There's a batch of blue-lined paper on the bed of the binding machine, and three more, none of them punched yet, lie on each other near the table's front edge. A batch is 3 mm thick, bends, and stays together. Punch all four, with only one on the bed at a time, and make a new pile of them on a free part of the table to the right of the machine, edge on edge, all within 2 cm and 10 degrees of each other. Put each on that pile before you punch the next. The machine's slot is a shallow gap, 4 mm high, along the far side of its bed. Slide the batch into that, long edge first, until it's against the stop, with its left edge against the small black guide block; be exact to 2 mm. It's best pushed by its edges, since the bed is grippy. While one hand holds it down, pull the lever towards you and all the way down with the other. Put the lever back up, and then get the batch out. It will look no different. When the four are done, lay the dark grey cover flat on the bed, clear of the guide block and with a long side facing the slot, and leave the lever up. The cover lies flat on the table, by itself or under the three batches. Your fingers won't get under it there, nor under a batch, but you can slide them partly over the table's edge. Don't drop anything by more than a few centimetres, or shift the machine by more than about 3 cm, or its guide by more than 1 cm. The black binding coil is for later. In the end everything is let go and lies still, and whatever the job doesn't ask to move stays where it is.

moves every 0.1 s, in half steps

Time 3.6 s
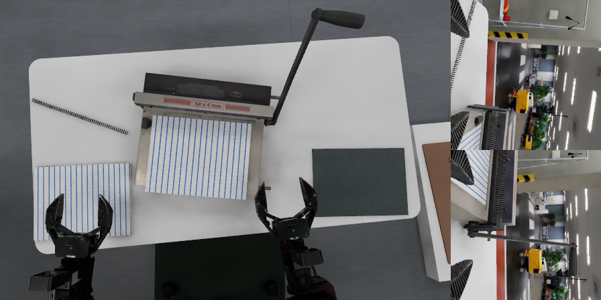C585 R545678252487507599599505513095e571651106 L421676244503502600600491497094e448651101

R498500500498502504495 L506502497498500496500
R498500502495504508495 L513504493497500490500
R494498501488508519482e518500504 L528506482494502479490e474480472
R492498501484510529484e522500506 L540510475492504471490e465472461
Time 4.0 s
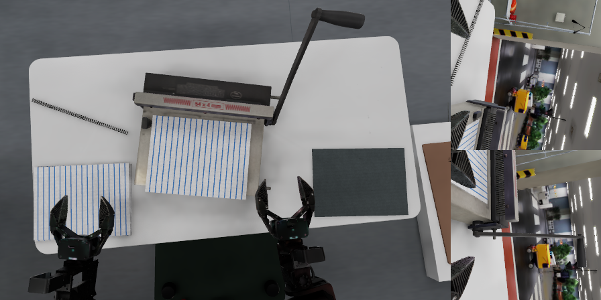C585 R545679252491513599598516507085e571651106 L423676242503504600598480497091e447649099

R482492504483510533470 L559516467489508465481
R481492506481514539477 L565518465488506457485
R481492506479514540468e489506509 L565514463488504455481e481466460
R486492505479514540477e503508516 L565514463488506455487e467464463
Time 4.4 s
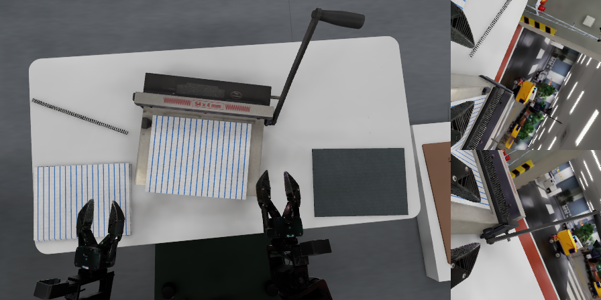C585 R542679252495526596590542493052e569652107 L435679236509509599587451497071e444643091

R485492507481514539471 L571518462488508457482
R483494507479516540480 L569516464488506457487
R487498507479516540477e484510523 L571516470488506457483e476476480
R489498507479516538485e504512528 L570516474488506457488e461478487
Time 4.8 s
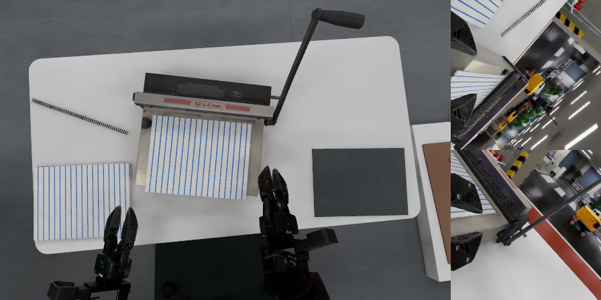C585 R539680253496541591572564474024e565653110 L448682229516514598568426499053e441639087

R487502507479514536484 L580520479488508457485
R485500509481514539489 L582520481488506455490
R489504509481516539491e505512533 L585520489488506455488e485504509
R491506509479516538495e511512535 L587522495488506457492e477510516
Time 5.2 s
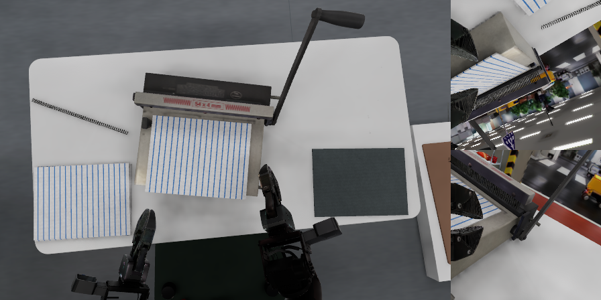C585 R536682254492553584548576456010e564656116 L464686226524515596541409504039e439638087

R485510507479514538500 L596526502488508457492
R487508507481514537500 L600526508488506455495
R492510505481512531500e508508529 L591524512489504459494e501530534
R493508507484510527500e514508527 L581520511491504465495e489528535
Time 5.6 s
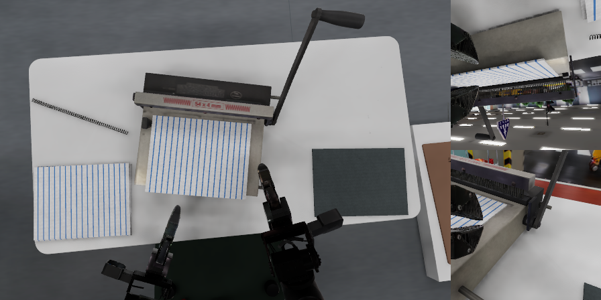C585 R533684254484562577524578442008e565657122 L481691228532514594512401511032e439643092

R494506505490508519493 L566516506492506475495
R496504504493506513493 L550512506494504479500
R498504500495504508500e515502511 L524506504497502490500e491510515
R504500502e521502510 L510502501e485504511
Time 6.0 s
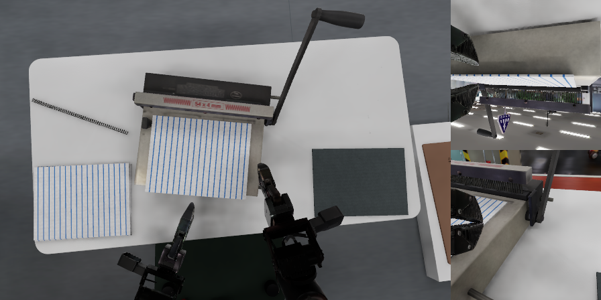C585 R533685255482564575515577438000e566658124 L489693229535514593501401514028e439646096

hold
hold
hold
hold
L501500510
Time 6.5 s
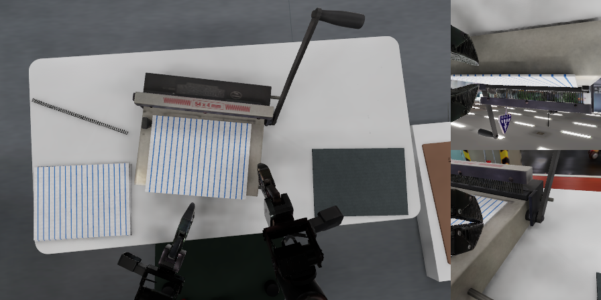C585 R533685255482564575515577438000e567658124 L489693229536514592502401514028e438646096

L502500520
L506500529500500500488
L507500531500500500488e481516535
L506500521500500498474e473512530
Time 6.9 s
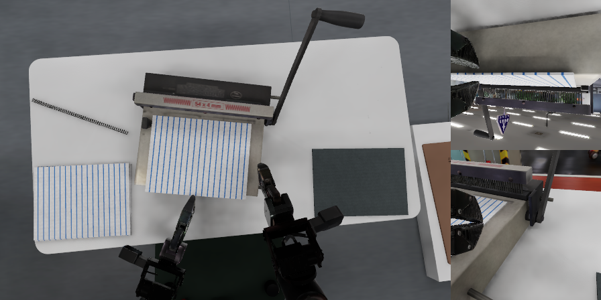C585 R533685255482564575515577438000e567658124 L489693234535514593501401514016e436648100

L505500508500502500480
L504496500488502501488
L500488500476502504500
L498482498468502503500e472490500
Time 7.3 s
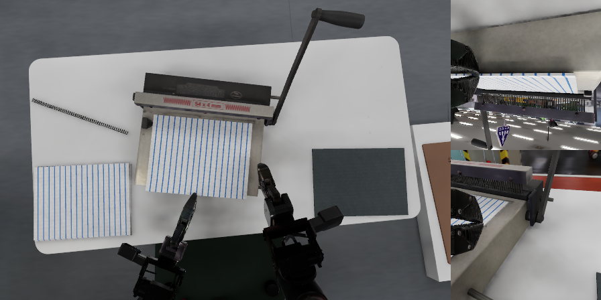C585 R533685255482564575515577438000e567658124 L490692235536526590503404526003e433648102

L496480500466502503500e471494508
L501482514474502504498
L503484530482500502498
L502488526492498499498
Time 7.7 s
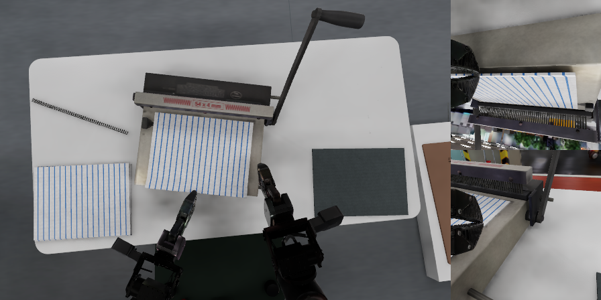C585 R533685255482564575515577438000e567658124 L490690238536542583505410543003e431649105

L499492512
hold
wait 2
L500500504500500500509
L499500510
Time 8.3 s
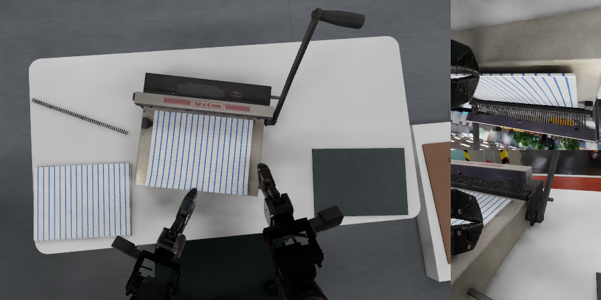C585 R533685255482564575515577438000e567658124 L491689238536542583504410544003e431650106

Re537500513 L501500516
Re549500518 L500498520
L502498522e490510527
R496500500 L502498522e488508529
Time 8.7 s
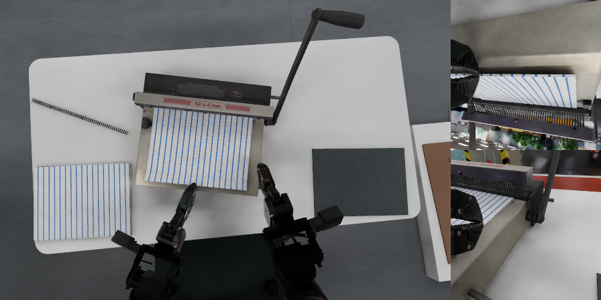C585 R532684255482564575516577438000e573658126 L490690242536542583504410544003e431652110

Re544498520 L505496512500502502514
Re558496525 L503492506500502500506
R490516499 L502494502500500500506
R478532498 L500496502
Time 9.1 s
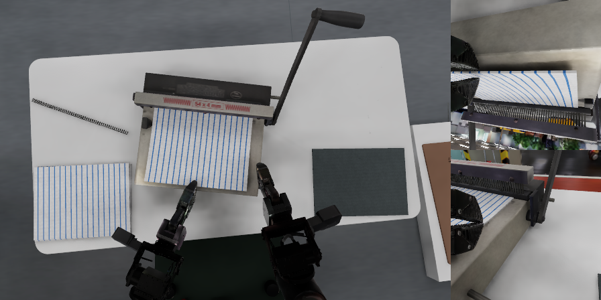C585 R531686255482564575516577438000e577658129 L491689243536543583504410544010e430652111

R484540499e527498518 L499496490
R494536498e538496521 L500496480
R494522505 L497496466498502504500
R487512509 L493492461495504508500
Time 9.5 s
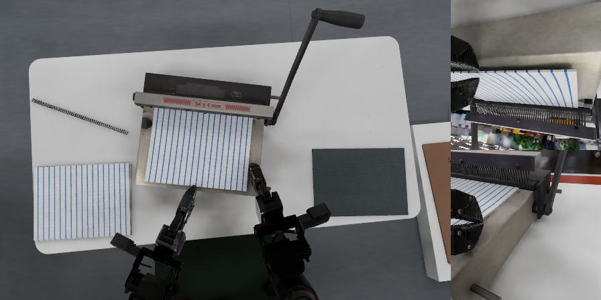C585 R528691255481564574516577438000e579658131 L490689240536543583505411545011e429651109

R487504513 L490478479487510517500
R487502513e523500540 L486470499478514524500
R487504513e527498542 L483460537482514525489
R489504513 L483470557484514523489
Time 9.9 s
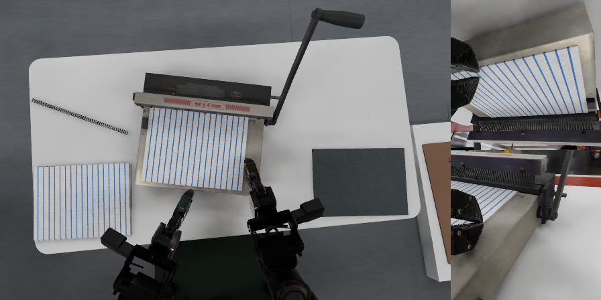C585 R525691259482564575515577438000e579658136 L488686239535563570524422558003e424652117

R496506506 L482490575495508514493
R494506498 L483508581
R494504496e530494523 L487522559
R494504496e534494525 L492514544
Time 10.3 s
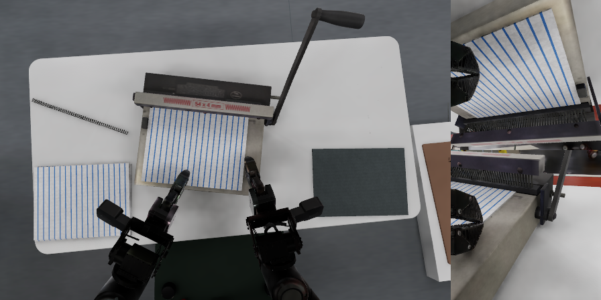C585 R525691260483564575515577438000e580658139 L485688251534565568529424558000e424655130

R494504496 L496506524
R495506494 L499502510
R495506494
R497504494
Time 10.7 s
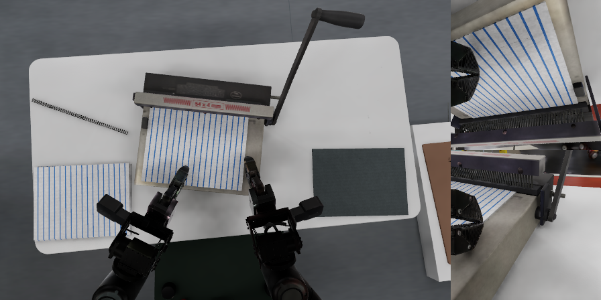C585 R525691260483564575515577438000e581658140 L485688253534565568529424558000e424655132

R497504494
R495506494
R495506494
R497506494
R498504498 L500504500
R502504502 L500510500
R507502507 L500518500
R513500511 L500522498
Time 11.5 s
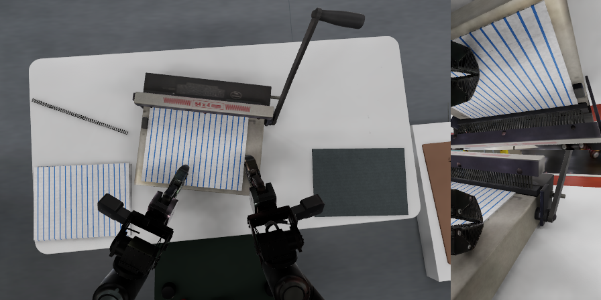C585 R525691261482564574515577438000e582658141 L485690254534564569528423557000e424655132

R525484510e540488523 L500516498
R537468509e548486522 L500508496
R567444518510508501500 L500508496
R584428525518514504500 L500508496
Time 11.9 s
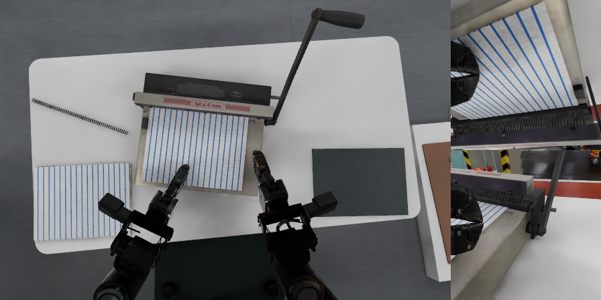C585 R529684264481562576514579440000e587656143 L485690254534564569528423557000e424655132

R602422529524520506500 L500506496
R602418531526520506500 L500506496
R602420533524520506514 L500506496
R597418538524520506506 L500506496
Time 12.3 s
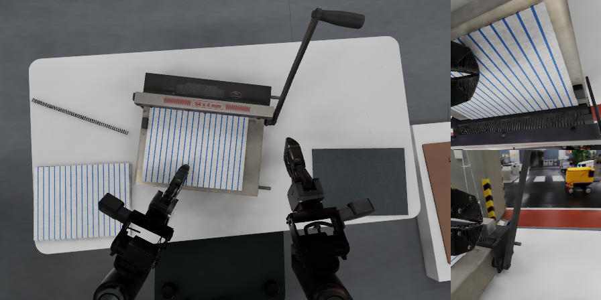C585 R549665272489544589503590456003e594654141 L485690254534564569528423557000e424655132

R588418554520516506510 L500506496
R579418565514514505506 L500506496
R569412582512510501521e508492571 L500506496
R557418591508508501518e503488587 L500506496
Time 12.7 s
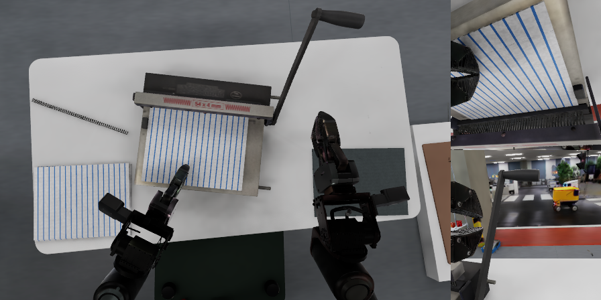C585 R562649285494535594498594465018e595653149 L485690254534564569528423557000e424655132

R550420601504506500530 L500506496
R543420604500504500523 L500506496
R541424608500504500530 L500506496
R539430610502504500521 L500506496
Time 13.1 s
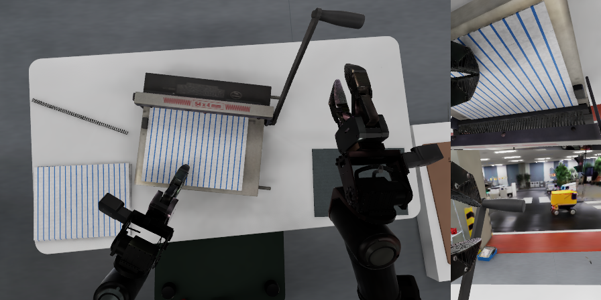C585 R568634305495534594497594465050e594648169 L485690254534564569528423557000e424655132

R531462611500504500514 L500506496
R525488610500504500506 L500506496
R516516600498504500496 L500506496
R518526592498506498495 L500506496
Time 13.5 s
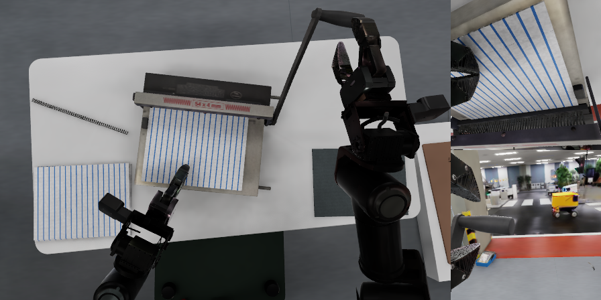C585 R569633326494534594496594466057e589640185 L485690254534564569528423557000e424655132

R518526574498506498491 L500506496
R521520558498506498493 L500506496
R527512542498506498484 L500506496
R527508532500506498487 L500506496
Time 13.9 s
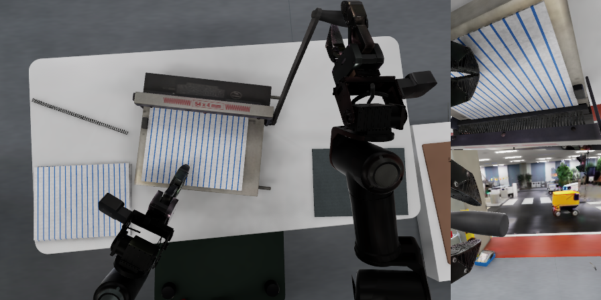C585 R567637336494534594497594466045e585635192 L485690254534564569528423557000e424655132

R529502518500506498476 L500506496
R529500508498506500482 L500506496
R532496505500506500488 L500506496
R532496503500506498495 L500506496
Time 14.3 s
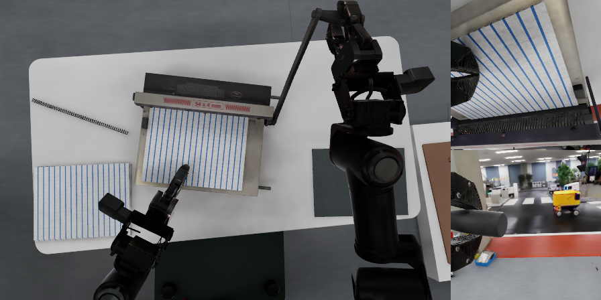C585 R567638338493534594497594465029e585634193 L485690254534564569528423557000e424655132

R532496503500508498495 L500506496
R532496503500508498495 L500506496
R530494503500506498505 L500506496
R530494503500506498500 L500506496
R532494503500506498500 L500506496
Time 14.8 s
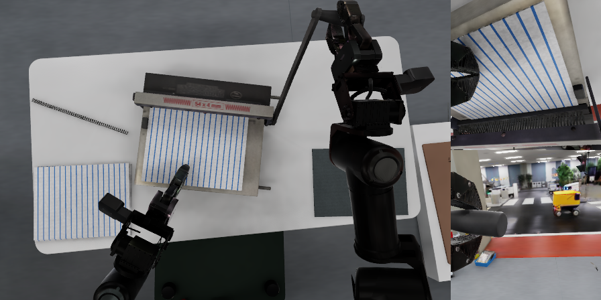C585 R567638338493534594496594465029e584634193 L485690254534564569528423557000e424655132

R532494503500506498500 L500506496
R528496502500506498500 L500506496
R526496502500506498500 L500506496
R526496502500506498500 L500506496
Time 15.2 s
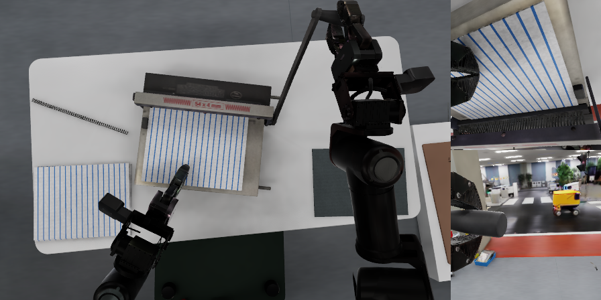C585 R567638338493535594497594465029e585634193 L485690254534564569528423557000e424655132

R526496502500506498500 L500506496
R526494502 L500506496
R525488488 L500506496
R524482474 L500506496
R520470452500504500500 L500506496
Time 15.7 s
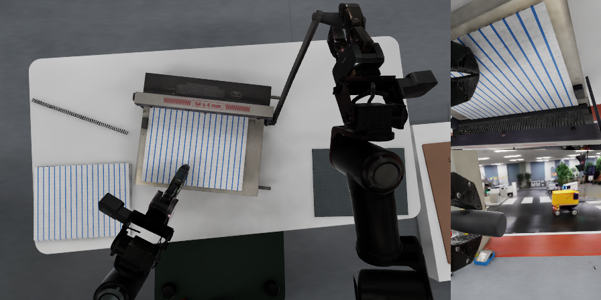C585 R567636334494535593497594465029e587636191 L485690254534564569528423557000e424655132

R515464435498502502500 L500506496
R509462416496502502500 L500506496
R506464404496502500500 L500506496
R501472396496500500500 L500506496
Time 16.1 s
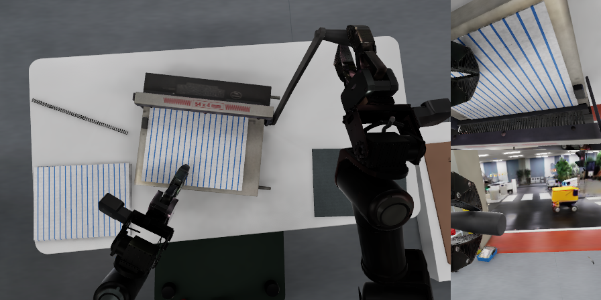C585 R567629318494537593496593462029e592641182 L485690254534564569528423557000e424655132

R497480393496498502500 L500506496
R495492393 L500506496
R493500391496498502500 L500506496
R491510389496498502500 L500506496
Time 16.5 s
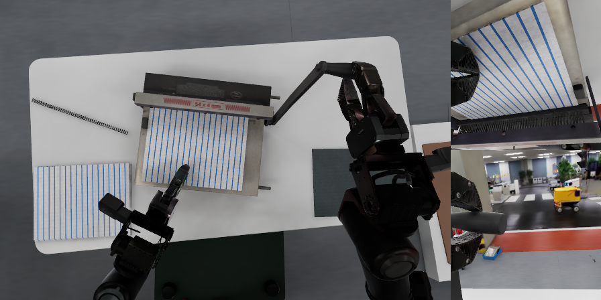C585 R566624297492537593496593463029e596646169 L485690254534564569528423557000e424655132

R489518389498496502500 L500506496
R487530391500496502500e513528397 L500506496
R487540391500496500500e508524384 L500506496
R487550391498494502500 L500506496
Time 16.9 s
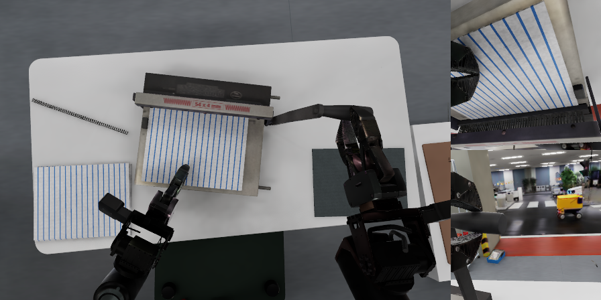C585 R564623279491532594496595468029e599650153 L485690254534564569528423557000e424655132

R485558390496494502500 L500506496
R485568392498496502500 L500506496
R485574394502496500500 L500506496
R484584398502494500514 L500506496
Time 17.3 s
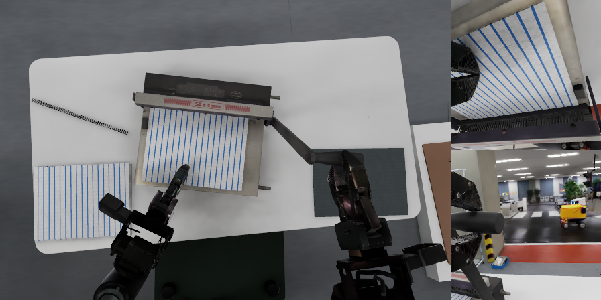C585 R562631257488524596497597476030e601647123 L485690254534564569528423557000e424655132

R486590402500494500500 L500506496
R488586407504496500500e493432363 L500506496
R489574413508498499496e488428383 L500506496
R493584419506498501500 L500506496
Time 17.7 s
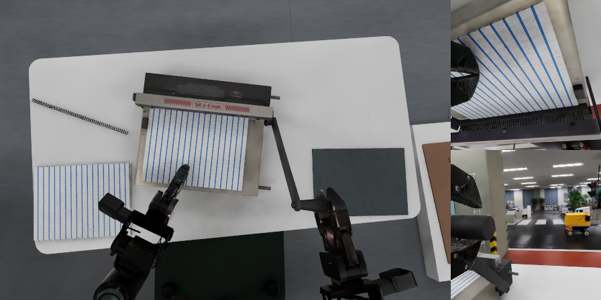C585 R560643242485518597498598482041e601636099 L485690254534564569528423557000e424655132

R490590423506498501500 L500506496
R492596427504500498500 L500506496
R492598433502500500500 L500506496
R493596441504500500500 L500506496
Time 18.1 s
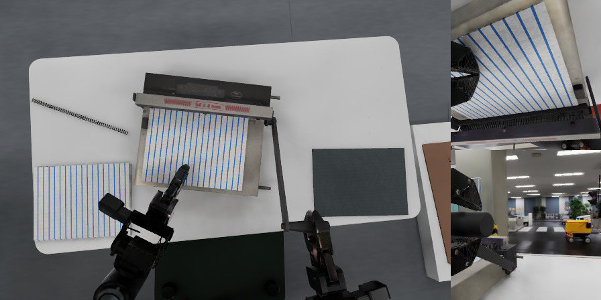C585 R558662227485511598499599489035e598627088 L485690254534564569528423557000e424655132

R492598447504500498500 L500506496
R494600453504500498500 L500506496
R495602459506500501500 L500506496
R496584474 L500506496
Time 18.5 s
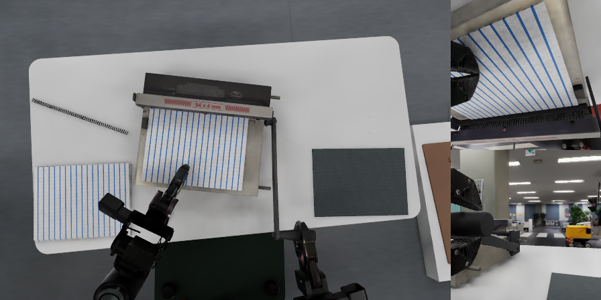C585 R557680218485506599499600494035e594629087 L485690254534564569528423557000e424655132

R497568484502500500500 L500506496
R499542492 L500506496
R498534496 L500506496
R500526496 L500506496
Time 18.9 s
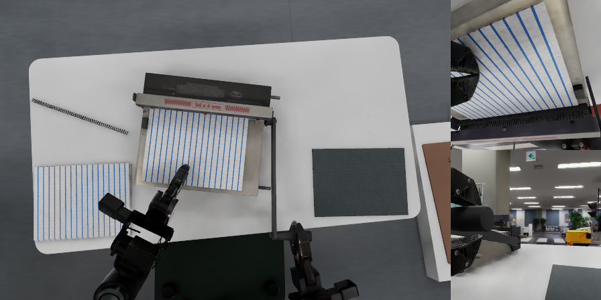C585 R557686217485502599499600498036e592632089 L485690254534564569528423557000e424655132

R501524494494500499500 L500506496
R501524492492500499500 L500506496
R501524492492500499500 L500506496
R501524492492500499500 L500506496
R501524492492500499500 L500506496
R501524492492500499500 L500506496
R501524492492500499500 L500506496
R501508486492500499500 L500506496
R500492482492500499500 L500506496
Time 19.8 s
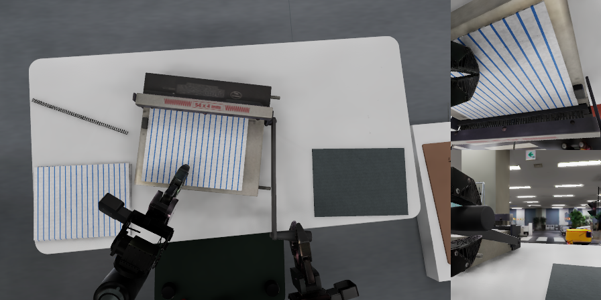C585 R557686216485504599499600496036e592632088 L485690254534564569528423557000e424655132

R501462492492500499500 L500506496
R503434512 L500506496
R505408531496500500500 L500506496
R506390543496500500500 L500506496
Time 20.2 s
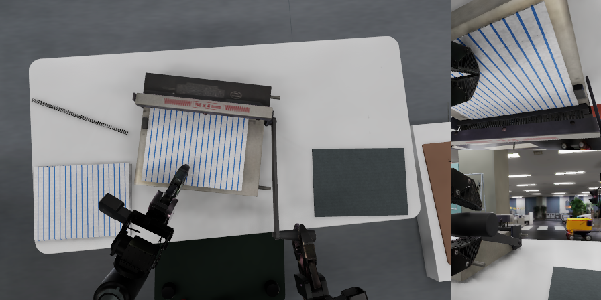C585 R557676218484512598499599488035e596626086 L485690254534564569528423557000e424655132

R508382553498500502500 L500506496
R507384557498500502500 L500506496
R509390563498502502500e512516519 L500506496
R508390569500502502500e507532531 L500506496
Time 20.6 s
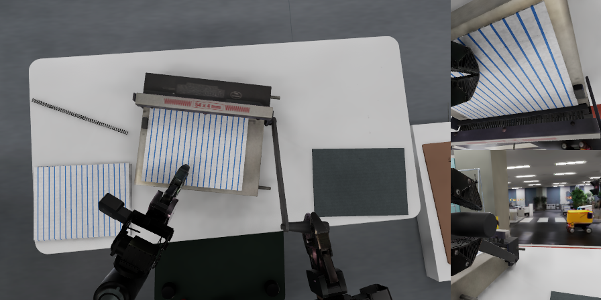C585 R558659228484519597499598481035e599627088 L485690254534564569528423557000e424655132

R510394577498502502500 L500506496
R511398581496502502500 L500506496
R511400587496502502493 L500506496
R511404589496504502493 L500506496
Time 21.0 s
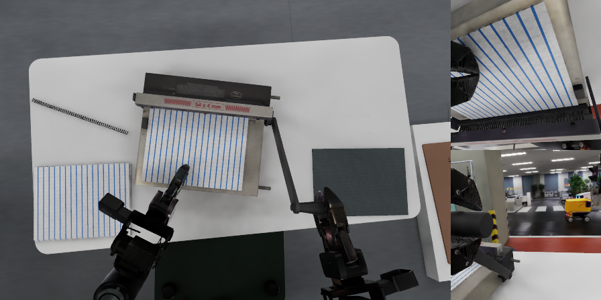C585 R560645243486528595498596471033e599639103 L485690254534564569528423557000e424655132

R510410593496504502490e488582640 L500506496
R510416597496504504493 L500506496
R509424603496504502495 L500506496
R511432605498504502495 L500506496
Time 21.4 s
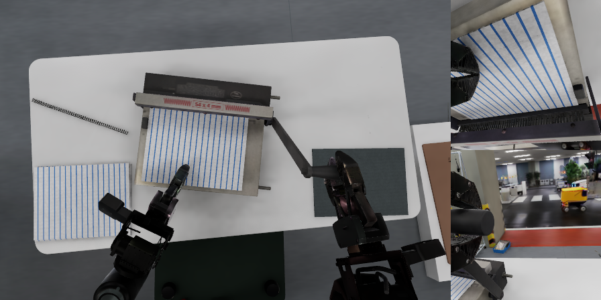C585 R562633262488536593497593464030e597652132 L485690254534564569528423557000e424655132

R511440607500502500500 L500506496
R511448607500504500506 L500506496
R513460609498504500500 L494486499
R513466609498504500500 L490468503
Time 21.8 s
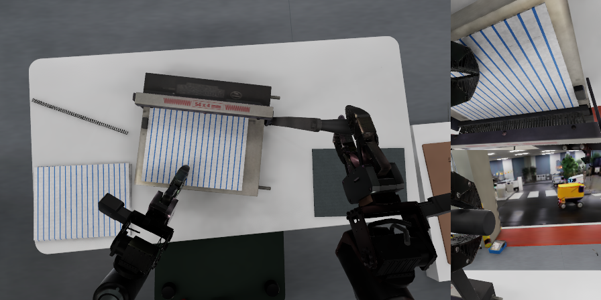C585 R564628280490539592496592461030e595652155 L485690254534565568528424558000e424655132

R513476609498504498500 L451472532
R513482609498504498500e478472594 L416482563
R513490609502504498507e479472581 L385496579
R515496610506504501500 L385496579
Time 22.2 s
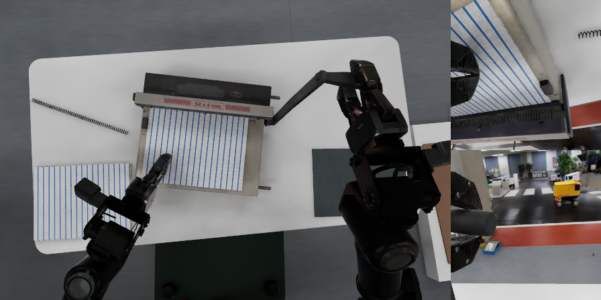C585 R566627301493541591496591459030e591647173 L473689262535565567529424558000e417652138

R515508608506504499500 L398496570
R515514606506504499500 L411496561
R516524602506504499500 L438494545
R516530598506502499500 L451492536e492492523
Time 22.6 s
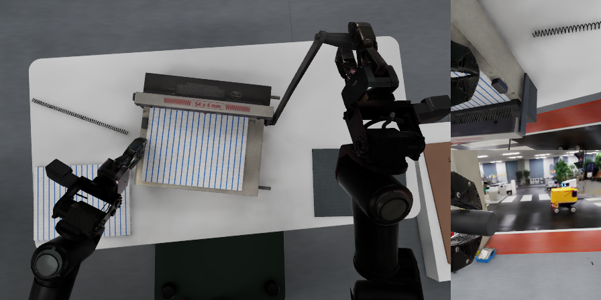C585 R569632325494536593496593464030e587641185 L456690273534565568529424558000e411648146

R513530579 L476490520e501498512
R515526561502504498500 L487490511
R513518541 L499490506
R510512529e508480519 L499492506
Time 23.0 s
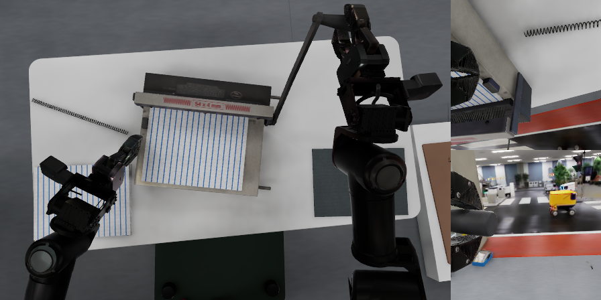C585 R570637335495535594496594465030e584637191 L453690274534565568529424558000e411648147

R509504515e513486509 L499490506
R508498505 L500490504
R508496501 L500492504
R508496501 L500494502
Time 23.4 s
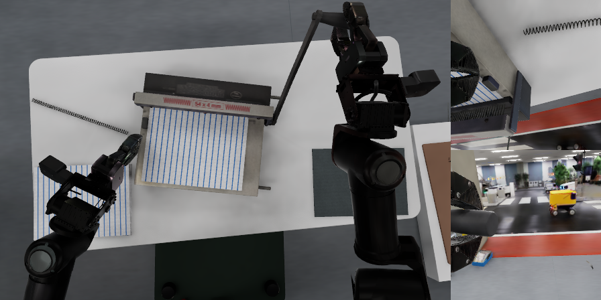C585 R570638337495535594496594465030e585635193 L453689275534565568529424558000e411648147

R508496501
R508496501
R508496501
R506496501
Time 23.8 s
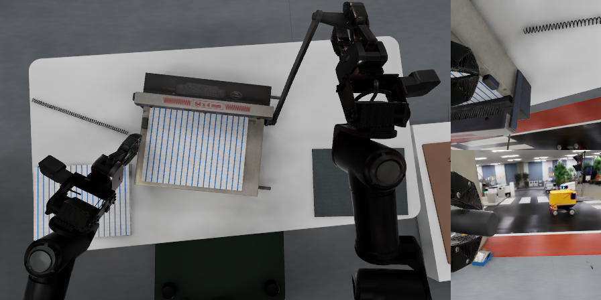C585 R570638337496535594497594465030e585635193 L453689275534565569529424558000e411648147

R506498501
R506498501
R506498501502502500514 L500508500
R506498499 L500516500
R500498498500500500509 L506520497
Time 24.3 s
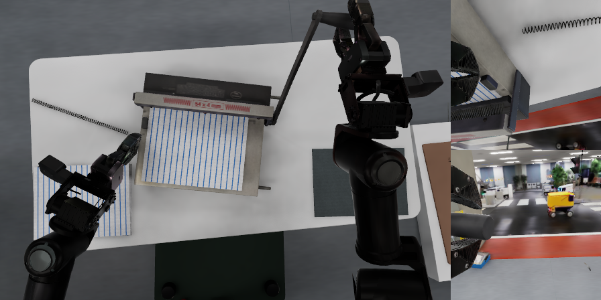C585 R571636337497534594496594466040e585635193 L453690275534564569528423557000e411648147

R496504496 L518518496
R494506496498498500504 L533512493
R496504498e514496499 L543508492
R498498476500500500507e521506484 L551506490
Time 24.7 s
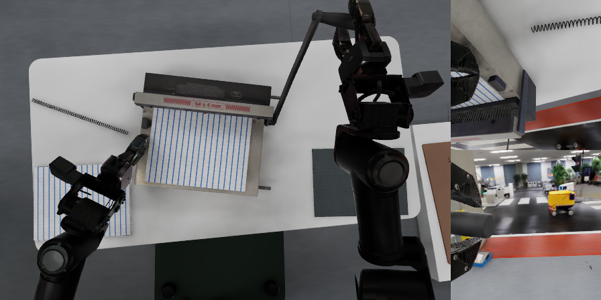C585 R572636336497534594496594466045e587635191 L459691275533564569528423557000e414650147

R498486456500500498505 L553506488
R493480419500498500510 L552506480
R495474395500498500509 L551508472
R488488379502496500508 L536508455
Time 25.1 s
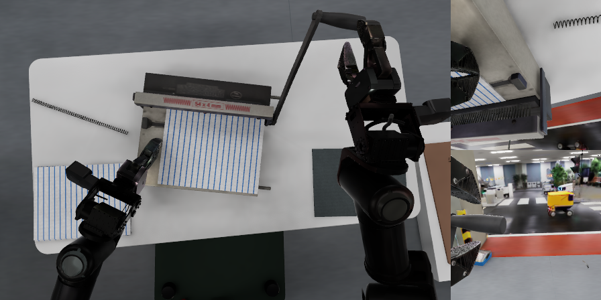C585 R572631320496534594497594466054e593641181 L467691271534564569528423557000e417652144

R477506372502492500500 L525510442
R467538371502490500500 L519512437
R462548374502490500500e508546378 L517512439
R458560376500488502493e503538374 L519510437
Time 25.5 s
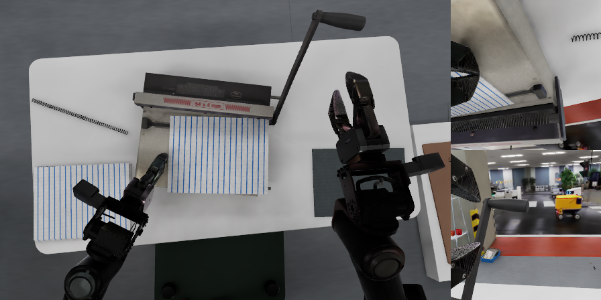C585 R566636295491531595499595468057e598649159 L471691261534563570528423557000e418653135

R458558378502488502493 L521510438
R460560378502490500490 L525510438e516500447
R460560376500490500494 L529510440e520502448
R460560376500488500492 L533510441
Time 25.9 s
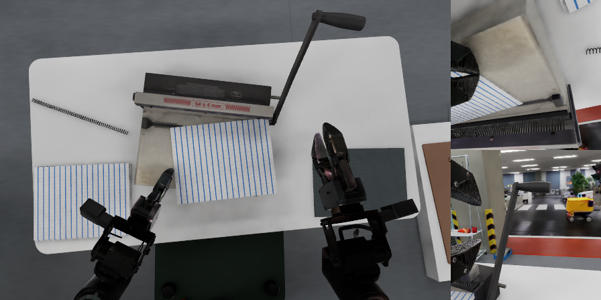C585 R558646272484528595501596472047e600650134 L475691251533563570528423557000e420652125

R460558376500488500495 L535510443
R460560374500490500493 L535510447
R458560374500490500495e503450374 L532510453
R456566376498488502493 L512490471
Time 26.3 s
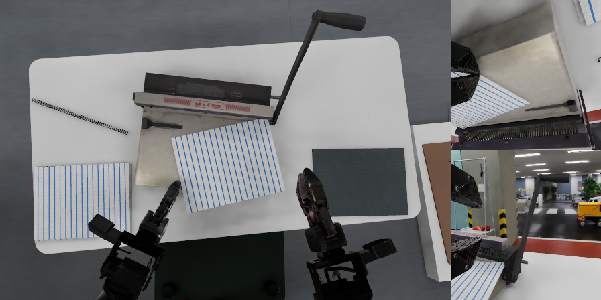C585 R551655249477525594504597475040e603642111 L480691242533564569528423557000e421651119

R458566380498488502495 L495470490
R453568388498490500493 L444462503
R449572393500490500495 L405466506
R441580411500492502494 L371480505
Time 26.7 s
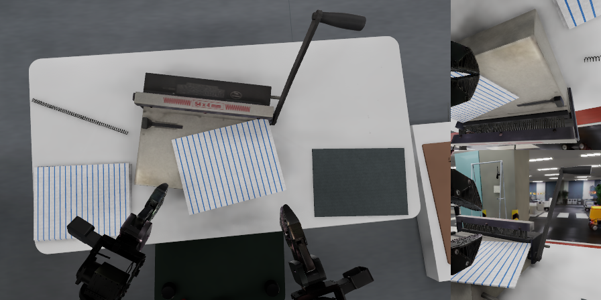C585 R542666228471522593506598479034e602633096 L469685242536564568528423558000e414646117

R438588425500494502500e455496462 L363486503
R429588456504496504500 L355496506498494506500
R427592480504498504500 L355502510496492506500
R430580500506498502500 L362516522492484505500
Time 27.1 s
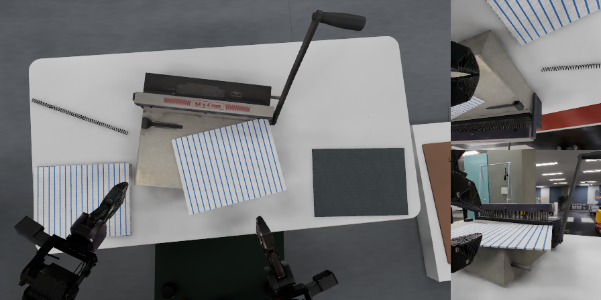C585 R529683221468517593505598483031e592637093 L443683243532566568527425560000e403637116

R435572505506498502500 L363528535485474507500
R451554506 L379540550482468504500
R461542505502500502500 L387546561479464506500
R480520502 L400552562478462504500
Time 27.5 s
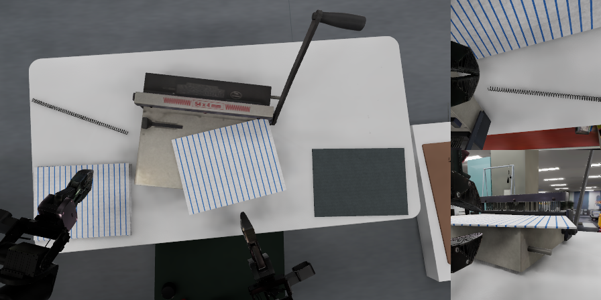C585 R520692222468514594503599486031e584644097 L418692253514576563513435575000e401638125

R490510499e507508515 L407550560480464504500
Re517504513 L426550550484472505500
R494500498 L443554539486478503500
R496502498 L474552520492488501500
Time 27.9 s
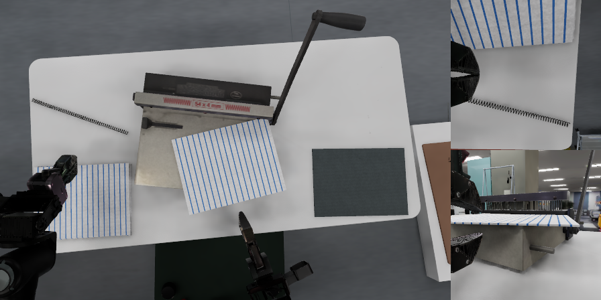C585 R520692223468514594503599487031e585644099 L404702262500583556500444583000e402642138

L493546507
L502530498
Re507502507 L500514498
Re507502507
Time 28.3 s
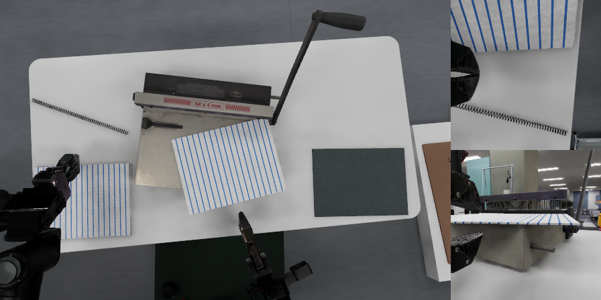C585 R520693222468514594503599486031e585644099 L403706262500583556499444583000e403643140

hold
hold
hold
hold
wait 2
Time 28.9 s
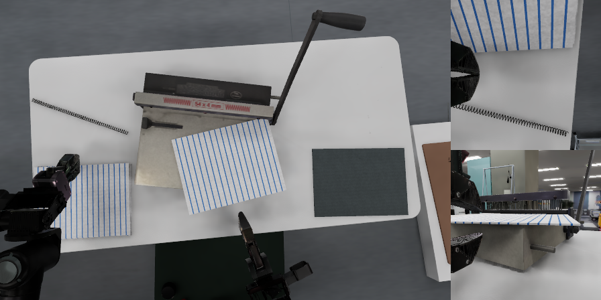C585 R520692222468514594503599486031e586645100 L403706262500583556500444583000e403643140

hold
R497500512500500500493 L500510500
R496500524500500500493 L500518500
R495498538500500500489 L501526494
R492498544500500500492 L499528492
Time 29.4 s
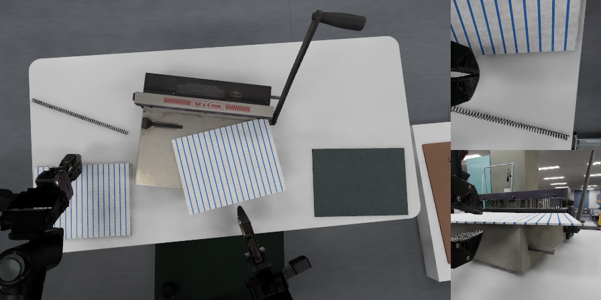C585 R519693227468515593504599486022e585647103 L403710262500583556500444583000e404643139

R495498534502500500477 L501518470
R496498518502500500480e506510523 L501510446
R499500506500500500487e511504515 L499502436
L498504434
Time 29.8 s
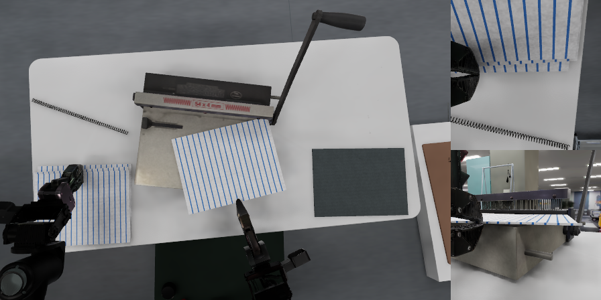C585 R518693231468514594503599486003e585649106 L404711255500583556500444583000e404643133

R503480488506500502500 L500504434
R506462474510500503500 L500502434
R519428469514500503498 L502498434
R530400474520500506498 L500496434
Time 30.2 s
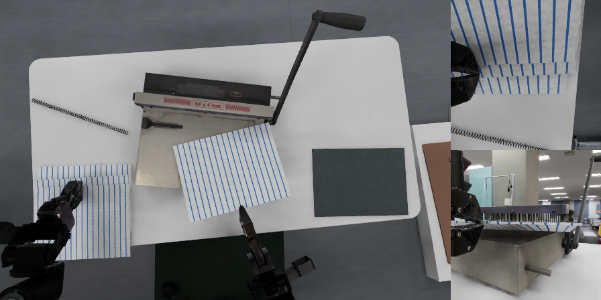C585 R521683226467506594501600494003e590645103 L404710242500583556500444583000e404639120

R555390489520502506498 L500486434
R572396498516504503498 L500476434
R602424507510506501498 L500468424510502497514
R620452510506506501498 L501464412521506494507
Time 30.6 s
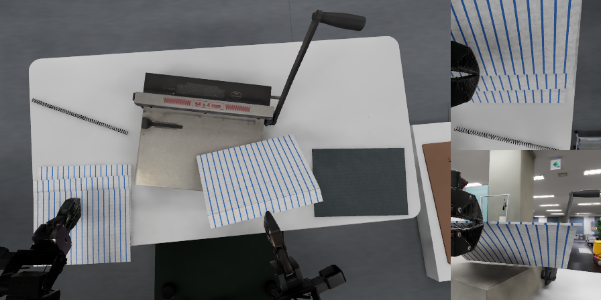C585 R534667226469497595498600503003e600637099 L405705231502580559500441580001e405635108

R631472513502508498498 L495482393529508492508
R629478513500508498498 L491492391539510491500e551434390
R629482513498506498498 L488504379539510489510e548440412
R629482513498506498498 L486506380539510489509
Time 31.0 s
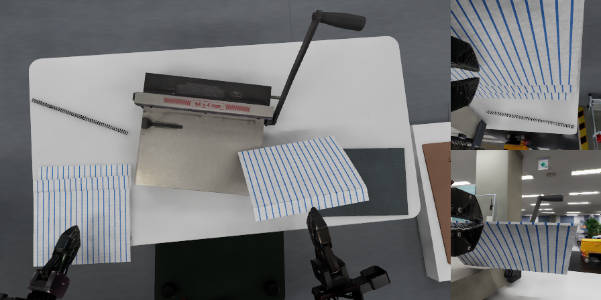C585 R564663229475498597498600501003e616623101 L407701209515556582501417556011e414622086

R629480513500506496498e544434498 L488506383539510491513
R629482513500506496498e531440493 L490510383539510491509
R633486523498508496498 L492518385535506493510
R630486533498508496498 L495526389531502495506
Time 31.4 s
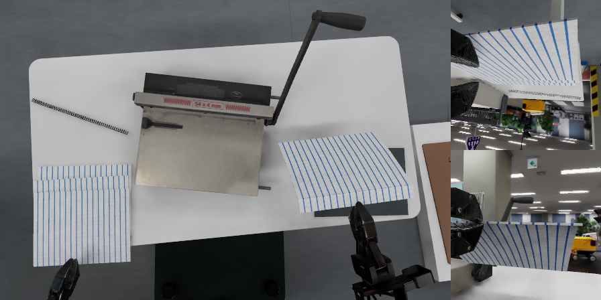C585 R589660233480500598499600500003e624613102 L406701187523528593500404529023e417619082

R603490565500506496498 L500540410526500498506
R580498593500504498498 L500550432524498500500
R538498620 L498550472514498499500
R511504629e506566593 L498550498506498499500
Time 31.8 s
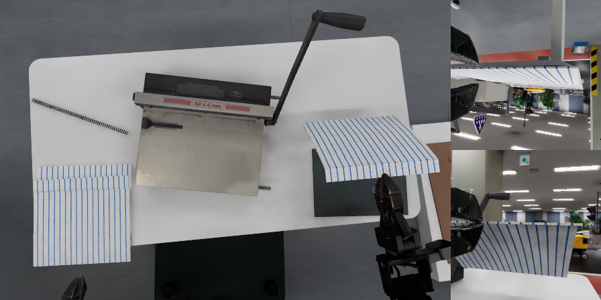C585 R603661252483501598500600499003e628616115 L406709176523515596499401515027e419626085

R493506634e492576596 L497526510
R489506636 L498510506
R487520631500500500498
R485534625
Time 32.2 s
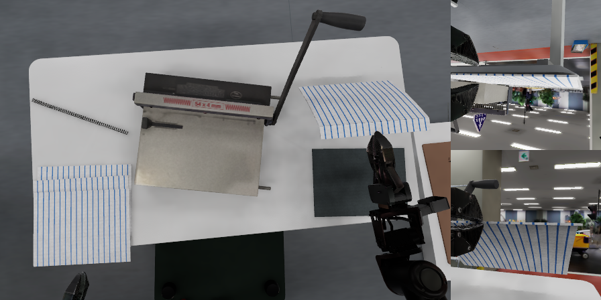C585 R602666277483502599500600498003e625630134 L406712177523513596499401514027e419629088

R488572589494500499498
R493602558488500499498
R496624520484500499498
R498622498482500498498e460536527
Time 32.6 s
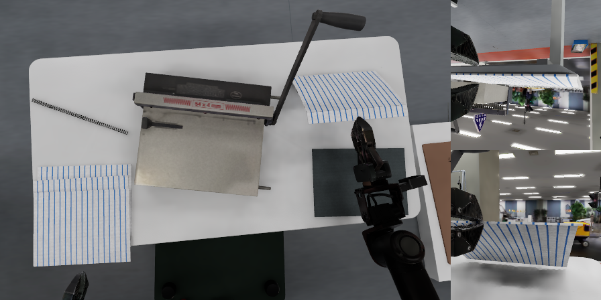C585 R600686287483510598501599490003e618638147 L406712177523513596499401514027e419629088

R499610490474500498498e473522512
R503592490468502499498
R502562496466500497498
R498552496462500497498
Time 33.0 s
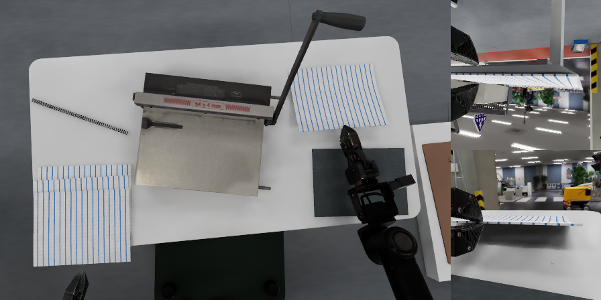C585 R601705284484535592503594465003e615640149 L406712177523513596499401514027e419629088

R498532500470500497498
R496520504478498498498
R496512502488498499498
R498500502
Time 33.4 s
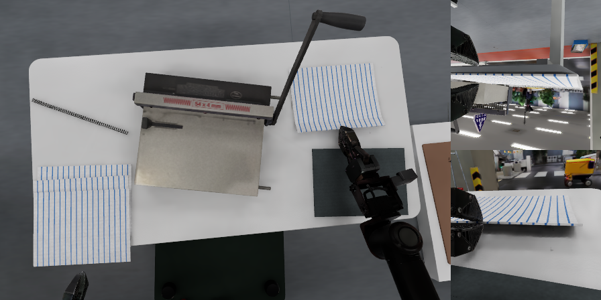C585 R601709285484547587504588453003e616639151 L406712177523513596499401514027e419629088

hold
hold
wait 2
R498498500500500500514 L499502508
R498498500500500500506 L498502518
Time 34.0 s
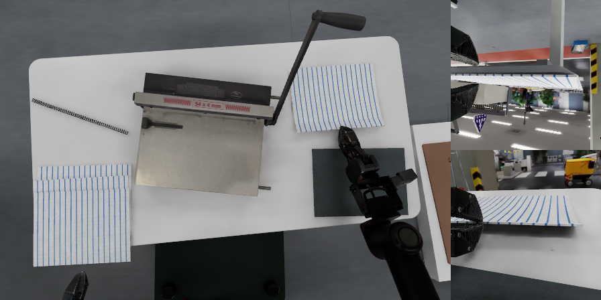C585 R600709285484547587504588453006e616639151 L406712178523514596499401514027e419630088

R498496500500500500508 L497504532
R500496500 L499504538500502500500
R501496492 L499502532500502500489
R504496482 L500502522500502500489
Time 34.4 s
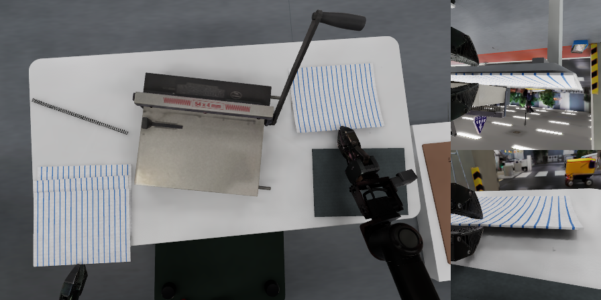C585 R600709283484547587504588453011e617639150 L405713184523514596500401515023e418631090

R505498470 L503500512500500498474
R505496464 L503498508500500498480
R502486474 L504498502500500500488
R501476486
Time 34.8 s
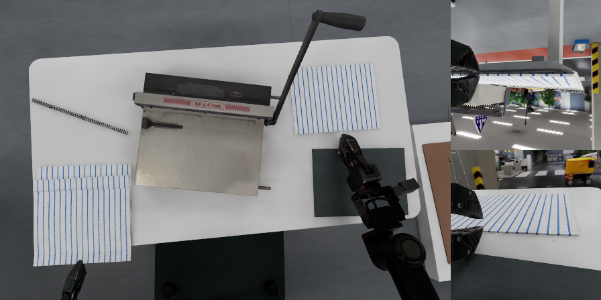C585 R601707278484547587504588453011e619637145 L405712185524514596500401514003e417632091

R500480498
R500492500
hold
hold
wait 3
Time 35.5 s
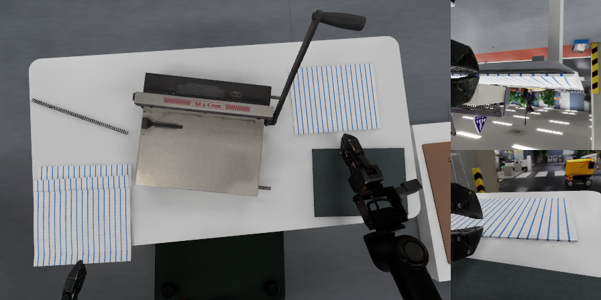C585 R601705278484547587504588453011e620636144 L405712185524514596500401514003e418631091

R500486500 L500488502504500500498
R500472500 L500474504506500501498
R496434498 L501438510514500499498
R492406495 L503406516522500500498
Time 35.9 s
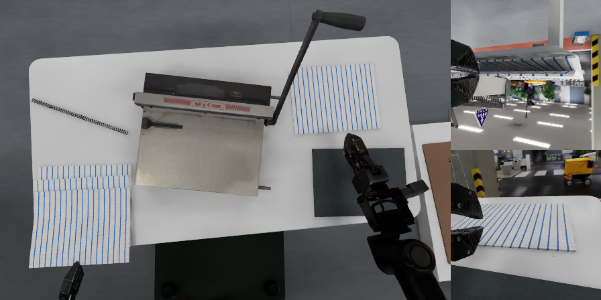C585 R601700277484548586504588452011e622634142 L406707186524510597499401510003e418630089

R452410470496496498500 L524388522522502500498
R415432443492494495500 L544382526520504502498
R384460424490492497500e496502451 L564382527518506502498
R380472422488492497500e483516458 L574386528516506499498
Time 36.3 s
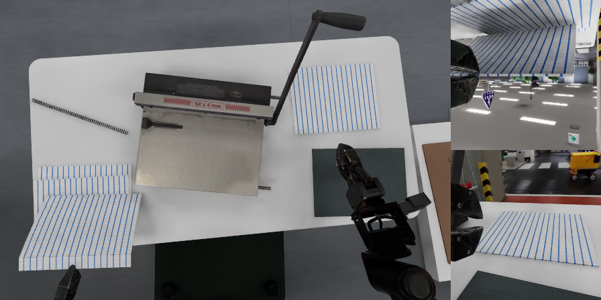C585 R585686266484554583509584447011e625630134 L415682192526496596500400495003e423622081

R380478422488494499496 L584392533512506499498
R378476422490494497500 L587398535512506499498
R376480421488494497495 L599414542510508499498
R372482423488492499500 L608432547506506499498e513486489
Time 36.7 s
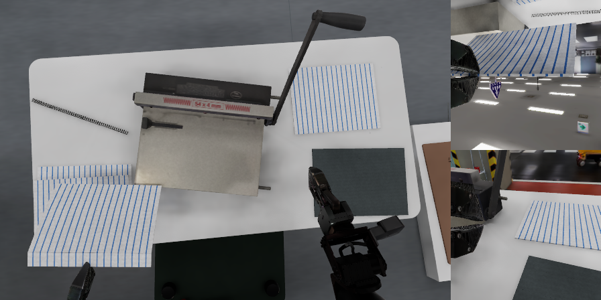C585 R563682250484562577514579440004e619635131 L433665199530490595501401490003e430619075

R367488461492494501495 L620456552504506498498e506498497
R364502493494494501500 L630474553500508496498
R381510526 L630484557498506496498
R406516542e410560547 L625484561498504496498e514544519
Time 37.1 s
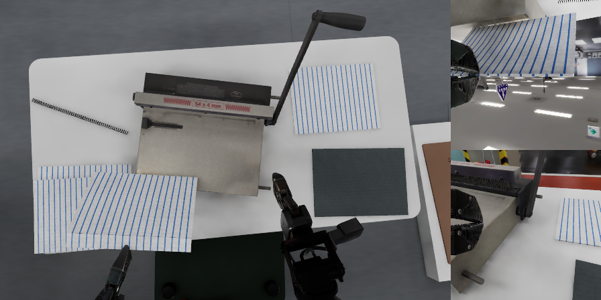C585 R540682250482564574515577438000e606648137 L456662210533493594501400492003e434622076

R437514539e429542534 L625484561498504496498e504548528
R453512528 L632486557498508496498
R479506516 L624496557492506497498
R489502507 L614508556488504497498e520562544
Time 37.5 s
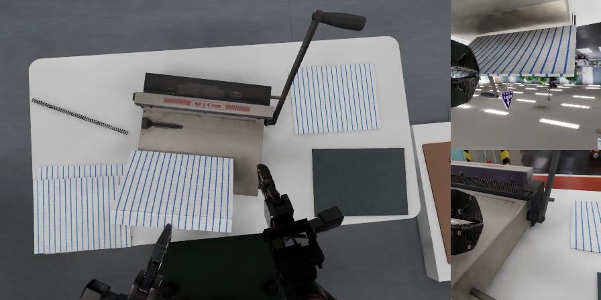C585 R532684254481564574515577438000e596653141 L480664221535500594501400499003e438632082

L581532543474504498498e494546542
L558560527460506501498
L527566518458502502498
L513562517458500502498e479528536
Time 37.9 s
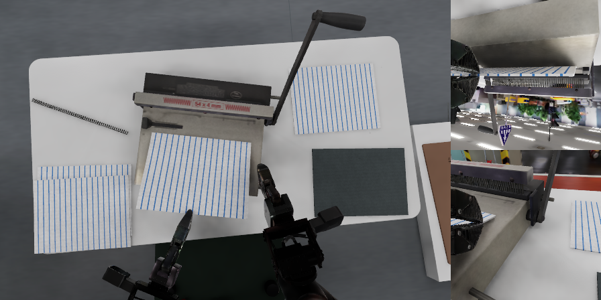C585 R532684255482564574515577438000e596653141 L488678226536528589503404529003e439640089

L506554527468500503498e468536551
L511540537480502502498
L512530543488502499498
L510520547494500499498e487534557
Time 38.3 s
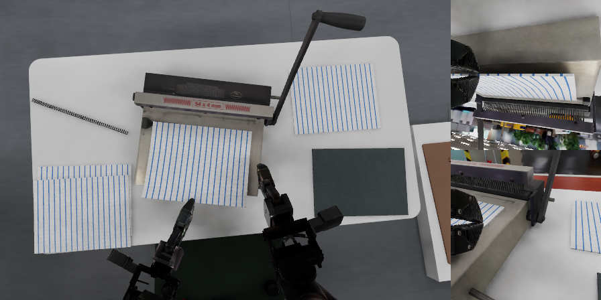C585 R532684255482564574516577438000e596653141 L489687233536541584504410543003e436647098

L508516545e481530555
L511514539498502500498
L508508523
L503498510
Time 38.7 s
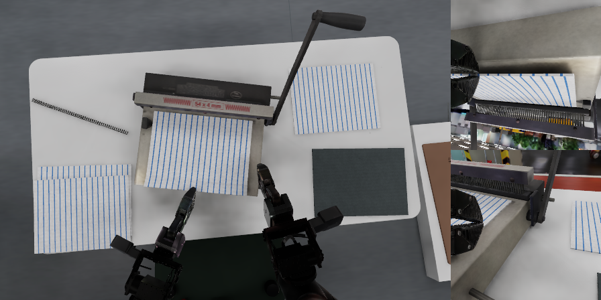C585 R532684255482564574516577438000e596653141 L490689239536543583505410544003e434651105

L504498502
L504500500
L504500500
L504498500
L504498500
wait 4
L500500504500500500509
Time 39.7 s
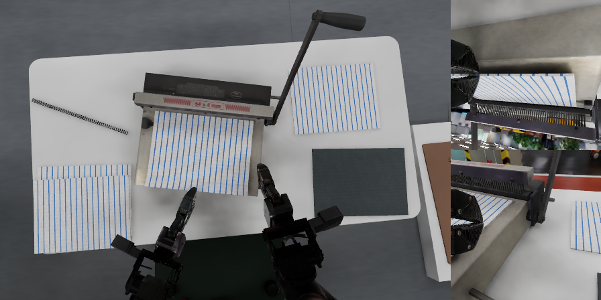C585 R532684255482564574516577438000e596653141 L490689239536543583505410544003e434651106

L501500510
L501500516
L502500518e482508527
L502500520e478506528
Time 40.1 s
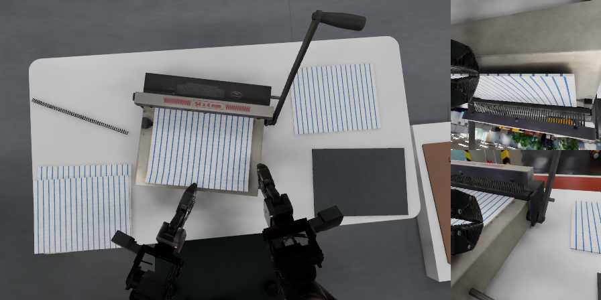C585 R532684255482564574516577438000e596653141 L491689242536543583504410544003e433652109

L502500520
L503498512500502500514
L499494506502500500506
R494516501 L498496500502500502506
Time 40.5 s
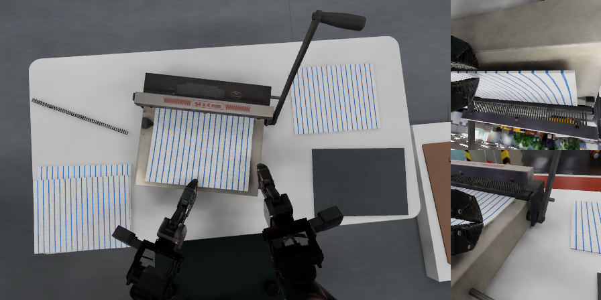C585 R532685255482564575516577438000e596653141 L491688244536542583504410544010e431653112

R486534501 Le485498507
R486542499 L497500488e482492496
R492538499 L498498478
R490522503 L495496465496502502500
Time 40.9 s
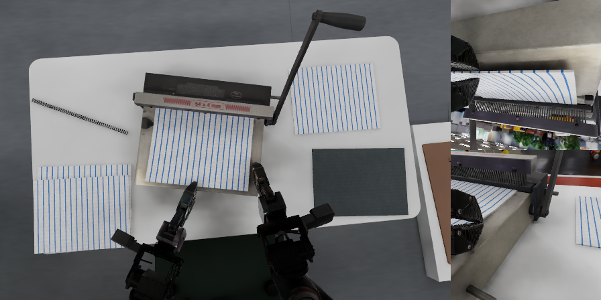C585 R530690256482564575516577438000e594654141 L491688243536542583505410543010e429652111

R483510507 L491494459494504505500
R479502512 L486480479485508517500
R481502512 L480472496478512526500
R479502512 L477460536484512525489
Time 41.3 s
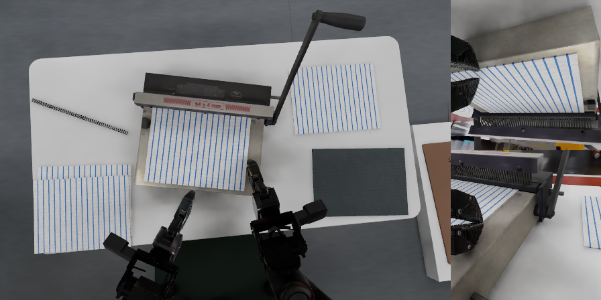C585 R526691258482564575516577438000e590655144 L489686237536558573519419555009e425651114

R479502512 L475472556486512525489
R487502507 L478494572493508515493
R494502501 L482510577
R492502497 L483522559
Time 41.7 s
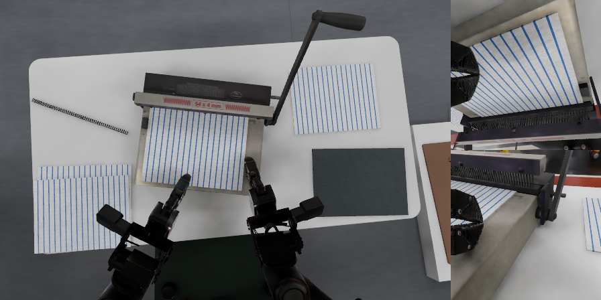C585 R525691260482564575516577438000e588656145 L486686249534565568529424558000e423654129

R494502496 L488516545
R494502496 L494508526
R494502496 L495502510
R494502496
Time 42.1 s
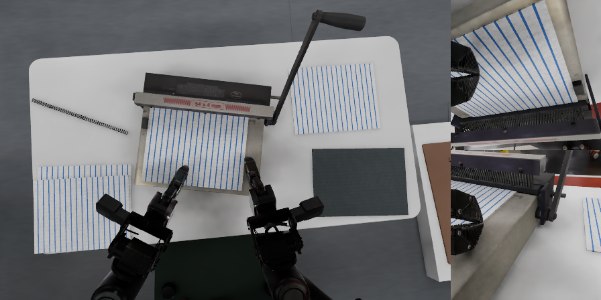C585 R525691260482564575516577438000e588656145 L485688254534565568529424558000e424655132

R494502496
R494502498
R494502498
R494502496
R494502496
R494502496
R494502498
R498502500 L502508500
R502500504 L502514500
R507500511 L502520498
R511498515 L504524496
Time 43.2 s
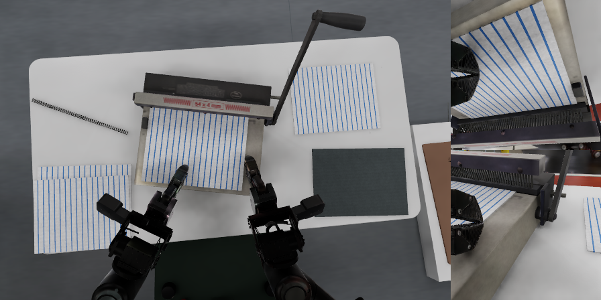C585 R525691260481564574515577438000e588656146 L485689254534564569528423558000e424655132

R525480514 L504518496
R537464513 L504510496
R562436523512510501500 L502506496
R578420531520514504500 L502506496
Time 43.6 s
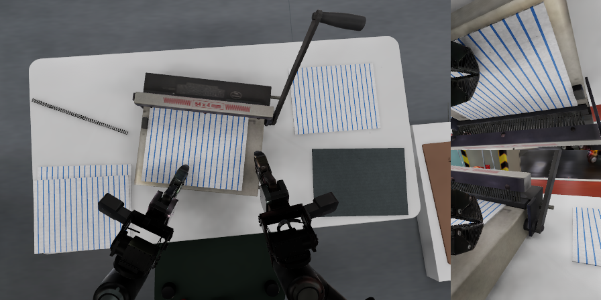C585 R532683264482561577513579441000e593654147 L485690254534564569528423557000e424655132

R592414532526518506500 L502506496
R599410534528520506500 L502506496
R595412536526520506514 L502506496
R593410542524518506506 L502506496
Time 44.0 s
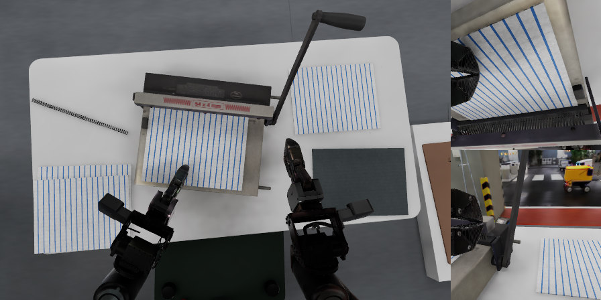C585 R547668270489547588504588453001e599652143 L485690254534564569529423557000e424655132

R586410555522514506510 L502506496
R581408567518514504506e502496528 L502506496
R567408584514510501521e493498556 L502506496
R556412593510508503518 L502506496
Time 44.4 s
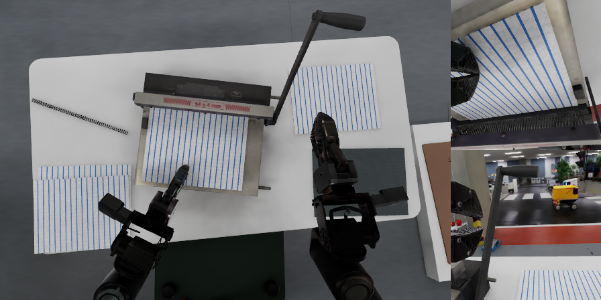C585 R562649285495536593497593464018e600650151 L485690254533564569529423557000e424655132

R550414603506504501531 L502506496
R541414606502502500523 L502506496
R541420608502504498530 L502506496
R537424609504504498520 L502506496
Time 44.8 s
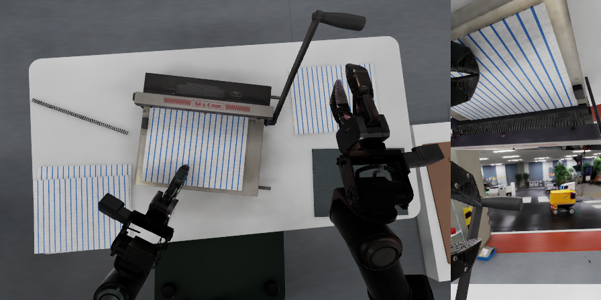C585 R569635305495535594497594465050e598645170 L485690254533564569529423557000e424655132

R525460610502502500514 L502506496
R517486610500502500506 L502506496
R510516599498502500496e456474567 L502506496
R506524593500502500495e455474558 L502506496
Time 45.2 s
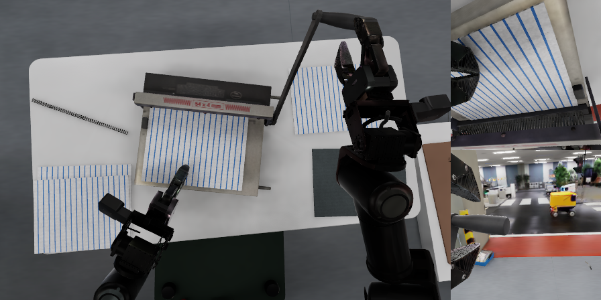C585 R570633326495534594497594466057e593638185 L485690254533564569529423557000e424655132

R508528573500502500491 L502506496
R509520557500502500493 L502506496
R507512541500502500484 L502506496
R505510531498502500487 L502506496
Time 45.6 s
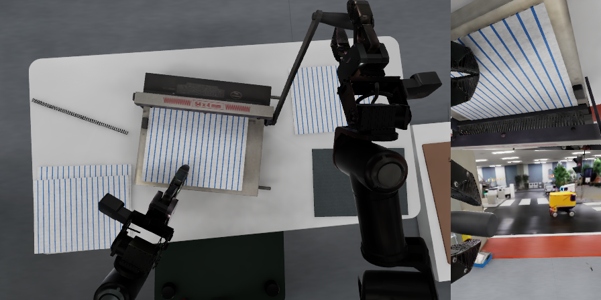C585 R570637336496534594497594466048e588634192 L485690254533564569529423557000e424655132

R505504516500502500476 L502506496
R505500508500502500482 L502506496
R506500502500502500488 L502506496
R506496502500500500494 L502506496
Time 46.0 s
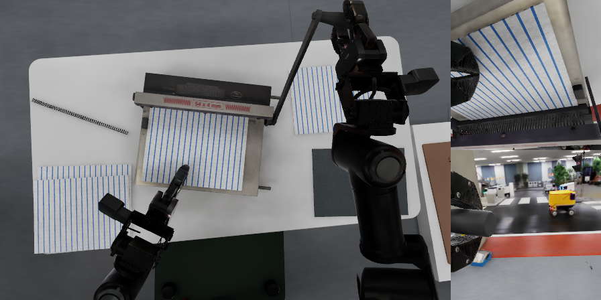C585 R570638338496535594497594465030e587633194 L485690254533564569529423557000e424655132

R506496501500500500494 L502506496
R506494501502502500494 L502506496
R504496500502502500504 L500506496
R506496501 L502506496
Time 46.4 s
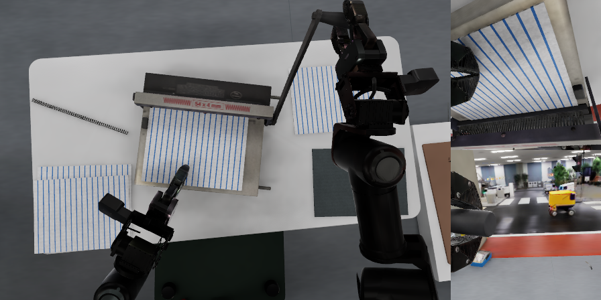C585 R570638338496535594496594465030e587633194 L485690254533564569529423557000e424655132

R506496501 L502506496
R504496500 L502506496
R501490488 L502506496
R500484474498500500500 L500506496
R498474452 L502506496
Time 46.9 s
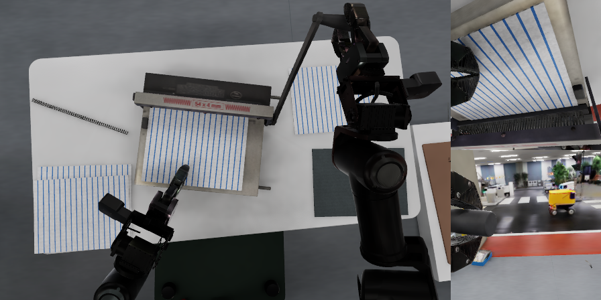C585 R570637336496535594496593465030e588634192 L485690254533564569529423557000e424655132

R495466435498498500500 L502506496
R491464415498498502500 L500506496
R488466403496498502500 L502506496
R487472397496496502500 L502506496
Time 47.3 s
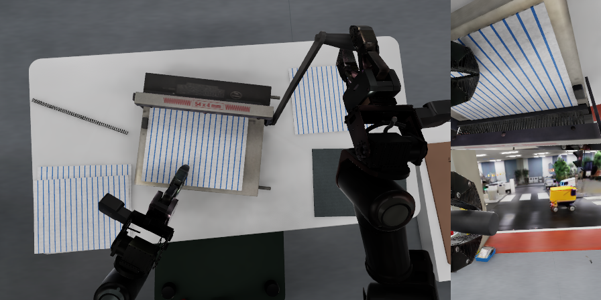C585 R569630320495538593496593462030e593639184 L485690254533564569529423557000e424655132

R485480394 L500506496
R485490394496496502500 L500506496
R483498392496496502500 L502506496
R483506392498496502500e511534421 L502504496
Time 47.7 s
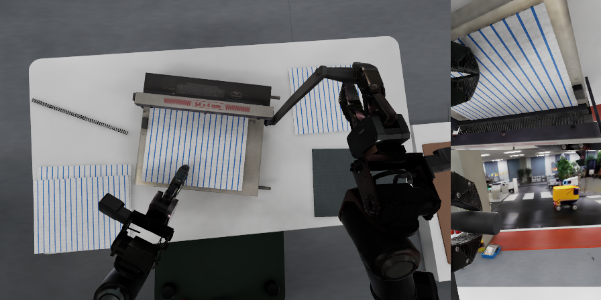C585 R567624297493538592496592462030e599645170 L485690254533564569529423557000e424655132

R483514390500494502500e508534408 L500506496
R483526390502494502500 L502506496
R483534390502494500500 L502506496
R481544392500494500500 L500506496
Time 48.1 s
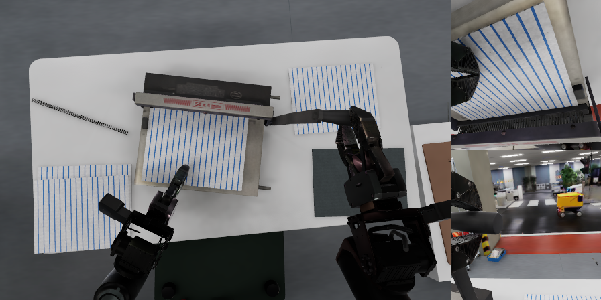C585 R564625276490532594496594467030e601649150 L485690254533564569529423557000e424655132

R481552392498494502500 L500506496
R483562394500494502500 L502506496
R483568396504496500500 L502506496
R484578400504496498514e497462343 L500506496
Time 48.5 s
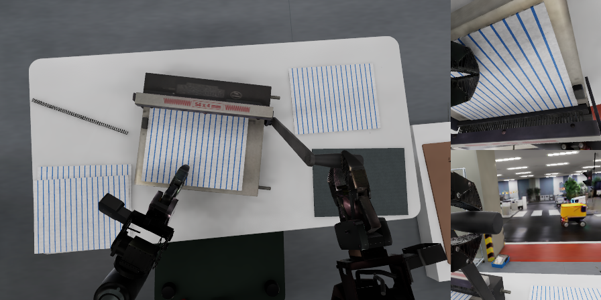C585 R562631257488524596497597475030e604646124 L485690254533564569529423557000e424655132

R484586402502496500500 L500506496
R488588407504496500500 L502506496
R487582413506496499496 L502504496
R489590417504496498500 L500506496
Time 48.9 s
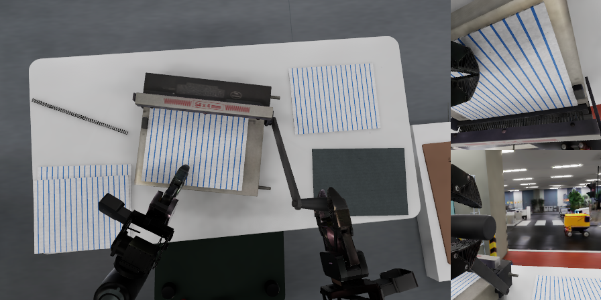C585 R560642242486517597498598482041e603636101 L485690254533564569529423557000e424655132

R489596421504498498500 L500506496
R490602427502498498500e479458442 L502506496
R490604431502500500500 L502504496
R493604437502500500500 L500506496
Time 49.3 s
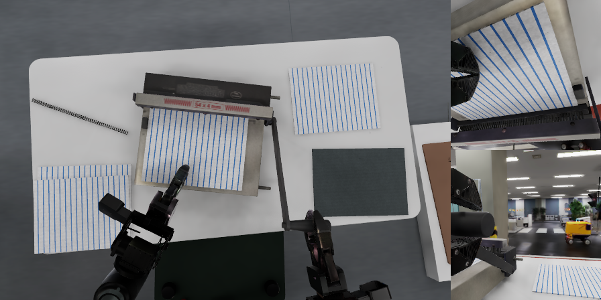C585 R558660227485510598499599490035e600627089 L485690254533564569529423557000e424655132

R493606443502500500500 L500506496
R494608451504500500500 L502506496
R494610457504500500500 L502504496
R492592471 L500506496
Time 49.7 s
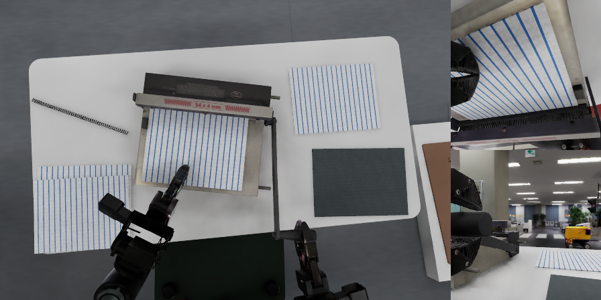C585 R558680218485506599499600494035e596629088 L485690254533564569529423557000e424655132

R494574479500500500500 L500506496
R495548488 L502506496
R495538492 L502504496
R495526494 L500506496
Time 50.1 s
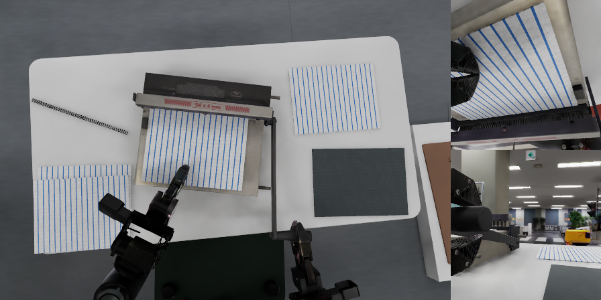C585 R557686217485502599500600498035e594632089 L485690254533564569529423557000e424655132

R497526492 L500506496
R497524490494498499500 L502506496
R497524490492498499500 L502504496
R497524490492500501500 L500506496
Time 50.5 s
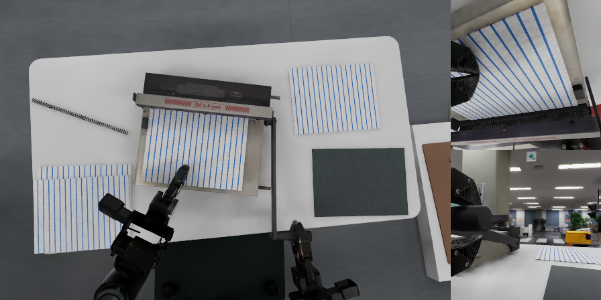C585 R557686217485502599500600498036e594633090 L485690254533564569529423557000e424655132

R497524490492500501500 L500506496
R497524490492500501500 L502506496
R497524490492500501500 L502506496
R495508486492500501500 L500506496
R496492480492500501500 L500506496
R497462492492500501500 L502506496
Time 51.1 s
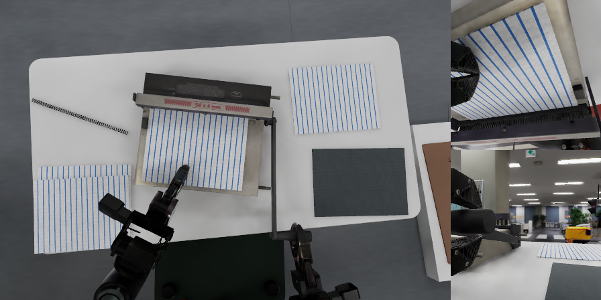C585 R557685216485504599499600495035e594631088 L485690254533564569529423557000e424655132

R499438510494500501500 L502504496
R502410526496500502500 L500506496
R503396538496500502500 L500506496
R504388549496500502500 L502506496
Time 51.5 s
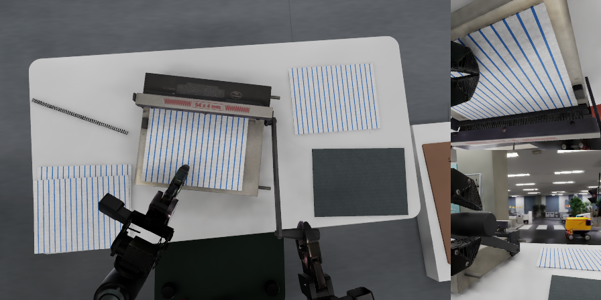C585 R557670221485513598499599487035e598625086 L485690254533564569529423557000e424655132

R504392552496500502500 L502504496
R505396559498500502500 L500506496
R504398567498500502500 L500506496
R506402573496500502500 L502506496
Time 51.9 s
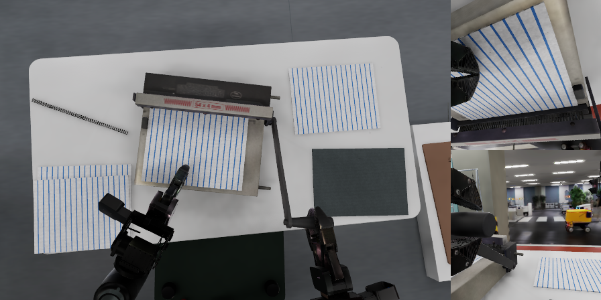C585 R558656230485519597499598480035e601627090 L485690254533564569529423557000e424655132

R508404577494502501500e493568564 L502506496
R509408583494502501493e487582587 L500506496
R511410589494504503493 L500506496
R510416593494504501490 L502506496
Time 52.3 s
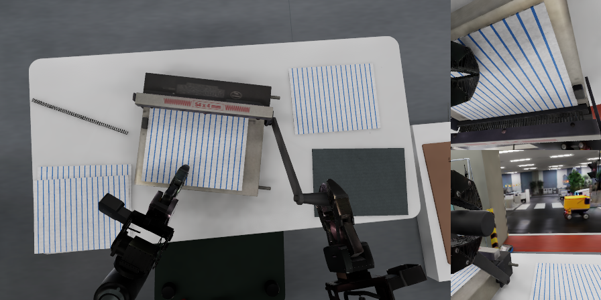C585 R560642245486529595498595470032e600642106 L485690254533564569529423557000e424655132

R510420597496502502493 L502506496
R510430601496502502495 L500506496
R509438603496504500495 L500506496
R511446607498504500500 L502506496
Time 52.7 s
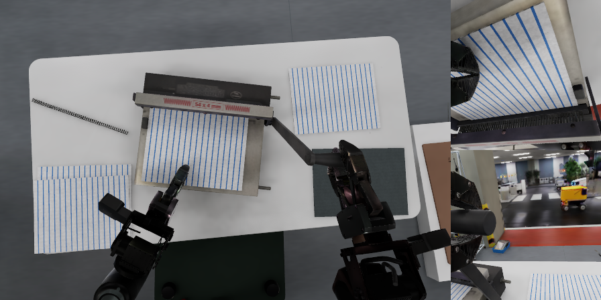C585 R563631267488537592497593463030e598652139 L485690254533564569529423557000e424655132

R511454609500504500506 L502504496
R511464609498504500500e474494620 L496486500
R511472609498504500500e471486612 L490466503
R511480611498504500500 L451472534
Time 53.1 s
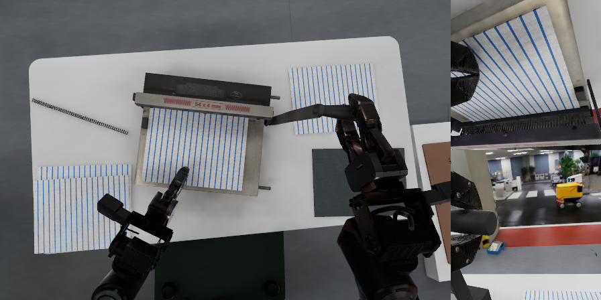C585 R565626288491539591496592460030e594650162 L484689254535566567529425559000e422655133

R511488609496504498500 L414480565
R511496609500504498508 L383496580504496502500
R511502611506502499500 L383496582
R511512609506502499500 L395496574
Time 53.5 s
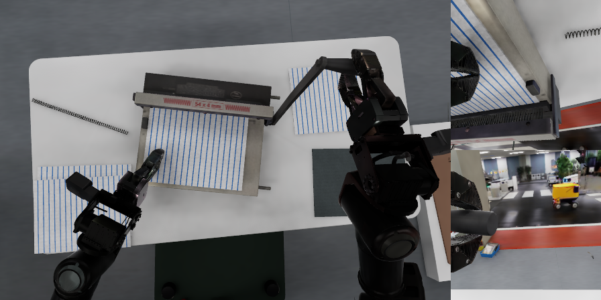C585 R568627309494539592496592461030e591645177 L466689266535565567529424559000e414650141

R511518605506502499500 L410492563
R510526601 L436492547
R510534599504502498500 L449492538
R507530581504502498500 L472490522
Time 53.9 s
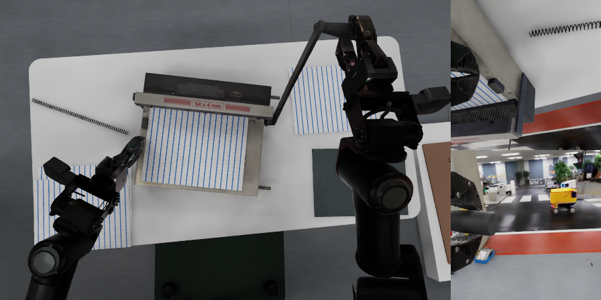C585 R570634329495536593496593464030e587639187 L454690274534565567529424559000e410648147

R505526563504502498500 L485488513
R502516542 L496488506e506504499
R501510530 L498488506e506504499
R499502516e507486511 L498490506
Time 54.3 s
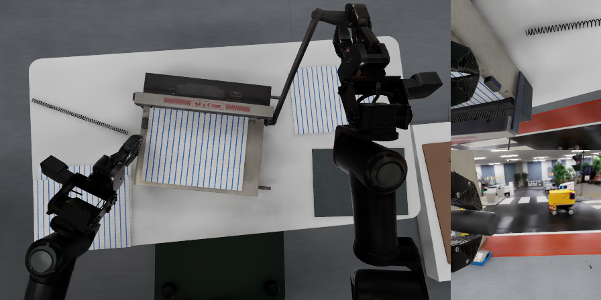C585 R571638336496535594496594465030e585636192 L454689274534565568529424559000e410648147

R499496506e510490505 L496492506
R498494502 L498494504
R498494502 L498494504
R498494502 L500496502
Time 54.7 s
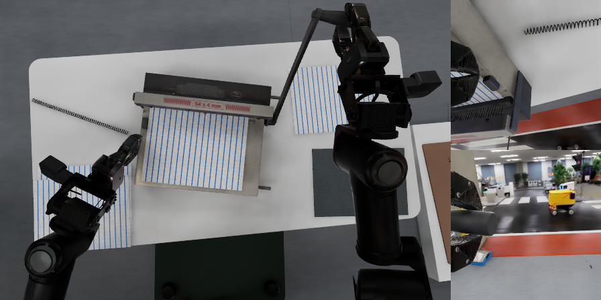C585 R571638336496535594496594465030e585635192 L453689275534565568528424558000e410648147

R498494502
R498494502
R498494502
R498496502
R498496502502500500514 L500508500
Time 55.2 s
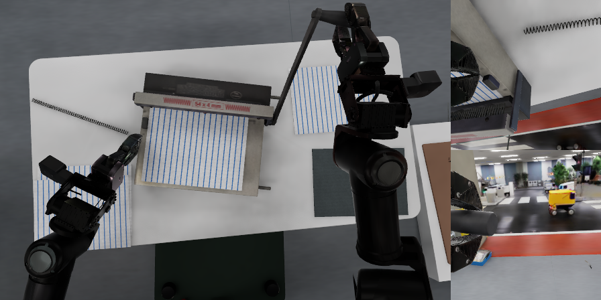C585 R571638337496535594497594465031e586635192 L453689275534565569529424558000e410648147

R498494502 L498516500
R498496500500500500508 L506518499
R500504496 L516518495
R500506496498500500504 L533512493
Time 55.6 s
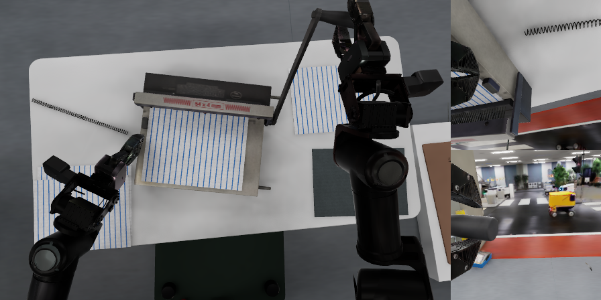C585 R571636337496534594497594466042e586635192 L454691275533564569529424558000e412649147

R500506496 L541506493
R502498474500500500507e521508484 L553506488
R504492454498500500505e531518468 L555506487
R501484420498500500510 L554506480
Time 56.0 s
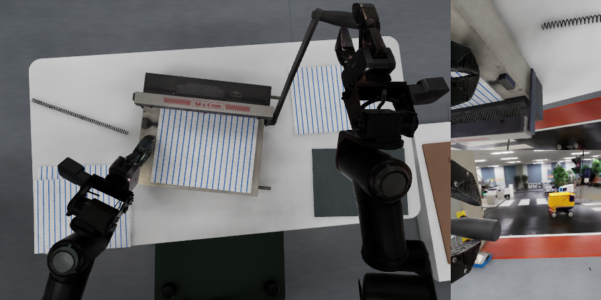C585 R571633331496534594496594466049e590637188 L463691274533564569528423558000e416651146

R499478394500500500508 L550508474
R492498375500496500507 L538510455
R481516370500494500500 L527510442
R471544371500492500500 L519512437
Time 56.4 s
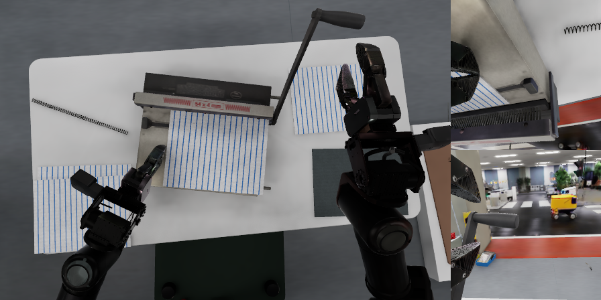C585 R569631307494532595497595468056e596645171 L469691267534564569528423557000e418652140

R462556374500490500500 L517512437
R462568376500488500493 L519512435
R462566376500488500493e507526368 L521512436
R464568375498490500491e503516366 L525510436e515500445
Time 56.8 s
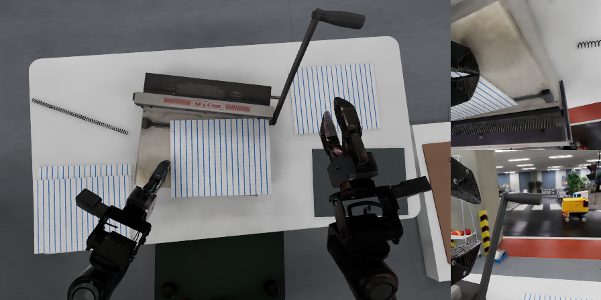C585 R562640284487529595500596471051e600650147 L472691256533564570529423557000e418652131

R462566374498490500494 L529510436e519500445
R462566376498490500493 L535510439
R462568376498490500495 L537510441
R460568374498488500493 L537510445
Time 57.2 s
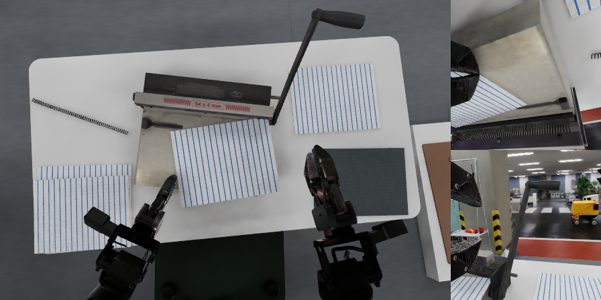C585 R554649261481526595502597474044e602647122 L477691246532564570529423557000e421652122

R461570372498488500494 L534512451
R460570374496488500492e502442382 L517492469
R458572376496490500495e497438393 L499472486
R457574386498492500493 L450464500
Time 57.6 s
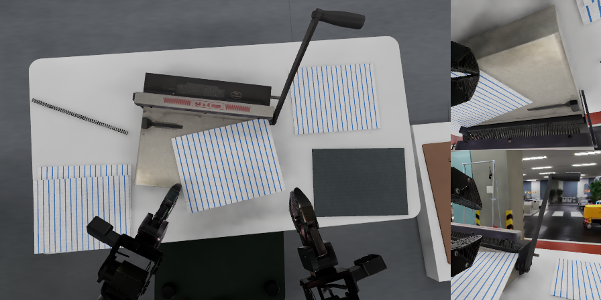C585 R548658240474523594504597477037e603638103 L480689241534565568528424558000e421651118

R451580392498490502495 L409468504
R443590409498492500494 L375480504
R438594423498494500500 L369486501
R430596452502496502500 L359496502498496504500
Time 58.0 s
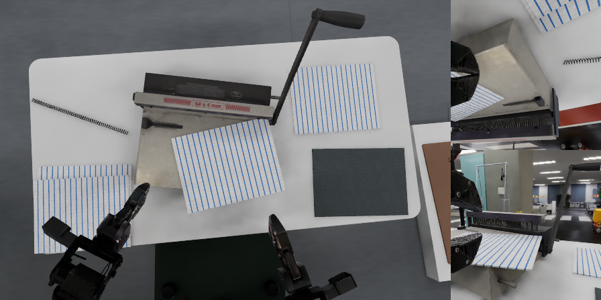C585 R536673223469519593505598482031e598633093 L457683242535564568528423558000e407641116

R428598476502496502500 L359502504496492504500
R430588496504498502500 L361516510492484505500
R438576503504498502500 L364528517488478505500
R452562502502500502500 L376544522482468504500
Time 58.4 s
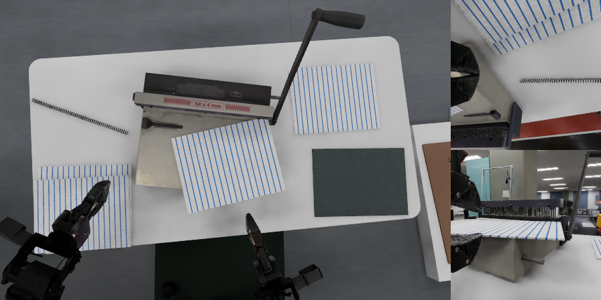C585 R523688222468514594504599486030e587641096 L430687245525570567522428566000e401635116

R464548501 L379552530477462506500
R480530498 L395554531477462506500
R492514497 L399554532478462504500
R498508496e515502511 L424556526482472502500
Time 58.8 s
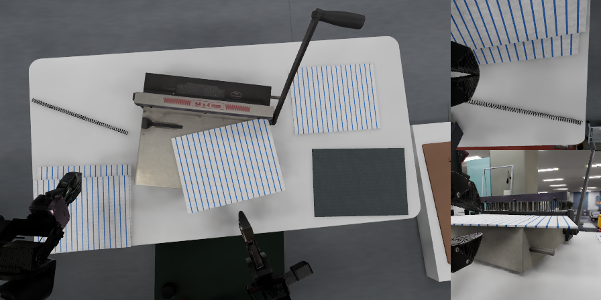C585 R520692223468514594503599487030e583644098 L408697250505580560505440580000e401639125

R499508494e519502512 L444556521486478503500
R497508494 L473554510492488501500e516520527
R497510494 L496546504
R501508494 L502530496
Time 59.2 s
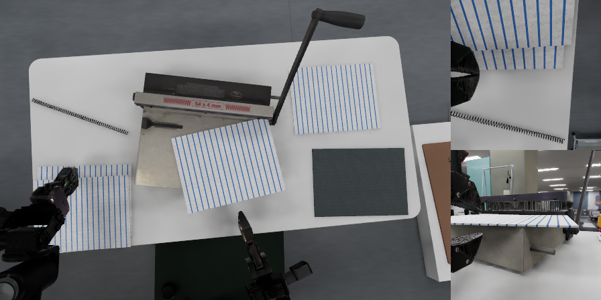C585 R519692223468514594503599486030e585645099 L402706253500583556499444583000e403642130

R500506496 L502512496
R500504498
hold
hold
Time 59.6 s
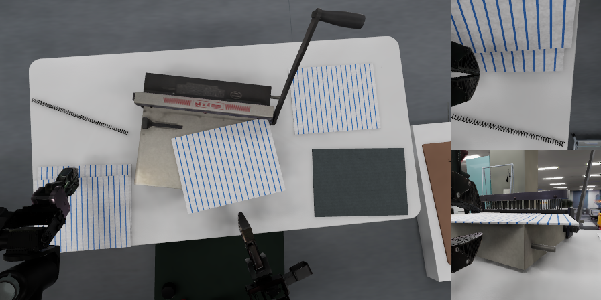C585 R519693222468515594503599486030e585645099 L402707252500583556499444583000e404642130

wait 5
R497500512502500500494 L500510500
R492500525502500500494 L498520502
R487498539502502500489 L499528494
R484496545500502500492 L499528488
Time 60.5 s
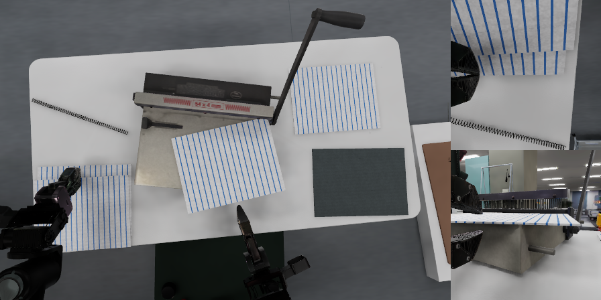C585 R518693228469515594504599486022e583647103 L403710252500583556499444583000e404642129

R487496531500500500476e499518530 L501518466
R493496517502500500479e510510525 L501508444
R496500506500500500487 L502500432
R496500502 L500498432
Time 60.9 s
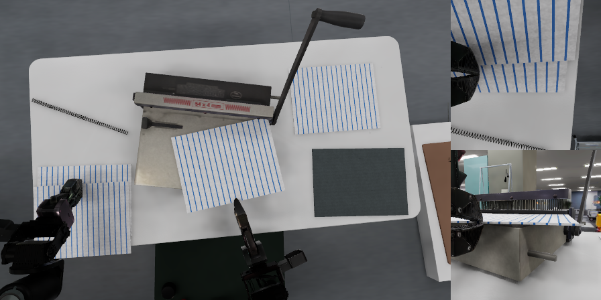C585 R517693231469514594503599486003e584649106 L403711243500583556500444583000e405640121

R503480486506500502500 L500492432
R506462472510500503500 L500484434
R519428469516500503498e536474475 L502470424506502499514
R528400474520500506498e546468474 L501460416514504497506
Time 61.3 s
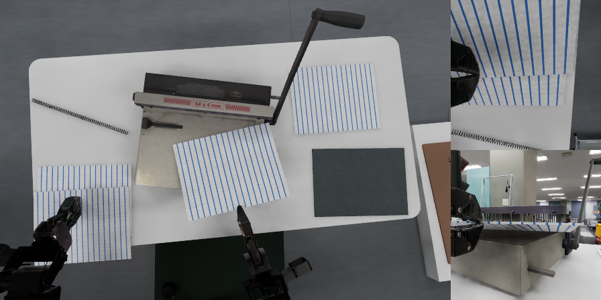C585 R519683227469506595501600494003e588646103 L405706230502580560500440580003e407635107

R553390488520500506498 L499476398527506492508
R571394496516502503498 L497488391539510489500
R602422507510504501498 L490504375541510489510
R620450510506506502498 L486506374541510491508e542448429
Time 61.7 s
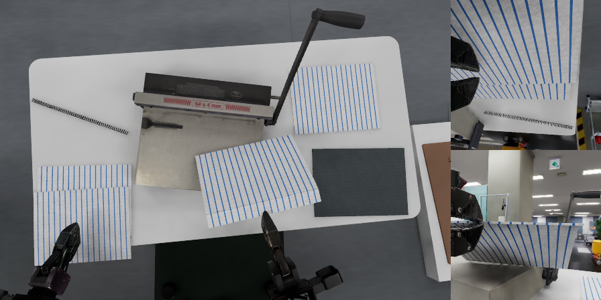C585 R532667226470497595498600502003e600638101 L407701214512561579501421561009e413624088

R629470513502506498498 L488510375539508491512e534464455
R629476513500506498498 L490510381539508489509
R629478513500506498498e561430495 L494516383537506493511
R629478513500506496498e551430492 L496526383533504495507
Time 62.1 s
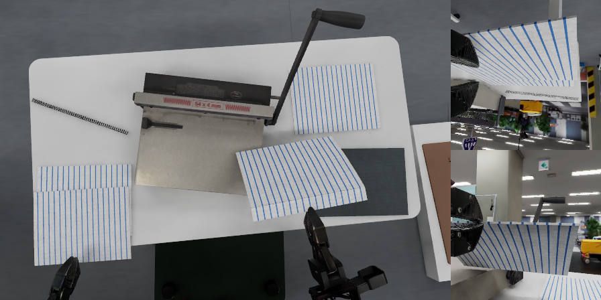C585 R562662229475498597498600502003e616623101 L406701188522529593500404530022e418620082

R631480513498508496498 L500542404528500496506
R631480513498508496498 L498552428524498500500
R627482521500506498498 L501552468514498499500
R628486529500506498498 L498552496506498499500
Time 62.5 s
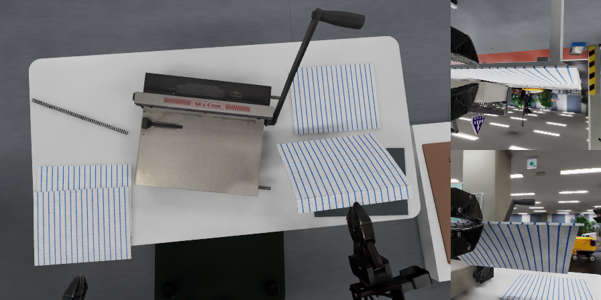C585 R588660233480499598498600500003e624612103 L407710176522515597499401515026e420627085

R607490563500504496498 L497526508
R585494591500504496498e520522552 L498510504
R542496618e514550575
R515500630
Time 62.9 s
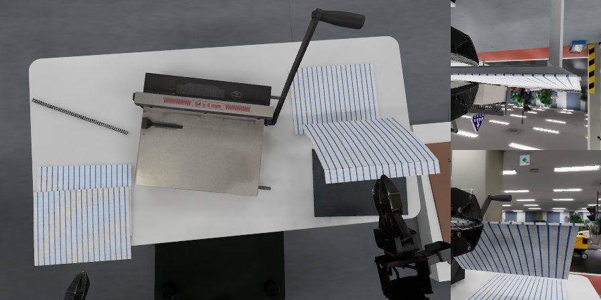C585 R602661251483501599500600499003e628616114 L407712177521513597498401514026e420630088

R493504634
R491506634
R487522631500500500498
R487534627498500500498e454578598
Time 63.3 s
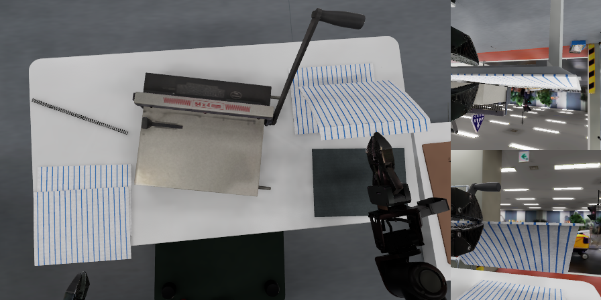C585 R600665277483502599500600498003e626628134 L406712177522513597499401514026e420630088

R488570591494500499498e447570578
R495598558490500501498
R498622518484500499498
R500622498482500498498
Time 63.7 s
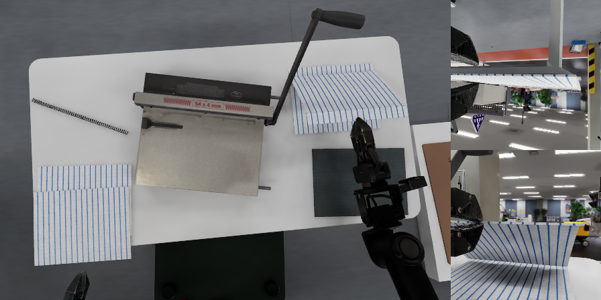C585 R600685286483511598501599489003e618638146 L406712177522513597499401514027e420630088

R499608490474500498498
R497592492468500497498
R498564496466500497498
R498552496464500499498
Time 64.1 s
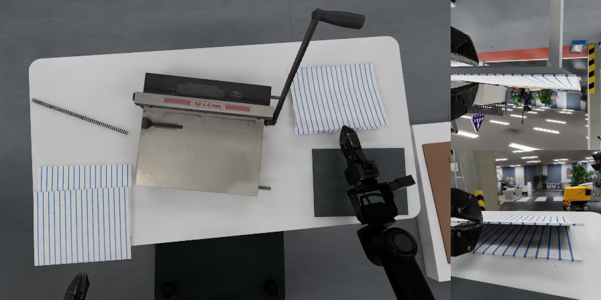C585 R600704284484535592503594465003e616639149 L406712177522513597499401514027e420630088

R498532500470500497498e499500508
R496522502478498498498e495502510
R496508504490500501498
R498498504
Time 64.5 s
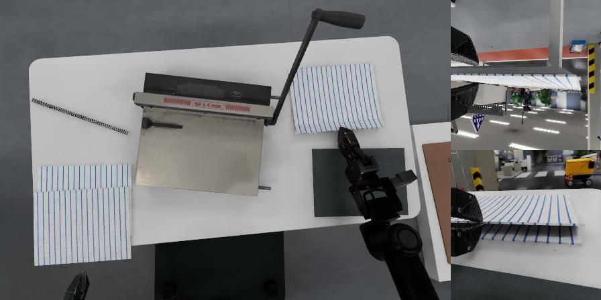C585 R600709284484547587504588453003e616639150 L406712177522513597499401514027e420630088

R496498502
R496498502
R496498502
R496498502
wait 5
R500498500500500500514 L499500510
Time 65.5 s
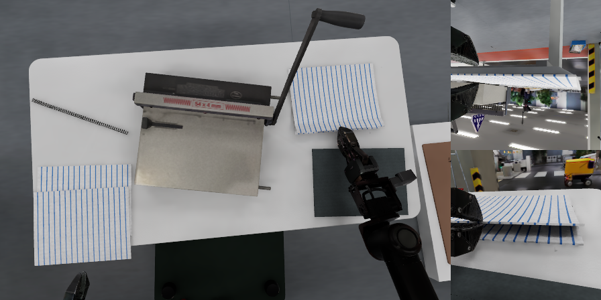C585 R600708284484547587503588453003e616639150 L406713177522514597499401514027e420630088

R500496500500500500506 L498502520
R500496498500500500508 L497502534
R502498498 L498502542
R505500488 L499500538500502500490
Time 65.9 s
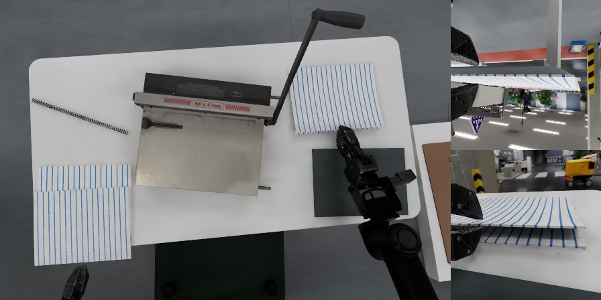C585 R599707284484547587503588453011e616639150 L406713183521514597499401515026e419632090

R506502478 L499498530500502500490
R507502466 L500496518502500500475
R505502460 L501496512502500500480
R506490470 L499498506500500500488
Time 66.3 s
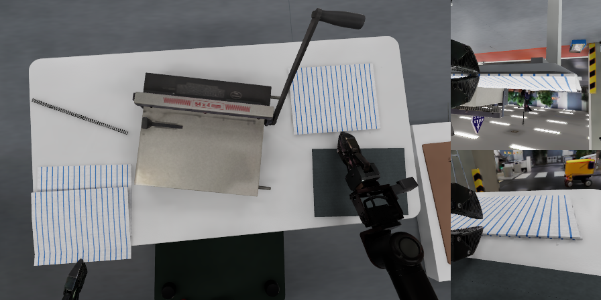C585 R600707278484547587503588453011e618637145 L405713186522514597499401514003e419632091

R503480484
R502482494
R502496496
R502504496
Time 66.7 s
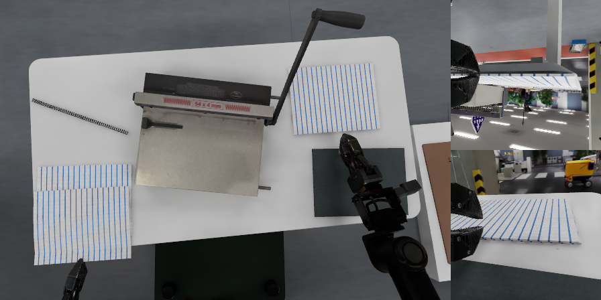C585 R600704277484546587503588453011e620636143 L405713186522514597499401514002e419633091

R504504498
R504504498
R504504496
hold
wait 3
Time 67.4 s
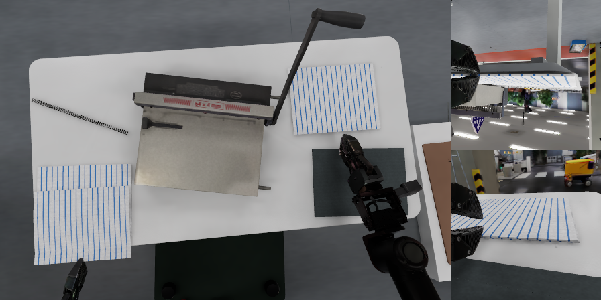C585 R600705277484547587503588453011e620636143 L405713186522514597499401514002e419632091

R500486500 L500486502504500500498
R500472500 L500472504506500501498
R496432500 L501436508514500499498
R490406495 L503408512522500500498
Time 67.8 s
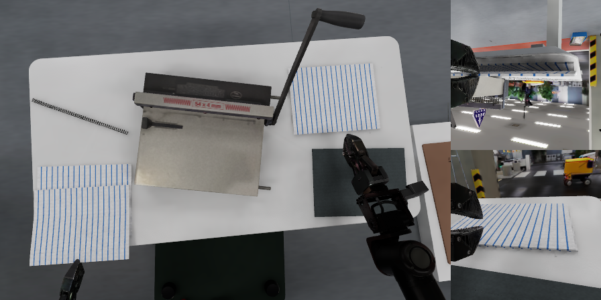C585 R600699276484548586503588452011e622634142 L406707187522510597499401510002e419631089

R450410472496496498500 L525388518522502502498
R414432445492494495500 L544382522520504502498
R386458426490492495500e496502453 L564380523518506500498
R382472422488492495500e485514461 L570386526516506501498
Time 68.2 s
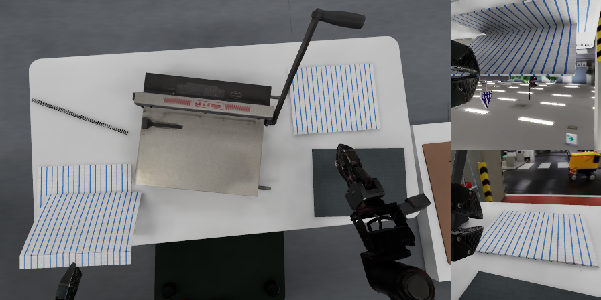C585 R585685266484554583509584447011e625630134 L415683193525496597500400496002e424623081

R380478422488494499495 L582392531514506501498
R380478422490494499495 L586398533512506499498
R376482423488492499500 L599414538510506499498e516472479
R374482425488492499500 L607430543506506499498e507478487
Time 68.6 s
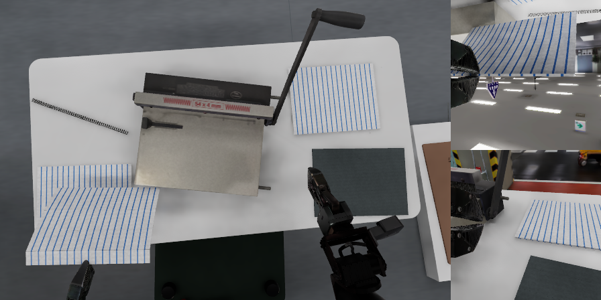C585 R563682250484562577514579440004e619635131 L433666200529490595501401490002e430619076

R369488463492494499496e428572516 L625456547502508496498
R364502495494496501500e403588534 L626470553500508498498
R385510526 L626480557500506498498e513532513
R408514540 L624482559500506498498e502538522
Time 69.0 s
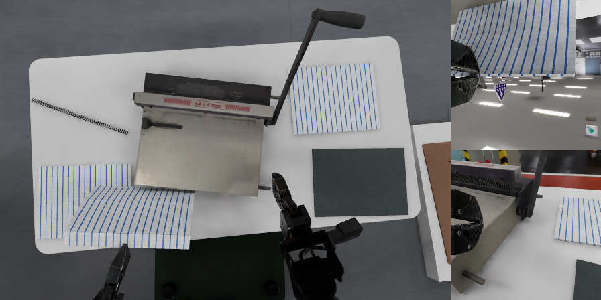C585 R541682249482565574515576437000e605648135 L453662209532492594501400491002e433621076

R439512539 L630488555498506496498
R451510530 L628484557498506496498
R477504516 L620496556492504495498e515558539
R491500507 L612506556488504497498e504558547
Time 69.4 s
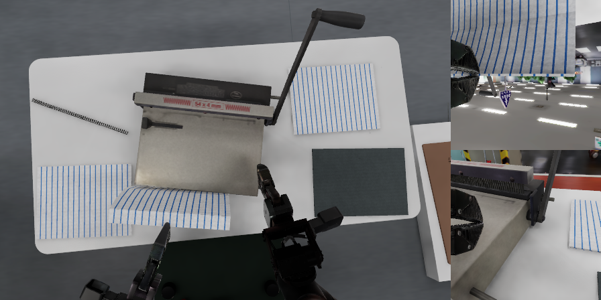C585 R532684254482564574515577437000e596653142 L480664222535500594501400499003e437633082

L587534537474506500498
L552556526460504501498
L521566518456500502498e483526533
L515586509451502504498e471526538
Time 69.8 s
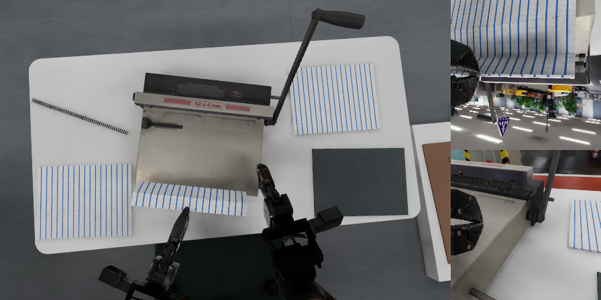C585 R532684255482564574515577437000e596653142 L487672229536523591502403524003e437640090

L515596509457504504498
L514582519468504503498
L509550535484500503498e487536555
L509544537490500501498e481532557
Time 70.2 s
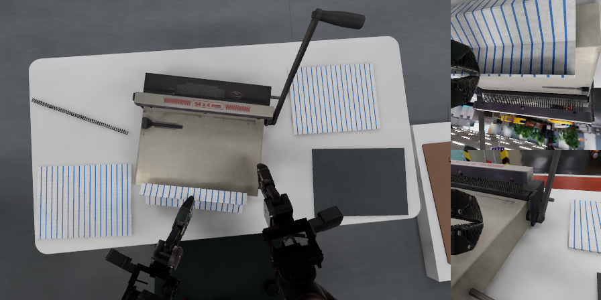C585 R532684255482564574515577438000e596653142 L489682235536537586503408539004e435647099

L509544531490502501498
L508552527488502503495
L503550508490502503493
L501546492490502503490e489502509
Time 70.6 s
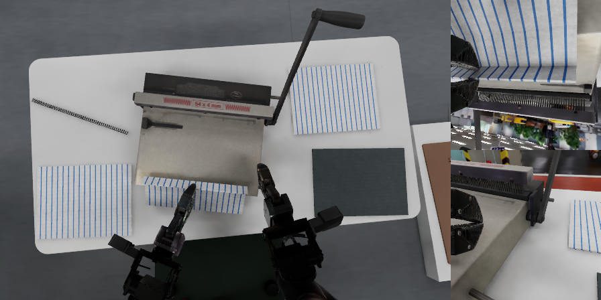C585 R532684255482564574515577438000e596653142 L490683241536538585503408539012e435651106

L499542484490500503489e488498503
L499542484490500503489
L499542484490500503489
L499542484490502503490
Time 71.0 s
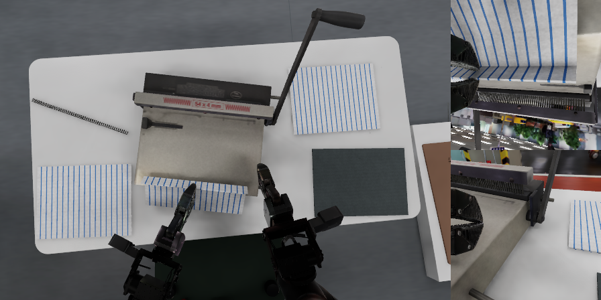C585 R532684255482564574515577438000e596653142 L490683242536538585503408539012e433651106

L499542484490502503490
L499542484490500503490
L499542484490500503490
L499542484490500503490
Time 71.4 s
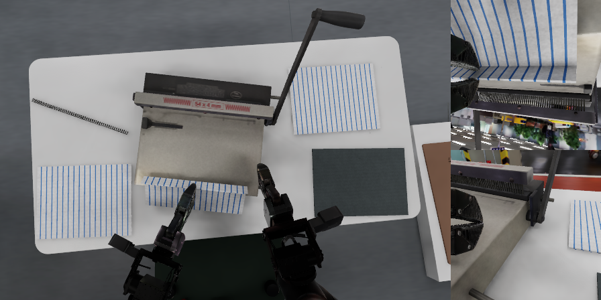C585 R532684255482564574515577438000e596653142 L490683242536538585503408539012e433651106

L499542484490502503490
L499542484490502503490
L498528478492500503490
L498516474494500501490
L499498470498500502490
L499482470502502502490e476480480
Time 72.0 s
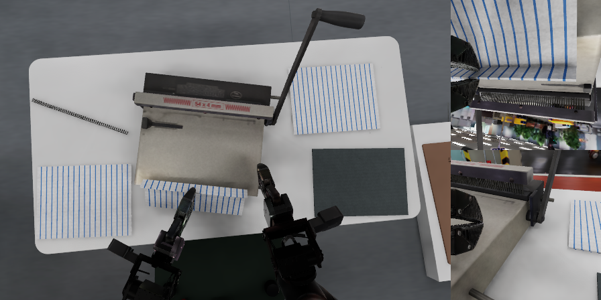C585 R532684255482564574515577438000e596653142 L490682238536538585504408539010e432649104

L499468468506500501490e472474474
L499454468512500497491
L500452456518500498495
L494452447522500498500
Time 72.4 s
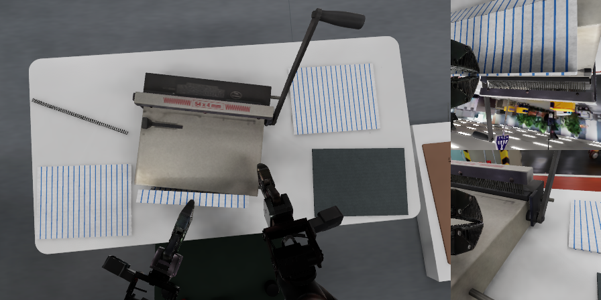C585 R532684255482564574515577438000e596653142 L490674231537530588503405531003e427643097

L493452445524500496500
L492438451528500496500
L493412467537500495498
L494384481545498494497
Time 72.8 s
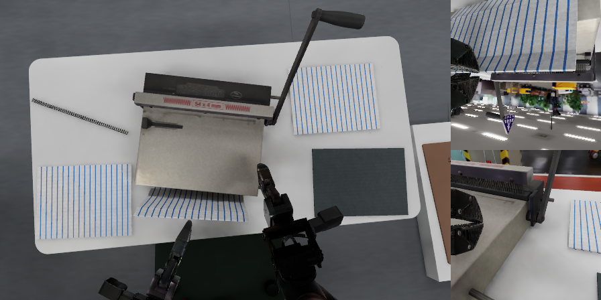C585 R532684255482564574515577438000e596653142 L489664221538512592501401512003e424633088

L495394488541498495495
L498436480530500497500
L499442488526500496500
L499454490520500498500
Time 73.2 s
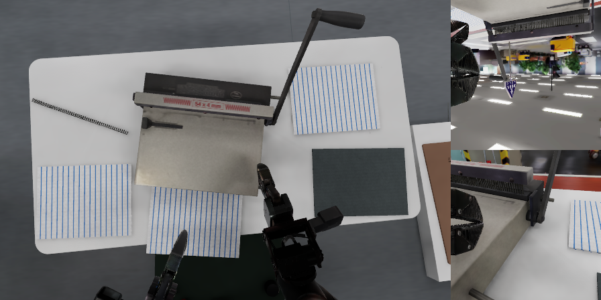C585 R532684255482564574515577438000e596653142 L488649218537490592499401490000e424631086

L501474494512500499500
L502492496
hold
hold
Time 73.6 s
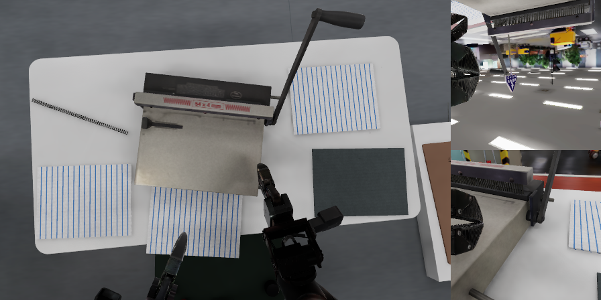C585 R532684255482564574515577438000e596653142 L488647218537487592499401487000e424630086

hold
hold
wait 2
L499510492498500500514
L497518486496502500506
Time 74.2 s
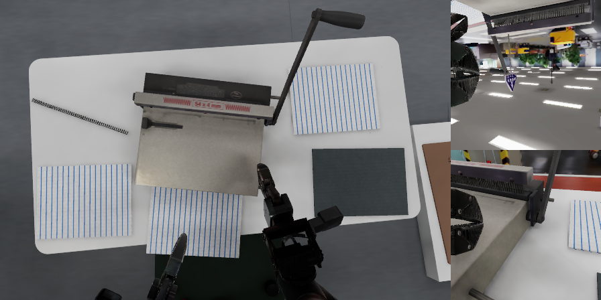C585 R532684255482564574515577438000e596653142 L488648217537487592499401487003e423630085

L497546466492504499507
L496564450492504501500
L496590433486506503507
L494598425484508503506
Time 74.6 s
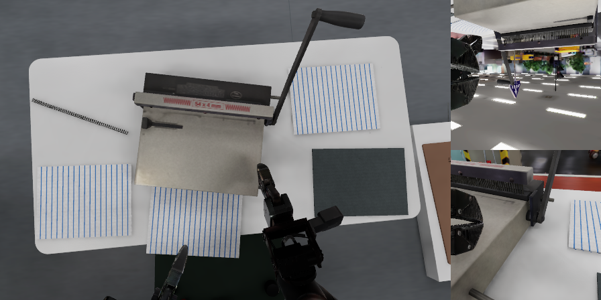C585 R532684255482564574515577438000e596653142 L488658209540491591498400491007e421625083

L493604419484508503511
L493604419484508503508
L493606419484508503512
L495604419484508503508
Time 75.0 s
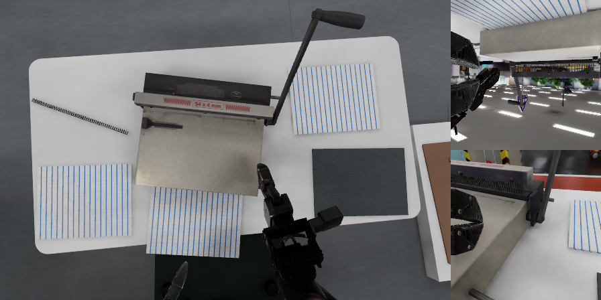C585 R532684255482564574515577438000e596653142 L486678193545501589499400501018e419621082

L496602427486506503510e510502495
L495596435486506501507e516510497
L495590459490504501506
L494584481492502501500
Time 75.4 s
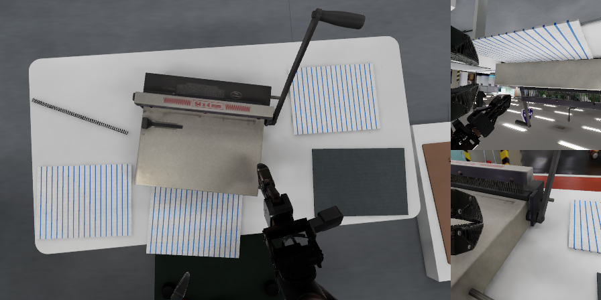C585 R532684255482564574515577438000e596653142 L486699180549510587501401511028e422624082

L498576500
L499570508496500500500
L499556512
L499544510496500500500
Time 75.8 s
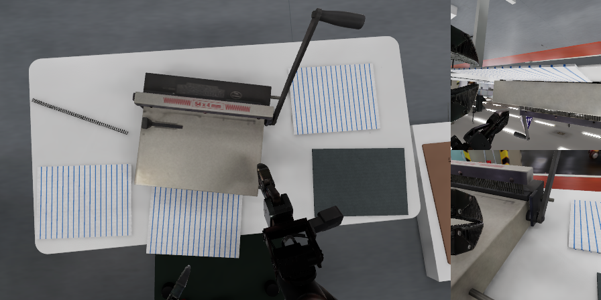C585 R532684255482564574515577438000e596653142 L485710180549512587501401513029e425631086

L502524504
L502508502
hold
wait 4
L501500514500500500495
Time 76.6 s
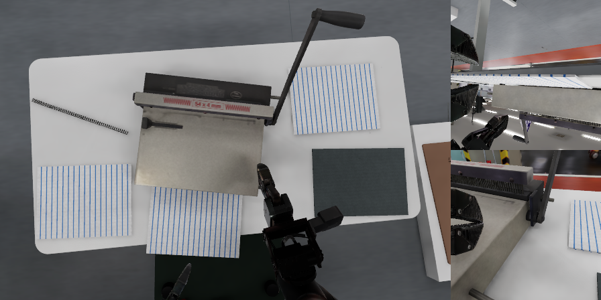C585 R532684255482564574515577438000e596653142 L486714181549513586501401515028e425633087

L502500526500500500495
L503498540502498500491
L502498548502498500493
L501496536502500500476
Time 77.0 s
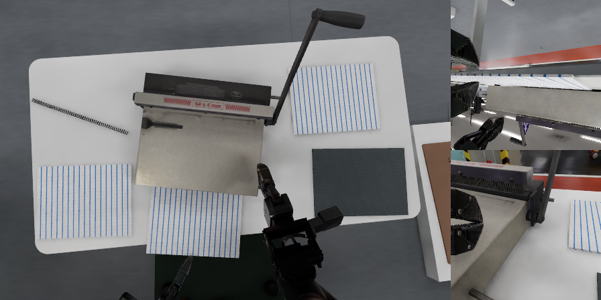C585 R532684255482564574515577438000e596653142 L487714188548513587501401515018e426635089

L498494520502500500479
L497498508500500500486
L496500504
L493496483504500502500
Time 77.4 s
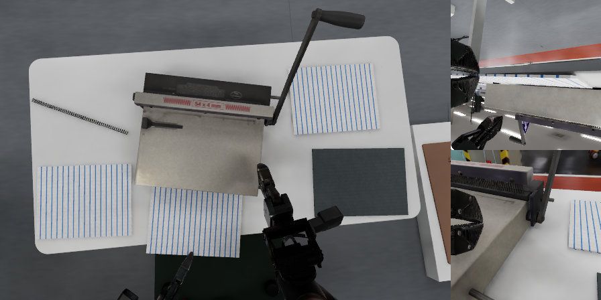C585 R532684255482564574515577438000e596653142 L487713189548512587500401514003e426636090

L493492465506500501500
L493468461508500501498
L497444470512500501498
L497418486514500499498
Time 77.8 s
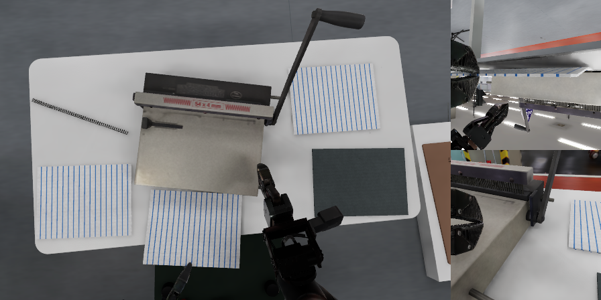C585 R532684255482564574515577438000e596653142 L486705183548506587500400507002e425631086

L496408498514500499498
L497400508514502499498
L499400510514502499498
L497396514512502501498e484452479
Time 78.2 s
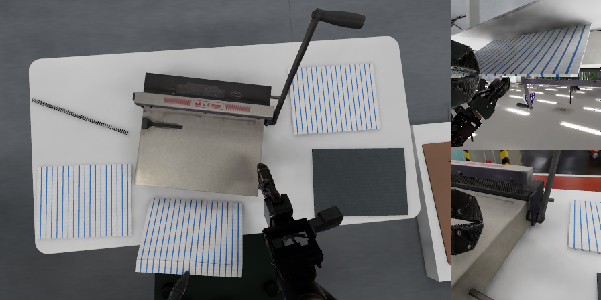C585 R532684255482564574515577438000e596653142 L486686185549498587499400498002e420623082

L499396514510502501498e484450479
L497394516512502499498
L499394516512504499498
L499404514510504501498
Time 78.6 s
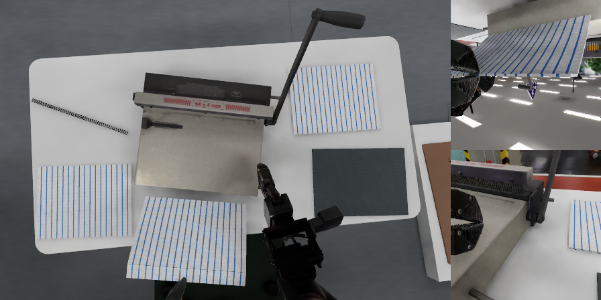C585 R532684255482564574515577438000e596653142 L486666188551491586498400491002e416614080

L499414512510502501498
L499436510508502501498
L499452508
L498474504
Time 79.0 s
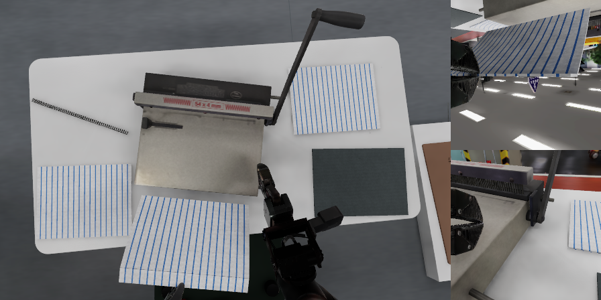C585 R532684255482564574515577438000e596653142 L486654190552488585498401487002e413609079

L498488500
hold
hold
hold
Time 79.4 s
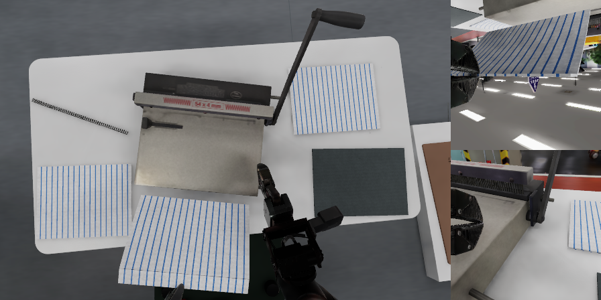C585 R532684255482564574515577438000e596653142 L486654190552488585498401487002e413608079

hold
hold
hold
hold
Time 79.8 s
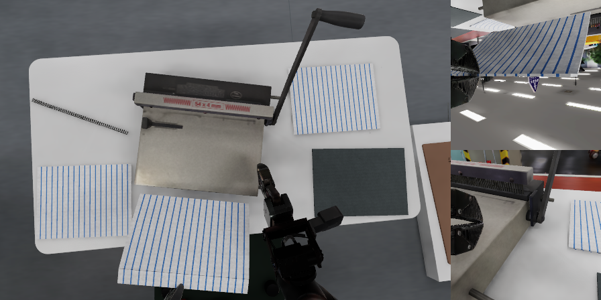C585 R532684255482564574515577438000e596653142 L486654190552488585499401487003e413608079

hold
hold
hold
hold
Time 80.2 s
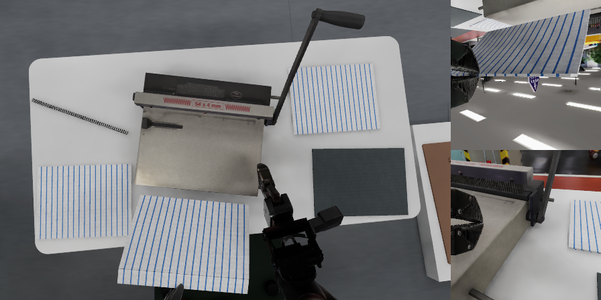C585 R532684255482564574515577438000e596653142 L486654190552488585499401487003e413608079

hold
hold
hold
hold
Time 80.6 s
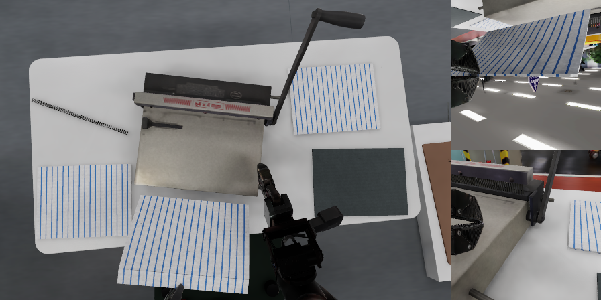C585 R532684255482564574515577438000e596653142 L486654190552488585499401487003e413608079

hold
hold
hold
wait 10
L501502514
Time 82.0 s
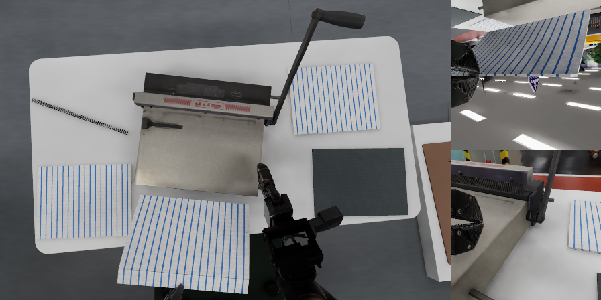C585 R532684255482564574515577438000e596653142 L486654190552488585499401487003e413609080

L502504526
L505506559498500500498
L507510583496500500498
L509508607496500500498
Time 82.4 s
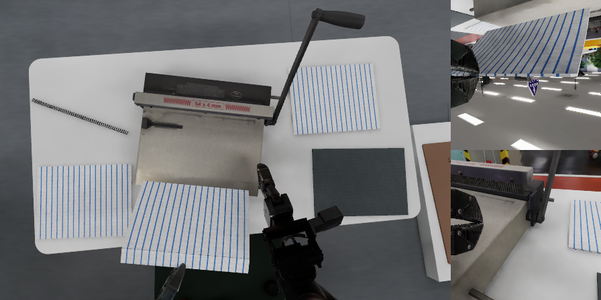C585 R532684255482564574515577438000e596653142 L487656202552492585499400491003e413618084

L510512619494500499498
L509530611484500501498
L508548599474500502498
L509564565466500503498
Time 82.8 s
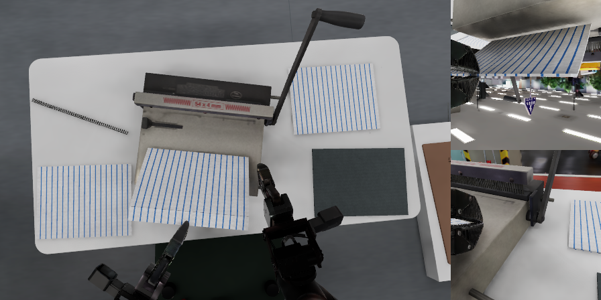C585 R532684255482564574515577438000e596653142 L488664221551504586501400504003e414632095

L507572541459500505498
L508578523456500502498
L506574521460500503498
L506560529470500501498
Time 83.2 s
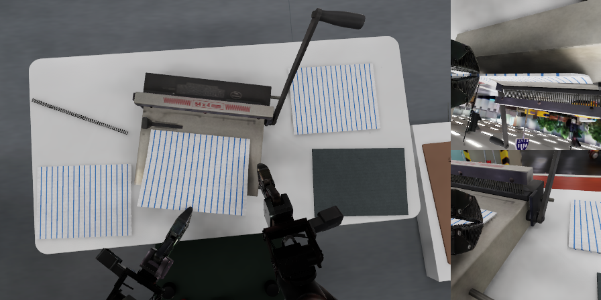C585 R532684255482564574515577438000e596653142 L489681228551533580504407536003e415639102

L507544539480500500498
L508530545490500501498e523538538
L508522545e523536536
L509518541498500500498
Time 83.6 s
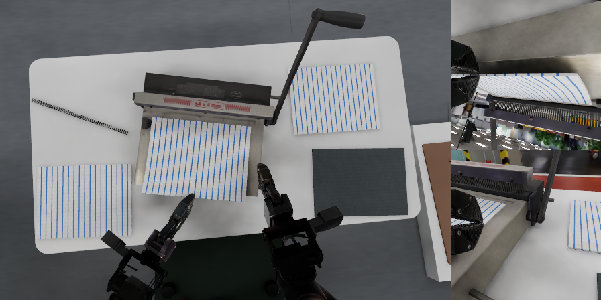C585 R532684255482564574515577438000e596653142 L489687236550539577505410542002e418646109

L507518537496500500498
L506510521
L505504508
L506502499
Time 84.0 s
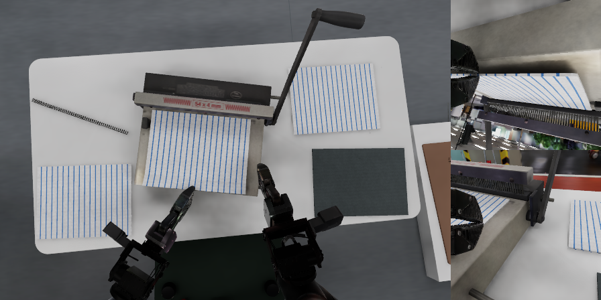C585 R532684255482564574515577438000e596653142 L490689240550540577505410543002e419648113

L506502499
L506502499
L506502499
L504500498
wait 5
L500500504500500500509
L501500510
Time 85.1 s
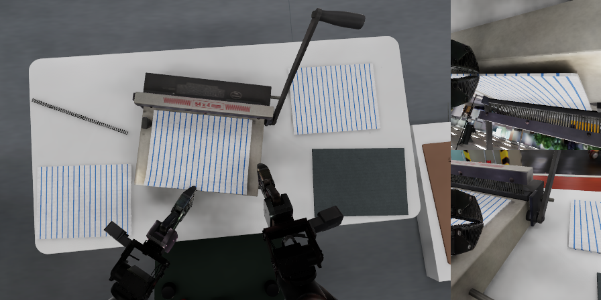C585 R532684255482564574515577438000e596653142 L490689240550540577505410544003e420648113

L501500516
L500500520
L500500522
L500500522
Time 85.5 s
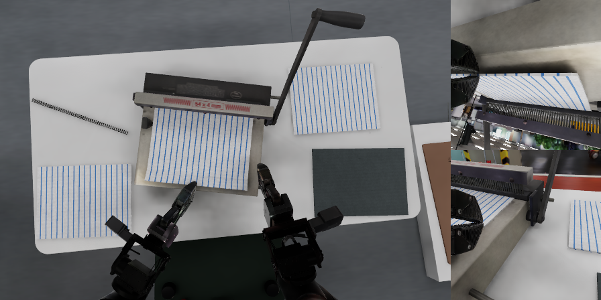C585 R532684255482564574515577438000e596653142 L491689243550541576505411544003e421650116

L499498514500500500514
L499494508502500500506
R490514501 L498496502500500500506
R480530502 L498496502
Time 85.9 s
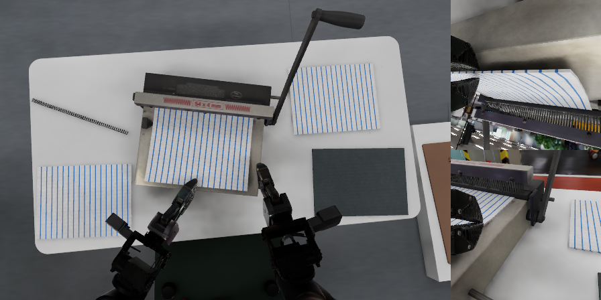C585 R531686255482564575515577438000e596653142 L491689244551540576505411544010e421650117

R480538500 L495496492
R488536499 L494496479
R488522503 L489496467498500506500
R483514507 L485494463495498512500
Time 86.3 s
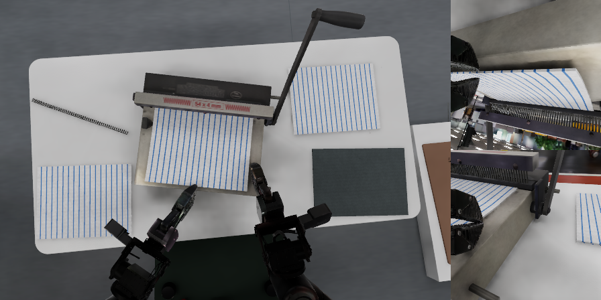C585 R529691255482564574515577438000e593654142 L491688240551542575506411545011e420649114

R481504512 L484480481490498523500
R481502514 L484472495483498533500
R479502512 L486464527485498533489
R479502512 L486470547486496529489
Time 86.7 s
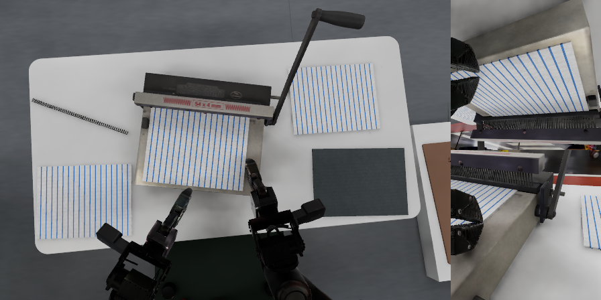C585 R525691259482564575515577438000e589656145 L487686239537562569525422557003e421651118

R487502507 L486490567495498518493
R494502501 L492508576
R492502497 L489524561
R492502497 L490518547
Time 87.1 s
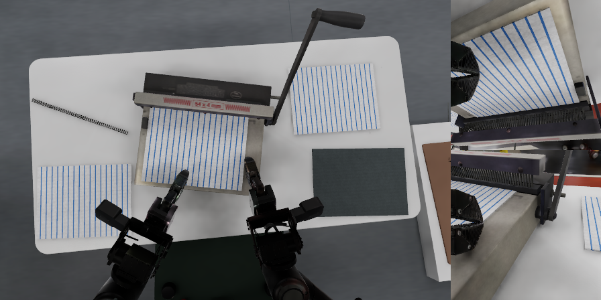C585 R525691260483564575515577438000e588656146 L485687252534565568529424558000e423655130

R494502498 L496508524
R494502498 L497504508e508504501
R494502498
R494502498 L494502503
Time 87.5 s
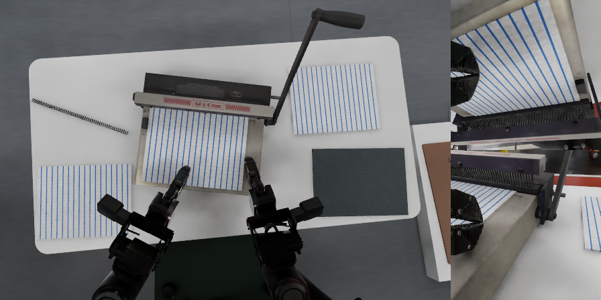C585 R525691260483564575515577438000e588656146 L486687253534564568529423558000e424655132

R494502498 L492502503
R494502498 L492502501
R494502498 L494500501
R494502498
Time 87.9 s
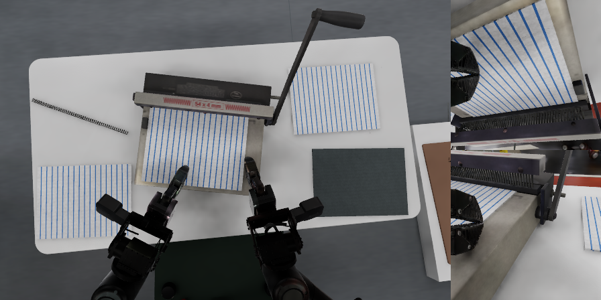C585 R525691260483564575515577438000e588656146 L485688254534565568529424558000e424655132

R494502498
R494502498
R498500502 L500506500
R501500506 L502514500
R505498510 L502522498
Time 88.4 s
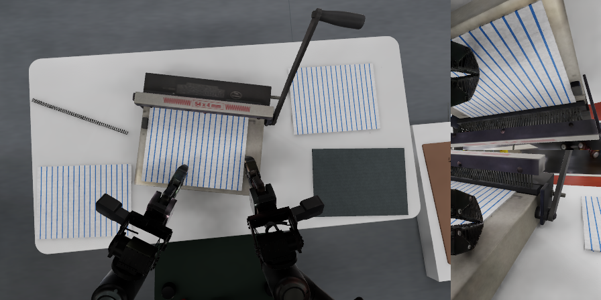C585 R525691260482564574515577437000e589656146 L484689254533564569529423558000e424655132

R511498513 L506524495
R523480514 L506516495
R535464513 L506508497
R556436521512508501500 L504508494
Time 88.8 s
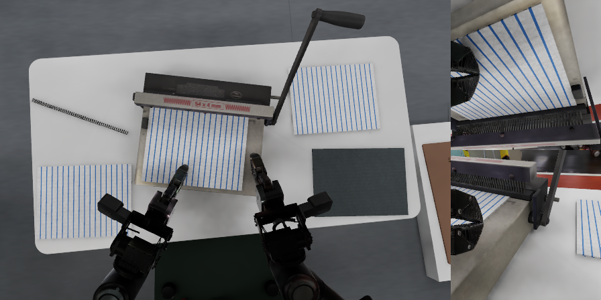C585 R529687263482564575515577438000e592654147 L484690254533564569529423557000e424655132

R574420528520512504500 L504508494
R588414531526516506500 L504508494
R596410532527518508500 L504508494
R591412536525518508514 L504506494
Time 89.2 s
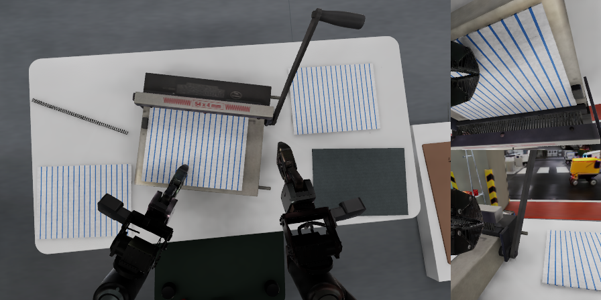C585 R546670269488549586505587451000e598652145 L484690254533564569529423557000e424655132

R591410542524518506506e511494487 L504506494
R582410555522516506510e503498510 L504506494
R575412564518514505506 L504506494
R561410581514508503521 L504506496
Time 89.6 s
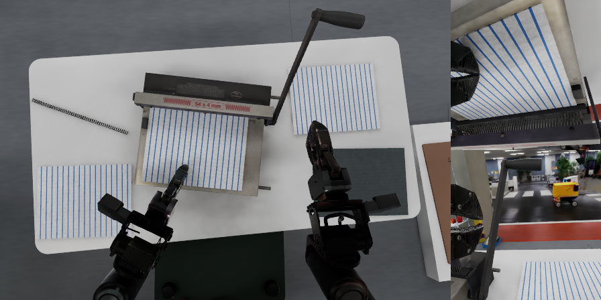C585 R560653281494537593497593463011e600650148 L484690254533564569529423557000e424655132

R552412593508506501518 L504506496
R546414602506504499531 L504506494
R537414605504502498523 L504506494
R533424607502502500530 L504506494
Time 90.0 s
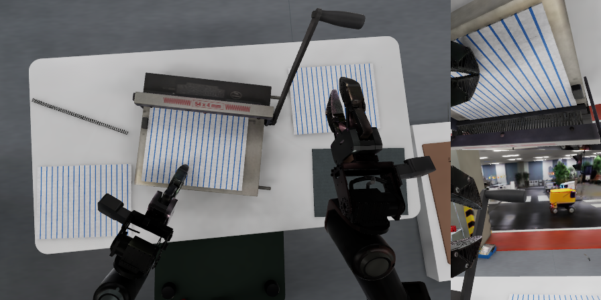C585 R568638300496535594497594465042e600646166 L484690254533564569529423557000e425655132

R531426609502502500521e476466596 L504506494
R523460608502502500514e467470586 L504506494
R515486610502502500505 L504506494
R508518601500502500496 L504506494
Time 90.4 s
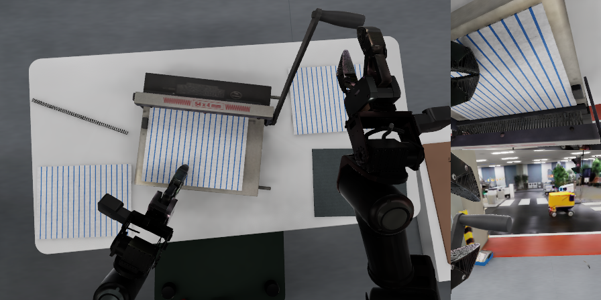C585 R571632321496534594496594466059e594640182 L484690254533564569529423557000e425655132

R500526592500500500495 L504506494
R500528572498500500491 L504506494
R501520556498502500493 L504506494
R501512540500502500484 L504506494
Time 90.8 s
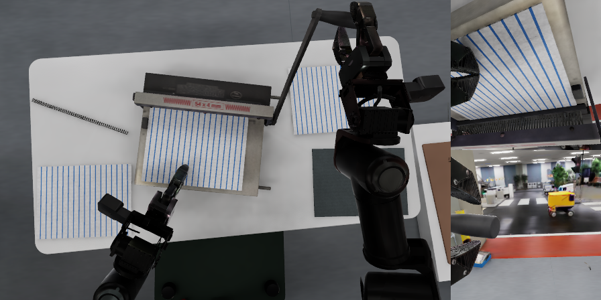C585 R571636335496534594496594466050e589634191 L484690254533564569529423557000e425655132

R499512530500500500487 L504506494
R502508518500500500476 L504506494
R501502508500500500482 L504506494
R500500502500500500488 L504506494
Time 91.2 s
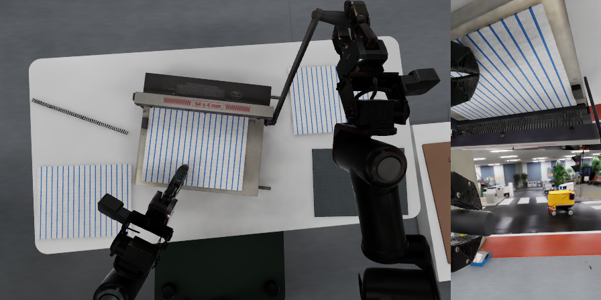C585 R571638338496535594496594465030e588633194 L484690254533564569529423557000e425655132

R500494502500500500494 L504506494
R500492502500500500494 L504506494
R500492502502500500494 L504506494
R500494502502500500504 L504506494
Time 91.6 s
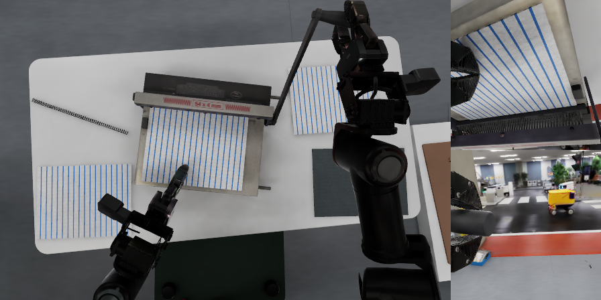C585 R571639338496535594496594465030e588633194 L484690254533564569529423557000e425655132

R500494502 L504506494
R500494500 L504506494
R500494500 L504506494
R499486488 L504506494
R496480474 L504506494
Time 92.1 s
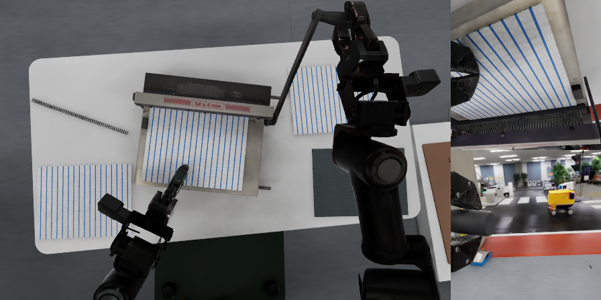C585 R571638337496535594496594465030e588633193 L484690254533564569529423557000e425655132

R494470451498498500500 L504506494
R491466435 L504506494
R491462415498498502500 L504506494
R490464403496498502500 L504506494
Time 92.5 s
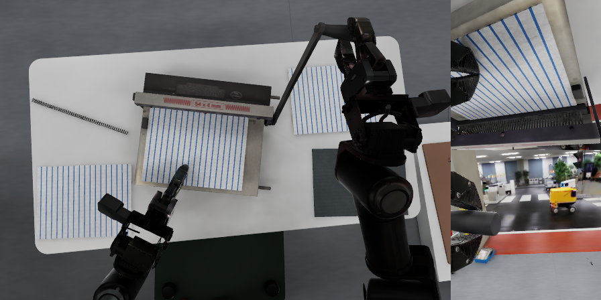C585 R569631323495537593496593463030e593638185 L484690254533564569529423557000e425655132

R491472397496498502500 L504506496
R489480395496498502500 L504506494
R489490391496496502500 L504506494
R489498391496496502500 L504506494
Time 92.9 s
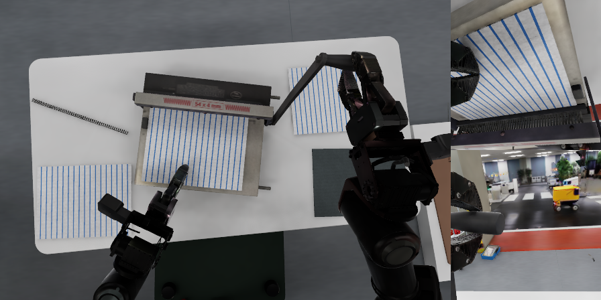C585 R567625305493538592496592462029e598642176 L484690254533564569529423557000e425655132

R489510389498496500500e511534419 L504506494
R487518389500496500500e506536408 L504506494
R487530391500496502500 L504506494
R485538390498496502500 L504506494
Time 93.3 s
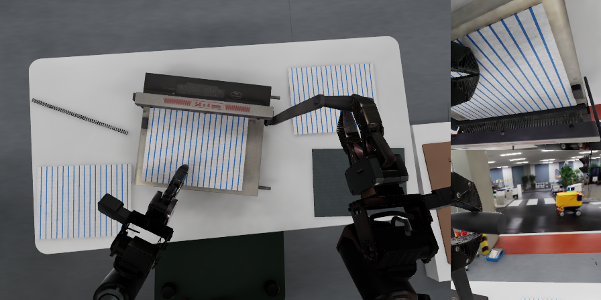C585 R564624282491533594496594466029e601648156 L484690254533564569529423557000e425655132

R485548390498496502500 L504506494
R485556390498494502500 L504506494
R487566393500494500500 L504506494
R489574395500496500500 L504506494
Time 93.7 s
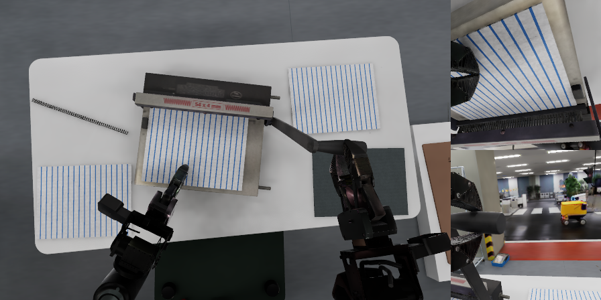C585 R562628262488526596496596474029e604647131 L484690254533564569529423557000e425655132

R488584399500496500514e497464343 L504506494
R488590403502496498500e495448347 L504506494
R492592407504498498500 L504506494
R491584411506498499496 L504506494
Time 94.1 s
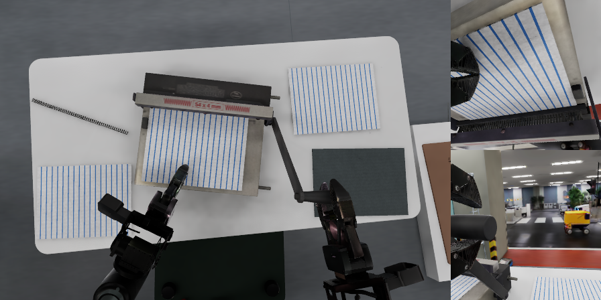C585 R560641244486518597498598482041e604638104 L484690254533564569529423557000e425655132

R493590417504498498500 L504506494
R493596419502498498500 L504506494
R492602425502498498500 L504506494
R494604431502500498500 L504506494
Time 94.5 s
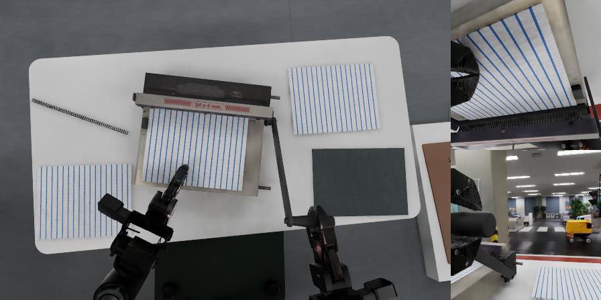C585 R558656230485511598499599489035e603628091 L484690254533564569529423557000e425655132

R495606439502500498500 L504506494
R495606443502500500500 L504506494
R496606451502500498500e467512489 L504506494
R496608457504500498500e462524497 L504506494
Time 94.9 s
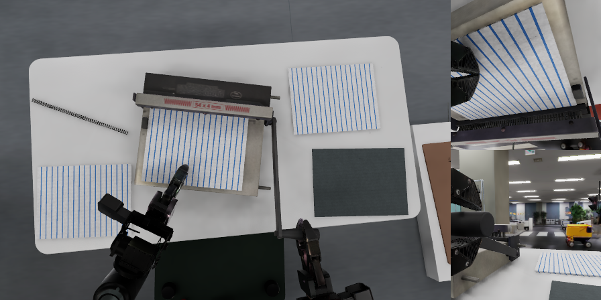C585 R557673221484507599499600493035e598627088 L484690254533564569529423557000e425655132

R498590472 L504506494
R500574480500500498500 L504506494
R499548488 L504506494
R499538492 L504506494
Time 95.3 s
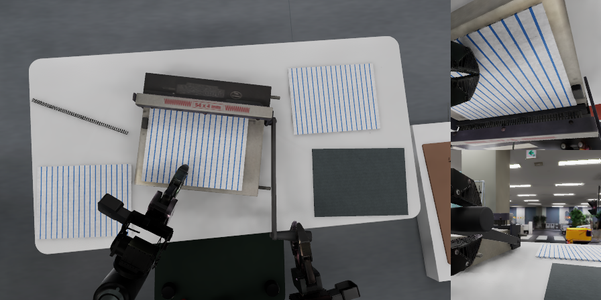C585 R557686217485503599500600497035e594632089 L484690254533564569529423557000e425655132

R499526494 L504506494
R499526492494500499500 L504506494
R501524490492500499500 L504506496
R501524490492500499500 L504506494
R501524490492500499500 L504506494
R501524490492500499500 L504506494
R501524490492500499500 L504506494
R501524490492500499500 L504506494
R499508486492500499500 L504506494
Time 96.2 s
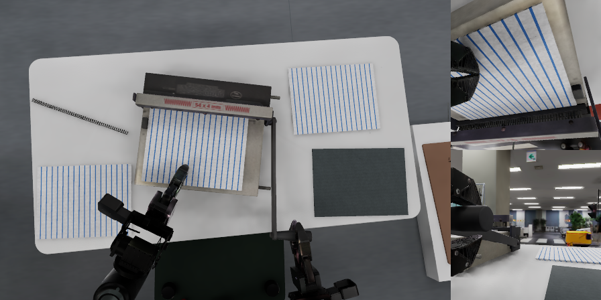C585 R557686217485502599499600498036e594632090 L484690254533564569529423557000e425655132

R500492482492500499500 L504506494
R501462492492500499500 L504506494
R503438510492500499500 L504506494
R506410527496500502500 L504506494
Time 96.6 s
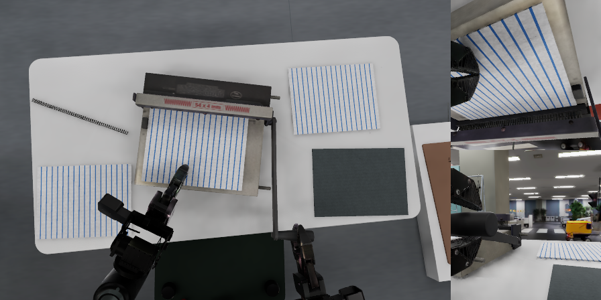C585 R557679217485510598499600490035e596627087 L484690254533564569529423557000e425655132

R505394539496500502500 L504506494
R506390549496500502500 L504506494
R508392553496500500500 L504506494
R509396559496500500500 L504506494
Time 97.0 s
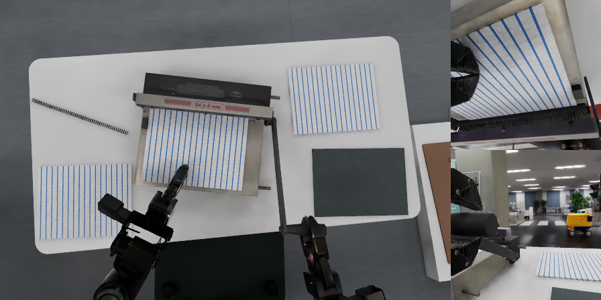C585 R557664224484516597499599484035e600625087 L484690254533564569529423557000e425655132

R510396567498502502500e504532528 L504506494
R510400575496502502500e496552546 L504506494
R511404579494502501500 L504506494
R513406583494504499493 L504506494
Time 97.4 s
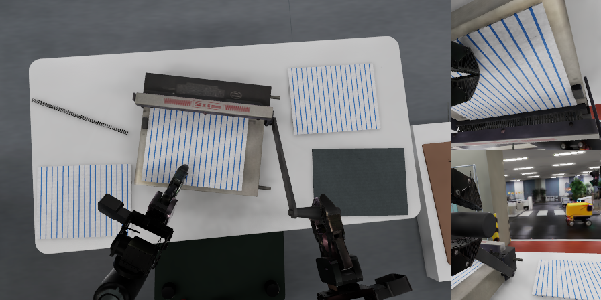C585 R559647240485525596498597474035e601635099 L484690254533564569529423557000e425655132

R513410587494504499493 L504506494
R512418593494504501490 L504506494
R512422597494504501493 L504506494
R514432601496504502495 L504506496
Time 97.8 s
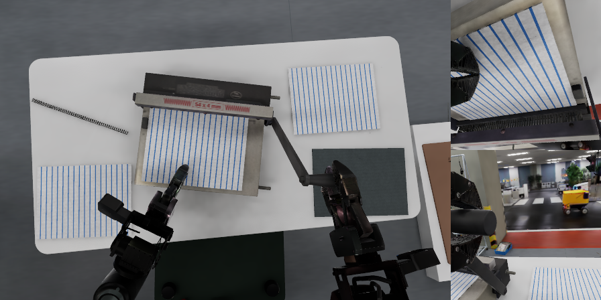C585 R561636255487533593497594466030e600649122 L484690254533564569529423557000e425655132

R513438603496504500500 L504506496
R513448603496504500500 L504506494
R515454608498504500506e475502630 L504506494
R515464608498506498500e474494618 L498488498
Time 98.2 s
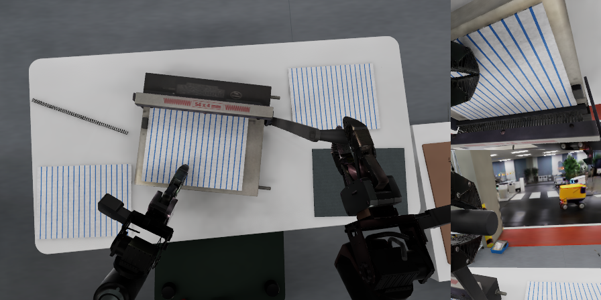C585 R563628275489538592496592462030e597652150 L485690254533564569529423557000e425655132

R517472610498506498500 L492468503
R517480610498504498500 L453472532
R517486610498504500500 L416482563
R517496610500506500507 L387498577
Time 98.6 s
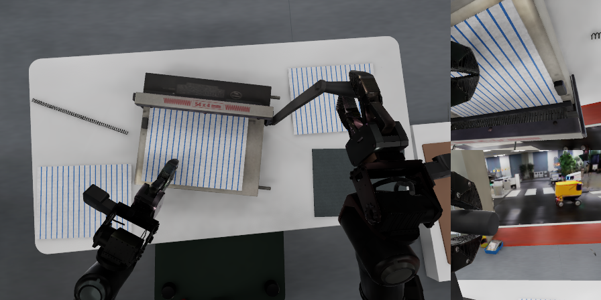C585 R566626299492541591496591459030e593647171 L475688260535565567529424558000e419653136

R517502610504504498500 L385498579
R515510606506504499500 L398496570
R517518604506504499500 L410496563
R516526602506504499500 L438496545
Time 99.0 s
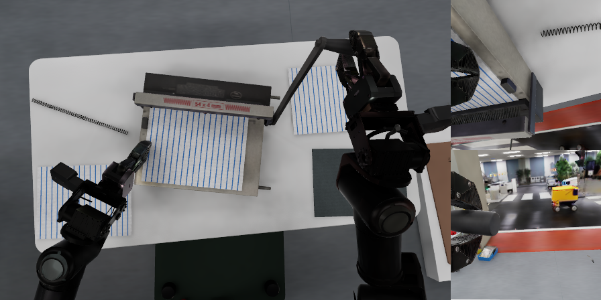C585 R568629317494538592496592462030e589642182 L459690270535565568529424558000e412649144

R518534600504504498500 L451494536
R515532580502502498500 L476492520
R513526561502502498500 L489492511
R511516541 L500492504e506504501
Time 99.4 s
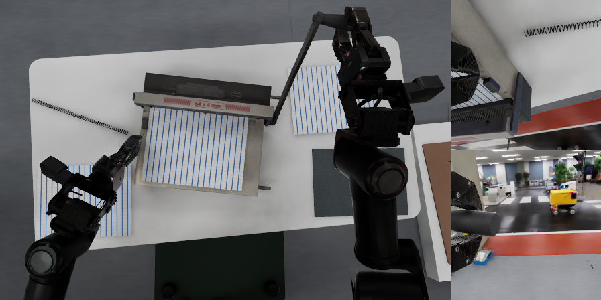C585 R570636334495535593497593464030e585637191 L453690274534565568529424558000e410648147

R510510529 L500492504
R507502515 L498492506
R505496506 L498494504
R504494502 L498496502
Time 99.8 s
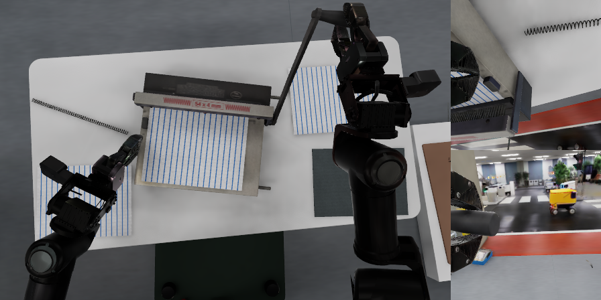C585 R570638336495536593497593464030e584635192 L453689275534565568529424558000e411648147

R506494502 L498496502
R506494502 L500496502
R506494502
R506494502
R506494502
R504494502502502500514 L500506500
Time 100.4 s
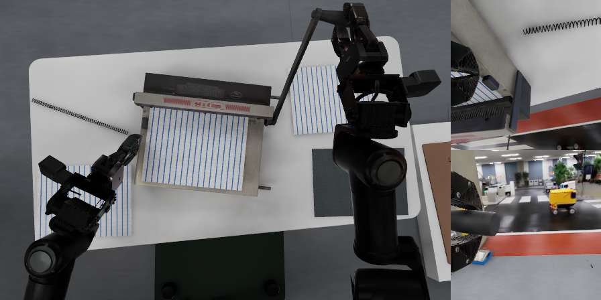C585 R570638337495535593497593465031e584635193 L453689275534565569529424558000e411648147

R504494500 L500514500
R504496498502502500508 L508518499
R504502496 L518518496
R502504496500500500504e514496497 L535512493
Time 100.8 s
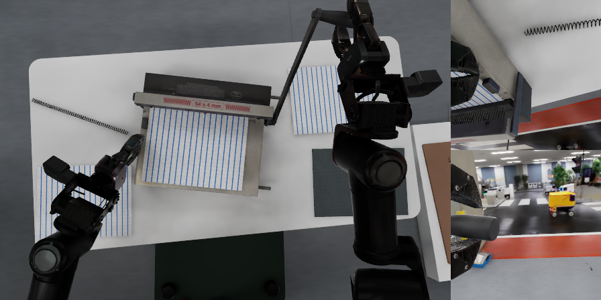C585 R570636337496534594496594466042e585635192 L454691275533564569529423558000e412649147

R502504496498500500505e516494499 L543506494
R502498476498500498508 L553506488
R500490454498500500506 L555506489
R501482420500500500510 L554506480
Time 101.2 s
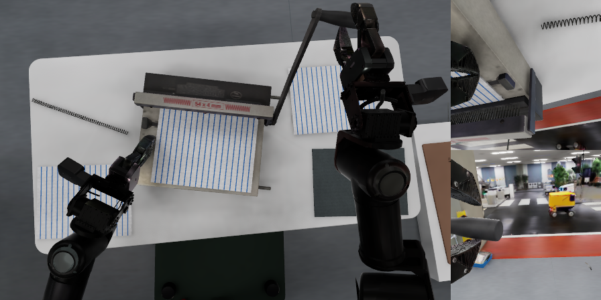C585 R571633331496534594496594466049e588637188 L463691274533564569529423557000e416651146

R503478394500500500508 L551508472
R490496377500496500507 L538510455
R481512370500494500500 L525510442
R471540371500492500500 L519512435
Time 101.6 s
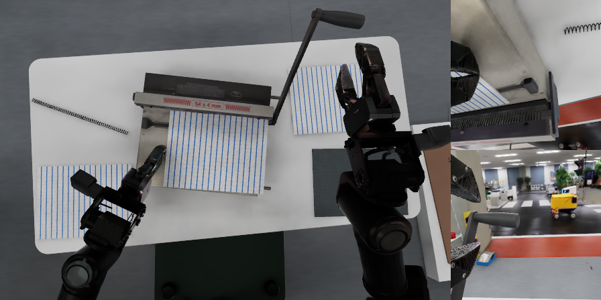C585 R569631307494532594497595468057e595646171 L469691266534564569529423557000e418653140

R466554375502490500500 L517512437
R462566374500490500493 L519512437
R464566375500490500493 L521510436
R462564376500488500491 L527510436e515500445
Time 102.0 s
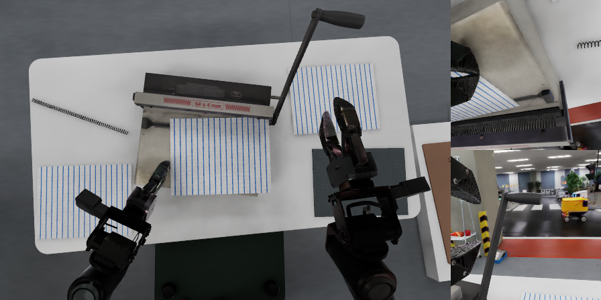C585 R561640284487529595499596471052e599651147 L472691256533564570529423557000e418652130

R464566377498490498494e503502364 L531510438e518500447
R462564374498490498492e500490361 L535510439
R460564374498490502494 L537512439
R462564374498488500493 L537510447
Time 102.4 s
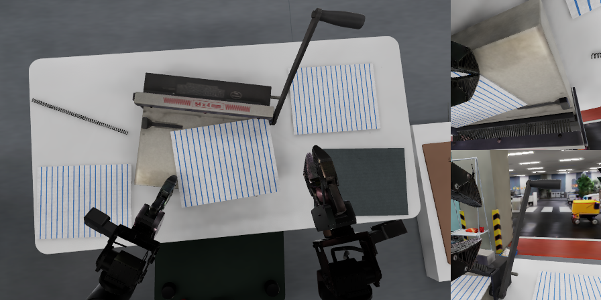C585 R554650260480526594502596474044e600648122 L477691246532564570529423557000e421652122

R462566374498488500495 L534510453
R462568376498490500493 L514490471
R458570378498490500495 L497470488
R452574384498490500493 L446464501
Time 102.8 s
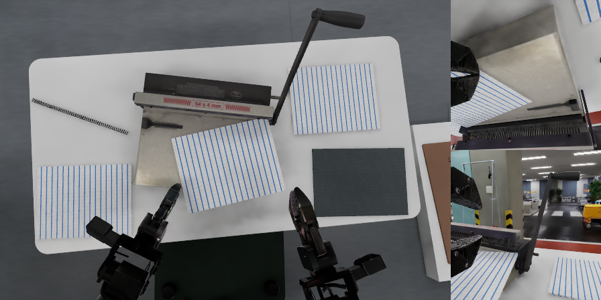C585 R547660238474523594504597478037e602637101 L478688242534564568528424558000e420650118

R451576392498490500495 L405468504
R443586409498492502494 L371482503
R438590423500494502500e457492460 L365486501
R432594452502496502500e437522481 L357498504498494504500
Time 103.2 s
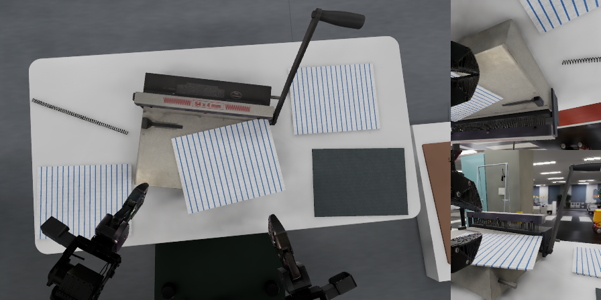C585 R535674223469519593505598482031e597633093 L456683242535564569528423557000e407641116

R428596476502498502500 L357502508494492503500
R432584498504498502500 L362518520486484505500
R437576505504498502500 L365532535481474506500e485498533
R453560504 L384544548477468506500e497520556
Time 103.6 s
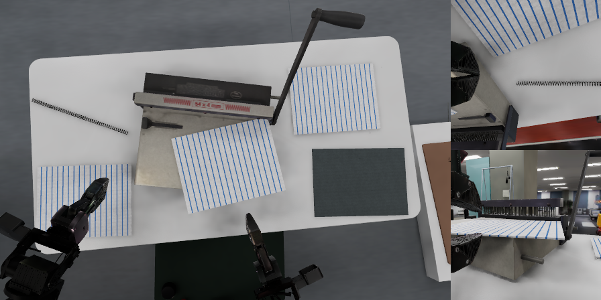C585 R523688222468515594504599486031e586641095 L429688247523572565522431569000e401636120

R464546501502500500500 L395550557473464508500
R480526498e498516520 L409554559471464506500
R492514497e515508517 L413552559473466506500
R496506496 L430554548478472504500
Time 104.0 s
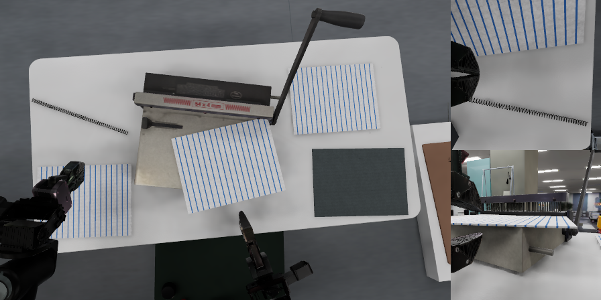C585 R520692223468513594504599488031e584645099 L410698257505584553505446584000e402641135

R496506496 L449554538484478505500
R498506496 L474554518490488501500
R501506494 L498550506
R500506496e512500505 L502530498
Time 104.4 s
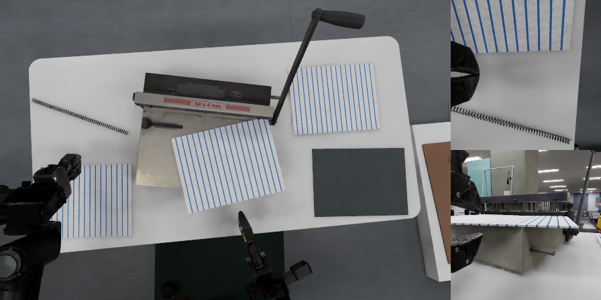C585 R520692223468513594503599487031e584645099 L404707261500587549499451587000e403643143

R500504496e511500507 L504514496
hold
hold
hold
R497502514500500500494 L500512498
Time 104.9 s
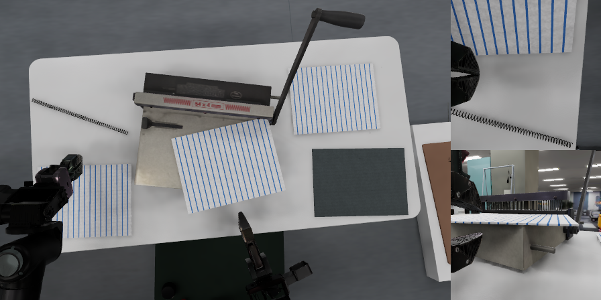C585 R519693223468514594504599487030e585645100 L404708261500587549499451587000e404643143

R492502525500500500494 L500520500
R489498539500502500489 L500528496
R484498543500502502492 L501530494
R487496533500502502476 L500522472
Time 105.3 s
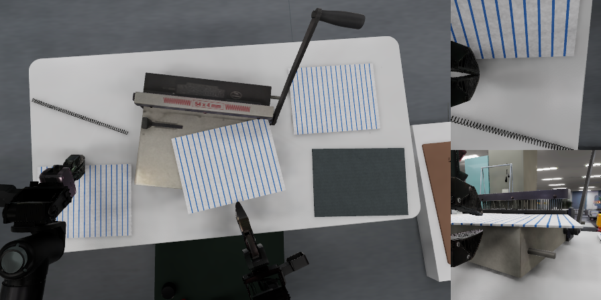C585 R518693229469514594503599486021e582648104 L404712261500587549499451587000e405644144

R493500517500500500479e510512527 L500512450
R496500506500500500487e518506522 L500510432
L498510426
R503480488506500501500 L500512426
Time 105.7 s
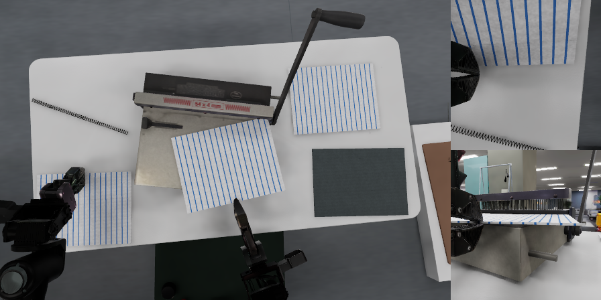C585 R517692231469513594503599487003e584649106 L405712251500586550500450586000e403642133

R508462475510500503500 L500512426
R521428470516500503498 L500514430
R530402474520500504498 L501516436
R555392489520502506498 L502492458
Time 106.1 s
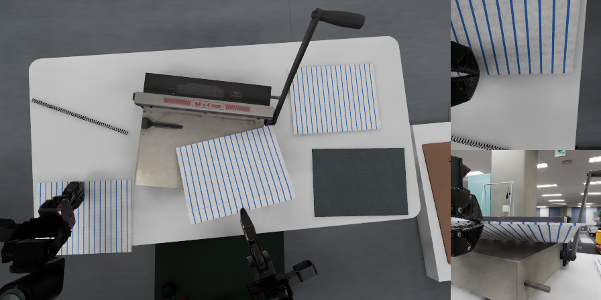C585 R521677226469502595500600498003e591644102 L405711241500587550500450587000e403639122

R572396498516502505498 L502468476
R604424507510504501498 L500462452516504495514
R622450510506506501498 L499466422537510493508e527458366
R631472513502508498498 L493498369537510491509e548440339
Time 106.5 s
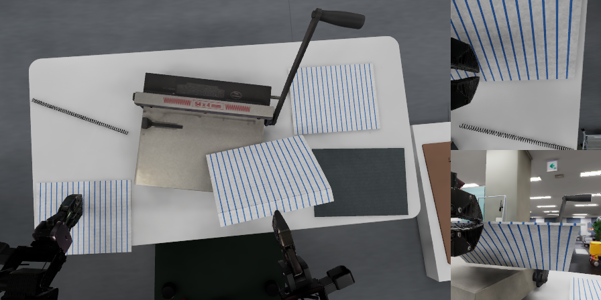C585 R542664227472496596498600503003e606633100 L407705231507577564502436577007e406634106

R631478513500508498498 L489498365541508489500
R631480513498506498498 L486502358539508489509
R629480513498506498498 L486506358539510491508
R629478513498506496498e549426496 L488508360539510491511
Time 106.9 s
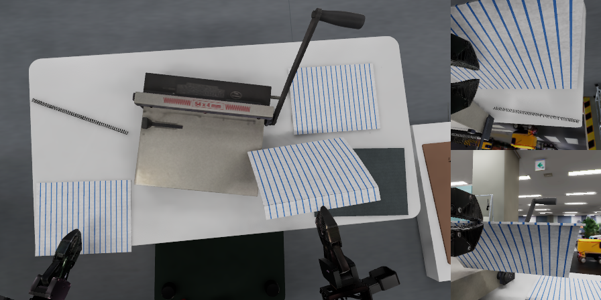C585 R569661230477498597498600501003e620619102 L408702206519550585502414550015e414622086

R632480511498506496498e535432493 L489512363539508489508
R633482521500506496498 L489518373537506493509
R632486531498506496498 L492526379533502495506
R609492563498506496498 L498540403526500496506
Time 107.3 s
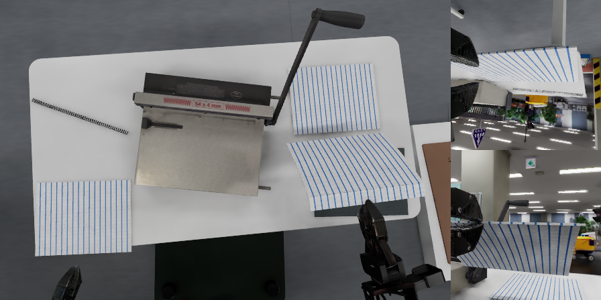C585 R594659235481500598499600499003e626610104 L406704182525523594500403524024e417621083

R589496592500506496498e521522556 L500552426522500498500
R544498618e517550582 L501552468516498499500
R517502632 L498552496506498501500
R493506636 L499526508
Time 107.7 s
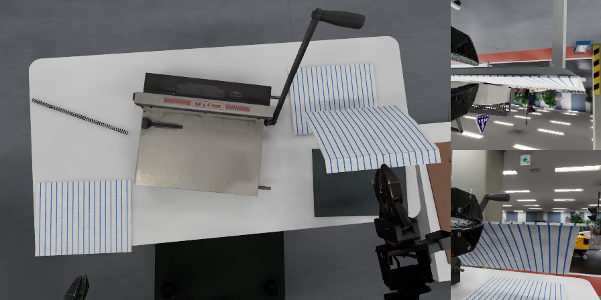C585 R602660258483501598500600499003e629618119 L407713176524514596499401515027e418629088

R491508636 L498510504
R489522632500500500498
R489534630e455578601
R492572594494500499498e449572580
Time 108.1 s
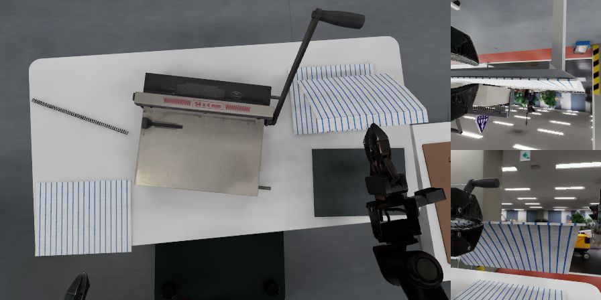C585 R600667282482502598501600498003e624631138 L406714176524514596499401515027e418630089

R497600562488502499498
R502622522482502498498
R500622500482500498498
R505610490474500498498
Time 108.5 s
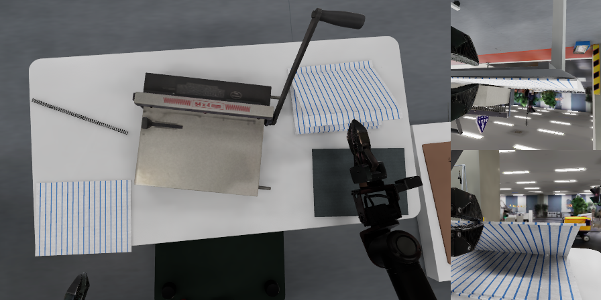C585 R599691286482515597501599485003e617638147 L406714176524514596499401515027e418630089

R503594492468500497498
R502564496466500497498
R502552496462500497498e501498508
R502532500470500497498e499498510
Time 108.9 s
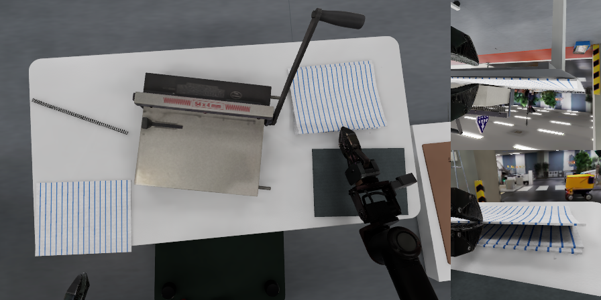C585 R600706284483541590504591459003e617639149 L406714176524514596499401515027e418630089

R502518504478502498498
R500510504488500499498
R500498504
hold
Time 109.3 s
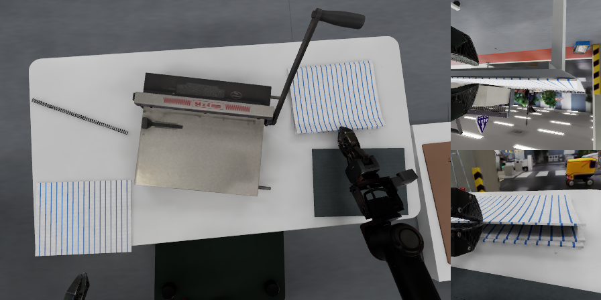C585 R600708284483547587504588453003e617638150 L406714176524514596499401515027e418630089

hold
hold
hold
R500498502500502500514 L499488508
R500496502500502500506 L498476518496500500500
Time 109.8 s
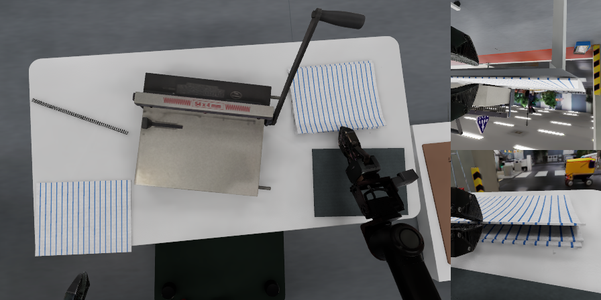C585 R600708284484547587504588453004e617638150 L407713176525514596499401515027e418630089

R498496500500500500508 L496456546486498501500
R500496500 L494440570478498502500
R503498490 L495448602469494505494
R504498480 L496470618461492509494
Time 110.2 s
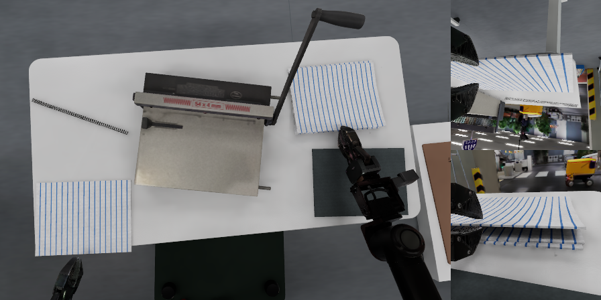C585 R600707283483547587504588453011e617638149 L405707192520537591501407537025e418623084

R503502484 L503476583478494504495
R502500478 L502474591477494506492
R503496468 L497492610461490509493
R502490472 L506466649461492509489
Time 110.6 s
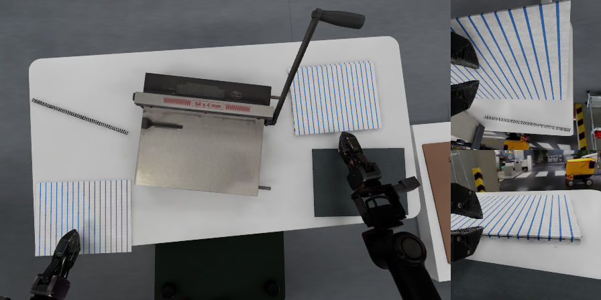C585 R600706278483547587504588453011e619636146 L403706211511561579502421561016e416627089

R501480484 L508470649461492507492
R502482496 L512472646461492507492e459576629
R502494498 L510476641461492507495e459572657
L511480627471494506500
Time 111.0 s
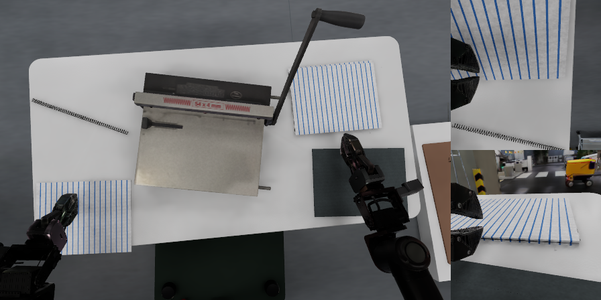C585 R600704277483547587504588453011e621635144 L403704237503582557500443582005e408640113

L507492607476496504500
L507516563484498503495
L505524537494498501500
L505538508
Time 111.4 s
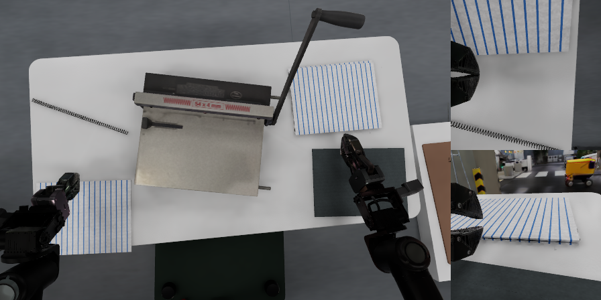C585 R600704277484547587504588453011e621635144 L404707248500587549500451587000e406644130

L504534502
L502534498
L502534496
L504522474
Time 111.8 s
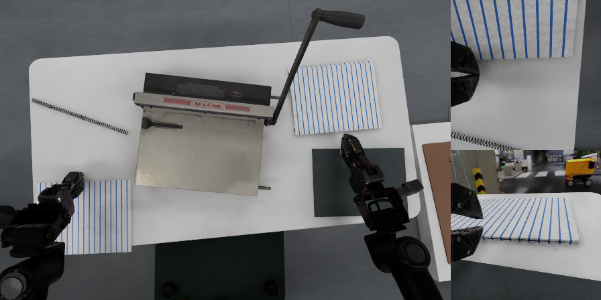C585 R600704277484547587504588453011e621635144 L404712249500587549500451587000e407645130

L506512452
L505510440
L503510442
L501488460
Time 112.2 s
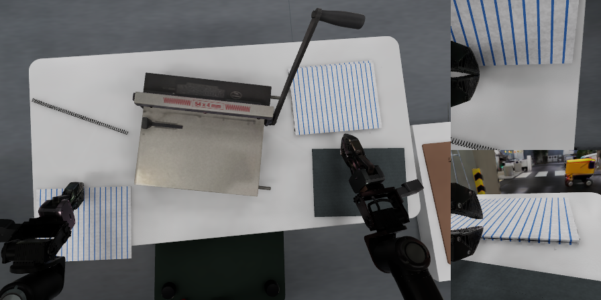C585 R600704277484547587504588453011e621635144 L404712240500587549500451587000e407643121

L502464478
L502458456516504495514
L501466422537510493508
L495496369537510489509
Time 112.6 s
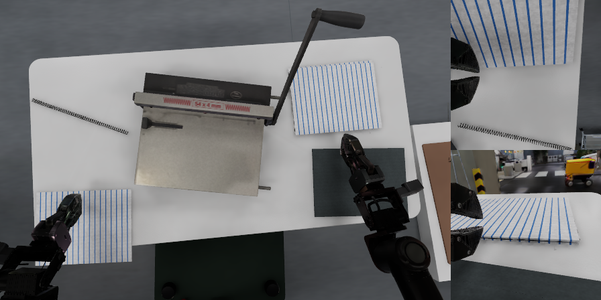C585 R600704277484547587504588453011e621635144 L406704231506577564502436577007e409637106

L492500361539510489500
L488502358541510489509e552432388
L488508356541510489508e545442417
L486508360539508489511
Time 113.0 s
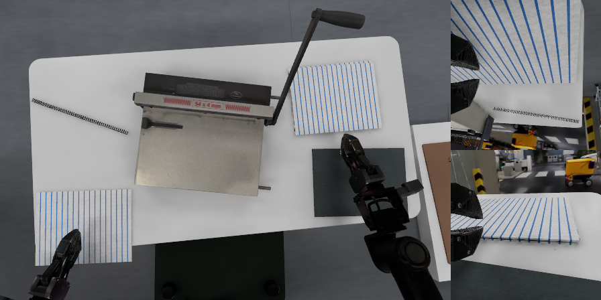C585 R600704277484547587504588453011e621635144 L407702209518553583502416554014e417626086

L489508363539508489508
L491516371537506493509
L492524379533502495506
L500540404526500496506
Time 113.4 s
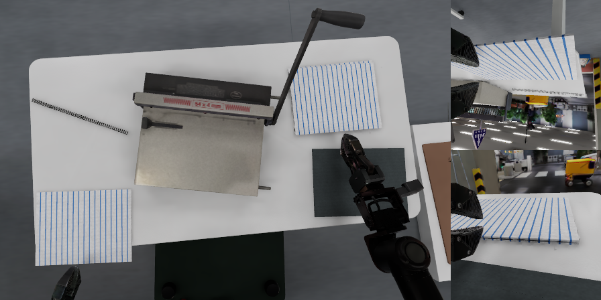C585 R600704277484547587504588453011e621635144 L406704182525524594501403524024e420623083

L502552424524498498500
L501550466516498499500
L500552496506498499500
L499526510
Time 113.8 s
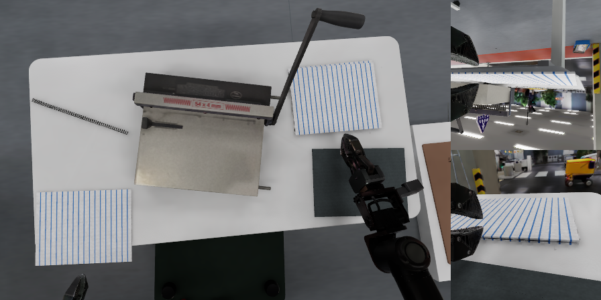C585 R600704277484547587504588453011e621635144 L406713175525514596500401514027e420631088

L500510504
hold
hold
hold
L499502514
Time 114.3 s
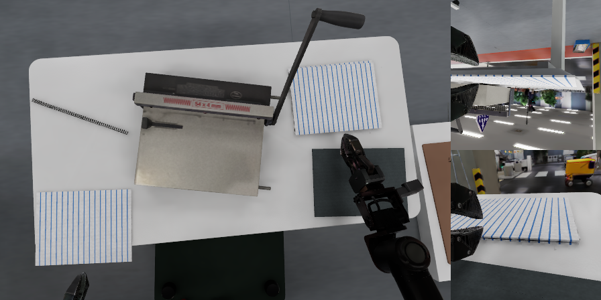C585 R600704277484547587504588453011e621635144 L406713176524513596500401514027e420632089

L500502528
L500500542500500500493
L502498548500500498493
L499494536502500498474
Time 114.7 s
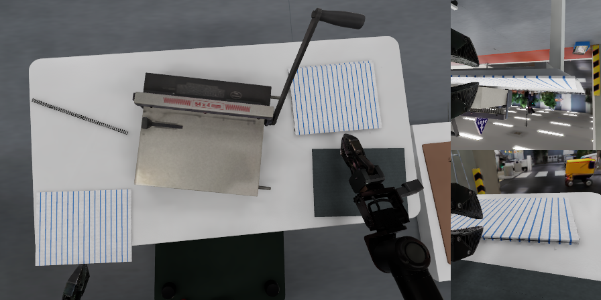C585 R600704277484547587504588453011e621635144 L406715182524515596500401515023e420633091

L498494520502500500477
L499498508500500500486
L500498504
hold
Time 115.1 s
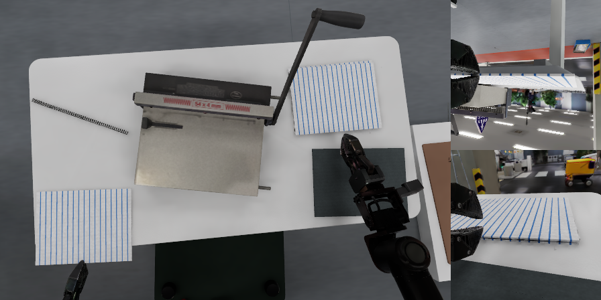C585 R600704277484547587504588453011e621635143 L406714185525514596500401514003e420634092

hold
hold
R500486500 L500486502504500500497
R500472500 L500472504506500501497
R496434498 L499438508514500501498
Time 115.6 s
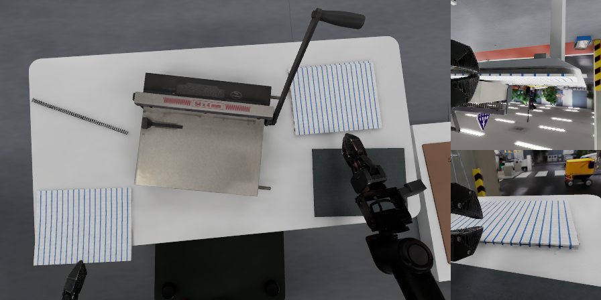C585 R600700277484548586504588452011e622633142 L406710186525511596500401511003e420633090

R492406495 L499408512520500500498
R452412470498496498500 L507384511522500500498
R414434445492494495500 L517372509520502500498
R384464424488492497500e496502455 L526368506516504501498
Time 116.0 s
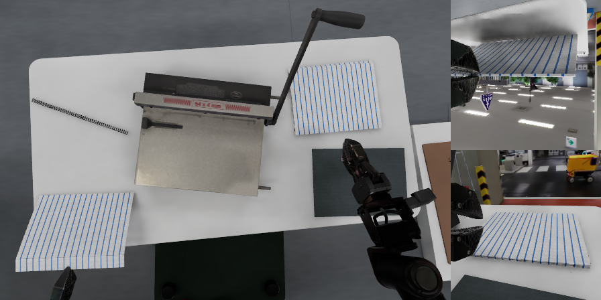C585 R590686270484552584507586449011e626628136 L408687188526497597499400497003e422625083

R382472422490492497500e485516461 L530366506514506501498
R380482420488494497495 L543370510512506501498
R380484420488494497495 L555378515512506501498
R374484423488492499500 L582404529510506501498
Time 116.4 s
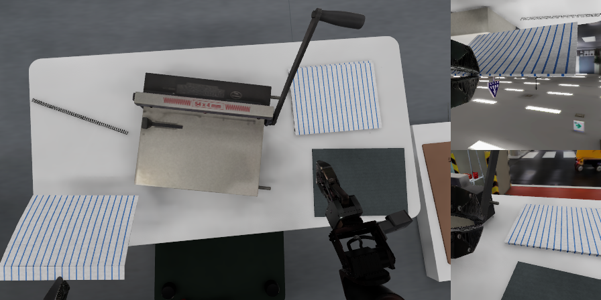C585 R569682254484559579513580442005e622633131 L418664191530490595500401490002e427616075

R374486425488492499500 L601430541506504501498e522468478
R369492463492494499496 L616458550502504498498e515484487
R364504495494496501500e403588536 L628486551498506496498
R383512526e400578546 L628494555500506496498
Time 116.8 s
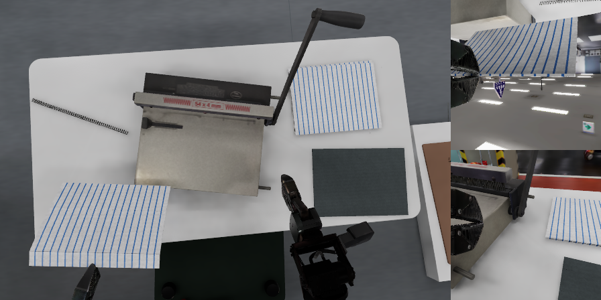C585 R547681247483564575515577438000e611644134 L437658200532491594501400490002e431614073

R406518540 L624494559500504496498e513534511
R439514539 L621494560e502536518
R453510528 L630496557500506498498
R479506516 L630494557500506496498
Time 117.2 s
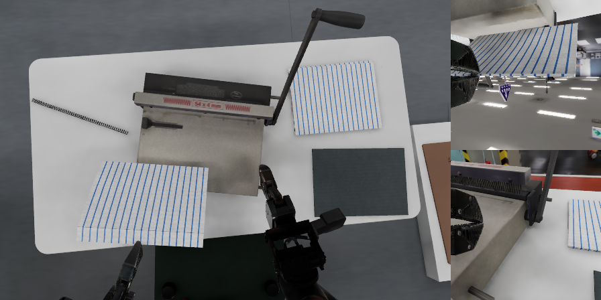C585 R533684254482564575515577438000e598652142 L464660213535494593501400493002e435624077

R489502507 L624492559500504496498
R498502502 L614506558492502497498e511558539
L604520555484502497498e496556546
L581546537470504499498
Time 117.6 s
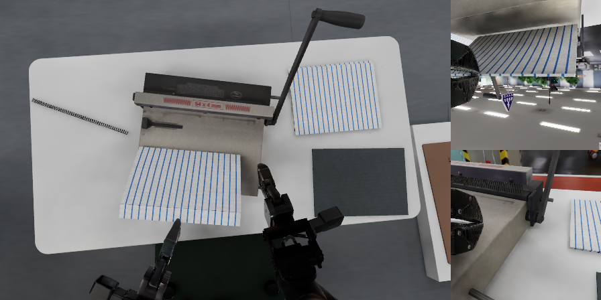C585 R532684255482564574515577438000e597653142 L485665223537504593502400504002e439635084

L550566526460502501498
L518572520456500502498e481528533
L507570517458500502498e464530541
L508556527468502503498
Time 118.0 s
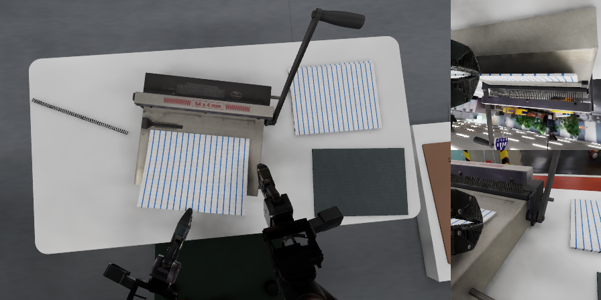C585 R532684255482564574515577438000e597653142 L489681227536534587504406535002e437641091

L511544537478502500498
L506530547490500499498e485540559
L506522547496500500498e477534558
L508516543496500502498
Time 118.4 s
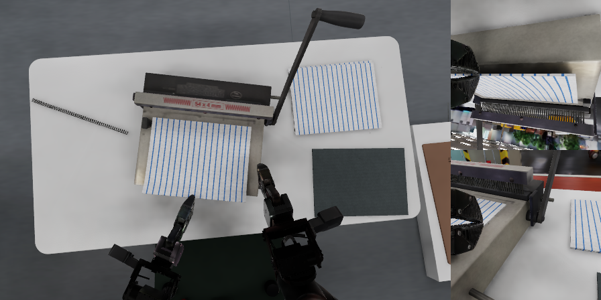C585 R532684255482564575515577438000e597653142 L490688235536542583505410543002e435648100

L509514539
L506506525e492514529
L503502508e487504515
hold
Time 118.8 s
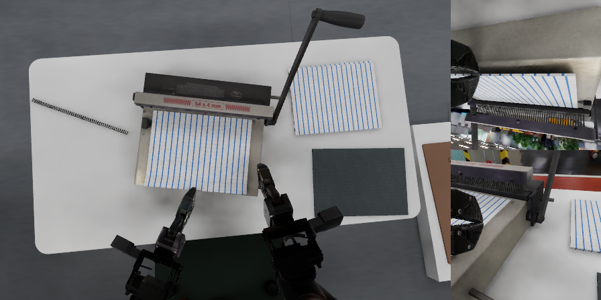C585 R532684255482564575515577438000e597653142 L490689239536543583505410544002e434651105

hold
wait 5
L499500506500500500509
L501500510
L501500516
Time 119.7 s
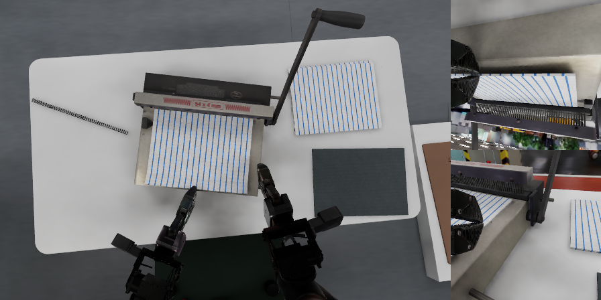C585 R532684255482564575515577438000e597653142 L490689240536542583505410544003e434651106

L502500518e484508527
L502500520e480508528
L504500518
L503496512500502500514
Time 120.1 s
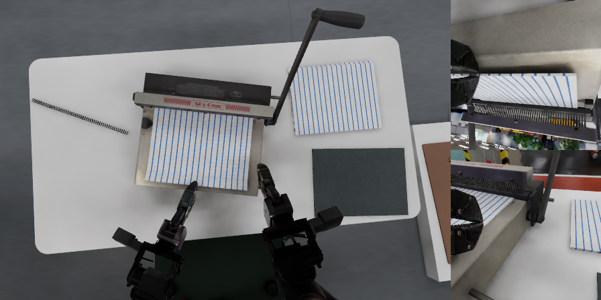C585 R532684255482564575515577438000e597653142 L491690243536543583505410544003e432652111

L499494506500500500506
R492516501 L500496502500500500506
R482532502 L498494502
R484540499 L497496492e484494497
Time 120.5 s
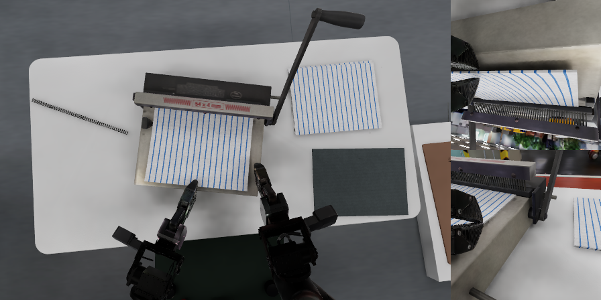C585 R530688255482564575515577438000e595653142 L491689244536543583505410544010e431652111

R490536499 L496496480e481488488
R490522503 L497496466498502504500
R483514507 L496494457494504505500
R481502512 L488482477485510515500
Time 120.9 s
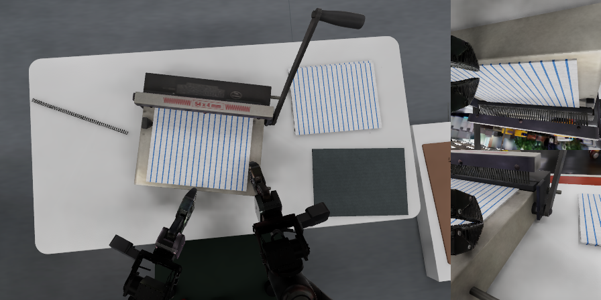C585 R528691257482564575515577438000e592655143 L490688237537548580509413548010e427650110

R481502512 L482472495478512524500
R481502512 L477460536484512527489
R481502512 L479470554484512523489
R489502507 L480492573493508513493
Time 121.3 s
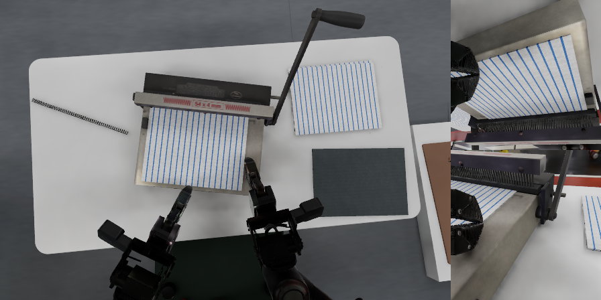C585 R525691259483564575515577438000e589656146 L487685242535564568527424559000e423653122

R494502501 L483510579
R492502497 L485524559
R492502497 L488516545
R492502495 L494506524
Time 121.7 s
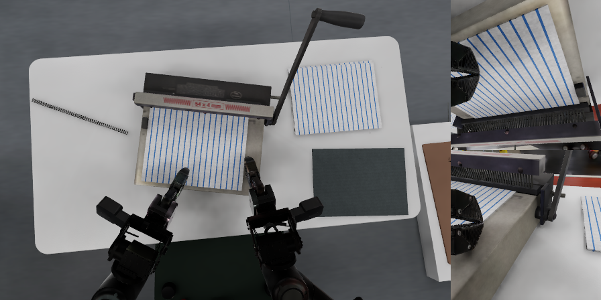C585 R525691260483564575515577438000e588656146 L485688252534565568529424558000e423655131

R494502496 L497500510
R494502496
R494502496
R494502496
R494502496
R494502496
R494502496
R498502500 L498506502
R502500504 L500514502
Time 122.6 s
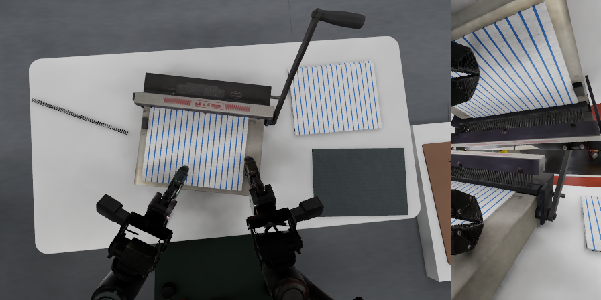C585 R525691260483564575515577438000e588656146 L485688253534565568529424558000e423655132

R505500508 L502518502
R511498513 L504520500
R523480514 L504514498
R535464513 L502508496
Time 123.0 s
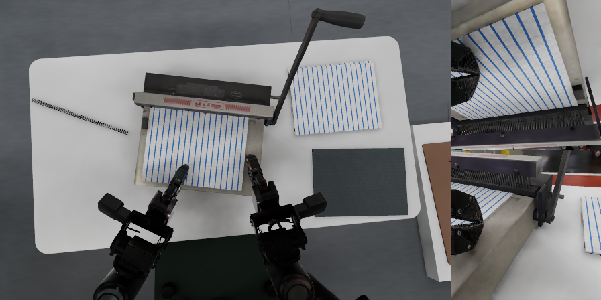C585 R527690262481565574515576437000e591655147 L485690254534564569528423557000e424655132

R560436521510508501500 L502508494
R576420528520514504500 L502508496
R590414532526518506500 L502508496
R594414530527518508500 L502508494
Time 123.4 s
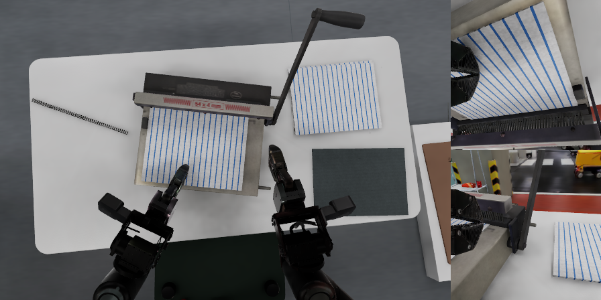C585 R539676267486555582509584446000e596653146 L485690254534564569528423557000e424655132

R595412536525518508514 L501508494
R593412540524518506506e515492487 L501508494
R584410555520516504510e505496508 L502506496
R575414564516512505506 L502506496
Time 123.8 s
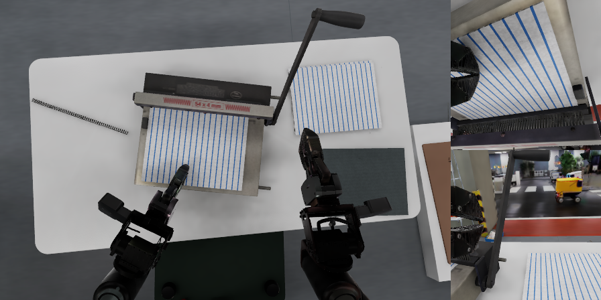C585 R557657277493539592499592460007e600651146 L485690254534564569528423557000e424655132

R563410582514508503521 L500506496
R557412591510506501518 L500506496
R546414600506504501530 L500506496
R541416606502504498523 L500506496
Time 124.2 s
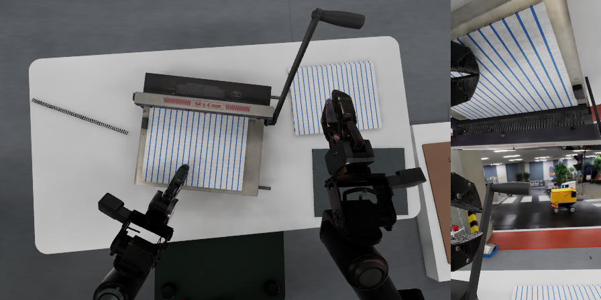C585 R565643292495535594496594465028e601648158 L485690254534564569528423557000e424655132

R537422607502502498530 L500506496
R533428609502502500521e478466594 L500506496
R527460609502502500514e467470586 L502506496
R517486610502502500506 L502506496
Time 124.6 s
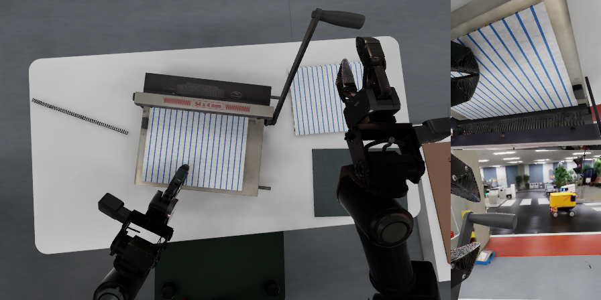C585 R570631314495534594497594466058e597642177 L485690254534564569528423557000e424655132

R510518599500502500496 L500506496
R502526593498502500495 L500506496
R502528572498502500491 L500506496
R503520556500502500493 L500506496
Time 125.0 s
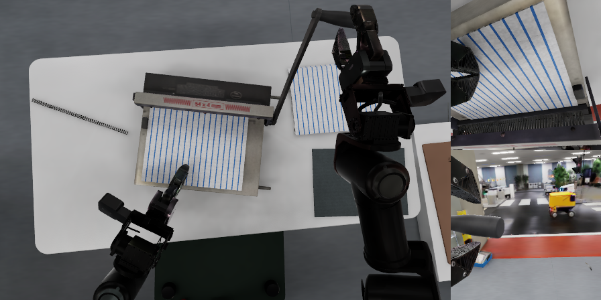C585 R570635333496534594497594466053e590635190 L485690254534564569528423557000e424655132

R505516539498502500484 L500506496
R503512530498500500487 L500506496
R502504518500500500476 L502506496
R505504506500502500482 L502506496
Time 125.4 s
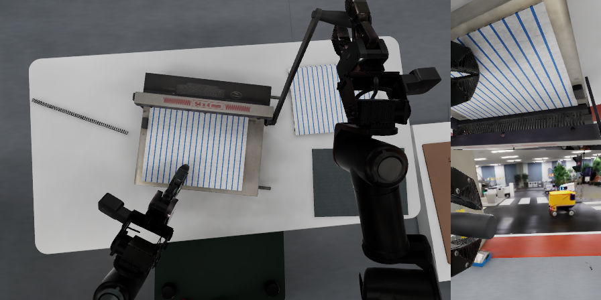C585 R570638338496535594497594465033e588632194 L485690254534564569528423557000e424655132

R502500502500502500487 L500506496
R504494502502500500494 L500506496
R504492502502500500494 L500506496
R504492500502500500494 L500506496
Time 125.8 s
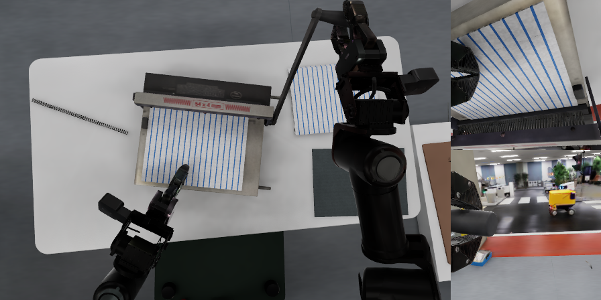C585 R570639338496535594497594465030e587632194 L485690254534564569528423557000e424655132

R504494500502500500504 L500506496
R502494500 L500506496
R502494500 L502506496
R502494500 L502506496
R501488488 L500506496
R500482474500500500500 L500506496
R496472451498500500500 L500506496
R493466435496500502500 L500506496
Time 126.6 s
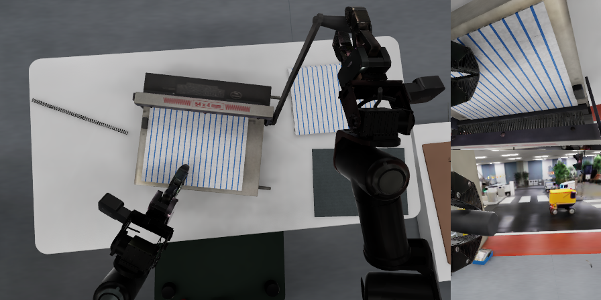C585 R570635331496536593496593464030e590635190 L485690254534564569528423557000e424655132

R491464417 L500506496
R490466405498498502500 L500506496
R489474397496496502500 L502506496
R487480395494496501500 L500506496
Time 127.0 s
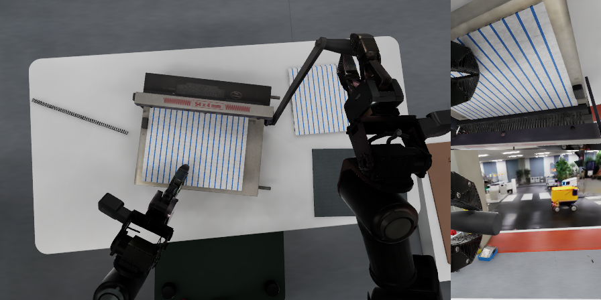C585 R568628315494538592496592462030e596640181 L485690254534564569528423557000e424655132

R487490393 L500506496
R485500390496498502500e512534431 L500506496
R485510390498496502500e509536418 L500506496
R485518390500494502500 L500506496
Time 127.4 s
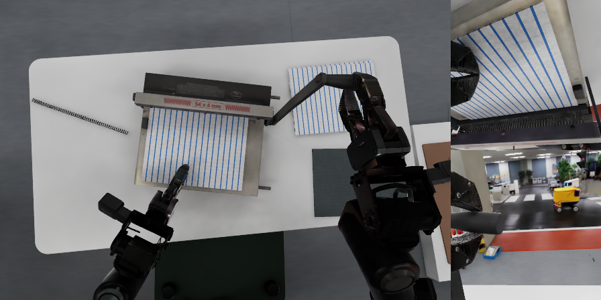C585 R566624292492536593496593463030e600646166 L485690254534564569528423557000e424655132

R483530390500494502500 L500506496
R483538390500496502500 L500506496
R483548390498496502500 L500506496
R483558392498494502500 L500506496
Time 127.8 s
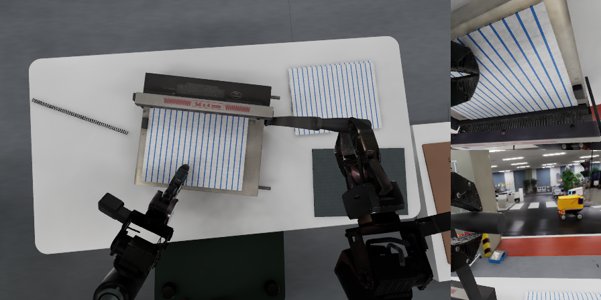C585 R563625271489530595496595469029e603648145 L485690254534564569528423557000e424655132

R485568394500494500500 L500506496
R485576394500496500500e501482344 L500506496
R484586398500496500514e493466341 L500506496
R486592402500496500500 L500506496
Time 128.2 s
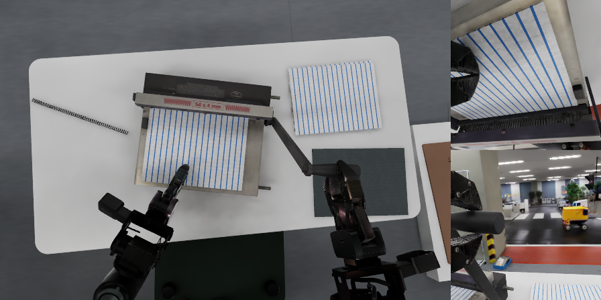C585 R561632255487523596497597477031e604645120 L485690254534564569528423557000e424655132

R490594407502496500500 L500506496
R491590411506496501496 L500506496
R493598415504498498500 L500506496
R493604419500500498500 L500506496
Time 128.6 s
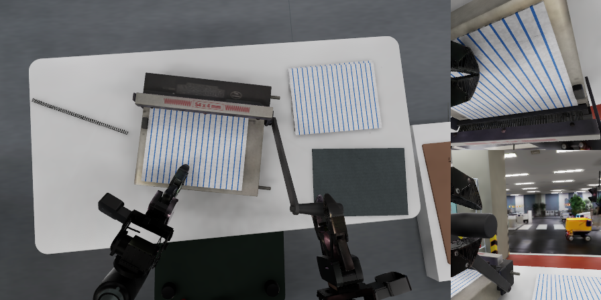C585 R559647237485513598498599486036e605631097 L485690254534564569528423557000e424655132

R490606425500500498500 L500506496
R492608429500500498500 L500506496
R493612437500500500500 L500506496
R495612443502500500500 L500506496
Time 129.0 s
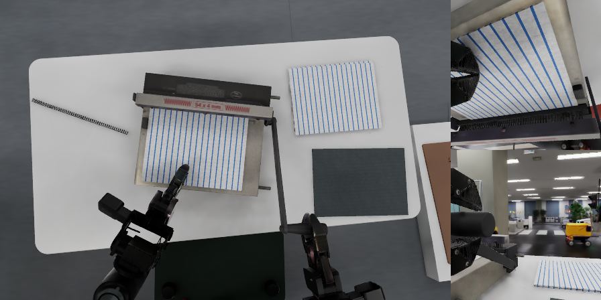C585 R558665225485508598499600492035e601627089 L485690254534564569528423557000e424655132

R494612449502500498500e465514487 L500506496
R496614455502500498500e460524495 L500506496
R497596468 L500506496
R498580478498500500500 L500506496
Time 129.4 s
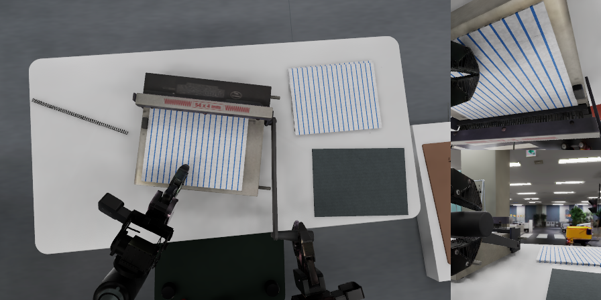C585 R557683218484505599500600495035e596630089 L485690254534564569528423557000e424655132

R497554486 L502506496
R499542490 L500506496
R499528492 L500506496
R499526490 L500506496
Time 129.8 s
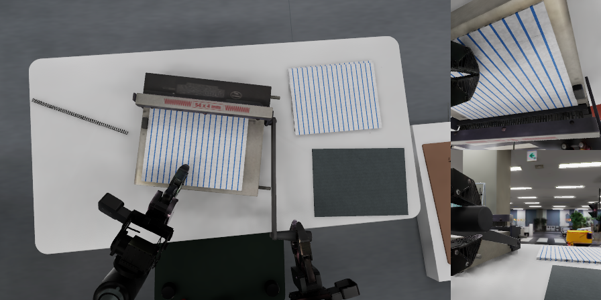C585 R557686218484502599500600498035e594633090 L485690254534564569528423557000e424655132

R499526490494502499500 L500506496
R499526490494502499500 L500506496
R497526490492500501500 L500506496
R497526488492500501500 L500506496
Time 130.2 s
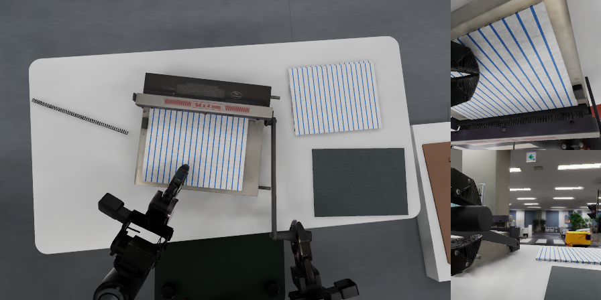C585 R557686218485501599499600499036e594633090 L485690254534564569528423557000e424655132

R499526488492500499500 L500506496
R499526488492500499500 L500506496
R497510484492500499500 L500506496
R498494480492500499500 L500506496
R499464490490500501500 L500506496
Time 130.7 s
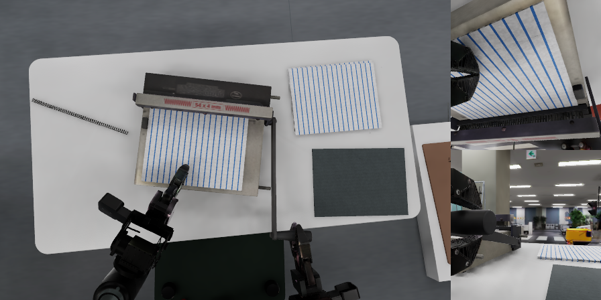C585 R557684216485505599500600495035e595630089 L485690254534564569528423557000e424655132

R501442508490500501500 L500506496
R502412526494500501500 L500506496
R503400536494500501500 L500506496
R504394545496500502500 L500506496
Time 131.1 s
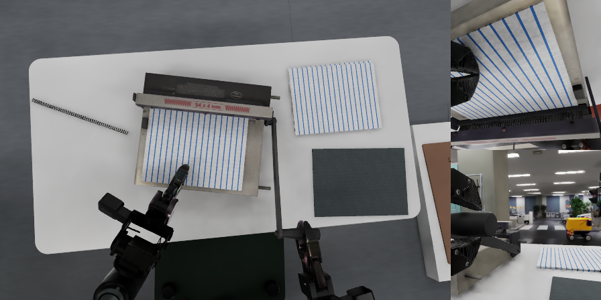C585 R557670221484513598499599487035e599626087 L485690254534564569528423557000e424655132

R506396551496500502500 L500506496
R507402557494502501500 L500506496
R509402565496502502500e502530526 L500506496
R510406571496502502500 L500506496
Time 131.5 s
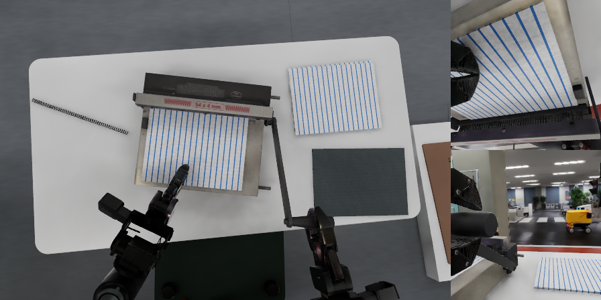C585 R558653232485520597498598480035e602629092 L485690254534564569528423557000e424655132

R510410577494502501500 L500506496
R511414583492504501493 L500506496
R511416587492504501493 L500506496
R512420591494504501490 L500506496
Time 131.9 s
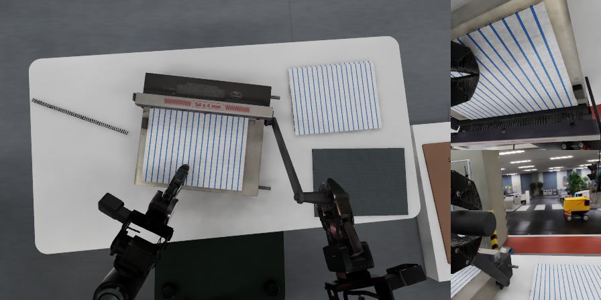C585 R560640248486529595498595470031e601643111 L485690254534564569528423557000e424655132

R512426595494504501493 L500506496
R512436599494504501495 L500506496
R511442603494504501495 L500506496
R513450605496504500500e474516642 L500506496
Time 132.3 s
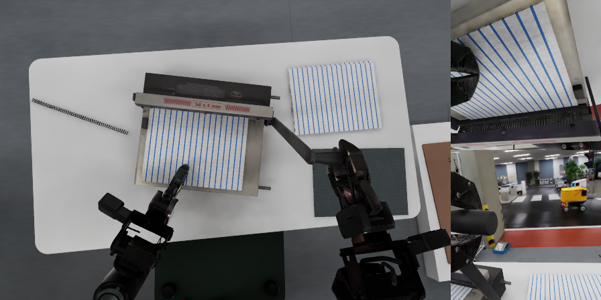C585 R562630267488536592497593463030e599651140 L485690254534564569528423557000e424655132

R513458607498504500506e473504630 L500506496
R513468609498504500500 L496488500
R513474609496506500500 L490468503
R513484609496506500500 L451472532
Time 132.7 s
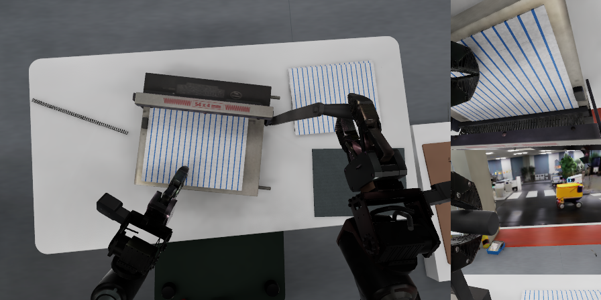C585 R565626288491539591496592460030e595650163 L484689254535566567529425559000e422654134

R513490609496504500500 L416480563
R513498609500502498508 L385496579504496502500
R513504609504504498500 L385498579
R513514607506504499500 L398496570
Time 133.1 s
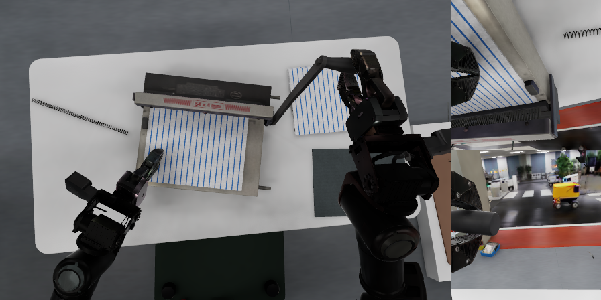C585 R567627309493539592496592461030e591644178 L465689267535565567528424559000e414650141

R513520605506502499500 L413494561
R514530601504502498500 L438494547
R514534599504504498500 L451494536
R511532581 L474490520
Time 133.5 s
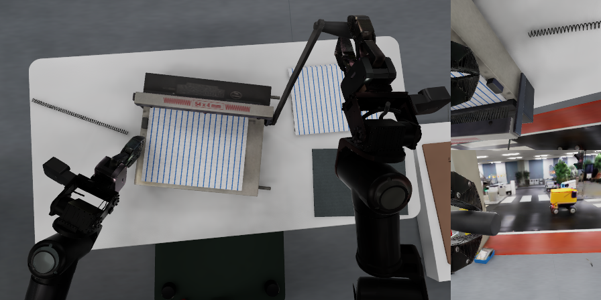C585 R570634329495536593496593464030e587639187 L454690274534565568528424559000e410647147

R509526563502502500500 L487490511
R506516543 L498490506
R505510531502502500500 L499490506
R503502516 L499490506
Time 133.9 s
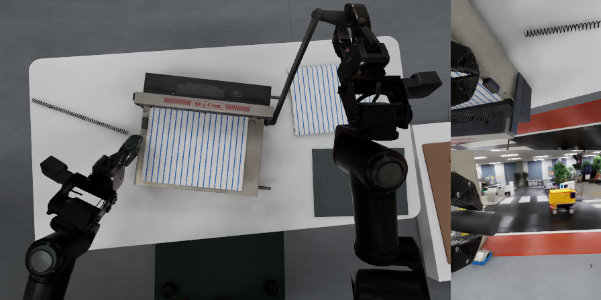C585 R571638336496535593496593464030e585635192 L453690275534565568528424559000e409647147

R501498506 L499490506
R500496502e508494503 L500492504
R500494502 L498494502
R498494502 L500496502
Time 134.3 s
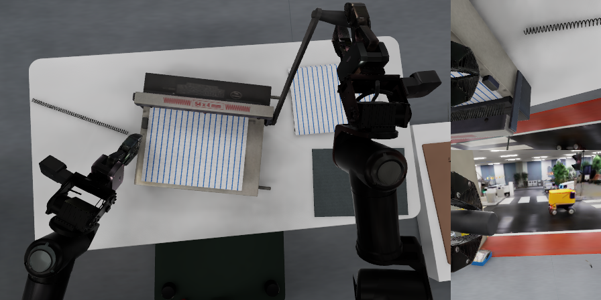C585 R571638337496535593496593465030e585635192 L453689275534565568528424558000e409647147

R498494502 Le508506499
R500496502
R500496502
R500496502 L498502498
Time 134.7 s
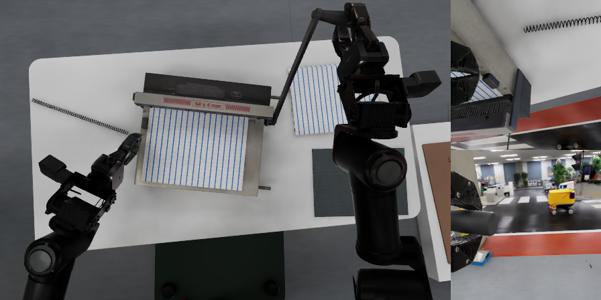C585 R571638337496535593496593465030e585635193 L453688275534564569528423558000e410647147

R500496502
R500496502502500500514 L498510498
R500496500 L498518498
R500496498500500500508 L508518497
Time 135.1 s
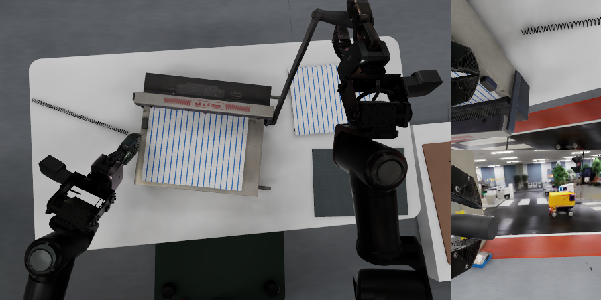C585 R571636337496534594496594466041e585635193 L453690275533564569528423558000e411648147

R498504496 L519514494
R500506496498500500504 L535508493
R500506496 L545504492
R502500476500500500506e524508482 L555504489
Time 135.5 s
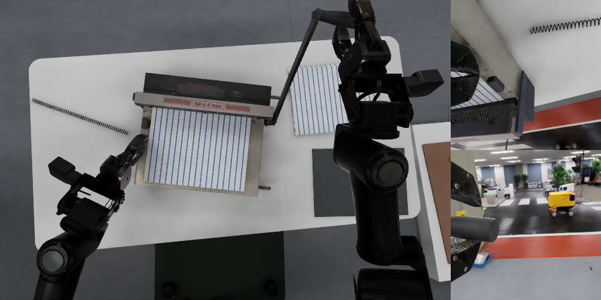C585 R571635336496534594496594466046e586635192 L458691275533564569528423558000e413650147

R502494454500500500505e533518469 L557506487
R501486418498500498509 L556506479
R497480393498498500508 L553506470
R488498375500496500507 L540508453
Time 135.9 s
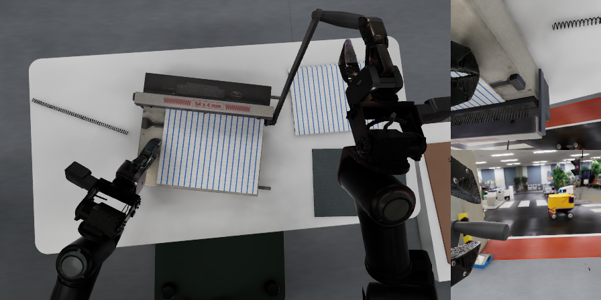C585 R571629320496532595496595468055e593640181 L467691271533564569528423558000e417652144

R481524368500494500500 L529510442
R465554369498490500500 L521510438
R463566372498488500500e512546377 L519510437
R460574374498488500493e507538372 L521510436
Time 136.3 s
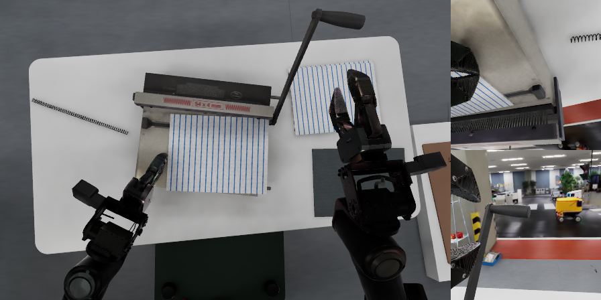C585 R566634296490529595499595470057e598648160 L470691261533563570528423557000e417652135

R460574374498490500493 L523510436
R458574374496490500490 L527510436
R458574374496488500494 L531510438e518502447
R460572374498488500493 L537510439e522502450
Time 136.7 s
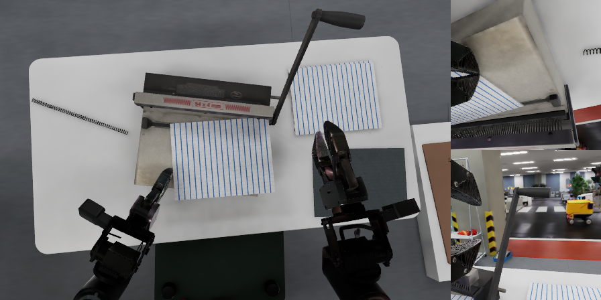C585 R559643275485527595500596473048e601651138 L474691252533563570528423557000e419652127

R461574372496488500495 L541510439
R459576370496488500492 L539510445
R459574370496488500494e503450370 L536510449
R457578372494488499493e498444379 L519490469
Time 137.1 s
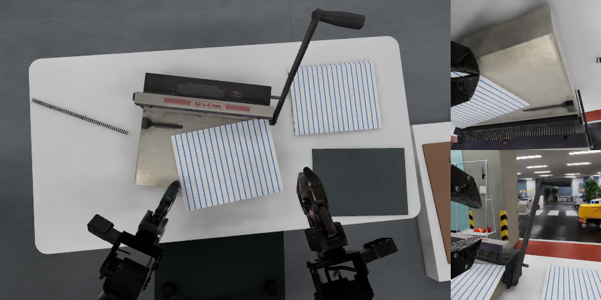C585 R551652252477524594504597476041e603643113 L479691243532563570528423557000e421651119

R460578376496490502495 L499470488
R454580382496490502493 L453456512
R449586387494490499495 L415452527
R442594405496492502494 L385456534
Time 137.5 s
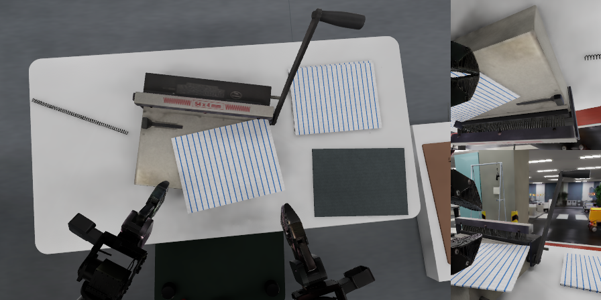C585 R543663231472521594505598480034e603633096 L472685243535565568528424558000e415648120

R435598418498494502500 L377460534
R428602448500496502500 L373466535
R424602472502496504500 L377468536
R428592492502498504500 L393472529
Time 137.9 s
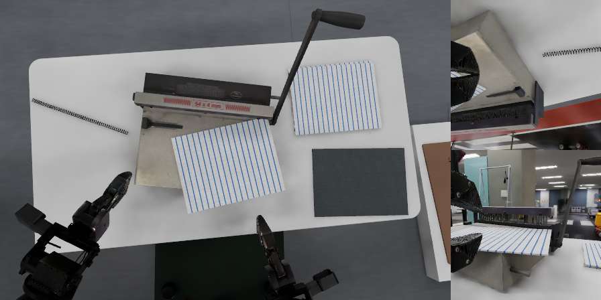C585 R529681222469516594504599485030e592637094 L447677250535564568528424558000e402639123

R434584498502498502500 L407476526
R450564500 L432484518
R462552497498500500500 L447488514
R478532494 L473492508
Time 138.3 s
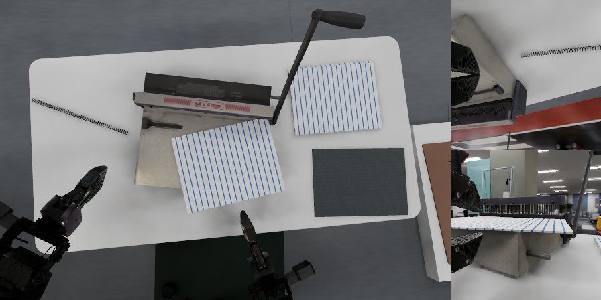C585 R520690224468513594504599488030e584644098 L435674253534565568528424558000e398635125

R489520491e501504506 L490496503
R497512490e510500503
R495512488
R497512490
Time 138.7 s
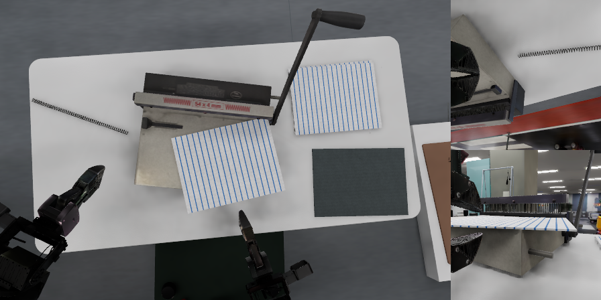C585 R520691224468513594504599488030e584645099 L434674254533565568528424558000e397635125

R497512490
R497512490
R499508494
R500504498
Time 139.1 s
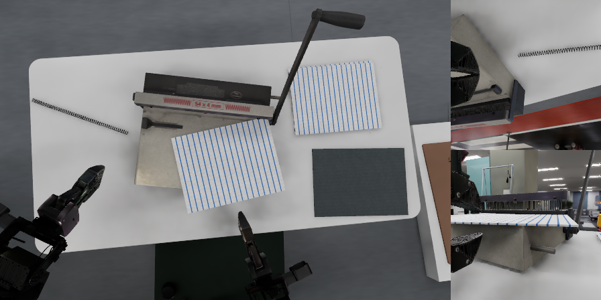C585 R519692223468514594503599486030e583645099 L434674254534565568528424558000e397635125

hold
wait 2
R495500512500500500494
R490502525500500500494
R483498541502502500489
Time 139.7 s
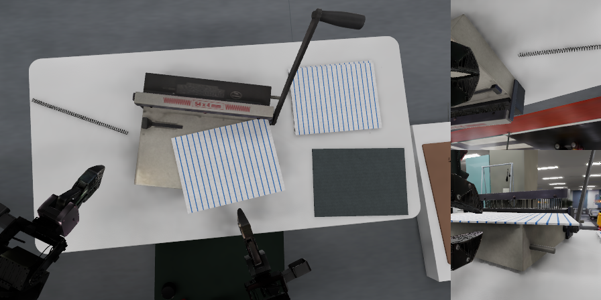C585 R519693225469515594504599486025e583646101 L435674254534565568528424558000e397635125

R480498546502502502492
R485496533502500502476e501520536
R492496519500500500479e516514529
R493498507500500498487
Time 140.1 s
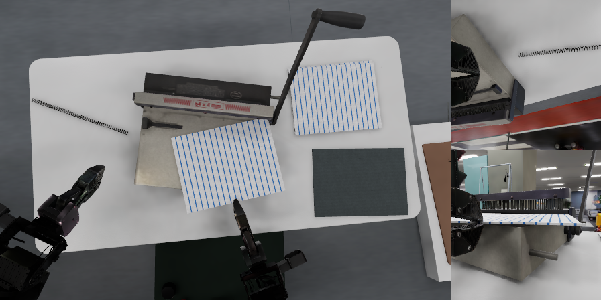C585 R517693231469514594503599486003e582649106 L435674254534565568528424558000e397635125

R496498504
R503480488506500501500
R506460474512500503500
R518426471516500505498
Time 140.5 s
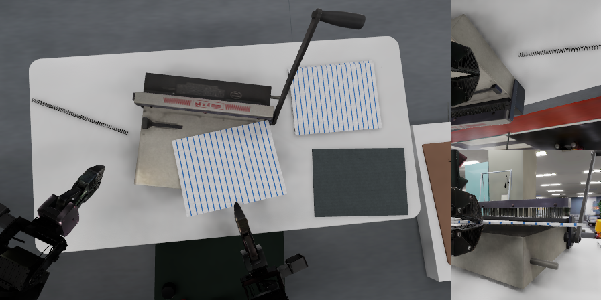C585 R517687228469509595502600491003e584647104 L435674254534565568528424558000e397635125

R528402476520500506498
R555388491520500504498
R572394498518502504498
R602420509512504501498
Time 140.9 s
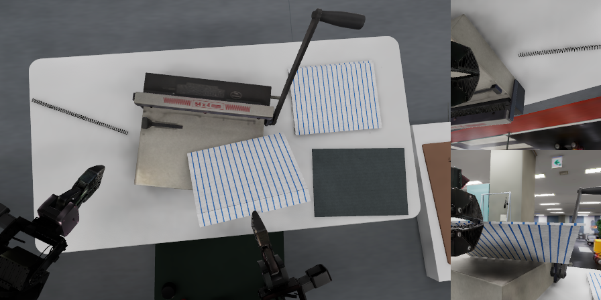C585 R529668226470497595499600502003e596640099 L435674254534565568528424558000e397635125

R620450510504506500498
R631466513502506498498
R631472513500506498498
R631476515500506496498
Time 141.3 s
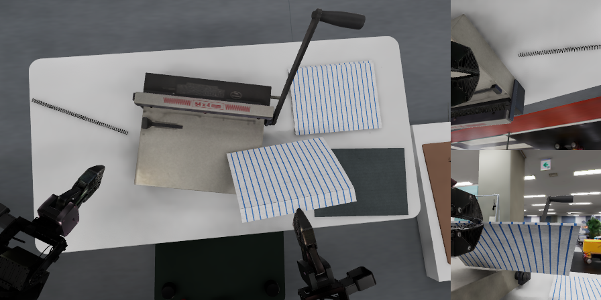C585 R555663228475498597498600502003e612627099 L435674254534565568528424558000e397635125

R629476515500506496498
R629478513500506498498
R629476513500506498498e539432495
R629480521498506496498e526446496
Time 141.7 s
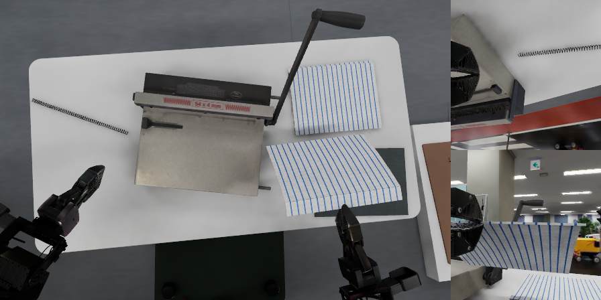C585 R581659231479499598498600500003e622614101 L435674254534565568528424558000e397635125

R632482529498506496498
R609486563500506496498
R589492592500504496498
R544494618
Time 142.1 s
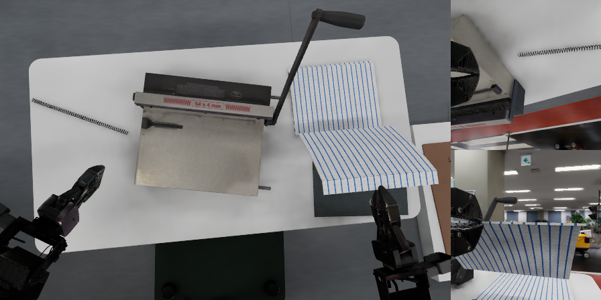C585 R600659245482502598499600498003e627613109 L435674254534565568528424558000e397635125

R517500632e512562597
R493504636e497574602
R489504636
R487516633502500500498
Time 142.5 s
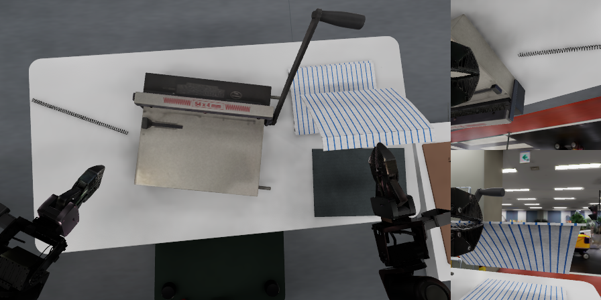C585 R601662270482502598500600498003e627625128 L435674254534565568528424558000e397635125

R487530629500500500498
R490570594494500499498
R493598562490500499498
R496622522484500499498e455546538
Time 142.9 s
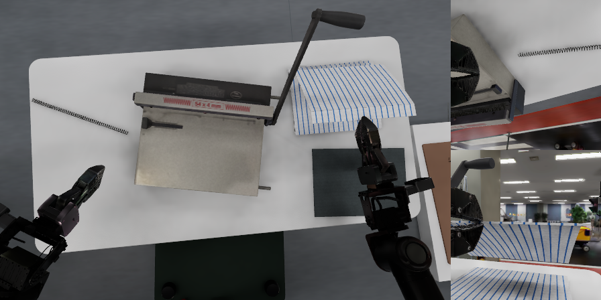C585 R599678286482508598501600493003e620636144 L435674254534565568528424558000e397635125

R498622500484500499498e460538525
R505608492476502498498
R502590494468500497498
R500560498464500497498
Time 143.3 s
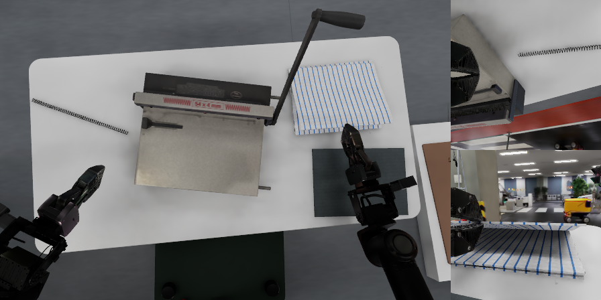C585 R599700284483528595502596472003e616639147 L435674254534565568528424558000e397635125

R500550498462500497498
R496530502472500498498
R496520504478500498498
R496508504488498499498
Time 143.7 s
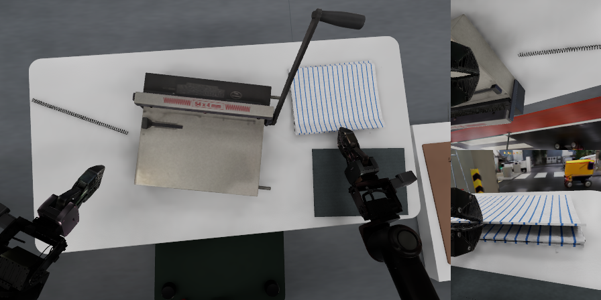C585 R599707284484547587504588453003e617638150 L435674254534565568528424558000e397635125

R498496506
R498496504
hold
R498496502
hold
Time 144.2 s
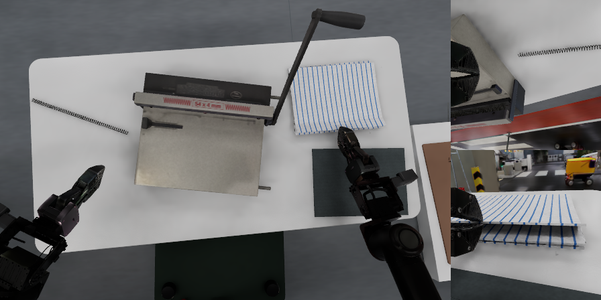C585 R599707284484547586504588453003e617638150 L435674254534565568528424558000e397635125

R500496502502500500514
R500494502502500500506
R500496500500500500508
R500494500
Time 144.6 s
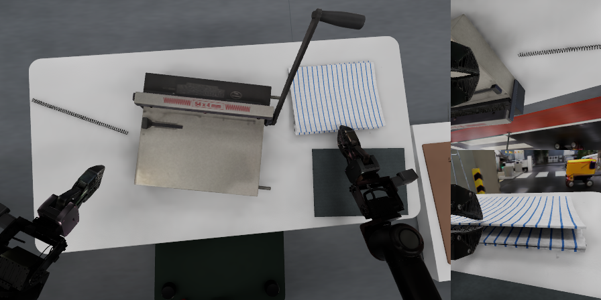C585 R599706284483547587504588453010e618638150 L435674254534565568528424558000e397635125

R501498486
R504500474
R507486462
R507468460498502500500
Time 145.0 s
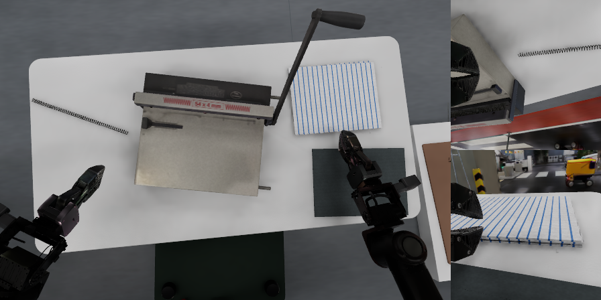C585 R599705280483547587504588453011e620636146 L435674254534565568528424558000e397635125

R527474470478508496500
R544486480460512493500
R555482491456514492495
R555486495456514492495
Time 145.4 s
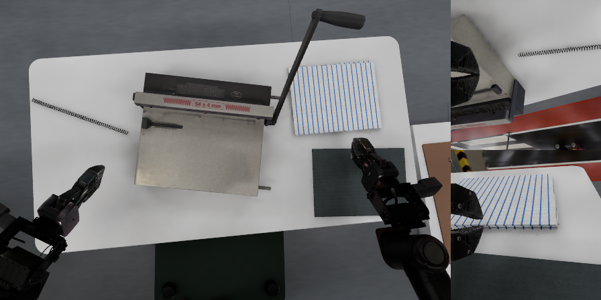C585 R608703274492568573503573432010e625630146 L435674254534565568528424558000e397635125

R550498496460512493490
R546506498464512493494
R530526499478508494500e485512531
R512534505494502498500e481522516
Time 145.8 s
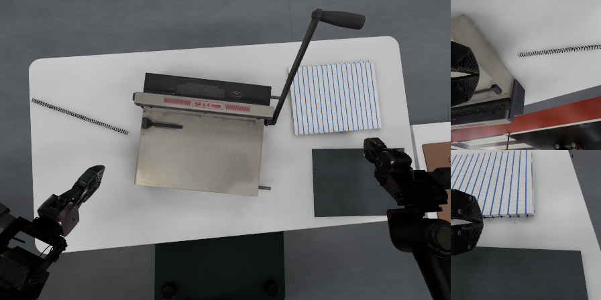C585 R616705273500584555501555416000e625629154 L435674254534565568528424558000e397635125

R498532498
R502512500
hold
hold
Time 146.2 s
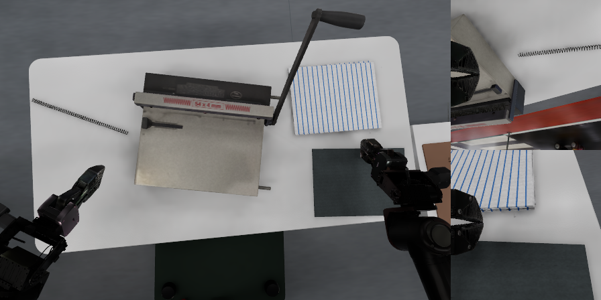C585 R616708273500584554501554416000e623630154 L435674254534565568528424558000e397635125

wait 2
R500508500
R502516502
R500524502
R500526502
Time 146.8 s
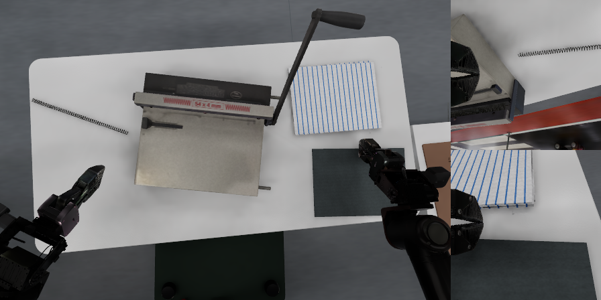C585 R617711273500584554501554416000e622631155 L435674254534565568528424558000e397635125

R499522488
R500516474
R502510456
R503510442
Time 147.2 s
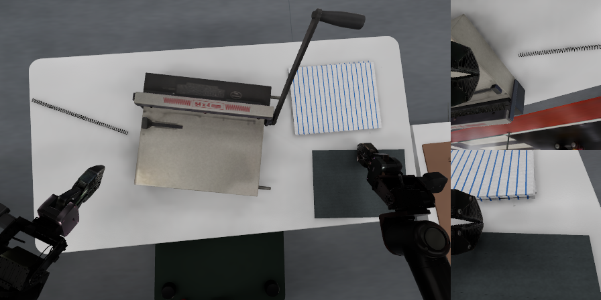C585 R616713269500583556501556417000e623631151 L435674254534565568528424558000e397635125

R501510436
R500512434
R499512438
R499514444e507494460
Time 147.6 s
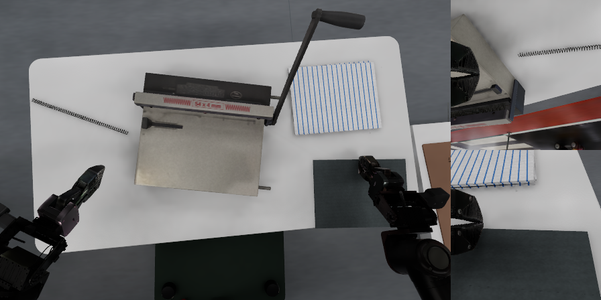C585 R617712260500583556501556417000e627627143 L435674254534565568528424558000e397635125

R499492462e506492470
R498468480
R500462454514494505514
R503464422531488511507
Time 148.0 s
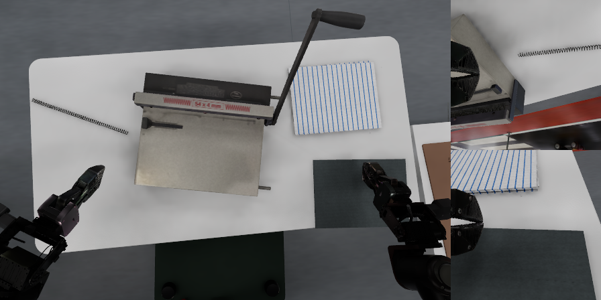C585 R616706253496578562501563422004e629622133 L435674254534565568528424558000e397635125

R505496370533484511510
R506500360537484511505
R510506352537484513510e468470377
R516506355537484513508e464482403
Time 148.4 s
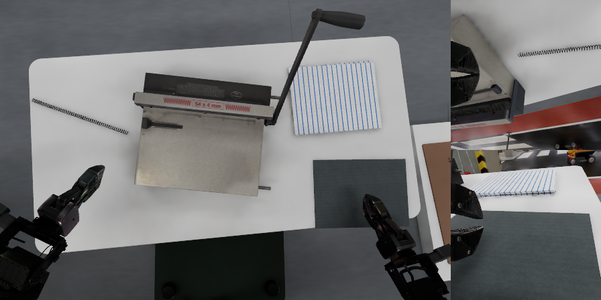C585 R615703229479554581503584445013e628613110 L435674254534565568528424558000e397635125

R520506363537488513511
R517508367535488511508
R511518374531492509509
R510526384530496505506
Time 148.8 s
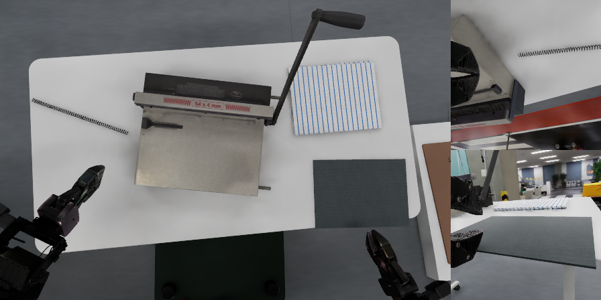C585 R617703204469528591501596471023e623615102 L435674254534565568528424558000e397635125

R504540410528498502506
R504550432524500502500
R502550472514502501500
R502550498506502501500
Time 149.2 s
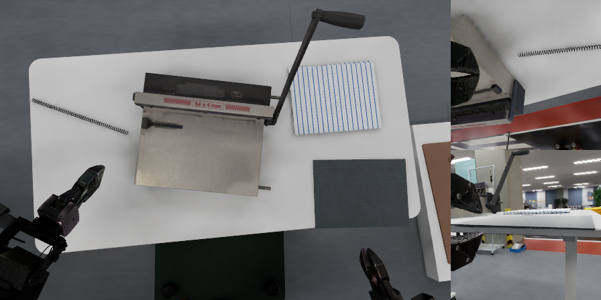C585 R617712192468514594500599485028e617625104 L435674254534565568528424558000e397635125

R501526508
R502510504
hold
hold
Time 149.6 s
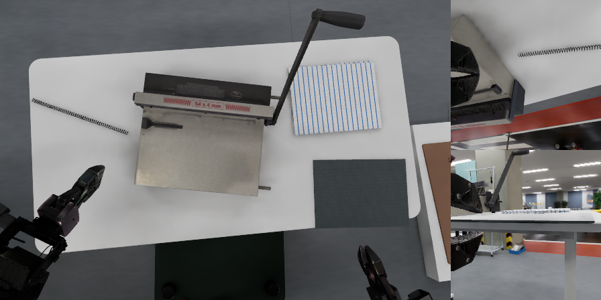C585 R618714193469513594500599486028e617628107 L435674254534565568528424558000e397635125

hold
R501488508496500500500
R501476516
R500454542486502499500
R500444566476504496500
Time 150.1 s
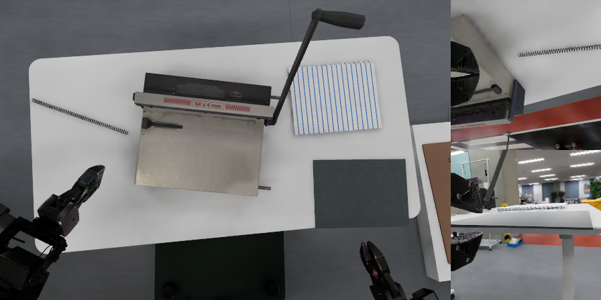C585 R618709199471522593500597477028e619622103 L435674254534565568528424558000e397635125

R497448602470506494493
R496472624463510491493
R491476636463512491488
R490474638463512489491e509522535
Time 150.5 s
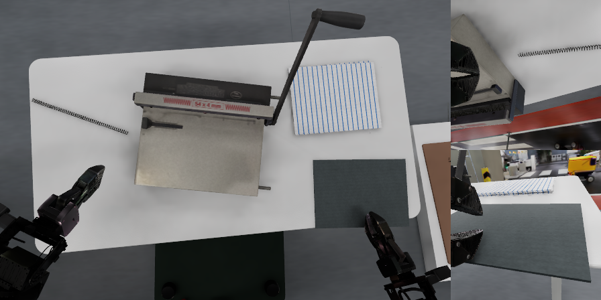C585 R619707219480547586502588452021e623615103 L435674254534565568528424558000e397635125

R488474642463512489489e513538561
R491468650465514491493
R488472645467512491493
R488476640467510491495
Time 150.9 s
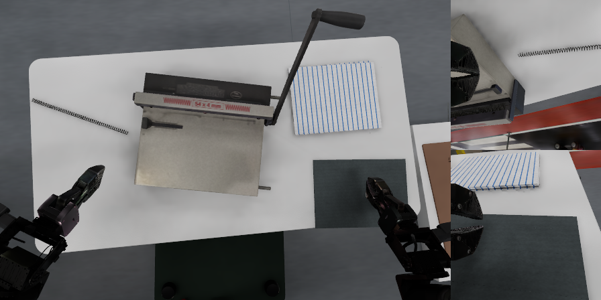C585 R619705245493572569502569428010e627623120 L435674254534565568528424558000e397635125

R488486617471510492500
R495492604477508492500e482540623
R495514564486504497495
R497524538496504500500
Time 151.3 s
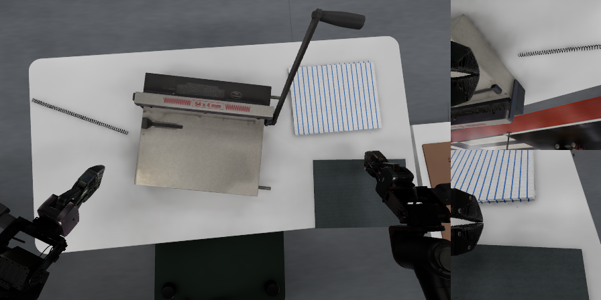C585 R617705264500583555501555417001e625630144 L435674254534565568528424558000e397635125

R499536510
R498534502
R502530500
R500530500
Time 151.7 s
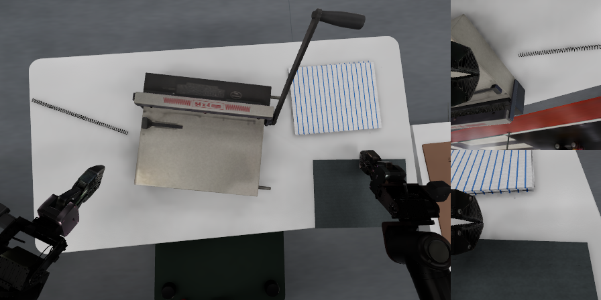C585 R617712265500584555500555416000e623633145 L435674254534565568528424558000e397635125

R500522482
R499514462
R502510450
R503510446
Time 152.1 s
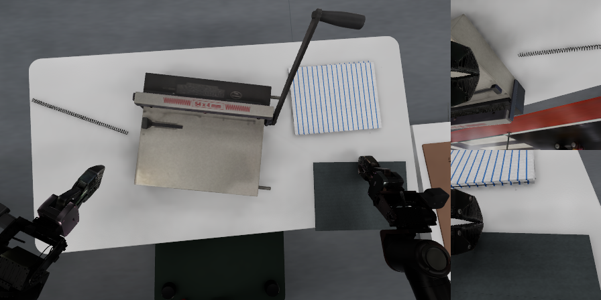C585 R617713260500583556500556417000e624632141 L435674254534565568528424558000e397635125

R501488462
R500466480
R500460456514494505514
R503464422531488509507e514456381
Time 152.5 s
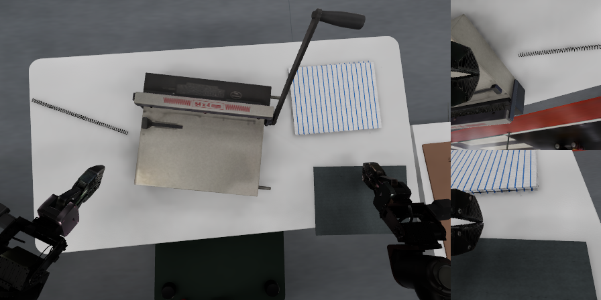C585 R616706253496578562501563422004e626626131 L435674254534565568528424558000e397635125

R507496372533484511510e494452351
R510500362537484513505
R516502357537486513510
R518504357537486511508
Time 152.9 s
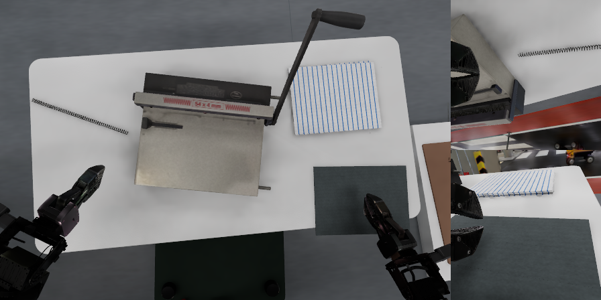C585 R616703232482558580503581442011e624619108 L435674254534565568528424558000e397635125

R516508359537486511511
R513510365537486511508
R513518375531492509509e472516476
R510526384530496506506e469530483
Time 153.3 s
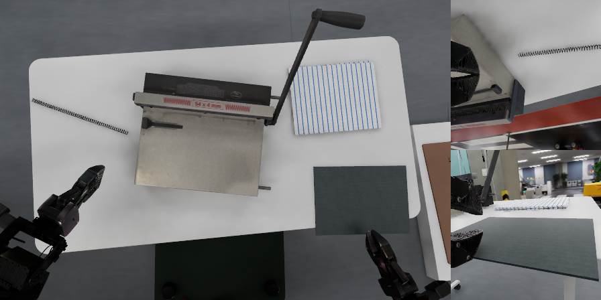C585 R617703203469528591501596471023e619618100 L435674254534565568528424558000e397635125

R507538412528500502506
R506550434524502500500
R503550470514502501500
R502550498506502501500
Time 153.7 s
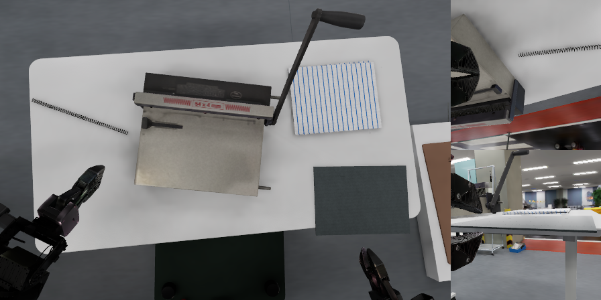C585 R617711192469515594500599484028e614626102 L435674254534565568528424558000e397635125

R503524510
R502510504
hold
hold
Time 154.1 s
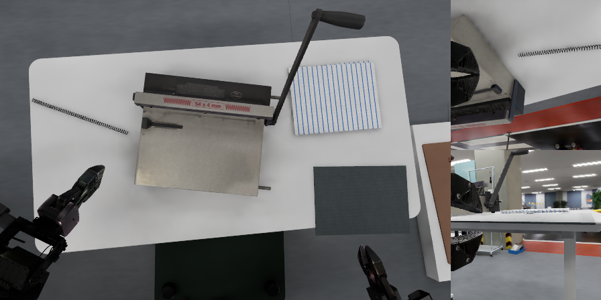C585 R618714193469513594500599486028e614630105 L435674254534565568528424558000e397635125

hold
R501500510
R500500520
R501502532500500500494
R501500540500500500494
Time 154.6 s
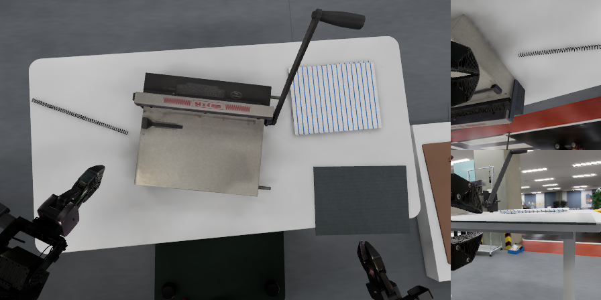C585 R618714197469514594500599486026e614631106 L435674254534565568528424558000e397635125

R501500538500500500489
R501498532500498500492
R500498520500498500478
R503498512500500500482
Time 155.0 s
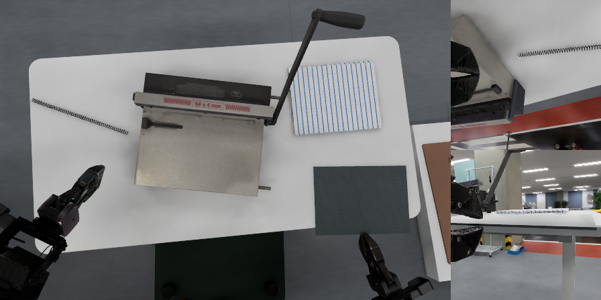C585 R618714203469513594500599486008e614632109 L435674254534565568528424558000e397635125

R500500504500500500488
hold
hold
hold
R500488502502500500498
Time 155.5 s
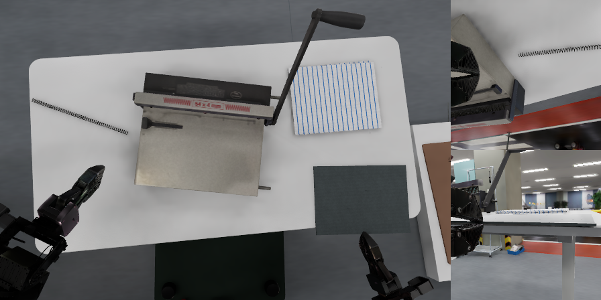C585 R618714203469513594500599486003e615632109 L435674254534565568528424558000e397635125

R500474504506500501498
R499440508514500499498
R499412512520500500498
R479390508520496502498
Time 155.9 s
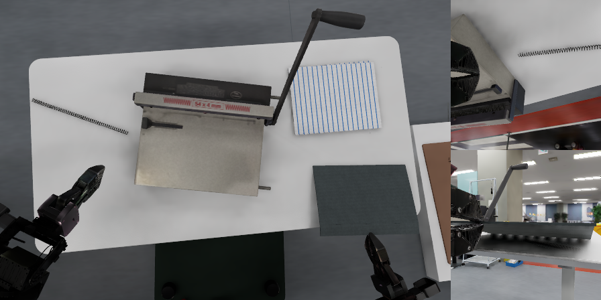C585 R617701205468504595500600496003e615628104 L435674254534565568528424558000e397635125

R461380505518492502498
R442380499516488499498
R432384496514488499498
R426388494510486501498
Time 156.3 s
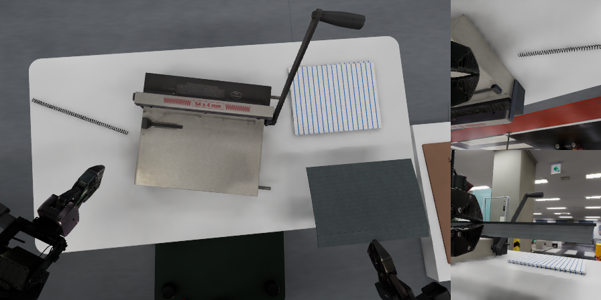C585 R605678205461494592500600506003e615618094 L435674254534565568528424558000e397635125

R424388496510486503498
R412400499510486501498e474468456
R398414497508488501498e465480457
R386438500506490502498
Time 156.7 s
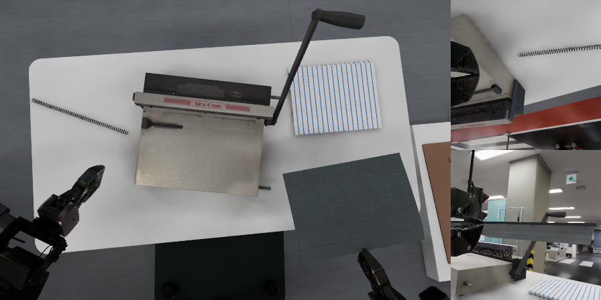C585 R587661205453489588498599511003e610612086 L435674254534565568528424558000e397635125

R377456502502490500498
R369478501500490502498
R367490503500492502498
R367498507500492502498
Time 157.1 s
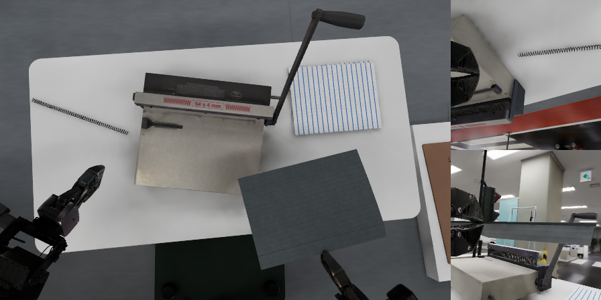C585 R564658205448491585499599510003e604613082 L435674254534565568528424558000e397635125

R367494507500494502498
R369494507498494502498
R367494507498494504498
R371496509498494504498
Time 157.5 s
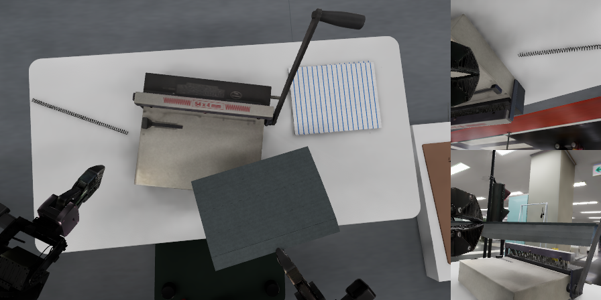C585 R535660206443494582499600507003e594622082 L435674254534565568528424558000e397635125

R371498509498494504498
R391522511484494499498
R409544512472496494498e481532516
R447560512465498489498e502524520
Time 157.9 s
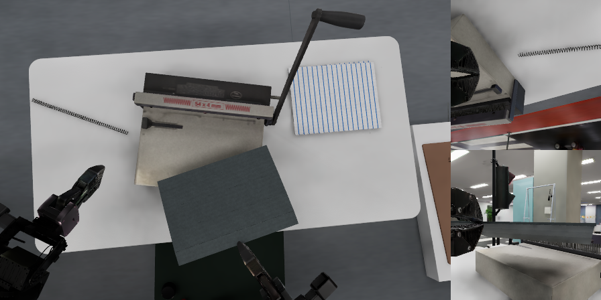C585 R515668208441509580503600492003e586630084 L435674254534565568528424558000e397635125

R473568508459498489498
R491568515461500487498
R492564519463502489498
R487544533474508494498e489538533
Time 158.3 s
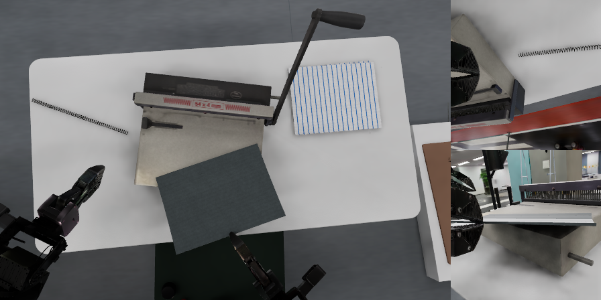C585 R513682210443534575512593466003e585634087 L435674254534565568528424558000e397635125

R482528543486512497498e487540537
R474516542494512499498
R474510542498512500498
R478508542498512500498e479532534
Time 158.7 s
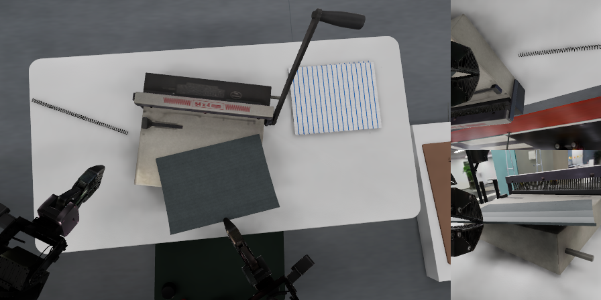C585 R509686218450540577510591459003e579641093 L435674254534565568528424558000e397635125

R478510544498512502498e489534541
R474510542500512500498
R474510542498514500498
R479510538498512502498e479528538
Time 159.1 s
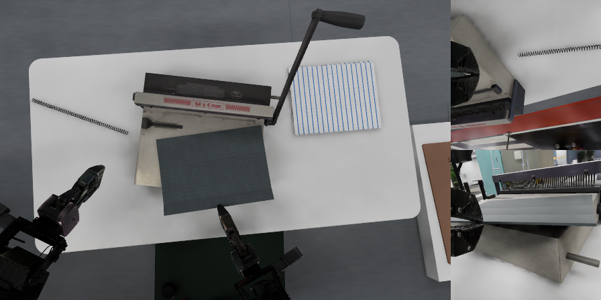C585 R505688228459541581505590457003e572647100 L435674254534565568528424558000e397635125

R483508535498510502498e496528546
R488506519500504500514
R492500505500500500505
hold
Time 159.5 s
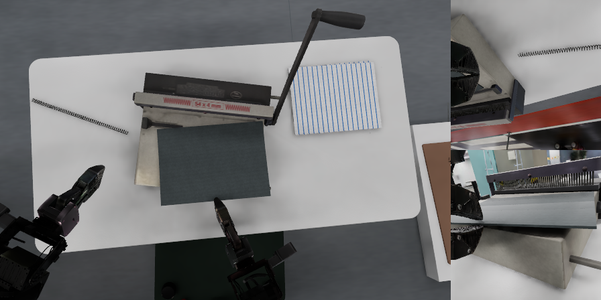C585 R503690231461542582504590456007e572650105 L435674254534565568528424558000e397635125

hold
hold
hold
hold
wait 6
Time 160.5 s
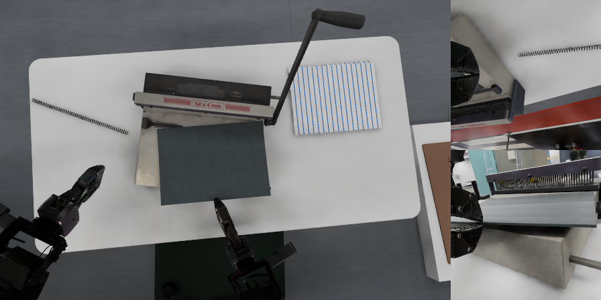C585 R503689231461542582504590456005e573650105 L435674254534565568528424558000e397635125

R500500500500494504500
R500500500499488506500
R506500502501482506500e573506538
R504498504501480508500e582504547
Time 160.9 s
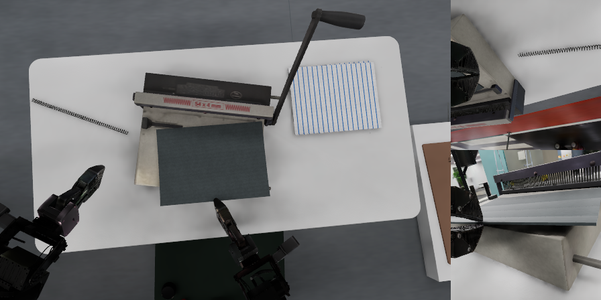C585 R503690231453541579503589455005e579651108 L435674254534565568528424558000e397635125

R504498504501482506500
R502498504501486506500
R504502502500494502500
R504504502
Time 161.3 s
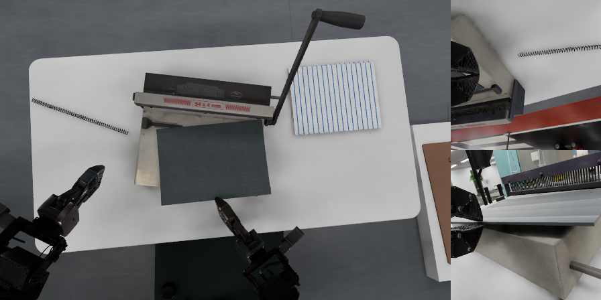C585 R503689232445538574504590456005e588651113 L435674254534565568528424558000e397635125

hold
hold
hold
R500502498500500500495
R500500498500500500495
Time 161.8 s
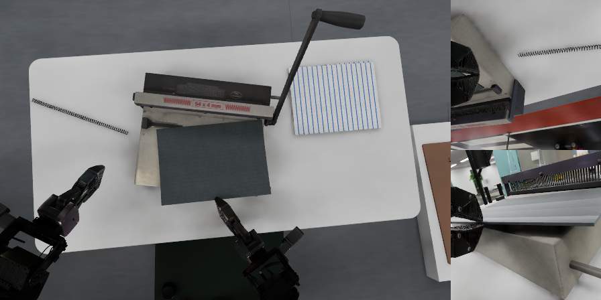C585 R503689232445538574504590456004e588651113 L435674254534565568528424558000e397635125

hold
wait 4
R487500511500506500497
R476500522500514500497
R464498527500518502497
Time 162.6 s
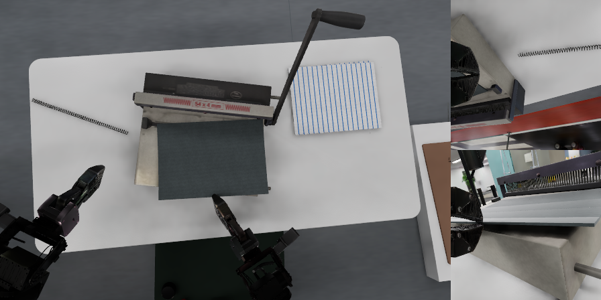C585 R501689234449538577502590456004e583652113 L435674254534565568528424558000e397635125

R462498527500520502497e444518519
R464500525498518502497e457518529
R464498523500514500497
R477498512500508500497
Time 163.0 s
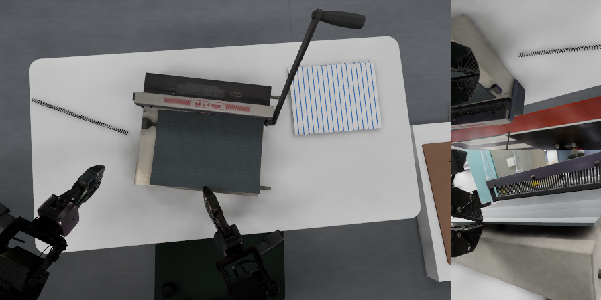C585 R494689239459538583496590456004e573655117 L435674254534565568528424558000e397635125

R490502503
Re507502509
Re509502509
hold
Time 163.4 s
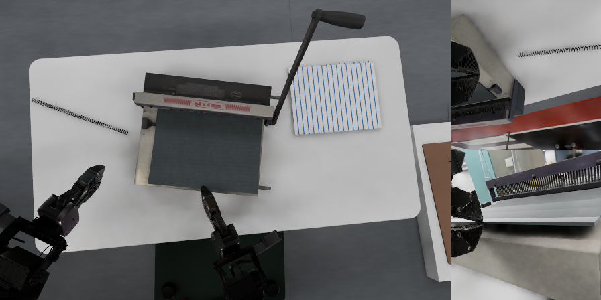C585 R494689239460539583495590456004e572656118 L435674254534565568528424558000e397635125

hold
hold
R500498500500500500514
R500496500500500500505
R500496500500500500507e524504520
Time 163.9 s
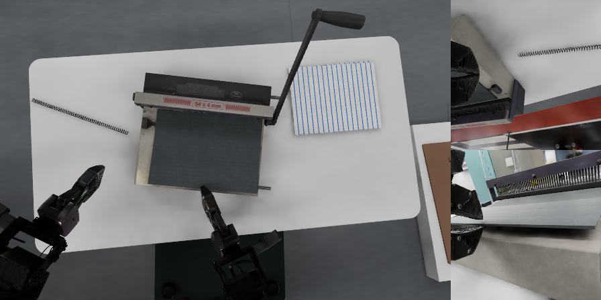C585 R494689239460539583495590456009e572656118 L435674254534565568528424558000e397635125

R502494500e530504527
R505492492
R508492481
R517498469
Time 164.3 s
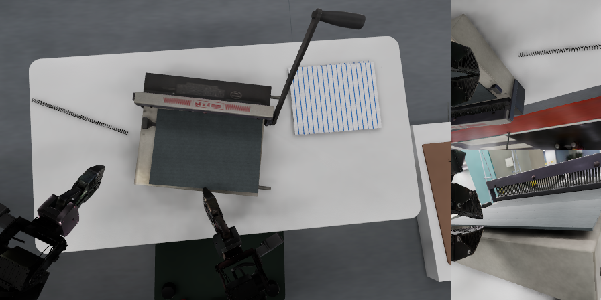C585 R495688238460539583496590456011e577656120 L435674254534565568528424558000e397635125

R521500464e539488485
R542490457500500500511e558480479
R556476453500498500511
R566470457500500502520
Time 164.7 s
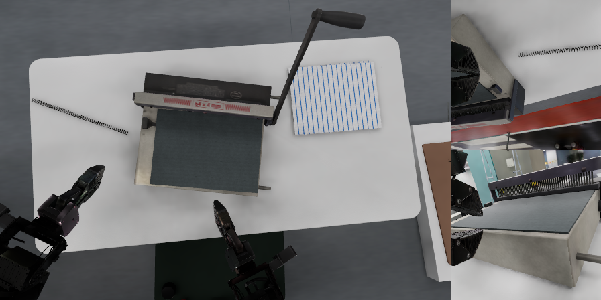C585 R504686229459539583496590456021e588651114 L435674254534565568528424558000e397635125

R567468464500502500515
R554474472500502500516
R540478479500500500510
R521488490500500500506
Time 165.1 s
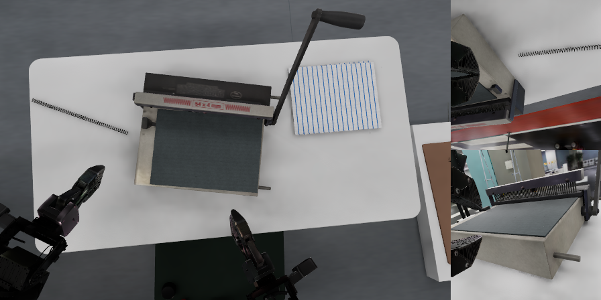C585 R513681224460539583496590456038e598645110 L435674254534565568528424558000e397635125

R508494497
hold
hold
hold
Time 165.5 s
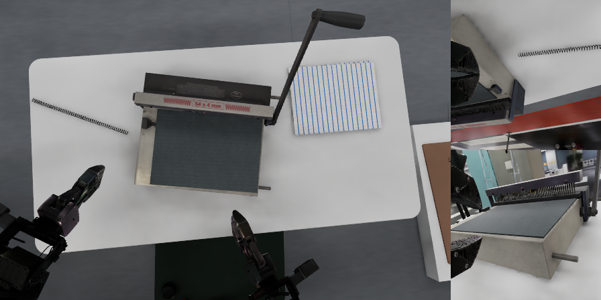C585 R514681224460539583496590456039e599644109 L435674254534565568528424558000e397635125

hold
hold
hold
hold
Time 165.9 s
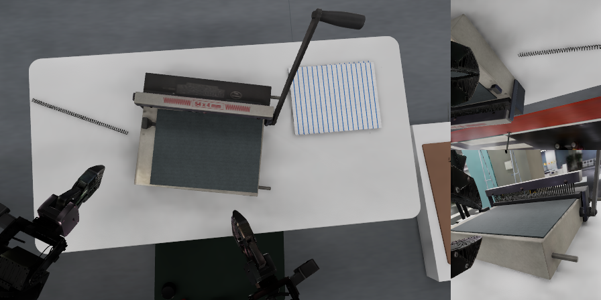C585 R514681224460539583496590456039e599644109 L435674254534565568528424558000e397635125

hold
hold
hold
hold
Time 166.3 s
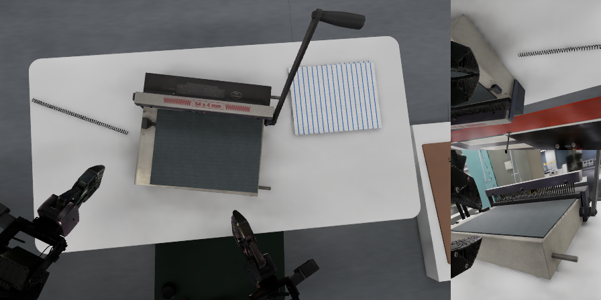C585 R514681224460539583496590456039e599644109 L435674254534565568528424558000e397635125

done
